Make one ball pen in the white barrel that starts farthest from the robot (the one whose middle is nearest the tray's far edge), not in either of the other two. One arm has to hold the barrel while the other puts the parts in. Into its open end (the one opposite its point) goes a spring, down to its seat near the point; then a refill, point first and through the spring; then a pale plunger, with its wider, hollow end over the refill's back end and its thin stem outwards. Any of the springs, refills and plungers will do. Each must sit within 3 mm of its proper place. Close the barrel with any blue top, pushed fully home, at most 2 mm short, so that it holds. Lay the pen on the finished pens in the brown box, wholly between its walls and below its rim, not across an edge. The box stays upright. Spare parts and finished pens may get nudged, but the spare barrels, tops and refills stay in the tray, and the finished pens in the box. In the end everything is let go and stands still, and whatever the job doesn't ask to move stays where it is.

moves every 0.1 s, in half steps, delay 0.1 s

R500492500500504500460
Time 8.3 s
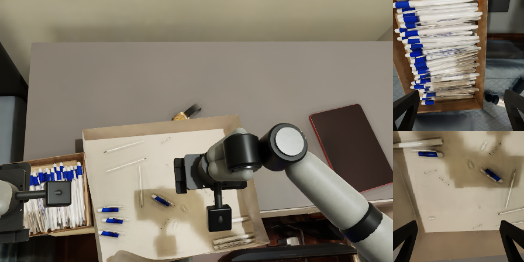C567 R534675295499600501400499490089e601619241 L445676280501600501513501401089e397589220

R506482501500508498460
R511474493500512498460e516424498
R518472488500514498461e519394495
R531486480501522494477
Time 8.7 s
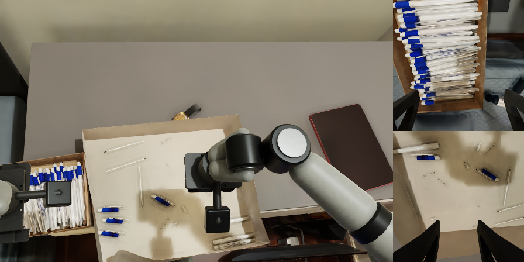C567 R533672293498600501400498496033e602611241 L445676280501600501513501401089e397589220

R534506473499528496491
R539530465497542495500
R541536469499554494500
R533526493505566493500
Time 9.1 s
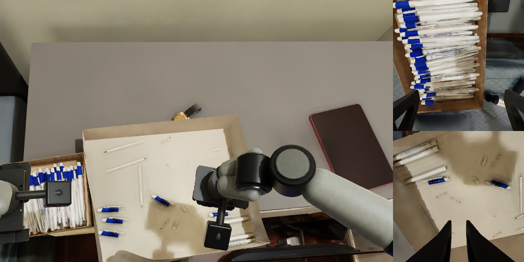C567 R539676285499600496402500521015e603589238 L445676280501600501513501401089e397589220

R529532492503574492500
R526540490503576494500
R520544487501576496500
R515548494503574496500
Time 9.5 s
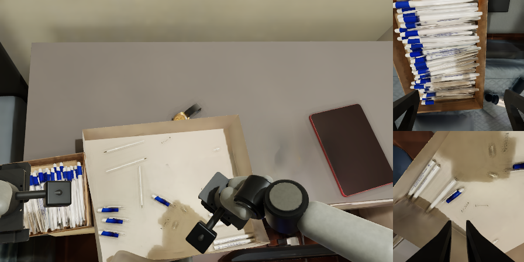C567 R544684281502600495426505567015e602586234 L445676280501600501513501401089e397589220

R512554488500574498500
R511564481498564498500
R509574477496554499500
R506568485496538499500e489544523
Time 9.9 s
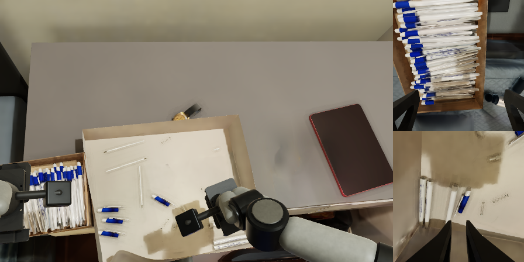C567 R546694279501600495466505594015e602594237 L445676280501600501513501401089e397589220

R510562487496526497500e487532520
R505536509504512499500
R504518527510504499500
R507516509
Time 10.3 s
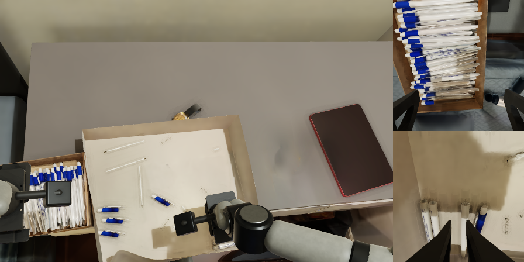C567 R546705275500600491481509598015e600601240 L445676280501600501513501401089e397589220

R511516506
R507508505
R509504507e495492505
R509502507e495492505
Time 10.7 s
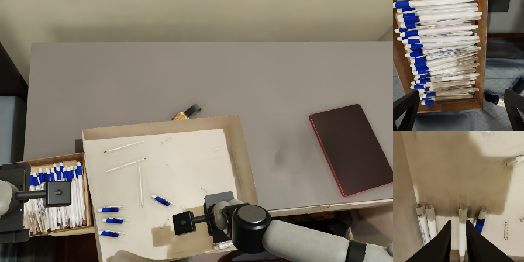C567 R546707276500600492482508598015e600603240 L445676280501600501513501401089e397589220

R509500509
R507498509
R507498507
R507498507
R505500505
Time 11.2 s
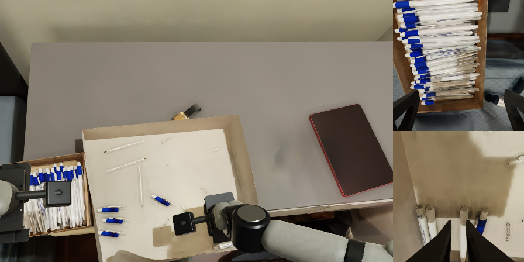C567 R546708276500600492482508598015e600602241 L445676280501600501513501401089e397589220

R504500503
hold
hold
Re488480516
Re473458533
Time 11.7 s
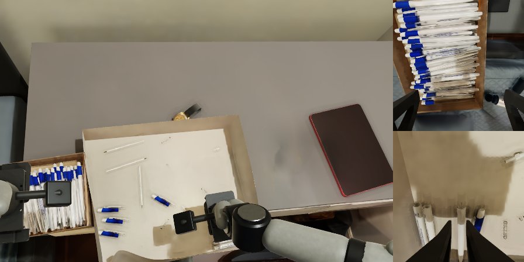C567 R547708276500600492482507598015e599601241 L445676280501600501513501401089e397589220

R497496508e471458536
R492488525506498501500
R496496514
R507508493
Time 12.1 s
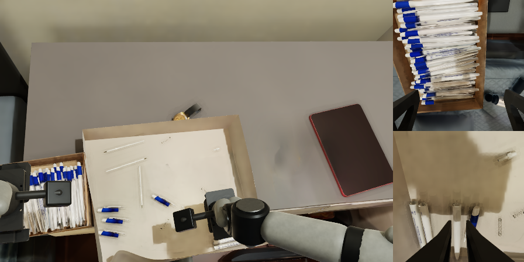C567 R546707278500600494482506598015e596596245 L445676280501600501513501401089e397589220

R507508493
R507506497
R501500506
hold
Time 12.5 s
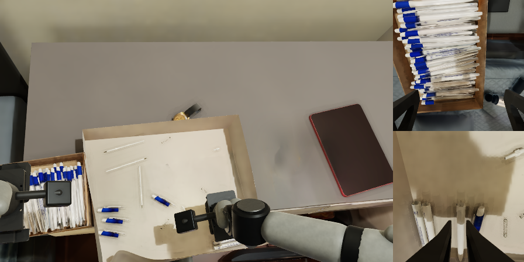C567 R547707277500600492482507598015e596596246 L445676280501600501513501401089e397589220

R503502496
hold
hold
hold
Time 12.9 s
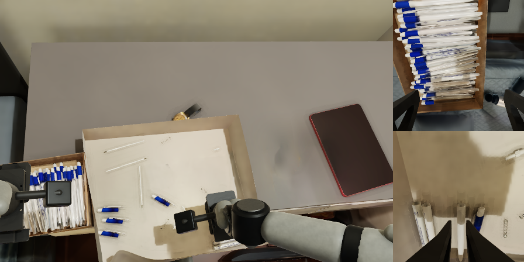C567 R547708277500600492482508598015e595595246 L445676280501600501513501401089e397589220

hold
R500504500
R500508502
R498510502
R498510500
R496510499
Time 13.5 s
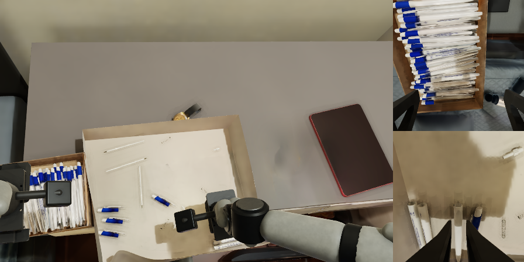C567 R547708278501600493482507598015e595596247 L445676280501600501513501401089e397589220

R498512498
R498512500
R500512500
R500510502
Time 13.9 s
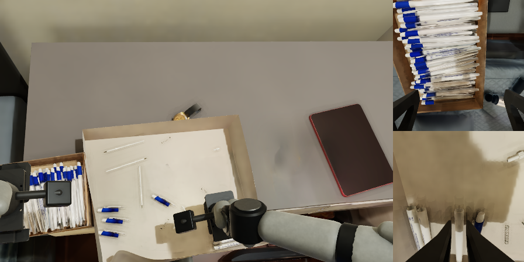C567 R547710277501600492482508598015e595597247 L445676280501600501513501401089e397589220

R498510502
R497510504
R497510504
R497510504
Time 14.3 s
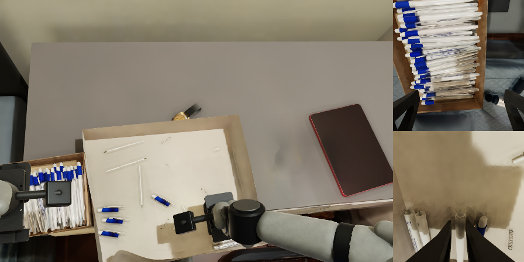C567 R547712277501600492482508598015e594599248 L445676280501600501513501401089e397589220

R497508504
R498508502
R499508504
R500500500
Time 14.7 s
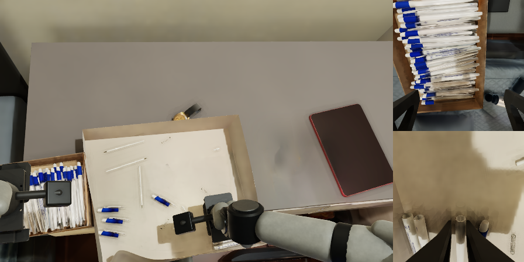C567 R547714277501600492482508598015e594600248 L445676280501600501513501401089e397589220

hold
R500498500
hold
R500502502500500500484
R500506502500500500484
R498504500500500500492
R500504500500500500492
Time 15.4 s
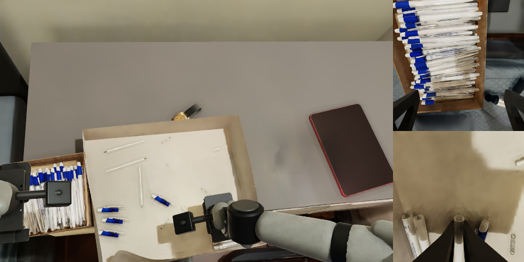C567 R546714277501600492482508598009e594600248 L445676280501600501513501401089e397589220

R500504500500500500492
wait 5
R500492500 L503492505500502498460
R500484500 L509486509503504494460
R493462509500496502492 L518468527506510485460
R483444518499492506492 L525456536510516475466
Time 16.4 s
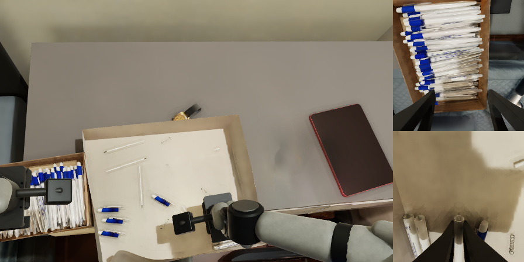C567 R546713276500600492482508598009e594600248 L446675281502600503512503401055e397589219

R461428533496484512492 L524456548515524464483e500462472
R443422544494478515492 L519466549516528456494e500468474
R421414561494466527492 L507468562523530449500
R410414568493456535492 L511470564529536441500
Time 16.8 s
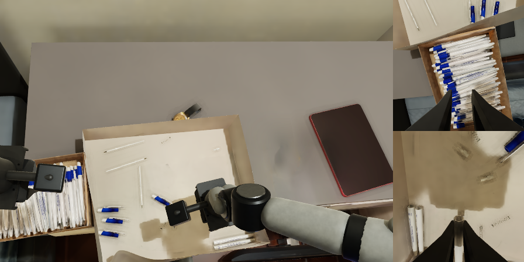C567 R537699283491599488469508595009e594593248 L453665292532594511492514401020e396584215

R408424562490444543492 L513490552525540437500
R415432559488438545492 L514500546521540436500
R412434552487436549492 L529502549523540435500
R407442543485436548492 L540504546524544433500
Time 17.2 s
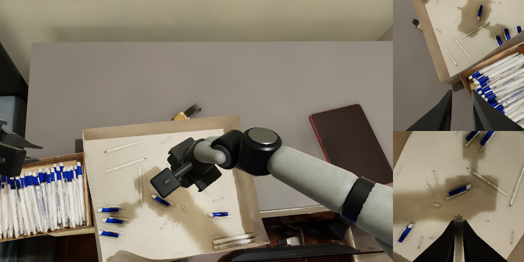C567 R518682297467591475433496574009e590594254 L454660305571569513476541412020e396595220

R400444538486440544492 L548512543521542436500
R391442539486444542492 L559516543521540438500
R391442529489454535492 L576512533520534446500
R396448522492466525492 L587510527519528454500
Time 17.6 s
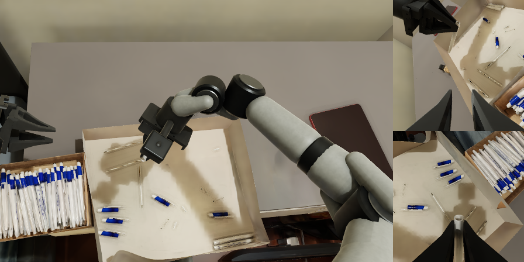C567 R499669307455576453413477544009e578607267 L460662314594535498475564427020e406622237

R419458505496478516492e428506538 L583506512515522466500
R437464503497488510492e445484529 L574502506510516473500
R464476497500492502492 L551502497504508484500
R474478498502494502492 L530502500503504494500
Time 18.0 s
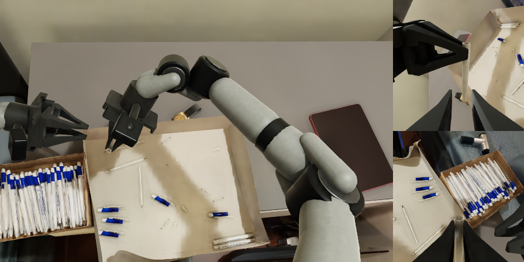C567 R485663307455569443411469533009e565611275 L473663316598515488481575436020e422635248

R487486494 L518494505
R493494493e491476505 L512496502
R497496495e491478505 L506498501
R500494502
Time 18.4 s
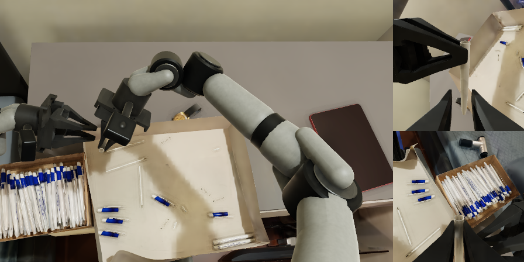C567 R481660306456569442410468531009e563608276 L477664316598512486482575437020e424635250

R501494506
R501496504
R501496504
R501496504
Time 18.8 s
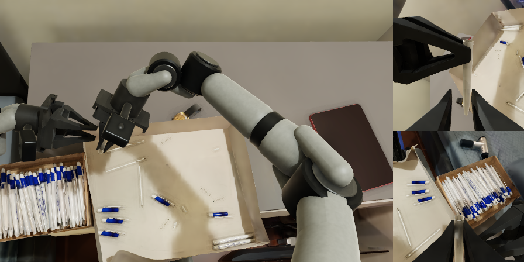C567 R481660306456569442410468530009e563607276 L478664316598513486481576437020e424635250

R499496504
R500496502
hold
hold
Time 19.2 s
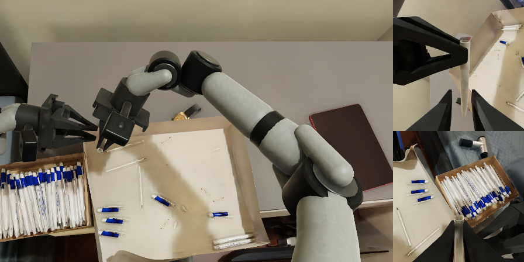C567 R481660306456569443410468530009e563607276 L478664316598513486481576437020e424635250

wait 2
L509500493
L516502488498502500500
L518504486
L519502493
L517502494
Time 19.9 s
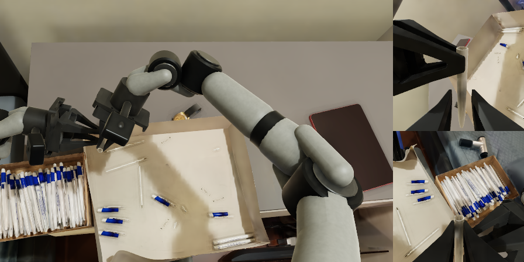C567 R481660306456569443410468530009e563607276 L482665314598512485481575437020e424635249

L510500497
L500498500500500500479e495508491
L498498500500500500479e497508492
L496502499498498500491
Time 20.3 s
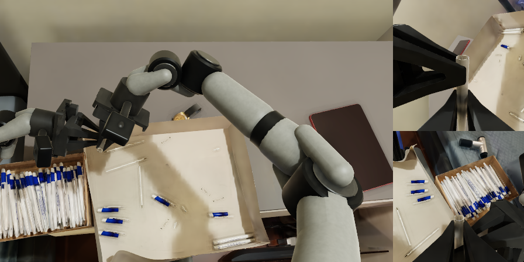C567 R481659306456569443410468530009e563607276 L484664313598512485481576438009e424635249

L498504498498500500492
L496506497498500502492
L496504497498500500492
L498504500
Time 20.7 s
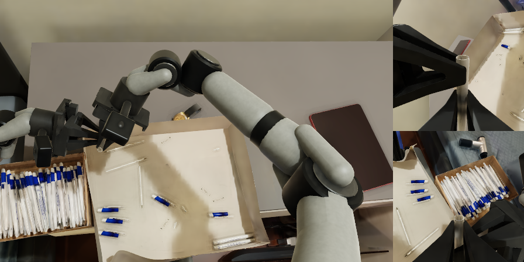C567 R481659306456569443410468530009e563607276 L484664313598512485481576438009e423635249

L498506498
hold
hold
hold
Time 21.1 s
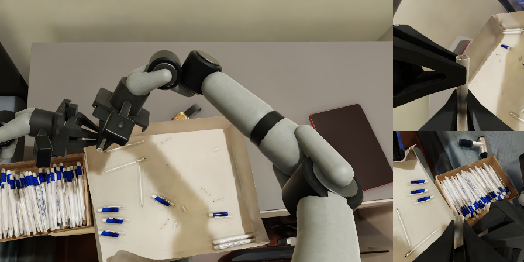C567 R481659306456569442410468530009e563607276 L484664313598512485481576438009e423636249

R500500500500500502514
R500500500500500502514
R500500500500500500512
L499494504
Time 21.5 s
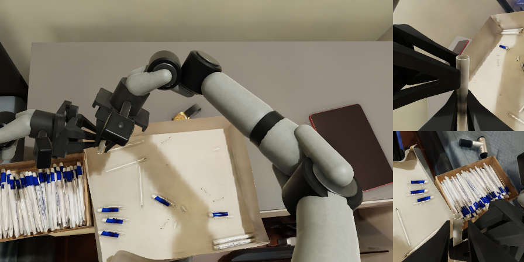C567 R481660306456569442410468530020e562607276 L484665312598513484480576438009e423636248

L499494504
L499494504
L499496504
L498496502
hold
R503494507
R508488511
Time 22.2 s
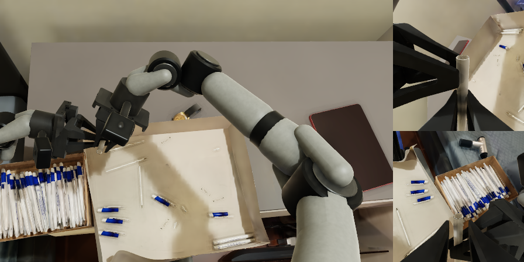C567 R481659306456569442410468530020e562607276 L484665313598513484480576438009e423636248

R517476521
R525468526e491470505
R535472525503502496500e500458500 L497500504494496501492
R544482516503504492500 L495502505489492505492
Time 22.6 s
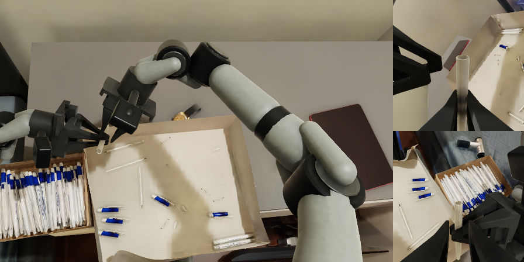C567 R484655311454568443411467532020e563604276 L484665313598512485482575437009e423635248

R565502499503508490500 L493506505478486511492
R588518490504512486500 L492512503467482516492
R607536483509524479500 L487514504453474522492
R614546478512532473500e573430440 L483514506442466524492
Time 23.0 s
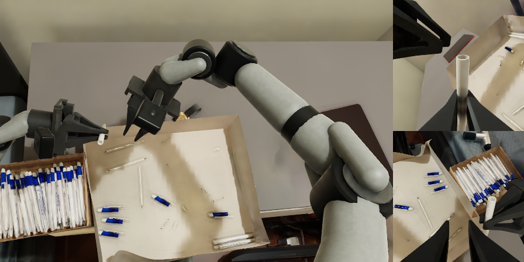C567 R497656310456573448411472537020e570597272 L483665315599514495487560421009e415629244

R619552474515542466500e571418425 L483508506436462525492e439422459
R616552478518550460500 L480500509436458523492e452420465
R609554473522554457500 L485502506434458523492
R607562471523558455500 L487504506434460523492
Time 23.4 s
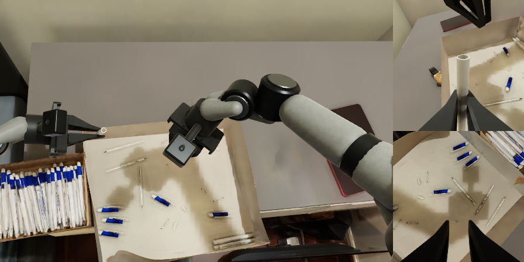C567 R519668305463587468421489561020e583583258 L481667317594532511506515401009e405615237

R602568468520554456500 L489500508440464522492
R595570471520550458500 L492496511445466518492
R587578472517542466500 L495498509458474514492
R577584469514534472500 L497502506468480512492
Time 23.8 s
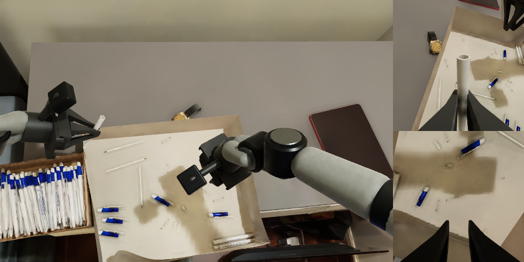C567 R538681299482598489445500583020e589576248 L478668319586549516530478407009e403604237

R562586476509524479500 L506502503477486507492
R545590468504516486500 L503502505483490506492
R523574481501510492500 L503502505490496503492
R518562488501506492500 L501502506493496503492
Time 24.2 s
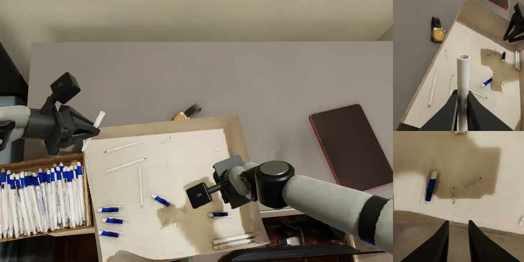C567 R550698294496600499462500593020e589581249 L478669319580558515542463417009e405601239

R505544495
R501534496 L504498503
R502522498 L504500501
R504518499
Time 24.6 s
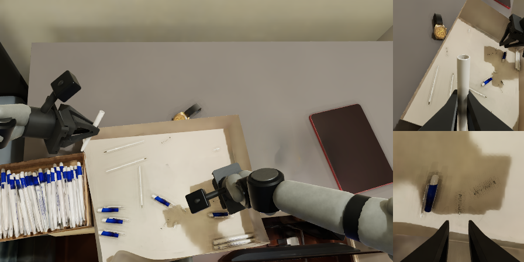C567 R551705293499600499464501593021e588586252 L477669320579559515544462419009e405600240

R504510501
R504506501
R504502503
R504502503
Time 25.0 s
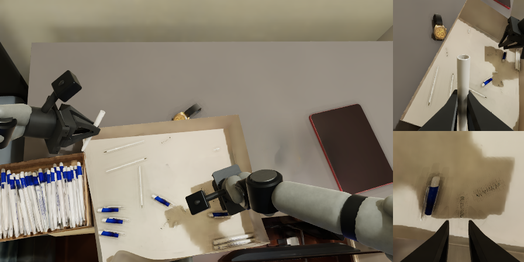C567 R552707292499600498464501593021e588587253 L478669320579559515544462419009e405600240

R502502502
hold
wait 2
R502506500
R500508500
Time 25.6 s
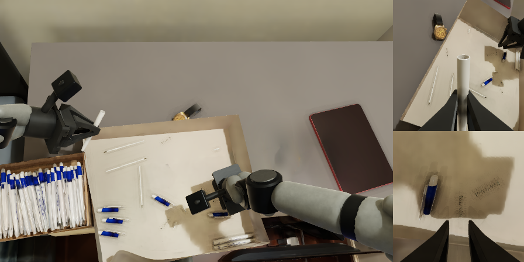C567 R552708293499600499464501593021e588588253 L478669320579559515544462419009e405600240

R498510500
R496510501
R497510504
R497508506
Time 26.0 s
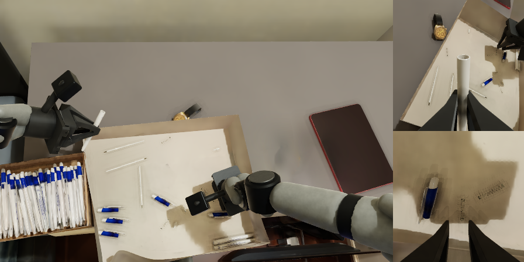C567 R552709292500600498464501593021e588589254 L478669320579559515544462419009e405600240

R495508503
R495506503
R495508503
R497508506
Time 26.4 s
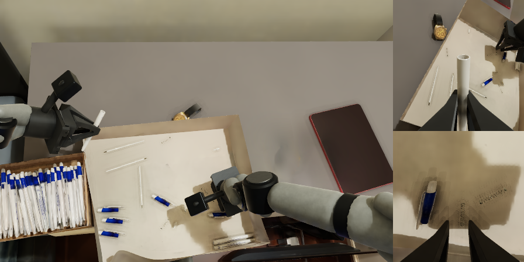C567 R552712292500600498464501593021e587590255 L478669320579559515544462419009e405600240

R497508504
R498506502
R497506504
R495506505
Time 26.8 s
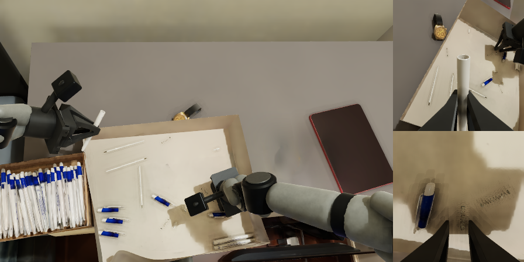C567 R552713292500600498464501593021e587592255 L478669320579559515544462419009e405600240

R495508503
R500500500
hold
R500498500
R498496498
R496496497
R498496502
R497498504500500500485
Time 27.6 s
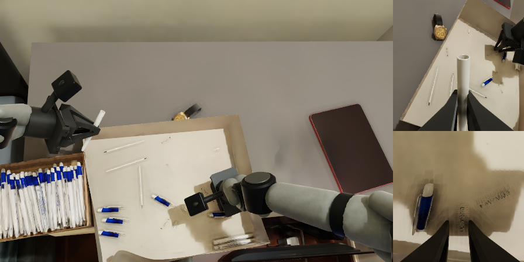C567 R552714293500600499464501593020e587592255 L478669320579559515544462419009e405600240

R498500502500500500485
R498500500500500500493
hold
hold
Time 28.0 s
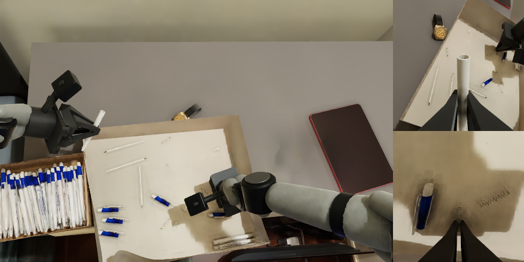C567 R552714293500600499464501593004e587592255 L478669320579559515544462419009e405600240

hold
R500490498
R500482500
R493458505504496501500
R490438511508494501500
R477416523516488500500
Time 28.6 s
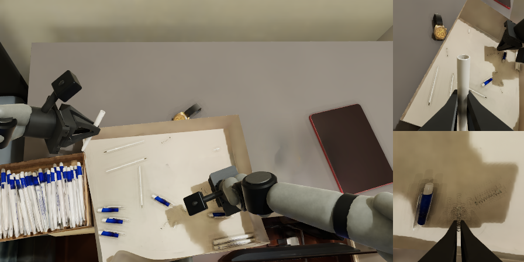C567 R550709293499600501463499593004e587589254 L478669320579559515544462419009e405600240

R465406533522486501500
R443398544534476505500
R438398554542470504500
R429406557554464506500
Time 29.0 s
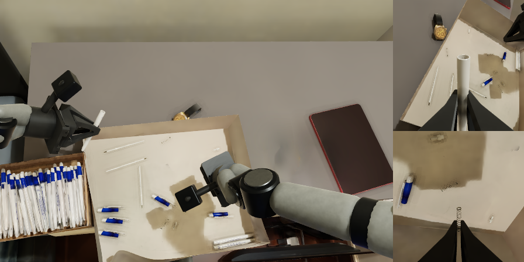C567 R542692301495598519451481585004e588580249 L478669320579559515544462419009e405600240

R425410560562460507500
R424422552563456509500
R426426552564454507500
R420430551564454507500
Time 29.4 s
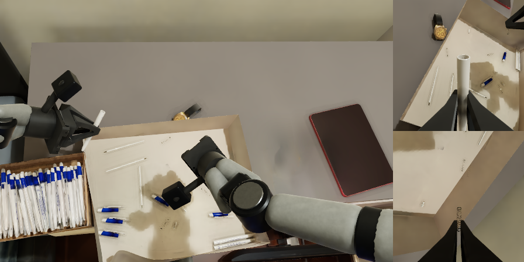C567 R528675313480581556433447552004e587575248 L478669320579559515544462419009e405600240

R414430550564454507500
R408434552559458508500
R409438556556462506500
R400446548544466504500
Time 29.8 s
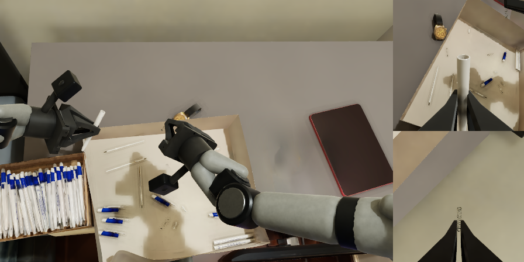C567 R511660324456549576427431502004e583577254 L478669320579559515544462419009e405600240

R396442552536472505500e467530548
R404458539523480505500e470530540
R422480525516488502500
R445506506508494499500
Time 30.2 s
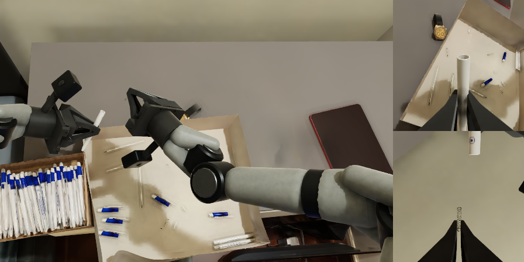C567 R492649333441528576433431472004e576583262 L478669320579559515544462419009e405600240

R456514498504496499500
R473518492
R485520490
R495518491
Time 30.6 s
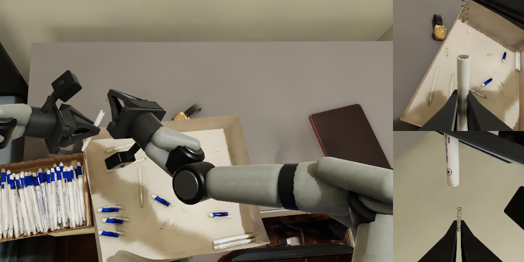C567 R484650332438524575434432467004e572586266 L478669320579559515544462419009e405600240

R497518492
R501514496
R502510498e506510499
R504508501e506508499
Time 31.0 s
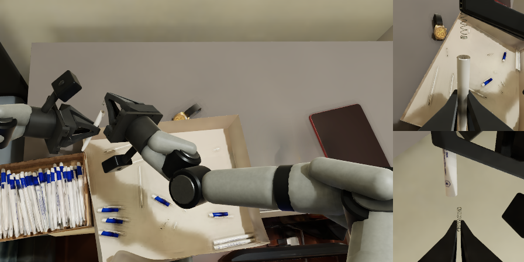C567 R483652331438524575434432467004e571588267 L478669320579559515544462419009e405600240

R504508501
R504502503
R502502502
hold
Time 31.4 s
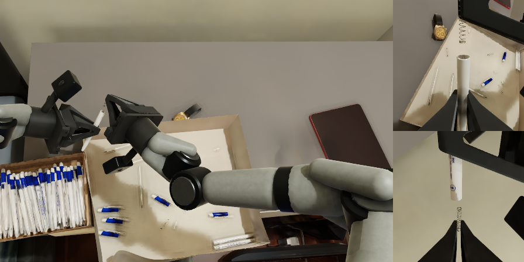C567 R483653331439525575433433468004e572589267 L478669320579559515544462419009e405600240

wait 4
R498502498
R499506496
R497508493
R497512492
R499508494
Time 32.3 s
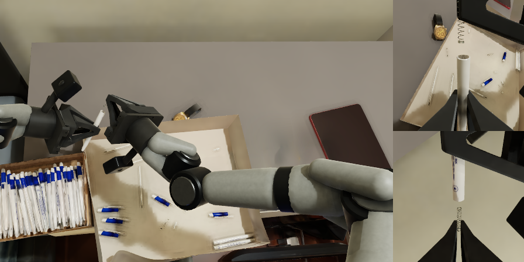C567 R484653331439526575433433469004e572589267 L478669320579559515544462419009e405600240

R497506493
R499504496
R499504494
R499504494
R499504496
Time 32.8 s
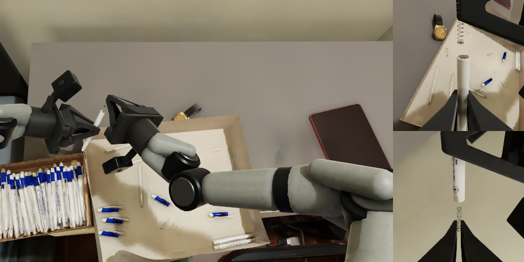C567 R483653331440525576433433469004e572589267 L478669320579559515544462419009e405600240

R500504498
R500504498
hold
hold
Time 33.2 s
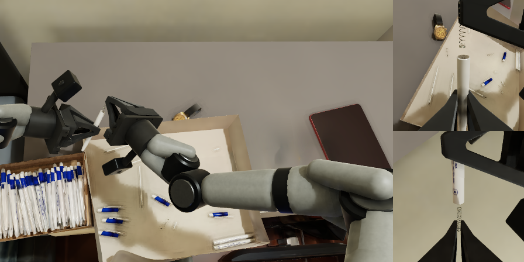C567 R483654330439525575433433469004e572589267 L478669320579559515544462419009e405600240

hold
hold
R498502498
R497506495
R495510491
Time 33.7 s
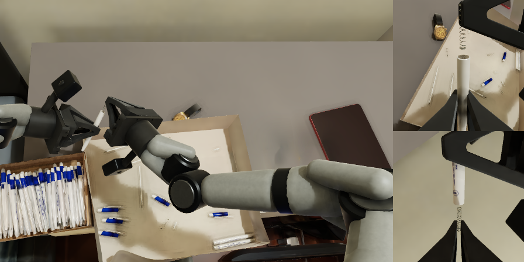C567 R483654330439525575433433468004e571590267 L478669320579559515544462419009e405600240

R493512491
R495512493
R495510493
R495510491
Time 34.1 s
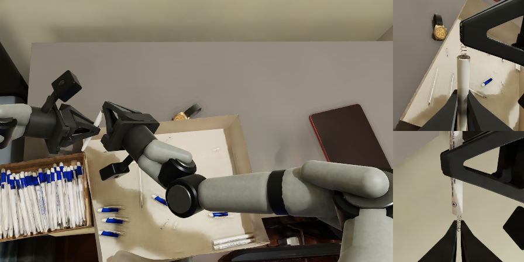C567 R482656328439525575433433469004e571591268 L478669320579559515544462419009e405600240

R493510491
R495506495
R498502498
hold
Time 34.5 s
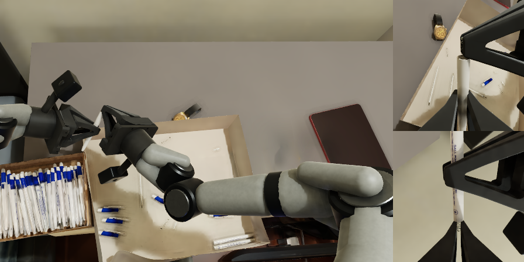C567 R481657327439526575433433469004e570592268 L478669320579559515544462419009e405600240

hold
R498500500502500500509
R498500500502500500509
R500502500500500500507
R504504503
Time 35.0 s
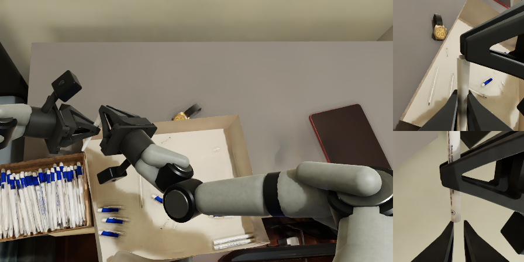C567 R481657327439525575433433468011e570592269 L478669320579559515544462419009e405600240

hold
hold
R505498493
R512494486
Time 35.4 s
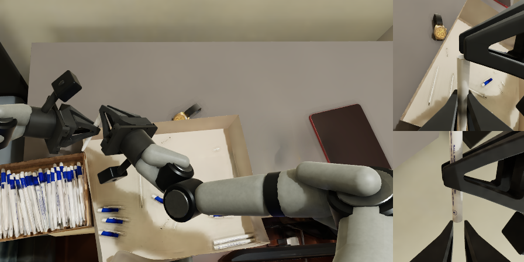C567 R481657327439525575433433468011e570592268 L478669320579559515544462419009e405600240

R522492473498498498506
R529484468498500498506
R536488463495498491500
R538500457488498486500
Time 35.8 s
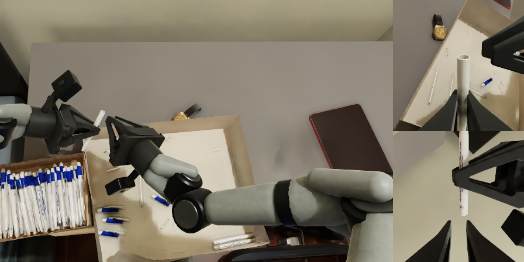C567 R486658321439529574432433470016e573589266 L478669320579559515544462419009e405600240

R542526460477496477500
R539540465472496470500
R534552475461494460500
R528560476452492453500
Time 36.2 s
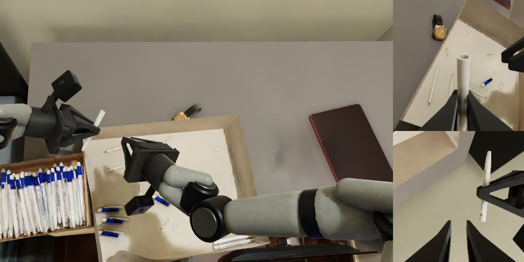C567 R493667312445553564421442480016e576581261 L478669320579559515544462419009e405600240

R520560485451492449500e479472505
R516556498451492447500e462490525
R507564493449490448500
R507572491449490448500
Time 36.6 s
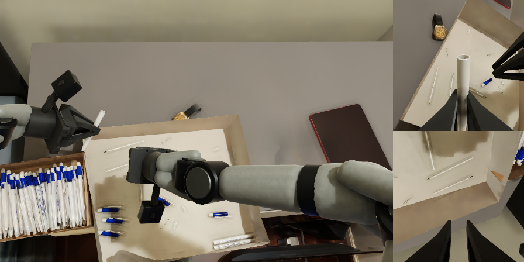C567 R500681307469589533405470492016e571577263 L478669320579559515544462419009e405600240

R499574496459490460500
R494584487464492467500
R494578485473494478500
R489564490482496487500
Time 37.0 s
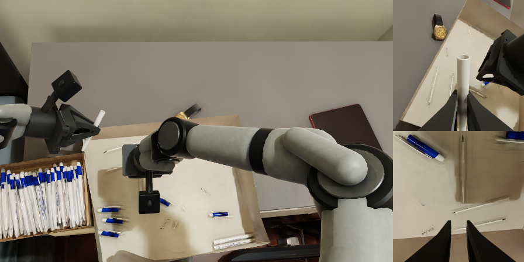C567 R502697306496600505400496492016e559584272 L478669320579559515544462419009e405600240

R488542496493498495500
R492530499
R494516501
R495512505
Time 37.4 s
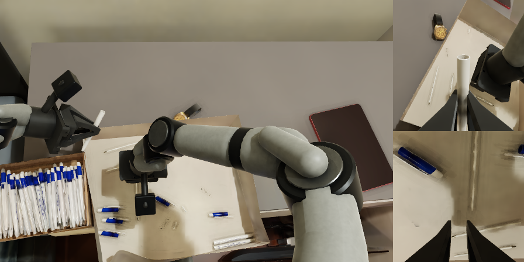C567 R501705305500600499400500490016e554592275 L478669320579559515544462419009e405600240

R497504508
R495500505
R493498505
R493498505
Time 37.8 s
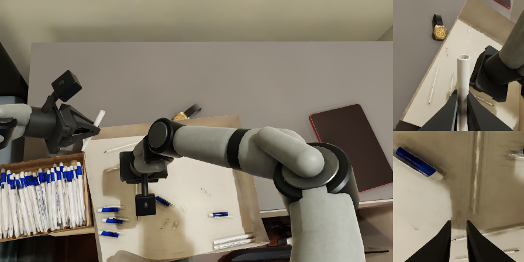C567 R502706305501600499400501490016e554593275 L478669320579559515544462419009e405600240

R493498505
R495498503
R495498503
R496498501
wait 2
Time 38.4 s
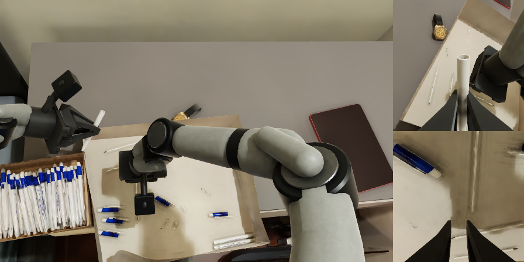C567 R501706305500600500400500490016e554593276 L478669320579559515544462419009e405600240

hold
R496502497
R494504497
R495506495
R495508493
R495508493
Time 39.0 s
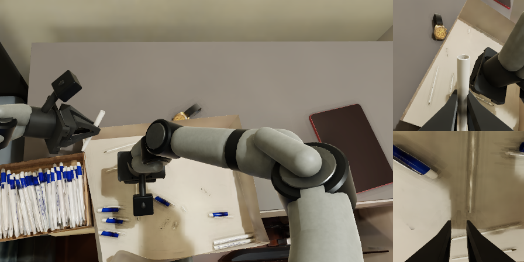C567 R500707305500600500400500491016e553594276 L478669320579559515544462419009e405600240

R495508493
R495508491
R497508492
R499510492
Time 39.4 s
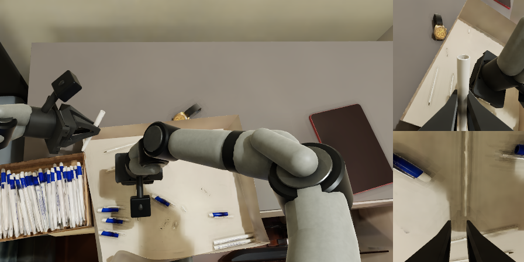C567 R499708305499600500400499491016e553595276 L478669320579559515544462419009e405600240

R499510492
R499510492
R499508492
R499510492
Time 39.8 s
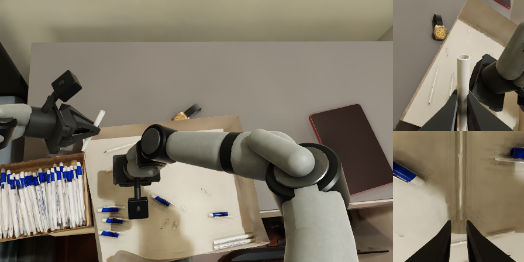C567 R497709304499600500400499491016e552596276 L478669320579559515544462419009e405600240

R501510492
R501512492
R503510494
R505510495
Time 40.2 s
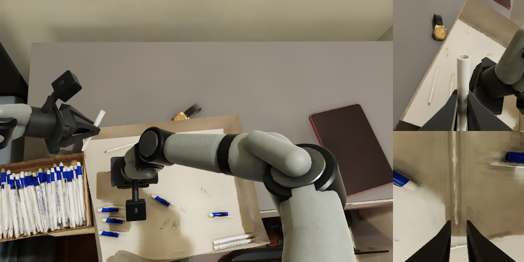C567 R496710303498600500400498491016e552597276 L478669320579559515544462419009e405600240

R508512497
R508512499
R508514497
R507512497
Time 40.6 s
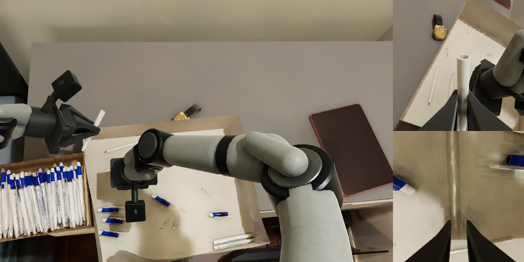C567 R496712303499600500400499491016e551598276 L478669320579559515544462419009e405600240

R507512497
R507512497
R507512497
R507512497
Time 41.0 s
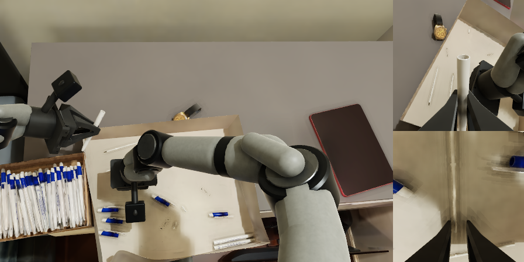C567 R496713302499600500400499491016e551599277 L478669320579559515544462419009e405600240

R506512499
R500500500
hold
R502500498
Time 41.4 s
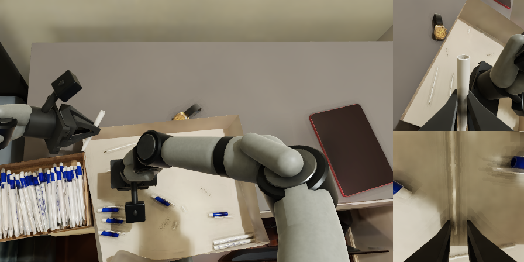C567 R496714302499600500400499490017e551599277 L478669320579559515544462419009e405600240

R504498499
R502496498
R504498499
R504502499500500500488
R504504499500502500488
R505504497500500500495
R505502497
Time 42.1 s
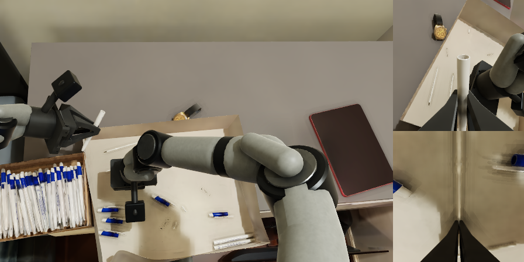C567 R496714303499600501400499491001e551599277 L478669320579559515544462419009e405600240

R505502497498500500496
R503502496
R503502496
R503502496
R504502499
R503502496
R501500496
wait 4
R502492500
R502482500
R501458504506500503499
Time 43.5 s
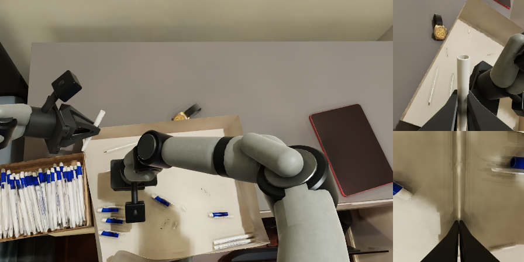C567 R496713302499600499400499491001e551598276 L478669320579559515544462419009e405600240

R500432514511502508499
R501404536520504515499
R503388553525506520499
R507378566538508530499
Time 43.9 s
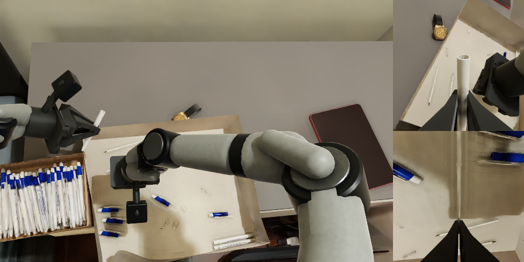C567 R496700303492600505401492491001e557589273 L478669320579559515544462419009e405600240

R506374574547508539499
R510376574554508548499
R509378578559510553499
R507380576561512555499
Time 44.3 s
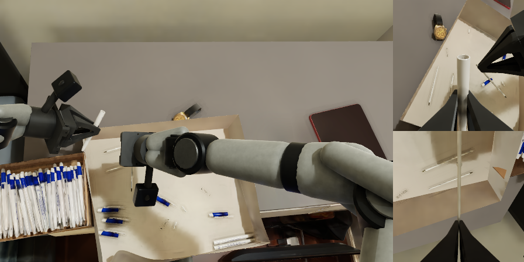C567 R496677316465586537406466489001e569576265 L478669320579559515544462419009e405600240

R506382574561510555499
R503382575556508548499
R504390573546508543499
R496394570536506533499
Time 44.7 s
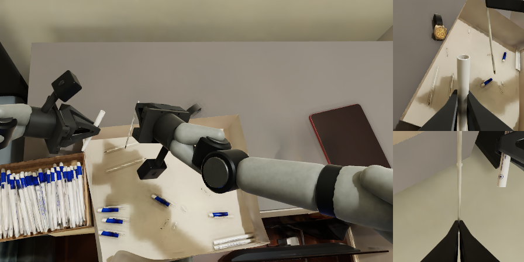C567 R497654330444549567422442477001e577576258 L478669320579559515544462419009e405600240

R494398568527504524499
R494424554518504515499
R496442544513504510499e506510503
R489470523507502507499e505516505
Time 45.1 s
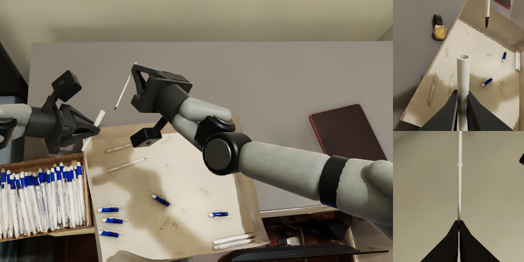C567 R495638341439529574431435468001e578577259 L478669320579559515544462419009e405600240

R487488508505502505499
R490510497
R489514490
R487512490
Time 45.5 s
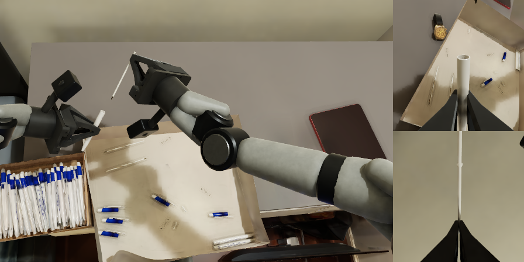C567 R494636343439524576432434467001e579579260 L478669320579559515544462419009e405600240

R491510495
R496500501
hold
hold
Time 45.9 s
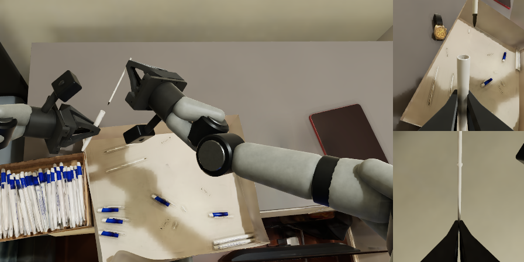C567 R493637341439524575433434467001e578580260 L478669320579559515544462419009e405600240

hold
R497502506
R493504507
R493506509
R494506511
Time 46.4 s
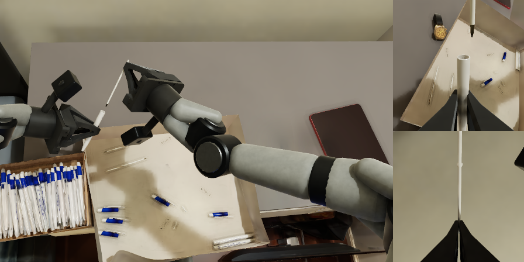C567 R491639341439525575433434467001e578581261 L478669320579559515544462419009e405600240

R499504508
R497502504
R496502497
R496504497
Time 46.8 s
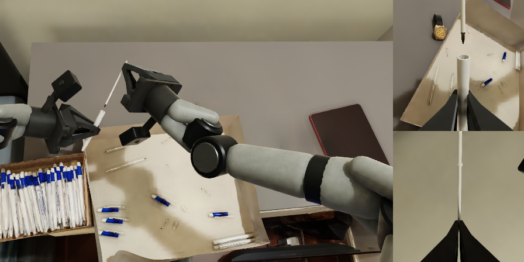C567 R491640341439525575433434467001e577582262 L478669320579559515544462419009e405600240

R499508496e506514501
R497510493e506516501
R499506496
R505492507
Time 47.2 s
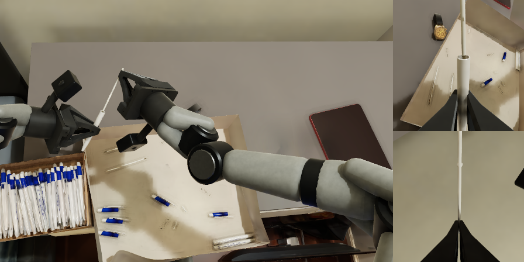C567 R489643339438526574432434467001e578584263 L478669320579559515544462419009e405600240

R505488509
R501490508
R501490506
R501490506
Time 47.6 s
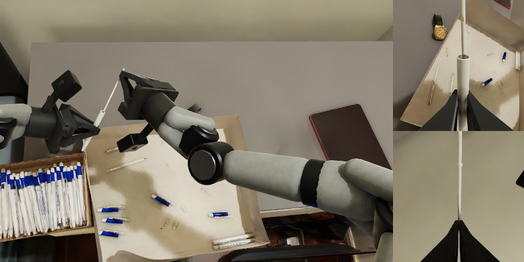C567 R490643339439526575432434467001e578585262 L478669320579559515544462419009e405600240

R501494504
R499494504
R500496502
hold
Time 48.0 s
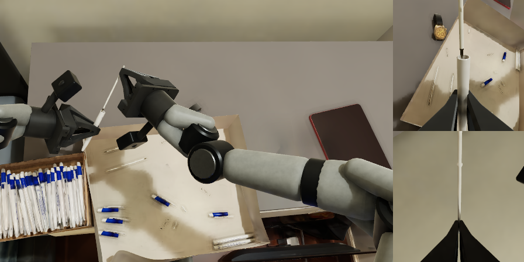C567 R490642340439525575432434467001e578584262 L478669320579559515544462419009e405600240

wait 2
R504498503
R507496507
R509494509
R507494507
R504498503
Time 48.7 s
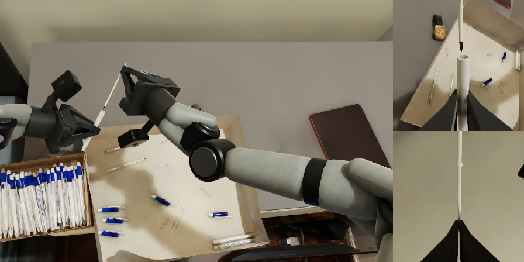C567 R491641341439525576432434467001e578584262 L478669320579559515544462419009e405600240

hold
hold
hold
hold
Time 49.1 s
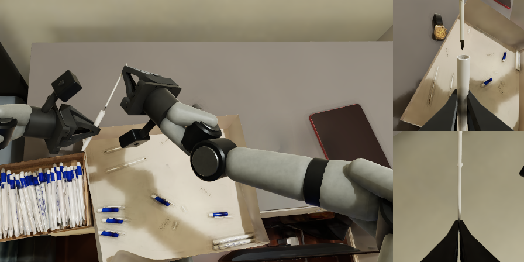C567 R491641341439525575432434467001e578584262 L478669320579559515544462419009e405600240

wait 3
R498500498
R496502497
R497504495
R497504493
R497504493
R497504495
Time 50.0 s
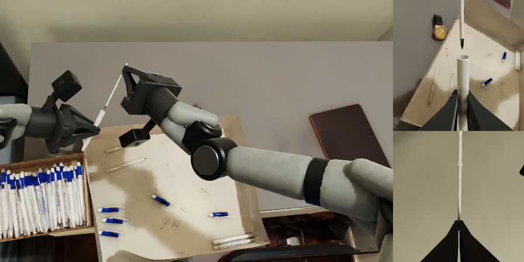C567 R491641341439525575433434467001e578584262 L478669320579559515544462419009e405600240

R497506493
R497506493
R493512489
R492516485
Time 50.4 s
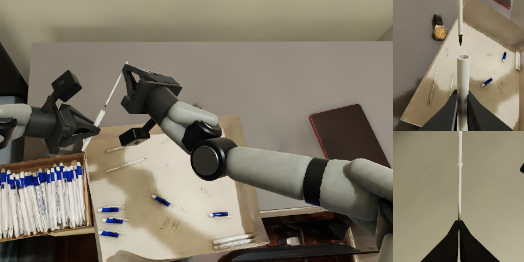C567 R491641341440524576433434467001e578584262 L478669320579559515544462419009e405600240

R490520482
R490522484
R492524485
R490524484
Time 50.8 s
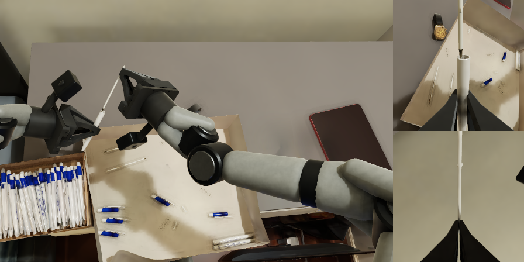C567 R490642339439523576433434466001e578585263 L478669320579559515544462419009e405600240

R492524483
R490522482
R492522485
R490522484
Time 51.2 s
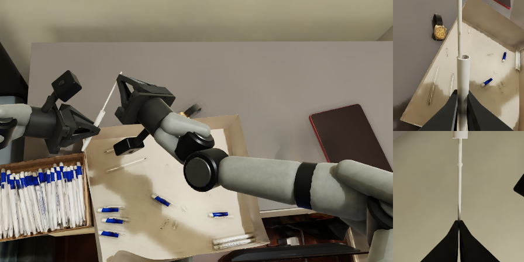C567 R488645338439523576433434466001e577587264 L478669320579559515544462419009e405600240

R494516487
R497512492
R501510494
R501510494
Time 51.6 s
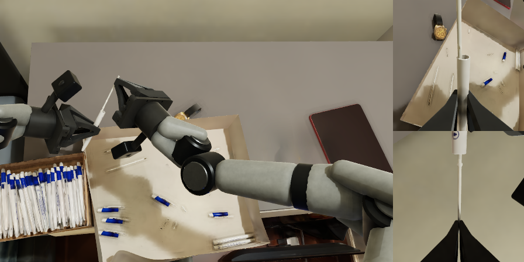C567 R487646337439523576433434466001e576588264 L478669320579559515544462419009e405600240

R501508494
R501508494
R499506496
R498504498
R500502498
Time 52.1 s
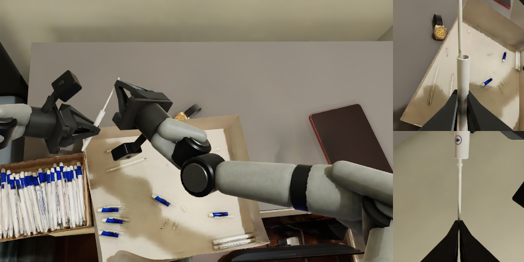C567 R487647336440524576432434467001e577588264 L478669320579559515544462419009e405600240

hold
hold
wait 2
R500502498
R501502494
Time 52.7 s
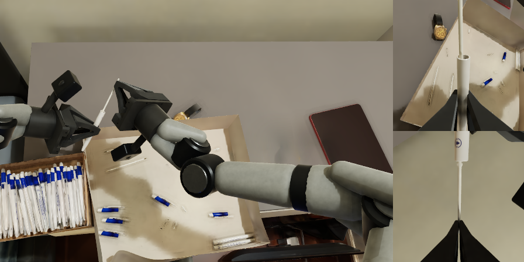C567 R487647336440524576432434467001e576588264 L478669320579559515544462419009e405600240

R497510490
R492514487
R490518486
R488520484
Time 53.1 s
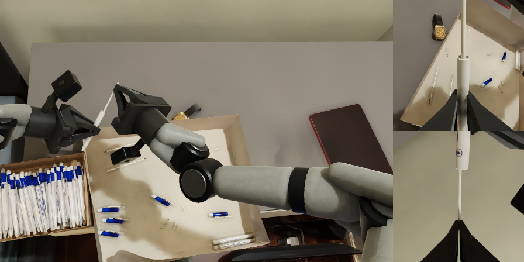C567 R487649334440524576432434467001e576589264 L478669320579559515544462419009e405600240

R488520486
R488518486
R490518486
R492518489
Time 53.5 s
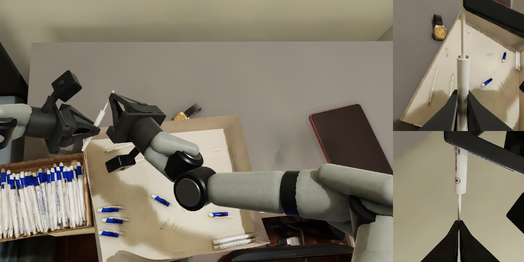C567 R485652331440524576432434467001e575591266 L478669320579559515544462419009e405600240

R490518488
R488520486
R488520486
R490520486
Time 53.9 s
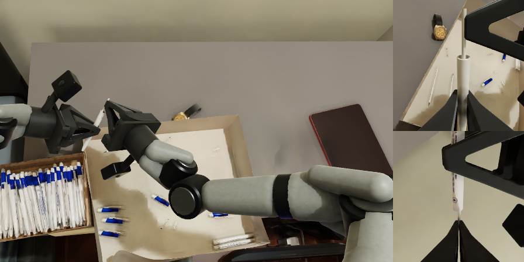C567 R482655328440524576433434467001e574593267 L478669320579559515544462419009e405600240

R493514491
R493512491
R495508495
R497508495
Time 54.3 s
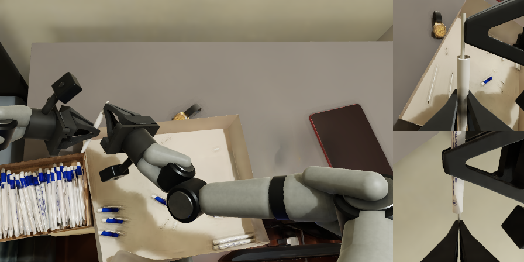C567 R482656328440523577432434467001e573595267 L477670319579559515544461419009e405601240

R495508495
R495506495
R497506495
R499506496
R499506496
R499504496
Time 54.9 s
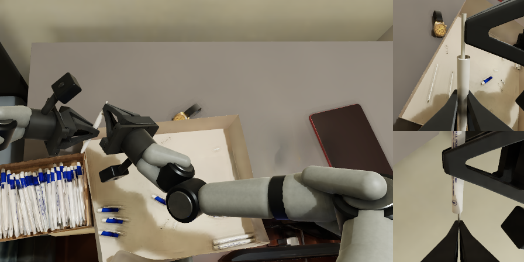C567 R482657328440524576432434467001e573595268 L477670319579560515544461419009e405601240

R498502498
R501496504
R503490508
R503492507
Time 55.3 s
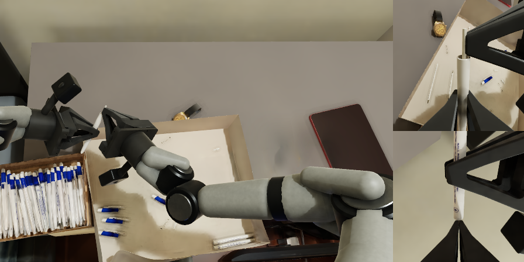C567 R481658326439525575432434467001e573595268 L477670319579560515544461419009e405601240

R503492505
R501494504
R500498502
R500498502
R502498502502500500514
R500498502502500500511
R500498502502500500509
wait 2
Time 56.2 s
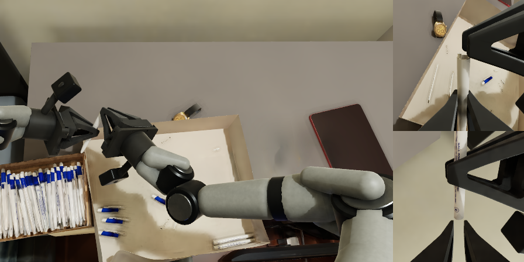C567 R481658327439525575432434467011e573595268 L477670319579560515544461419009e405601240

hold
R507498493
R512496484
R520492471496502501505
R528490462492504501505
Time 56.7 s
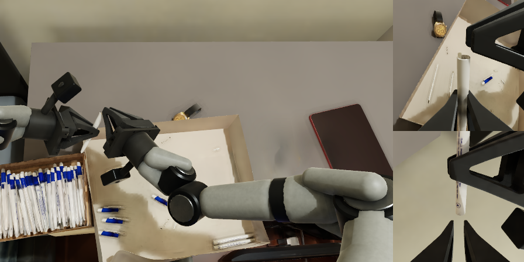C567 R483658325440524576432434467011e574595267 L477670319579560515544461419009e405601240

R543492452484514502500
R560498446476524501500
R571514441459536502500
R574520446453544505500
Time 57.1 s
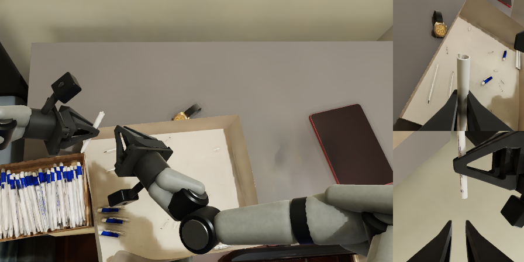C567 R491657315447534578431429484014e580590261 L477670319579560515544461419009e405601240

R570526451447552507500
R567536453440558508500
R557538458440560512500
R548536462443560514500
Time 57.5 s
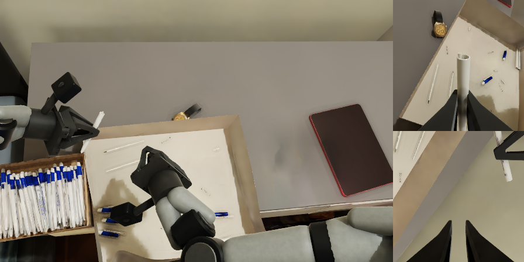C567 R505662306474560575438430535014e585589256 L477670319579560515544461419009e405601240

R544542462443562514500
R540544459445564516500
R534546460447564517500
R530550458447564519500e498580512
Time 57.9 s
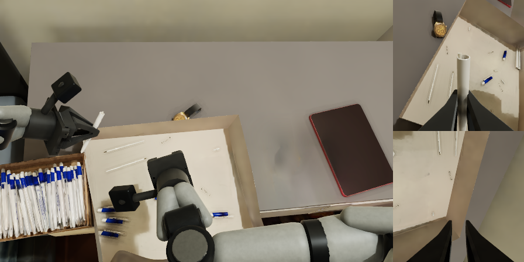C567 R515668302497583556473445579014e587598256 L477670319579560515544461419009e405601240

R526552457449564521500
R526548459455564520500
R533554464450572523500
R530538476461560517500e507556495
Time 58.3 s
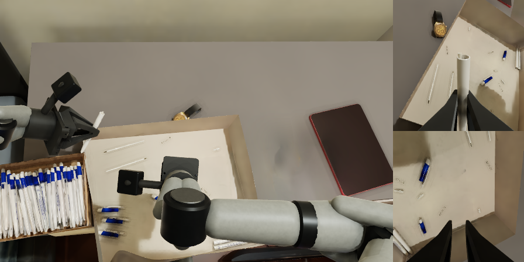C567 R519675296503594534504466594014e587607258 L477670319579560515544461419009e405601240

R515524478472542514500e505542495
R506512485482524510500e503526496
R499506494493506503500
R497502495
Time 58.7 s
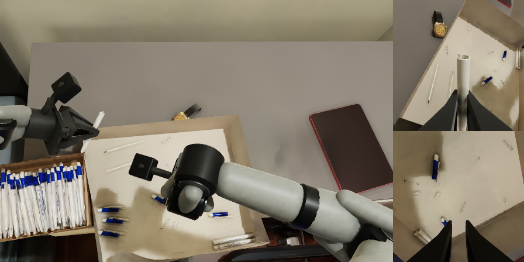C567 R523679294503598518531482593015e588614258 L477670319579560515544461419009e405601240

R495502495
R497502495
R497500495
R497500495
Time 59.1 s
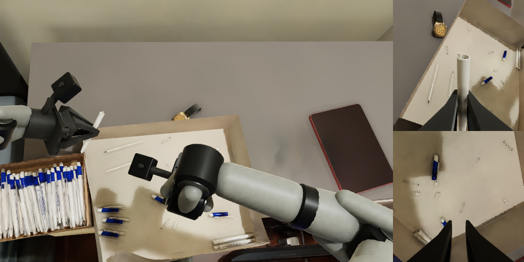C567 R523679294502598518531482594015e588614258 L477670319579560515544461419009e405601240

hold
hold
hold
hold
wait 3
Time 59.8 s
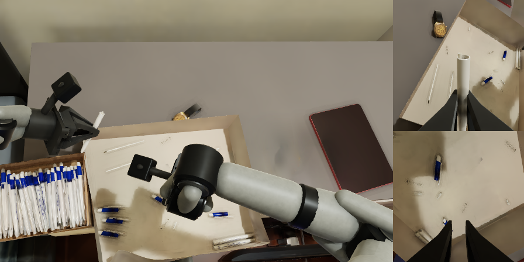C567 R523679293502599517531483594015e588614258 L477670319579560515544461419009e405601240

R500502500498500502500
R502506498495500503500
R503510496489502507500
R505512495485502508500e506442501
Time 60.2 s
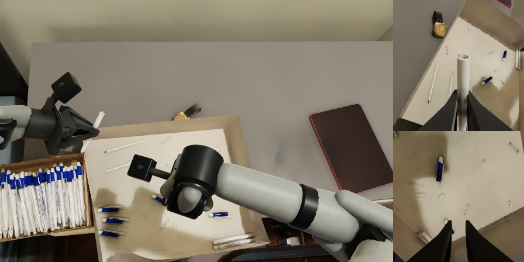C567 R522680292500599514531487594015e588613258 L477670319579560515544461419009e405601240

R506514501484504510500e504434503
R511512506482504510500
R509516505480506509500
R509524493477508509500
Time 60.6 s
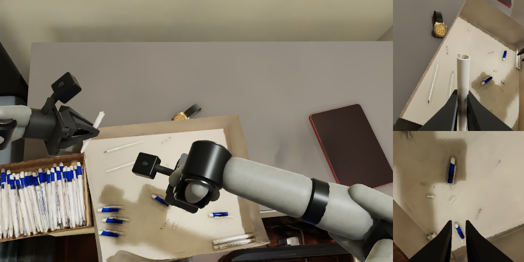C567 R523684291493600501533501594015e588605258 L477670319579560515544461419009e405601240

R508528489475510509500e495482505
R507528491477512507500e491484507
R509522495479514505500
R499520496481514505500
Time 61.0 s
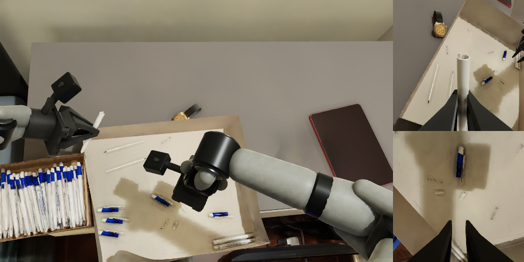C567 R526690289489598485541518590015e588603259 L477670319579560515544461419009e405601240

R501526492481518503500
R501526492484520502500
R508530489488520498500
R507530493491522495500e491512507
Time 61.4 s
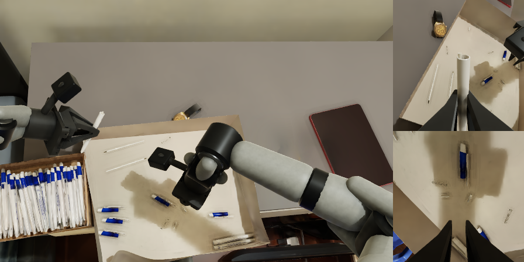C567 R526694287485596475551529581015e587607260 L477670319579560515544461419009e405601240

R509528495495524493500e491508507
R507528497499524492500
R506526499505524493500
R507532495505526493500
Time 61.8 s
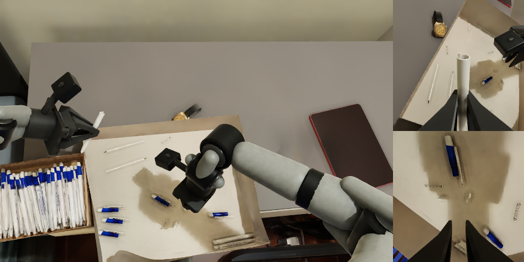C567 R528699286486596475565528571015e585609260 L477670319579560515544461419009e405601240

R509530493507524491500e496488501
R509528493507522491500e475444519
R510516503511518492500
R499496532519514495500
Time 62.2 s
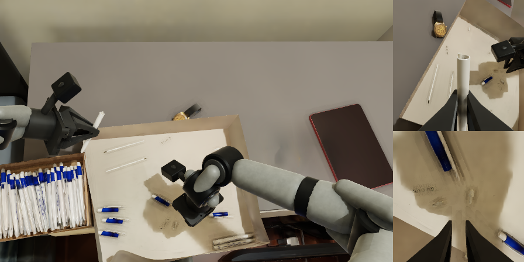C567 R529707280488597478577523559015e583606261 L477670319579560515544461419009e405601240

R498494530515510496500
R502502512509506495500e467458518
R500500512508504497500e478472511
R498494512
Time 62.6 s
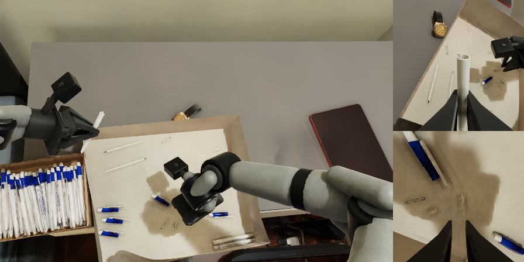C567 R530708282491598485582516555015e578597265 L477670319579560515544461419009e405601240

R494492515
R497496510
R497498508
R497498508
R497498506
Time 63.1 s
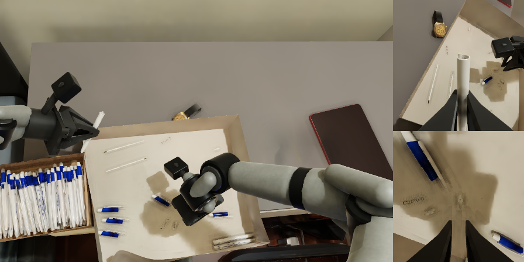C567 R530708283491599487582515555015e577596265 L477670319579560515544461419009e405601240

R499498504
hold
hold
hold
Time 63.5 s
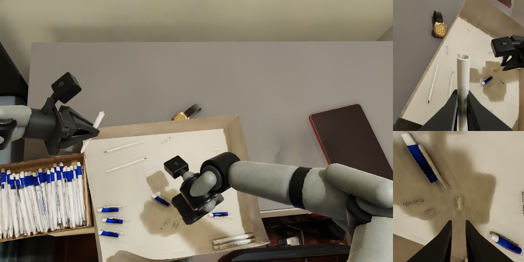C567 R530708284491599487582515555015e576595265 L477670319579560515544461419009e405601240

hold
Re480480509
Re459460516
Re445450520
R495496509e449460517
R499496510
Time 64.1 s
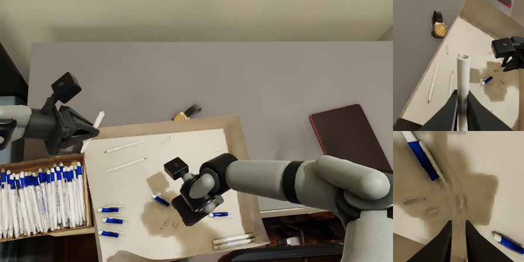C567 R529708283490599487582515555015e571590267 L477670319579560515544461419009e405601240

R507500507
R512500504
R508500503
R499498504
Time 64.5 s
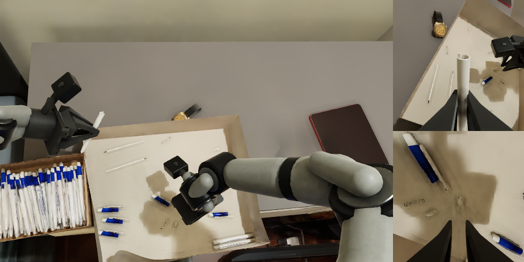C567 R530708284491599487582515555015e568588268 L477670319579560515544461419009e405601240

hold
hold
hold
hold
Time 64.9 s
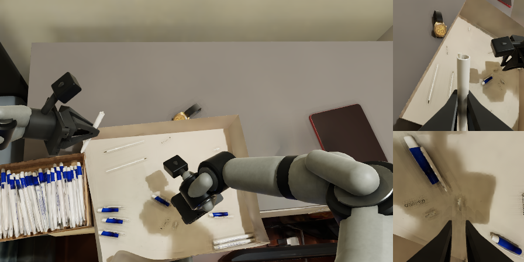C567 R529707284491599488582515555015e567587269 L477670319579560515544461419009e405601240

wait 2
R498510500500498500500
R496518499
R494524497498496500500
R493526491
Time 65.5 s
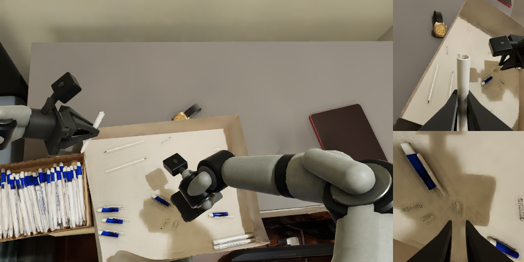C567 R529709285491599488582514555015e566588269 L477670319579560515544461419009e405601240

R495516493
R497508493
hold
hold
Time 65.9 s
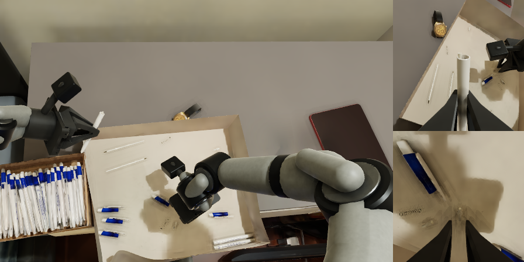C567 R528711285491599487582515556015e565590270 L477670319579560515544461419009e405601240

hold
hold
R498506498
R500508500
R500508500
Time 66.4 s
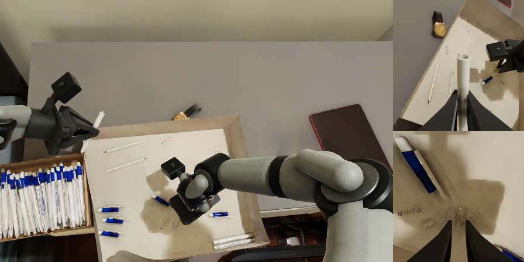C567 R529712284491599487581515556015e565591270 L477670319579560515544461419009e405601240

R498506500
R498506500
R498508500
R500508502
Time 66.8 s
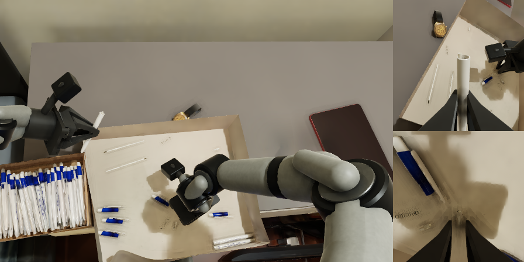C567 R529713284491599487581515556015e565592270 L477670319579560515544461419009e405601240

R500500500
hold
R500498500
R500496500
R498494500
R498494500
R500494498
R498494498
R498494500
R500496502
R500496502
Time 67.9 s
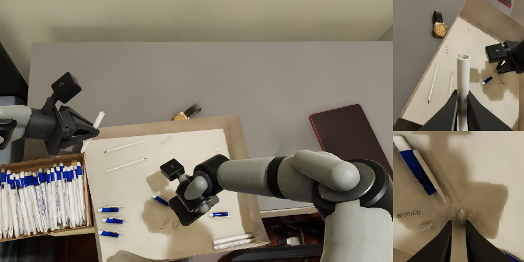C567 R528713284491599487581515557015e565591270 L477670319579560515544461419009e405601240

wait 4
R500498500
R500494500
R497496504
R495498505
R497500504
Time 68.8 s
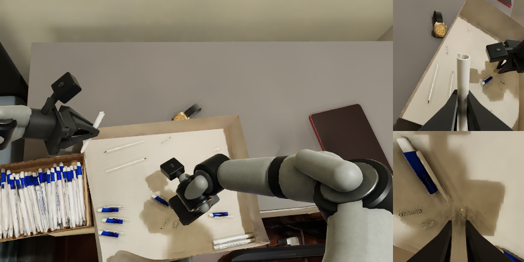C567 R528712284491599487581515557015e565591270 L477670319579560515544461419009e405601240

R498502500
R498506500
R498510500
R498510502e487504506
R498512500e487504506
R498510498498500500491
R500506500500500500491
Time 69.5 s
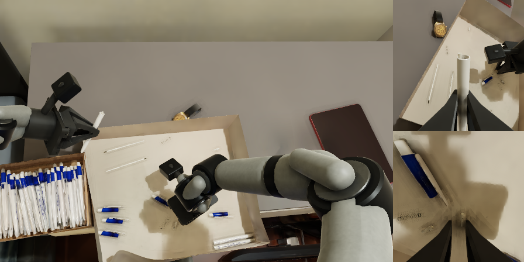C567 R528713284491599487581515557012e564591271 L477670319579560515544461419009e405601240

hold
R498502498
hold
R501504496
R499504496
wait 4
R502492500498500500496
R502484502
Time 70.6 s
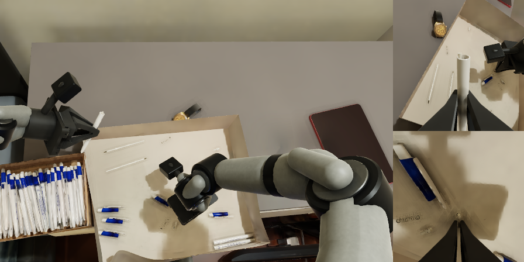C567 R528713285491599487581514557003e563591271 L477670319579560515544461419009e405601240

R501466508499492504500
R499450518503482508497
R491430537507464511497
R487420551510454512497
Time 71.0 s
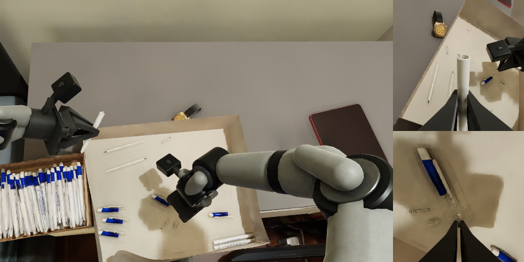C567 R526707286488598486574518564003e563585270 L477670319579560515544461419009e405601240

R473414561520442515497
R467414562526434518497e512440469
R468424556532432519497e523452467
R468430556537436521497
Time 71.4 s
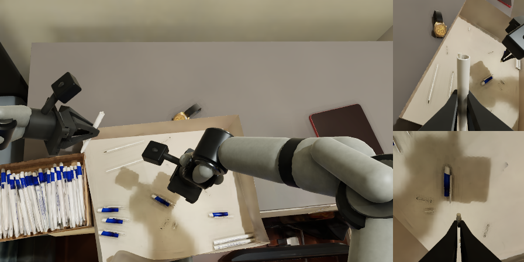C567 R522693297482598492538514591003e563574265 L477670319579560515544461419009e405601240

R469438548541438522497
R474444543544440520497
R477448537548442521497
R472448538549444523497e538500475
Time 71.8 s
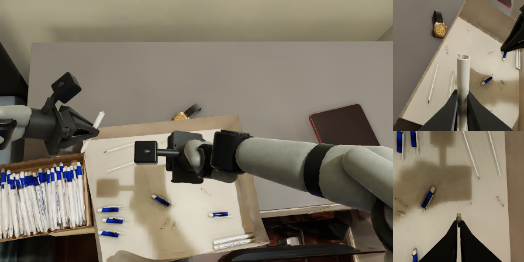C567 R515681306466594508493489599003e568568260 L477670319579560515544461419009e405601240

R474450541555448524497e539510481
R471450544557452526497
R470454538557454526497
R470452540561456527497
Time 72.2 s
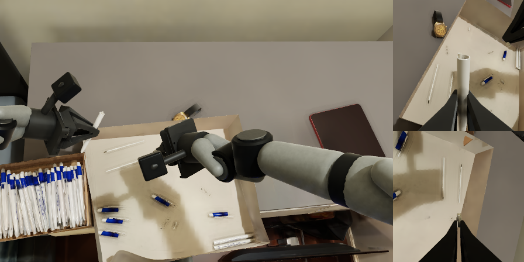C567 R509671312444580523462450578003e573568257 L477670319579560515544461419009e405601240

R468454538565462525497e517532508
R463454533565464523497e518538513
R462450537570472522497
R467452536572478518497
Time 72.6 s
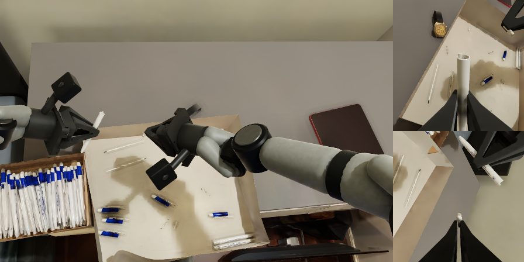C567 R502663319425556535455418535003e576575259 L477670319579560515544461419009e405601240

R463450533577486513497
R468458526576496509497e558590488
R475470521573508496497
R471470522572514490497
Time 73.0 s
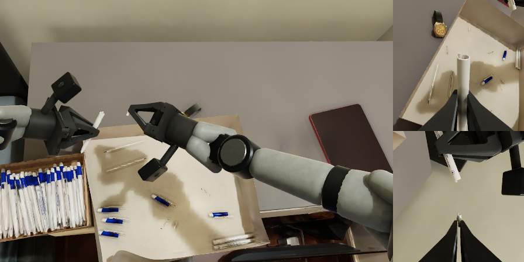C567 R494653326419528552458411482003e583588259 L477670319579560515544461419009e405601240

R461462521570520480497
R449462515566524475497e467526530
R455476502554526473497e459522533
R463480503546528476497
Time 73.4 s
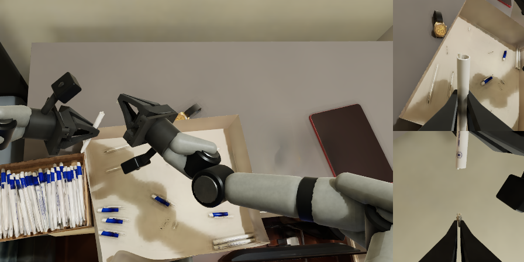C567 R488648330433511573438437453003e579593263 L477670319579560515544461419009e405601240

R473504492531522480498
R482496501526518486498
R486496500515508492498
R488506496506502499498
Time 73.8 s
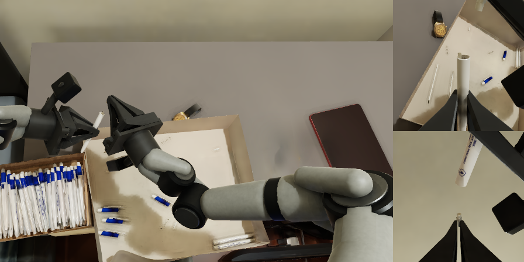C567 R484650329446505584424456453003e570596269 L477670319579560515544461419009e405601240

R492504497
R498502500
hold
hold
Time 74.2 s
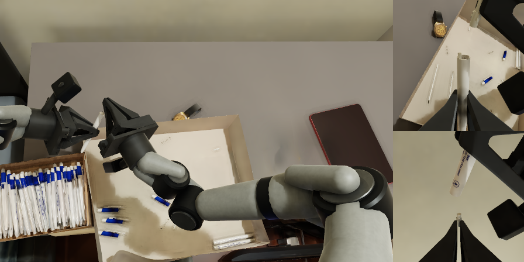C567 R482651328446503584423457452003e568597270 L477670319579560515544461419009e405601240

R504496503
R504496503
R502496502
hold
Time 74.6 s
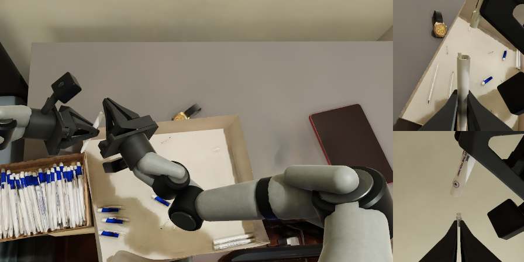C567 R482651328446503584423457452003e568597270 L477670319579560515544461419009e405601240

hold
R500500500
R500504500
R498508500
R498508498
R496508497
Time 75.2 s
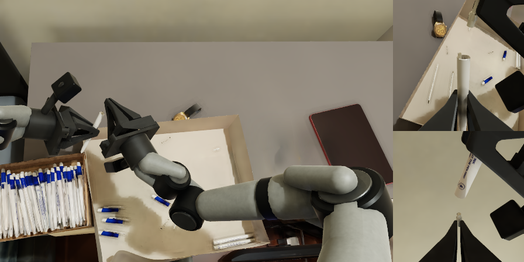C567 R483652329446502584423457453003e568598270 L477670319579560515544461419009e405601240

R496508497
R496510497
R497508495500498500498
R497510495502496502498
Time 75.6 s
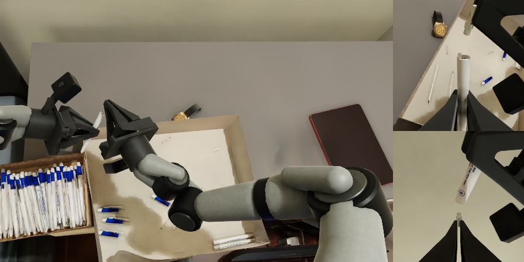C567 R482653328446502584423457452003e567600270 L477670319579560515544461419009e405601240

R497508495503494505498
R493506495503492505498
R490504497505492507498
R492498501503494505498
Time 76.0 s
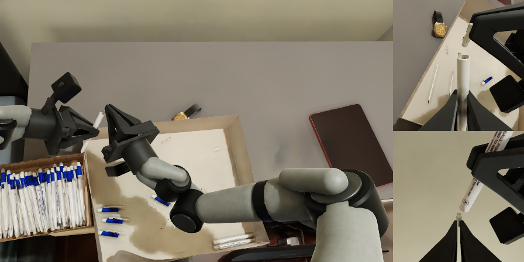C567 R483655328444500583426456449003e567602270 L477670319579560515544461419009e405601240

R494498499
R496496497
R496496499
R494496499
R496496499
R496498499
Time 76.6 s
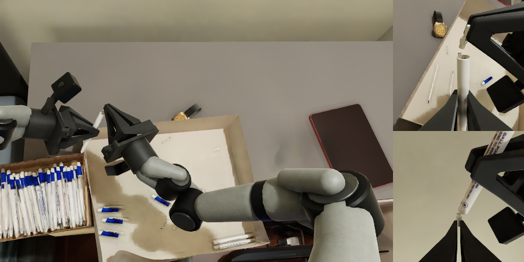C567 R482656328442498582427456448003e567603270 L477670319579560515544461419009e405601240

R496498499
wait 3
R498502498502500502498
R499502496
R499502496502498502498
R499504496502496502498
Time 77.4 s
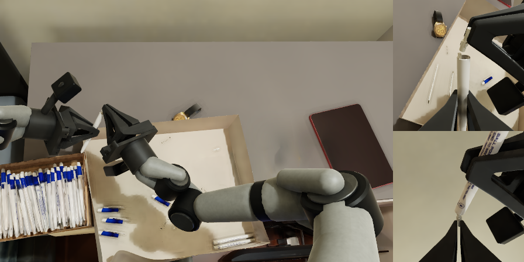C567 R481655327442498581428456447003e567604270 L477670319579560515544461419009e405601240

R500506498
R504506503502498502498
R506506503
R505506505
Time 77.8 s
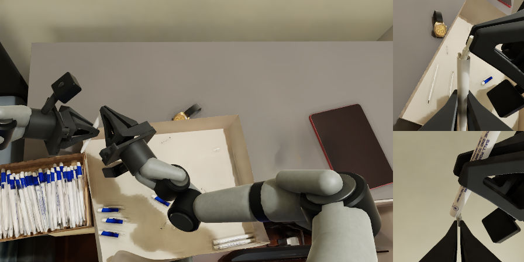C567 R480656326439496579430455444003e567605270 L477670319579560515544461419009e405601240

R505508505502500500498
R505508505
R506508503502500502498
R504506503
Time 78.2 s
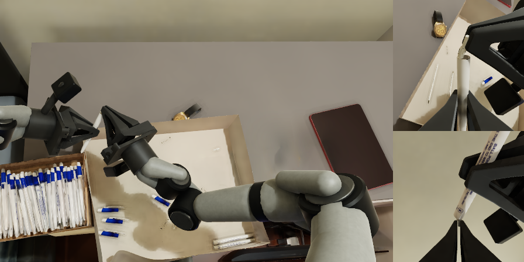C567 R481657327439495579431455443003e567606270 L477670319579560515544461419009e405601240

R504506503
R504504503
R504502503
R504502503
R504502503
R502502502
hold
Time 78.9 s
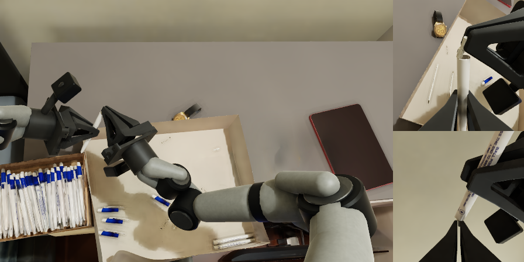C567 R481657327439494579431454443003e567607270 L477670319579560515544461419009e405601240

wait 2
R504498503
R504494503
R503492505
R503488505
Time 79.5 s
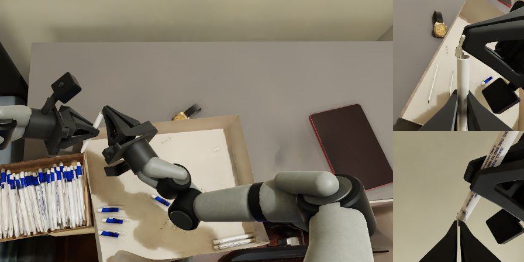C567 R482657327439494579431454444003e567607270 L477670319579560515544461419009e405601240

R504488503
R502486498
R500484498
R503484496
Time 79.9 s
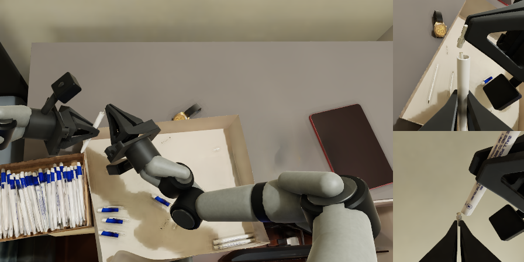C567 R483656328440494580431454444003e568606270 L477670319579560515544461419009e405601240

R501490496
R499494496
R496498497
R496496497
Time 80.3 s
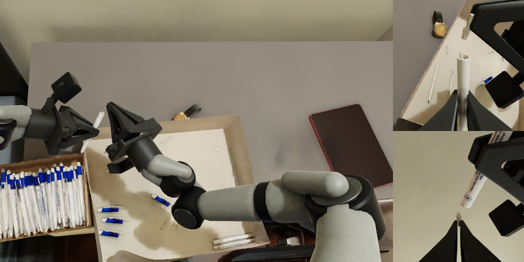C567 R483655328440494580431454444003e569605270 L477670319579560515544461419009e405601240

R496498497
hold
hold
hold
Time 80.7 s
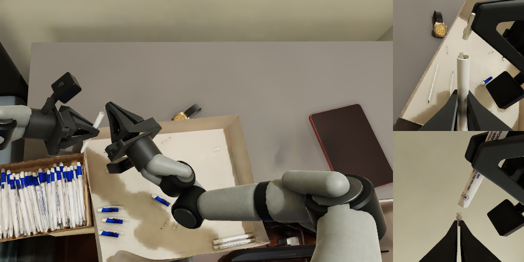C567 R483654328439494579431454444003e569604269 L477670319579560515544461419009e405601240

R496500501495494493498
R493498503488488486498
R497492508484488484498
R498488512486490484498
R497490508495492493498
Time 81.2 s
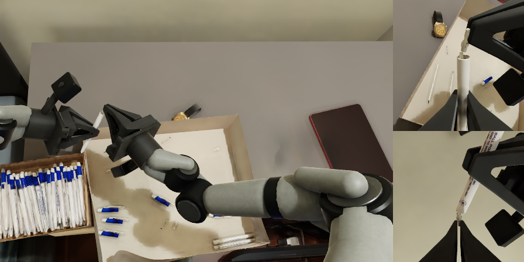C567 R482656327433508574431455443003e571599269 L477670319579560515544461419009e405601240

R500496502502494502498
R502506500503494507498
R504514499503494507498
R506510503
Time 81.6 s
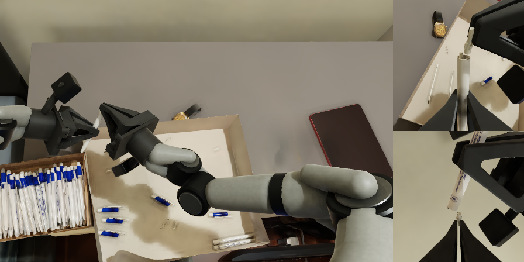C567 R480654327428507569436455438003e572597268 L477670319579560515544461419009e405601240

R501502504
R501496504
R501496504
R501498504
R501498504
hold
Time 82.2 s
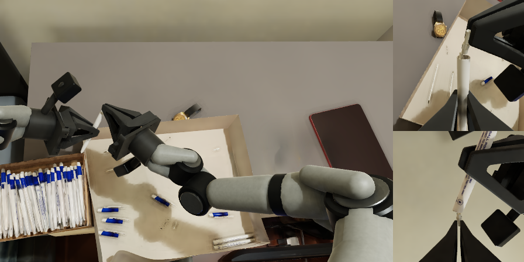C567 R481655327428506569436455438003e572598268 L477670319579560515544461419009e405601240

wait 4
R502502500
R504502501502498502498
R504502501
R504504503
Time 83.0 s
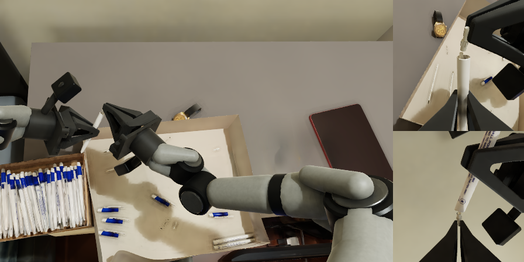C567 R481655328428505569437455437003e572599268 L477670319579560515544461419009e405601240

R502504500502498500498
hold
hold
hold
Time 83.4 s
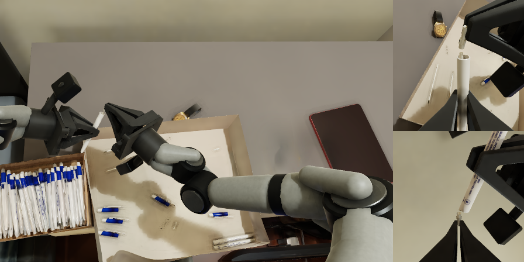C567 R482656328427504568438455436003e572600268 L477670319579560515544461419009e405601240

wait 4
R498500498502500502498
R497500495503500505498
R497504495
R496502497
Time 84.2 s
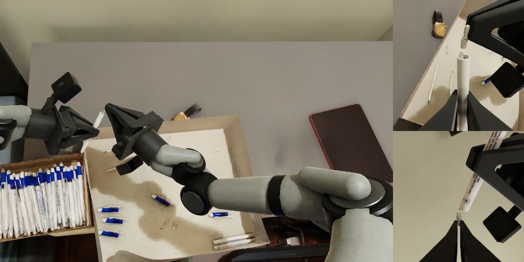C567 R482656328427502569438455436002e572601268 L477670319579560515544461419009e405601240

hold
hold
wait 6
R502504500502498500498
R500504502504496503498
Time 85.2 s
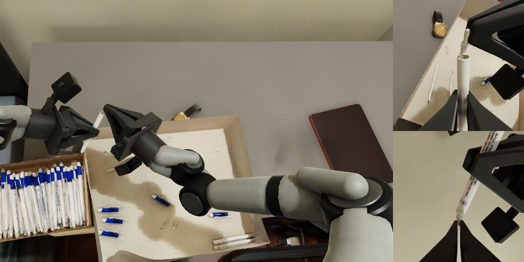C567 R482656327427501568438455435002e572602268 L477670319579560515544461419009e405601240

R500506498501496504498
R496504497501496504498
R498502498501496504498
R499504496502496502498
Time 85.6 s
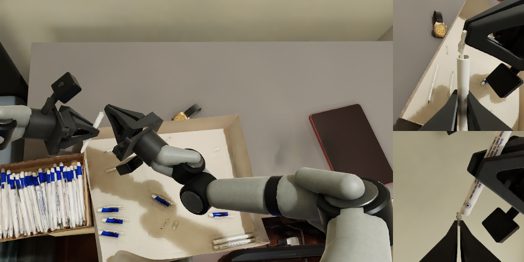C567 R482657328426499567440455433002e572603268 L477670319579560515544461419009e405601240

R499504496502496502498
R499506496504496503498
R499504496e507518495
Re509512495
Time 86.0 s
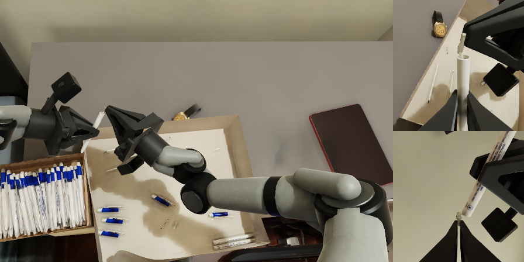C567 R482658327425496566442456431002e571605268 L477670319579560515544461419009e405601240

hold
hold
hold
hold
hold
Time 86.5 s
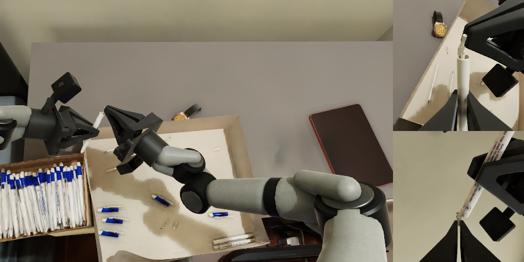C567 R482657327424495565443457430002e572606268 L477670319579560515544461419009e405601240

hold
R502500502
R505498507
R507496507
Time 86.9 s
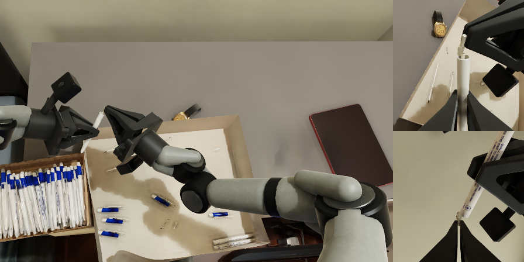C567 R482658327424496565443456430002e572606268 L477670319579560515544461419009e405601240

R509492509
R505486507496510497498
R501482504491518493498
R498478500489522490498
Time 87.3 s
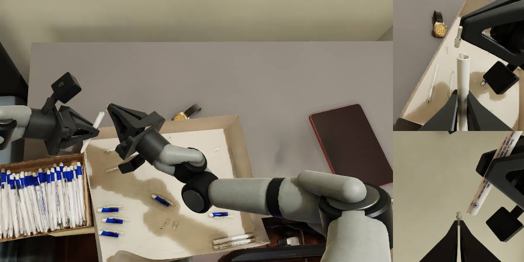C567 R483658328427500569439455435002e573605268 L477670319579560515544461419009e405601240

R500476502491522491498
R503484505497514493498
R503488505
R502498502
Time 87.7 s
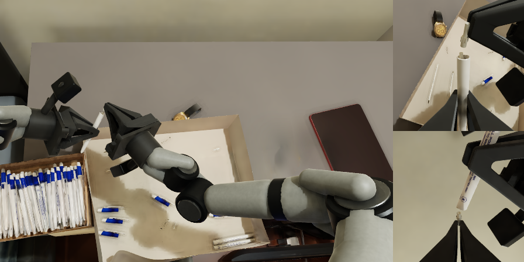C567 R482655328435508576430454445002e573599268 L477670319579560515544461419009e405601240

R502504500
R500506498
R502508498
R498508498
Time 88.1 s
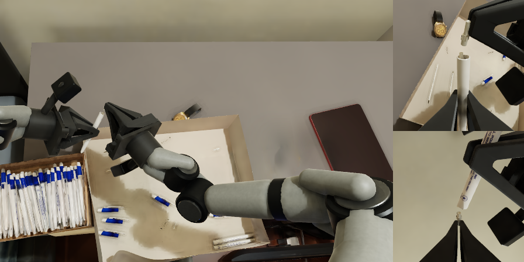C567 R482655328436508576430455445002e573599268 L477670319579560515544461419009e405601240

R499512496
R502510498
R504506501
R504502503
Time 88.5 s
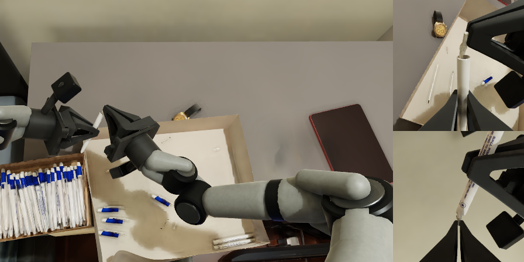C567 R482656327436508576430455445002e572600268 L477670319579560515544461419009e405601240

hold
hold
hold
hold
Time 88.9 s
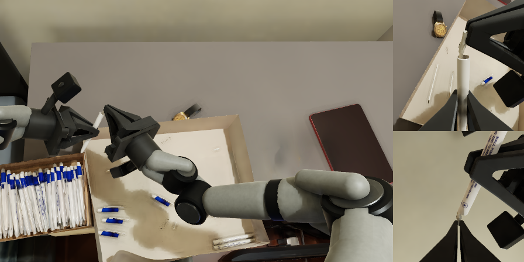C567 R482657327436507576430455445002e572601268 L477670319579560515544461419009e405601240

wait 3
R498502498
R498502498
R499506496
R500504498
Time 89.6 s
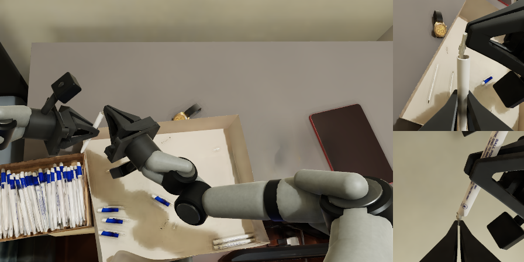C567 R482657327436507576429455445002e572601268 L477670319579560515544461419009e405601240

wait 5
R500500500495502503498
R500498500493502507498
R498496500491502509498
R496494497491500509498
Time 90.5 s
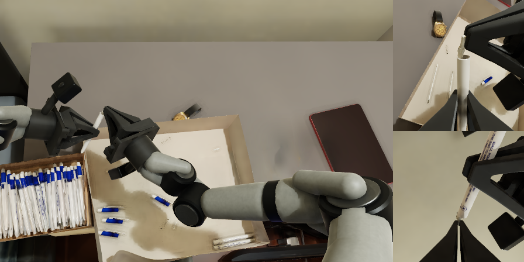C567 R482657327437508577430452447002e572602268 L477670319579560515544461419009e405601240

R498496500486500512498
R496496499483500518498
R498498500483500520498
R498498498483500520498
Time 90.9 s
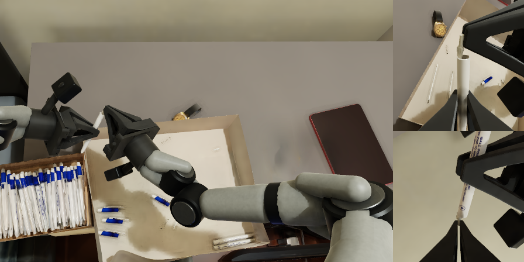C567 R482658327437510577433442454002e573603267 L477670319579560515544461419009e405601240

R498498498483500518498
R498498498483502518498
R496500497488500512498
R495500495495498505498
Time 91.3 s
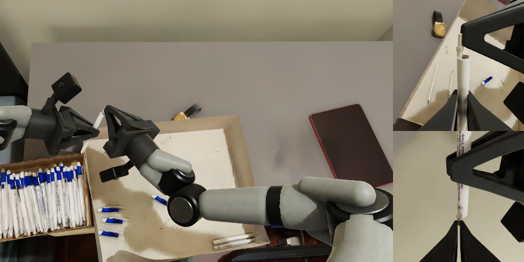C567 R482658328438512577440430462002e576606266 L477670319579560515544461419009e405601240

R495502493
R495504493
R495500495
R495500495
R495500495
R495498495
R497500495
R498500498
R497500495
R496500497
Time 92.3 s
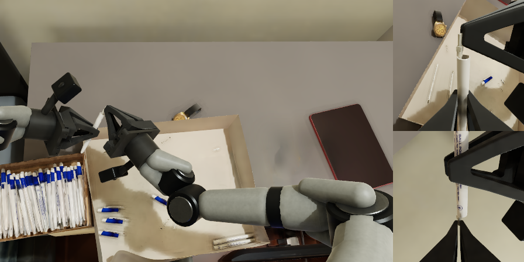C567 R482658328438511577441429463002e576606266 L477670319579560515544461419009e405601240

hold
R498498498
R500496498
R500494498
R498492498
R498492500
R500492502
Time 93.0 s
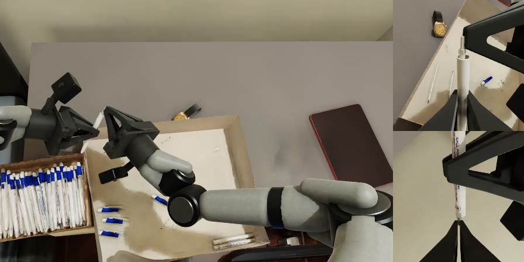C567 R482658327437512577441428463002e576606266 L477670319579560515544461419009e405601240

R500494502
R500496502
R500498502
hold
hold
R502498502
R502498502
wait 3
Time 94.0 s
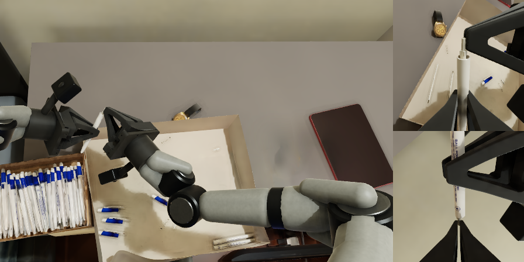C567 R482658327437512577441428463002e576606266 L477670319579560515544461419009e405601240

R500500500500500500514
R500500500500500500511
R500500500500500500509
hold
hold
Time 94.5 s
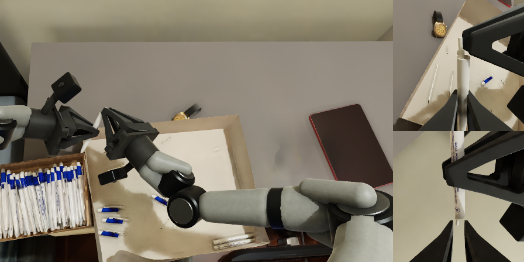C567 R482658326437512577441428463012e576606265 L477670319579560515544461419009e405601240

hold
R507496495
R514496486
R524496471500498498515
R535496465499498494515
R549496452498490484510
R557498441495484475500
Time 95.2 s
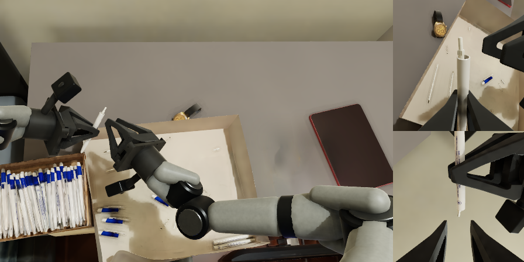C567 R486659320435516575440429463025e580602262 L477670319579560515544461419009e405601240

R561514440491476460500
R559520444488470454500
R553528453488462444500
R548534458485458437500
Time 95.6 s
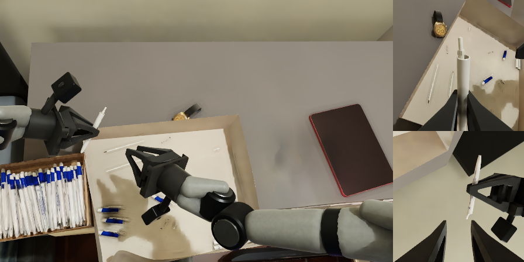C567 R497665306431541559429445456026e585586254 L477670319579560515544461419009e405601240

R541538467485456433500
R538544475485456433500
R532554476485456433500
R528560476484456431500
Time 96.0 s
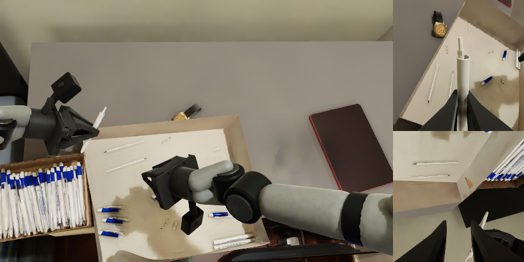C567 R505674298443577530427471438026e581574253 L477670319579560515544461419009e405601240

R523568479483456433500
R518572484485458437500
R512582488487464448500
R506588489488468456500
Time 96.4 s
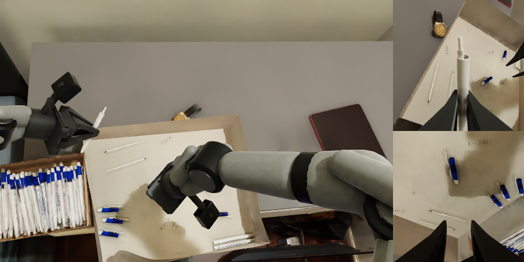C567 R512689293479597508440493420026e566574264 L477670319579560515544461419009e405601240

R502582486488478470500
R497568490493484481500
R497550493497492490500
R504538499499496494500
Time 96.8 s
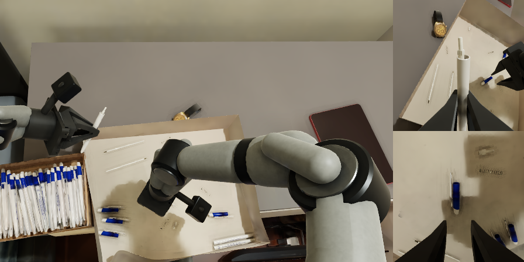C567 R511703292497600500452499412026e554583273 L477670319579560515544461419009e405601240

R505526497
R506518499
R503508496
R504504499e508510501
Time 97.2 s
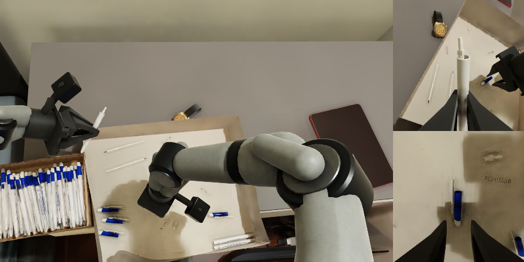C567 R512707292499600500452499412026e553586274 L477670319579560515544461419009e405601240

R504502501e508508499
hold
hold
hold
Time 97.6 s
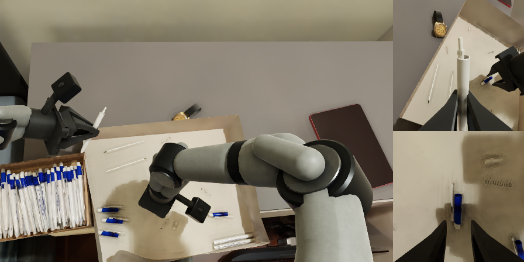C567 R512708291499600500453499412026e553587274 L477670319579560515544461419009e405601240

R498504502
R498508502
R498510502
R499510506
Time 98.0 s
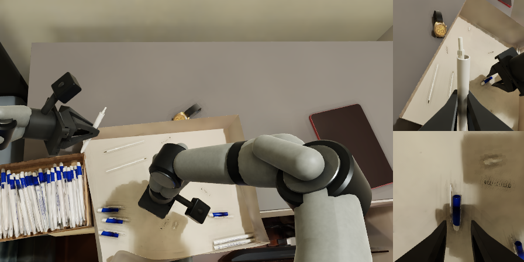C567 R512708291499600499453499412026e553588274 L477670319579560515544461419009e405601240

R497510506
R493510503500502500500
R493510503
R495508503
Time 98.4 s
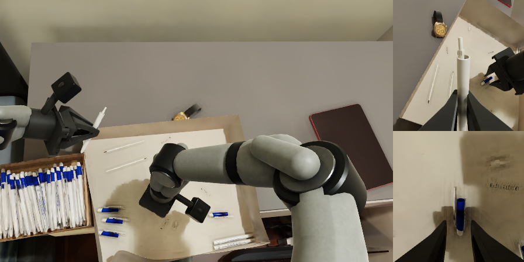C567 R512710292500600500452500412026e553590275 L477670319579560515544461419009e405601240

R496510501
R496510501
R496510501
R496510501
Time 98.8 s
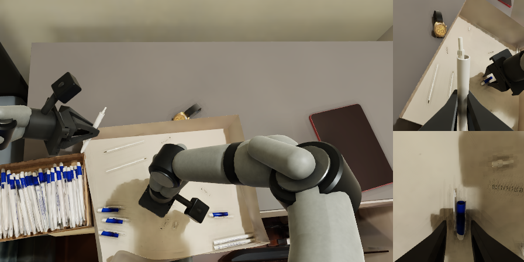C567 R512712292500600499451499413026e552591275 L477670319579560515544461419009e405601240

R496510501
R495508503
R495508503
R495508503
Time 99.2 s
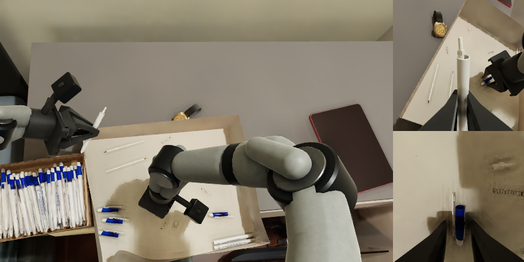C567 R512714292500600499451499413026e552593275 L477670319579560515544461419009e405601240

R500500500
hold
R500498500
R497496504
R498498502
R498500500500500500483
R496500499500500500483
R498500500500500500490
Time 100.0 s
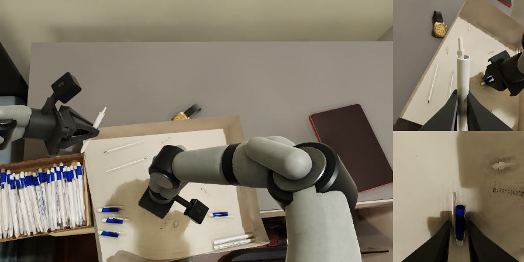C567 R512714292500600499451499413015e552593275 L477670319579560515544461419009e405601240

hold
hold
hold
R500490500500500500489
R500480500500500500489
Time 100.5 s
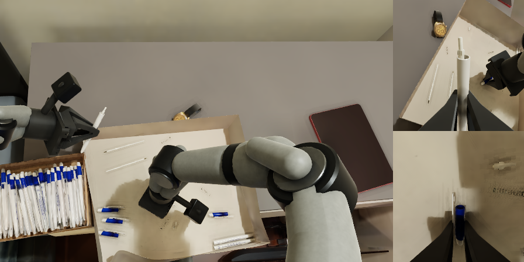C567 R512714292500600499451499413011e552593275 L477670319579560515544461419009e405601240

R495454505501504506490
R498434514505510511490
R491408537509520525490
R483392552513526536490
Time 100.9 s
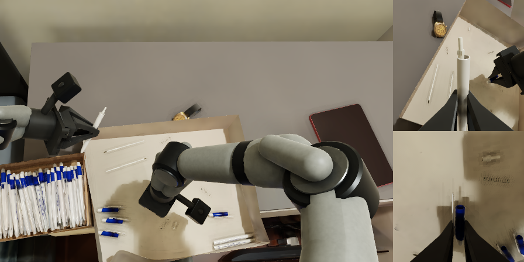C567 R512707292497600500449498414011e555587274 L477670319579560515544461419009e405601240

R481386566517536549490
R478392568518544559490
R481406564519548565490
R484416558519548567490
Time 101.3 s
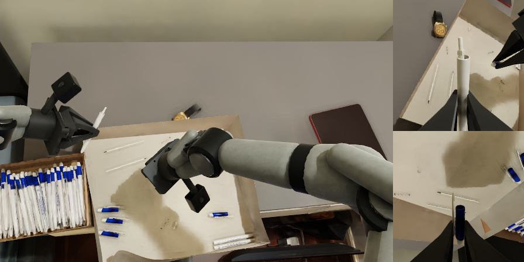C567 R507684306464591519430487430011e570576264 L477670319579560515544461419009e405601240

R478422555519548567490e552508461
R479430551519548567490e540522475
R473426559519546565490
R468428558517542567490
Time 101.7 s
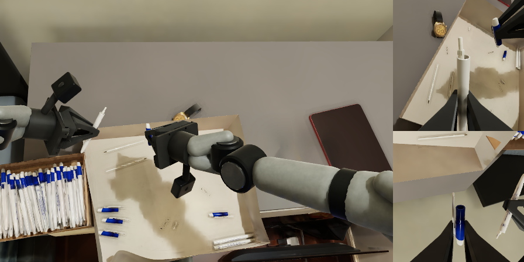C567 R503667320440562550421461453011e580578257 L477670319579560515544461419009e405601240

R464422572518536557490
R460428569514530546490
R458444557509520534490
R452456542507510523490
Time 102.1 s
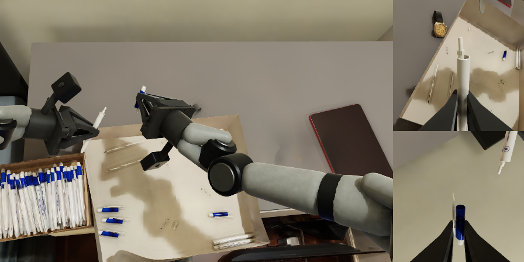C567 R497652334439533572428438467011e582586259 L477670319579560515544461419009e405601240

R461486519502506512490
R470502510501506508490
R478516495499504506490
R483518490
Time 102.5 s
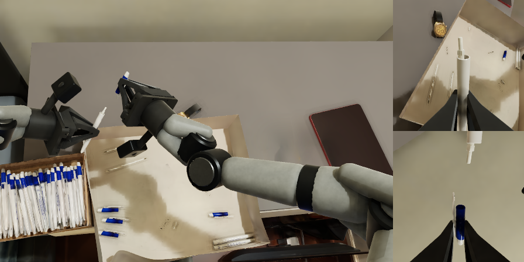C567 R489649338439526575433433469011e579590263 L477670319579560515544461419009e405601240

R490516488
R492512489
R495510491
R497506495
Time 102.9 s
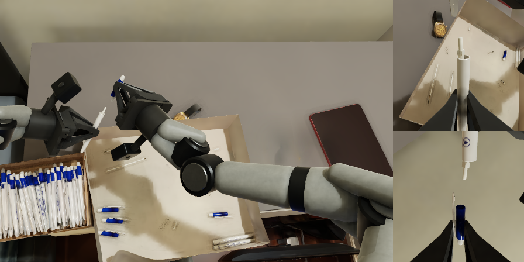C567 R488650337440525576434432470011e578592264 L477670319579560515544461419009e405601240

R497502495
R499502496
R500504498
R500504498
R499502496
hold
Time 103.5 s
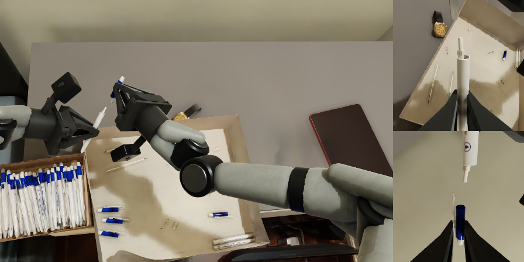C567 R487651336440525576434432469011e578592264 L477670319579560515544461419009e405601240

hold
hold
R497502495
R495504493
R493506491
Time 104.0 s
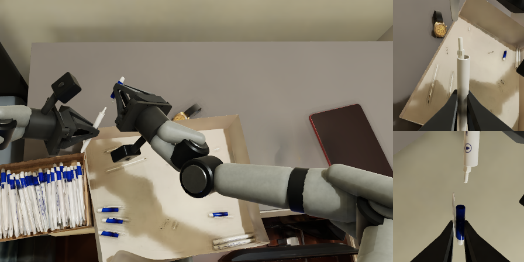C567 R487651336440525576434432469011e578593264 L477670319579560515544461419009e405601240

R493504491
R493506491
R491508491
R491510491
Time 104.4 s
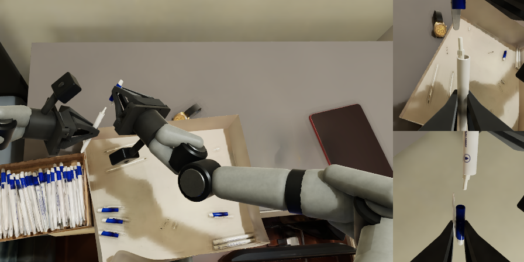C567 R487652335440524576433432469011e577593265 L477670319579560515544461419009e405601240

R493508491
R497506493
R496502497
R498500500
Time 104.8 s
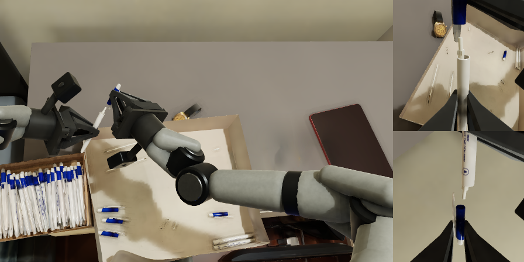C567 R486653334440524576434432469011e577594265 L477670319579560515544461419009e405601240

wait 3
R498502498
R495502495
R495504495
R493506493
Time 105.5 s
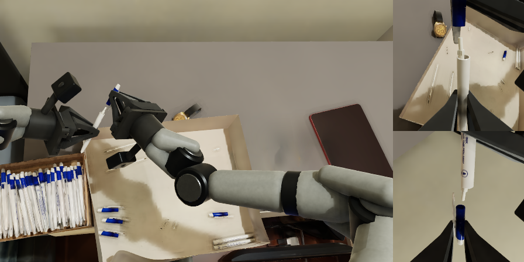C567 R485653333440525576433432469011e576594265 L477670319579560515544461419009e405601240

R497504495
R499504496
hold
hold
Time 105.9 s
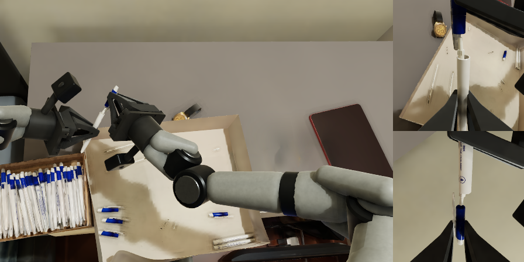C567 R484654333440525576433432469011e576595266 L477670319579560515544461419009e405601240

hold
hold
R500500500
R500498500
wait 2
R502500500
R500502500
R500504498
R500506498
R500508498
R499510496
R497506495
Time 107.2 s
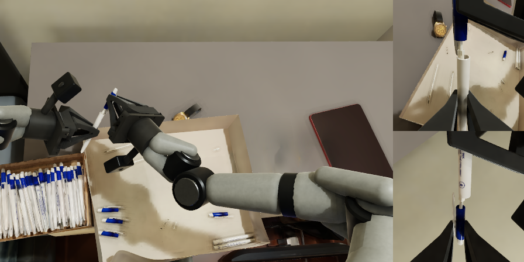C567 R484655332440525576434432469011e576595266 L477670319579560515544461419009e405601240

R495502495
R494498497
R494496497
R492494497
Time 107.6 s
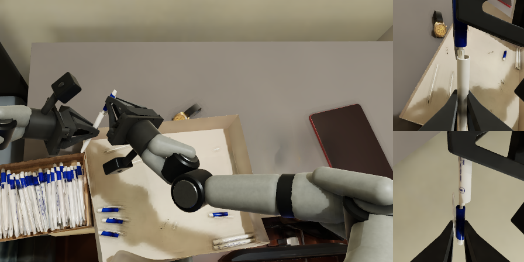C567 R484656331440525576433432470011e576596266 L477670319579560515544461419009e405601240

R493494495
R494496497
R496498497
hold
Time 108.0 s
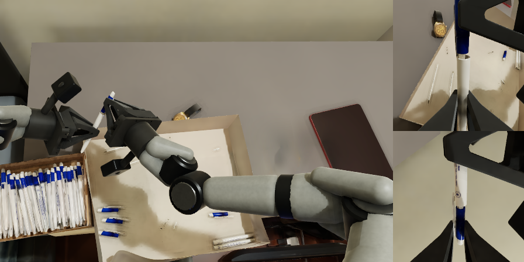C567 R483656330440525576433432470011e575596266 L477670319579560515544461419009e405601240

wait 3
R500500500
R498502498
R498506498
R498508498
R498506498
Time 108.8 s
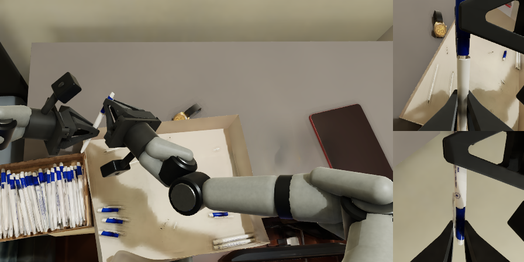C567 R483656330440525576433432470011e575596266 L477670319579560515544461419009e405601240

R497504495
R495506495
R495508495
R495508495
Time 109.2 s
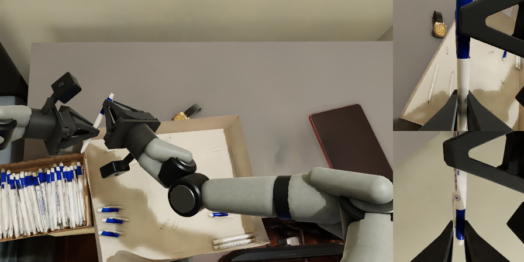C567 R482656330440525576433432470011e575596266 L477670319579560515544461419009e405601240

R495508495
R497508495
R497506495
hold
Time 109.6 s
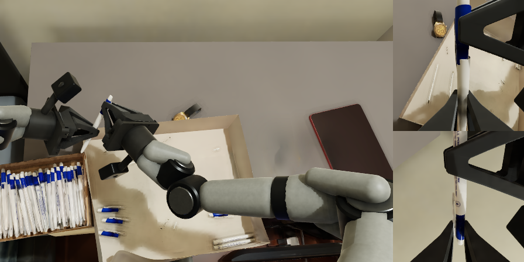C567 R482657329440525576433432470011e575597267 L477670319579560515544461419009e405601240

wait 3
R498504498498498500490
R498504498496496499490
R498506498494494499490
R498506500496496499490
R495508495
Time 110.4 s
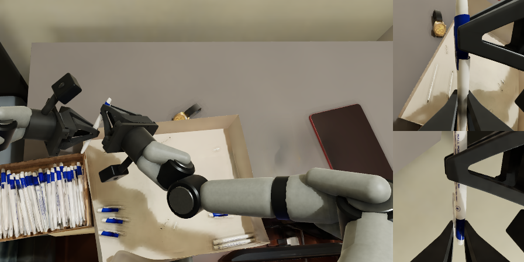C567 R481658328439527574433432470011e575597267 L477671319579560514544461419009e405601240

R493506493 L500498502
R491510491 L500496502
R490514488496498501490 L502496502
R490516486 L502496502
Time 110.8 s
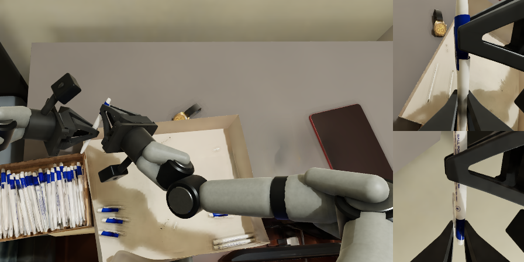C567 R481659328439526574434432469011e574598267 L477671319579560515545461419009e405601240

R490518486 L504496503
R490518486 L504496503
R490520484 L504496501
R492518487 L504496501
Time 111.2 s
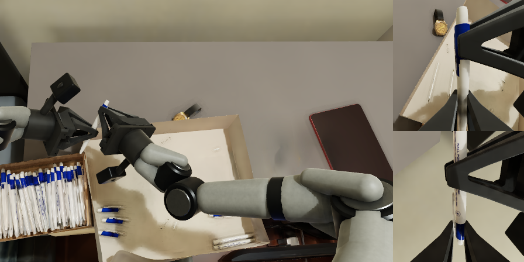C567 R480660328438526575434431469011e574599267 L476671319579560515545461420009e405601240

R494518487494496497490 L506496501
R494518487494496497490 L506496501
R494518485494496497490 L506496501
R494518485494496497490 L506494501
R494518487494496497490 L506494501
R494518487494496497490 L506496501
R494518487494496497490 L506496501
R496514487494496499490 L504496501
R497512490494498497490 L504496501
R499510492 L504496503
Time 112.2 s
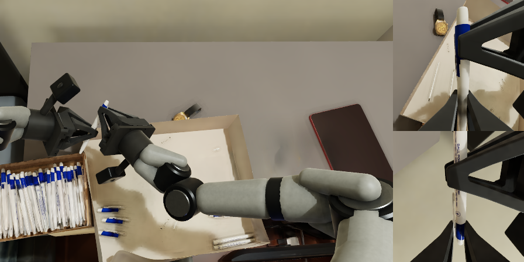C567 R480660328439525575434431469011e573599268 L476671319578560515545461420009e405601240

R499506494 L504496503
R501506494496498497490
R501504496
R500502498
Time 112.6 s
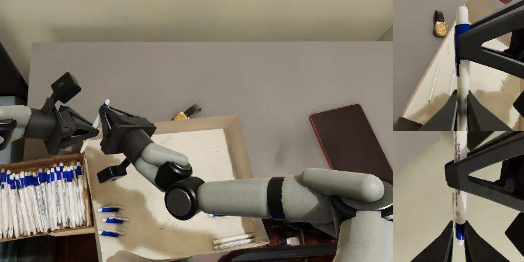C567 R480659328439525575434432469011e574598267 L477670319579560515545461419009e405601240

R502502498
R504500501498500500490
R504496503
R503496505 L496502499
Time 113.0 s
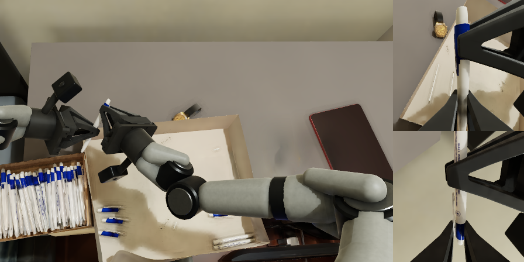C567 R481659328439526575434432469011e574598267 L477670320579560515545462419009e405601240

R505494505 L496502499
R504498503 L496504497
L496504497
L496504497
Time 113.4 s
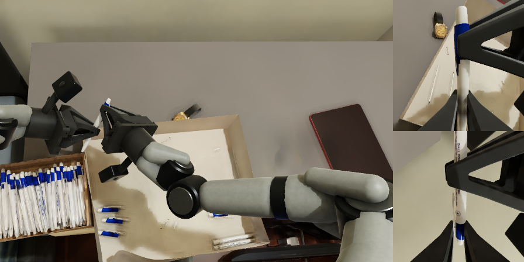C567 R481659328438526574433432469011e574597267 L477670320579560515545462419009e405601240

L496504499
L496504499
L496504497
L496504499
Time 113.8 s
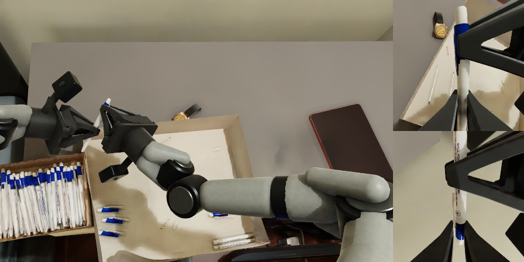C567 R481659328438527574434432469011e574597267 L477670320579560515545462419009e405601240

L496504499
L496504499
L496504499
L496504497
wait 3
R502496502502500500490
R503494505504502501490
R505492507
R505490507504504501490
R505492507
R505492507
R503494505
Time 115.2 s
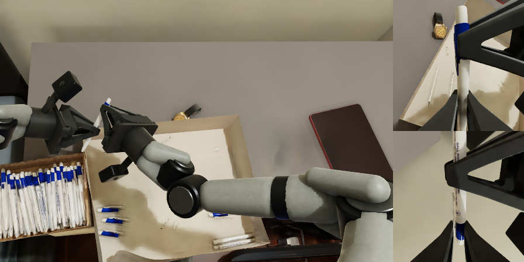C567 R481658328438526574434432469011e575597267 L477670320579559515544462419009e405601240

R503494505
R503494505
R505494505
R503496505
R503498505
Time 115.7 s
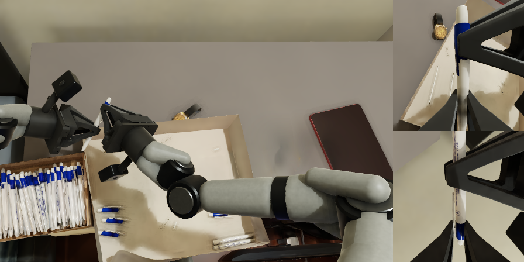C567 R481658328439526575434432469011e575597267 L478669320579559515544462419009e405600240

R504500503
hold
hold
R500500500
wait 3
R498502498
R497504495
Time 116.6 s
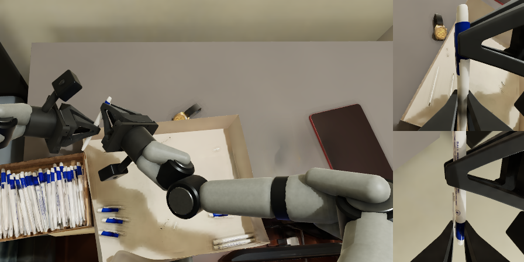C567 R481658329439525575434432469011e574597267 L478669320579559515544462419009e405600240

R495506495
R493506495
R493504495
R495504495
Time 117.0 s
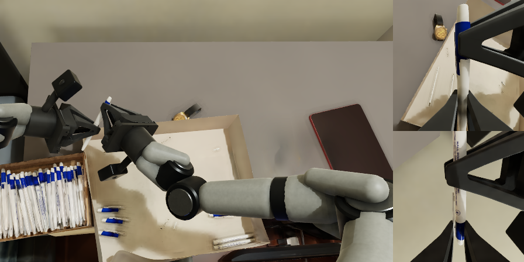C567 R481657329440525576433432469011e574597267 L478669320579559515544462419009e405600240

R495502495
R497502495
R497502495
R497502495
R497502495
R497502495
R496502497
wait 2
R500502498500498500518
R500500498500498500518
R500500498500498500516
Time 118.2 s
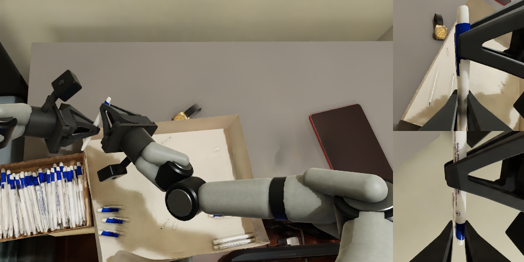C567 R481658328440525576433432469018e574598267 L477669320579559515544462419009e405600240

R502500500
hold
hold
hold
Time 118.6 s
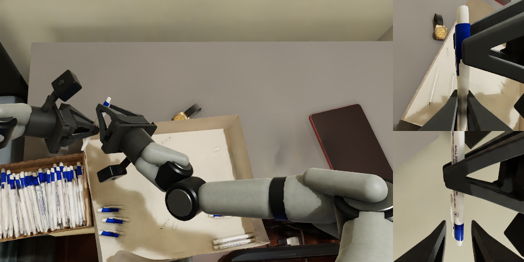C567 R481658328439525575434432469027e574598267 L477669320579559515544462419009e405600240

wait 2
R505498493
R512494486
R529482470
R540468457
R542456461 L498500498496496501492
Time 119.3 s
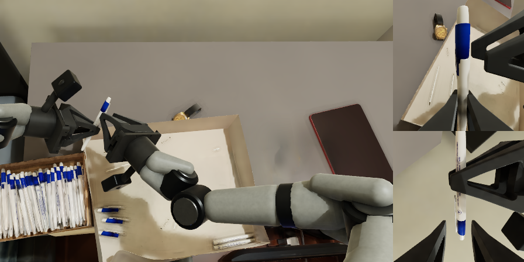C567 R483659324438527574434432469027e576597265 L477669320579559515544462419009e405600240

R538452471 L495500493494492501492
R527458480 L486500486483480506492
R520468487 L477500477477472509492
R513478496 L466498467468462514492
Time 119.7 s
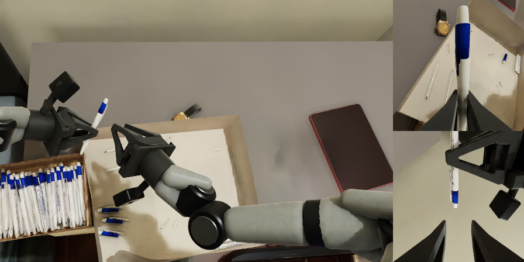C567 R490652315438527574434432469027e582589259 L476670318576562518552457426009e405599239

R508482497 L459496462459454516492
R504486501 L456500455457450516492
R502490502 L458500458461452517492
R501492504 L458510456464458515492
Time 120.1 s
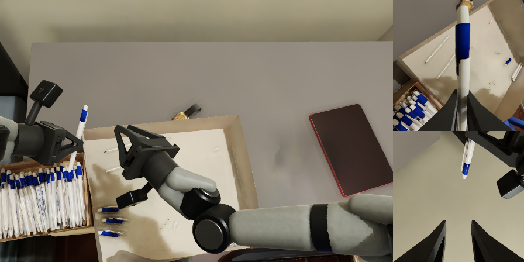C567 R491650314439526574433432469027e583587257 L468670311563575522576448461009e403594236

R501490504 L458516456466462513492
R501490504 L458526454470466512492
R501492504 L458532454474470510492
R500494502 L456544455479474509492e502478486
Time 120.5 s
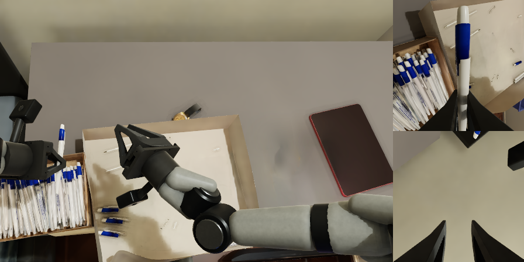C567 R491650315439526575433432469027e583587257 L460675301550585517586450494009e402592233

R500496500 L454554453481476507492e504480488
L449556458485478508492
L456550466487478504492
L464552471489482505492
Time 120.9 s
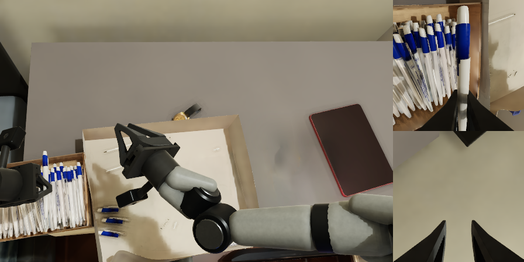C567 R491649315439525575434432469027e583587257 L453686291544589513588455512009e402590231

L474556472490488503492
L492540489496494501492e510504514
L496530499e512498518
L507512507
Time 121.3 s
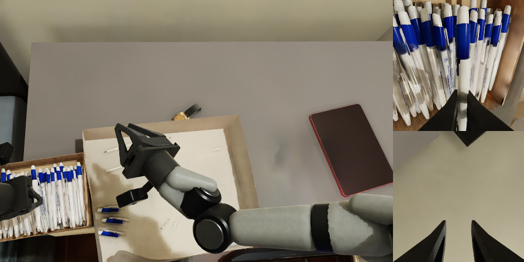C567 R491649315439525575434432469027e583587257 L447696286540591510589459521009e402593230

L508500517
L503498510
L503498508
L503498508
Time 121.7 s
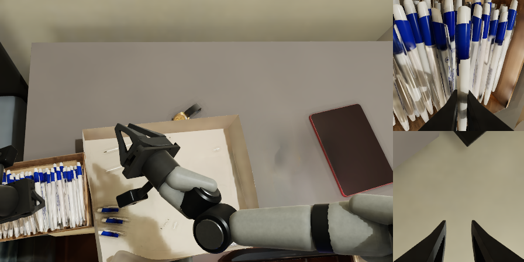C567 R491649315439525575434432469027e583587257 L448698286540591510589459521009e403593232

L503498508
L501498508
L501498506
hold
hold
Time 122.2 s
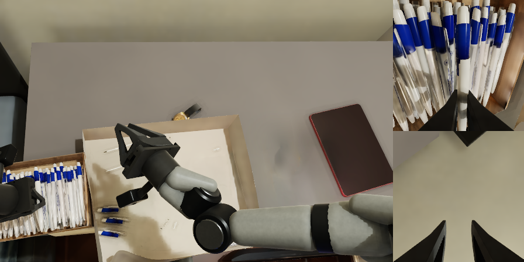C567 R491649315439525575434432469027e583587257 L448698287541591511588458521009e403593232

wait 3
L500502502
L500506502
L499510504
L500510502
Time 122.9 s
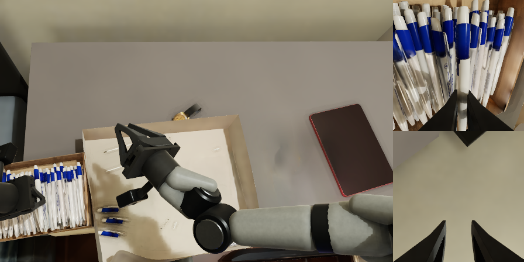C567 R491649315439525575434432469027e583587257 L447698288541591511588458521009e403593232

L500510498
L500512498e508498511
L498514500e508498513
L500508498
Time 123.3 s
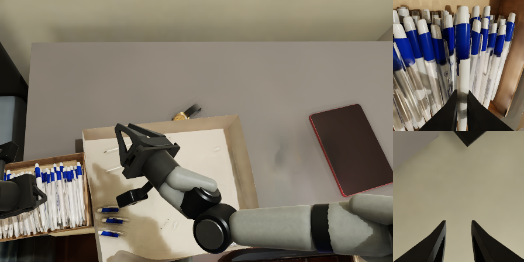C567 R491649315439525575434432469027e583587257 L448700289541590512588457521009e404594234

L502506500
L500508500
L499512496
L499510496
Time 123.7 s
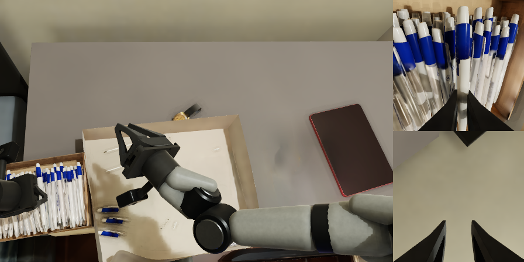C567 R491649315439525575434432469027e583587257 L448700289541590512588457521009e404594235

L501512494
L501514494
L499516494
L497514493
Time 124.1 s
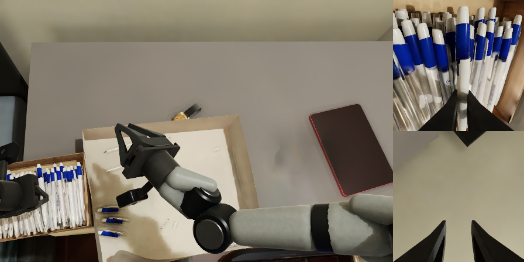C567 R491649315439525575434432469027e583587257 L448702289541590512588457522009e404595235

L497514493
L495516493
L500500500500500500492
hold
L499502496
L499500494
L499498494
L497498493
L497498492
L497498492
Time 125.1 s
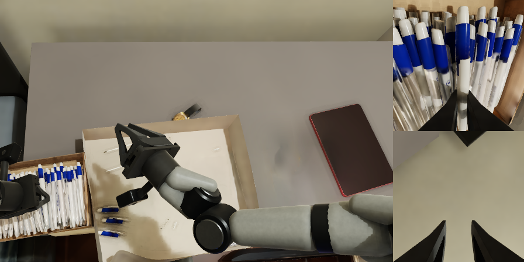C567 R491649315439525575434432469027e583587257 L448702289542590512587456522009e405595235

L495496495500500502514
L495496495500500502509
L497498495500500502507
L495500495
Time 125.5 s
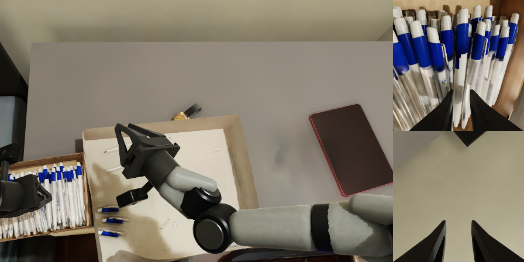C567 R491649315439525575434432469027e583587257 L449702289542590512587456521017e404595235

L493492495
L491484495
L485464494
L483450492
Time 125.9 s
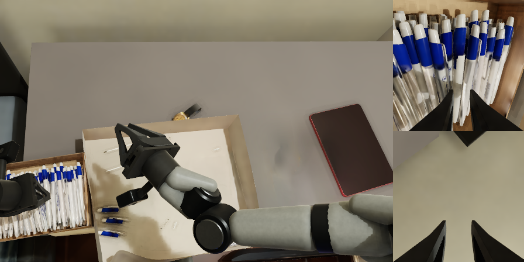C567 R491649315439525575434432469027e583587257 L448699290542590514587456521017e404593234

L481428489
L483414490
L485412492
L487420494
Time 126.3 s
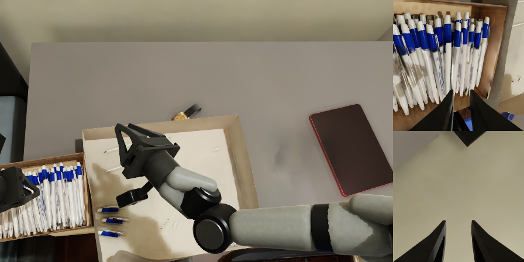C567 R491649315439525575434432469027e583587257 L446685289542589514587455522017e403584229

L489440492
L493452493e510462485
L495468491e511468492
L497474495
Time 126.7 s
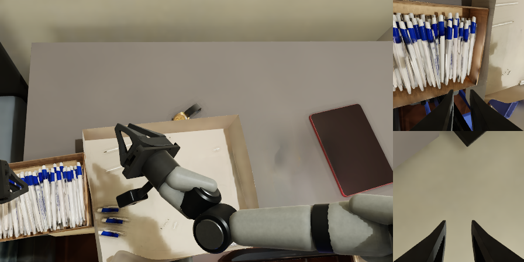C567 R491649315439525575434432469027e583587257 L444673289541590514587457522017e403577224

L500484498
L501490494
L499494496
L500504486
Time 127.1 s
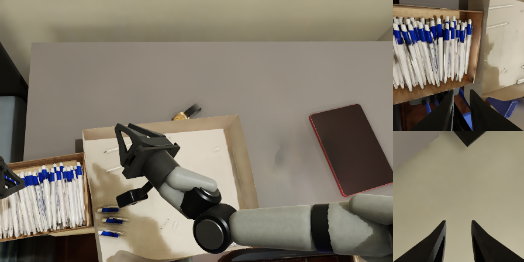C567 R491649315439525575434432469027e583587257 L444669290541590515587456521017e404575223

L500506486
L500506488
L499506490
L499504490
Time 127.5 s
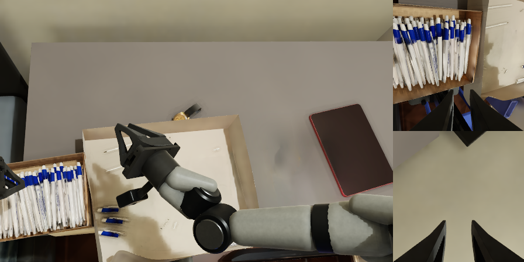C567 R491649315439525575434432469027e583587257 L444670289542590515587456521017e403575223

L499502492
L499502496
hold
hold
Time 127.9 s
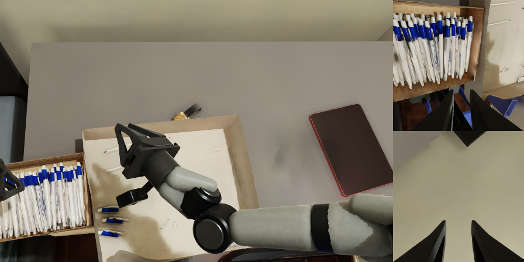C567 R491649315439525575434432469027e583587257 L444670289541590513587457522017e403575223

hold
hold
hold
hold
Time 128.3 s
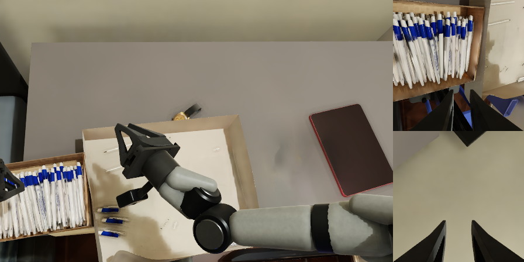C567 R491649315439525575434432469027e583587257 L444670288541590513587457522017e403575223

hold
hold
hold
hold
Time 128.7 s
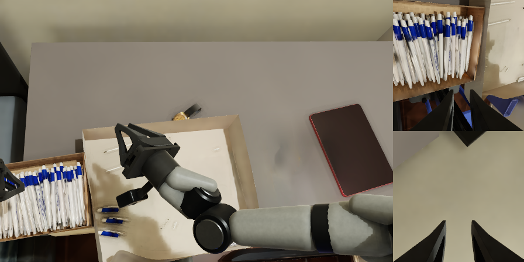C567 R491649315439525575434432469027e583587257 L444670288541590513587457522017e403575223

hold
hold
hold
hold
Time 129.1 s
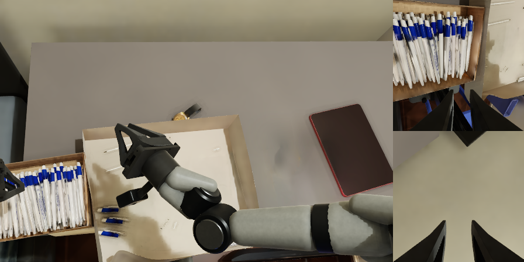C567 R491649315439525575434432469027e583587257 L444670288541590513587457522017e403575223

done
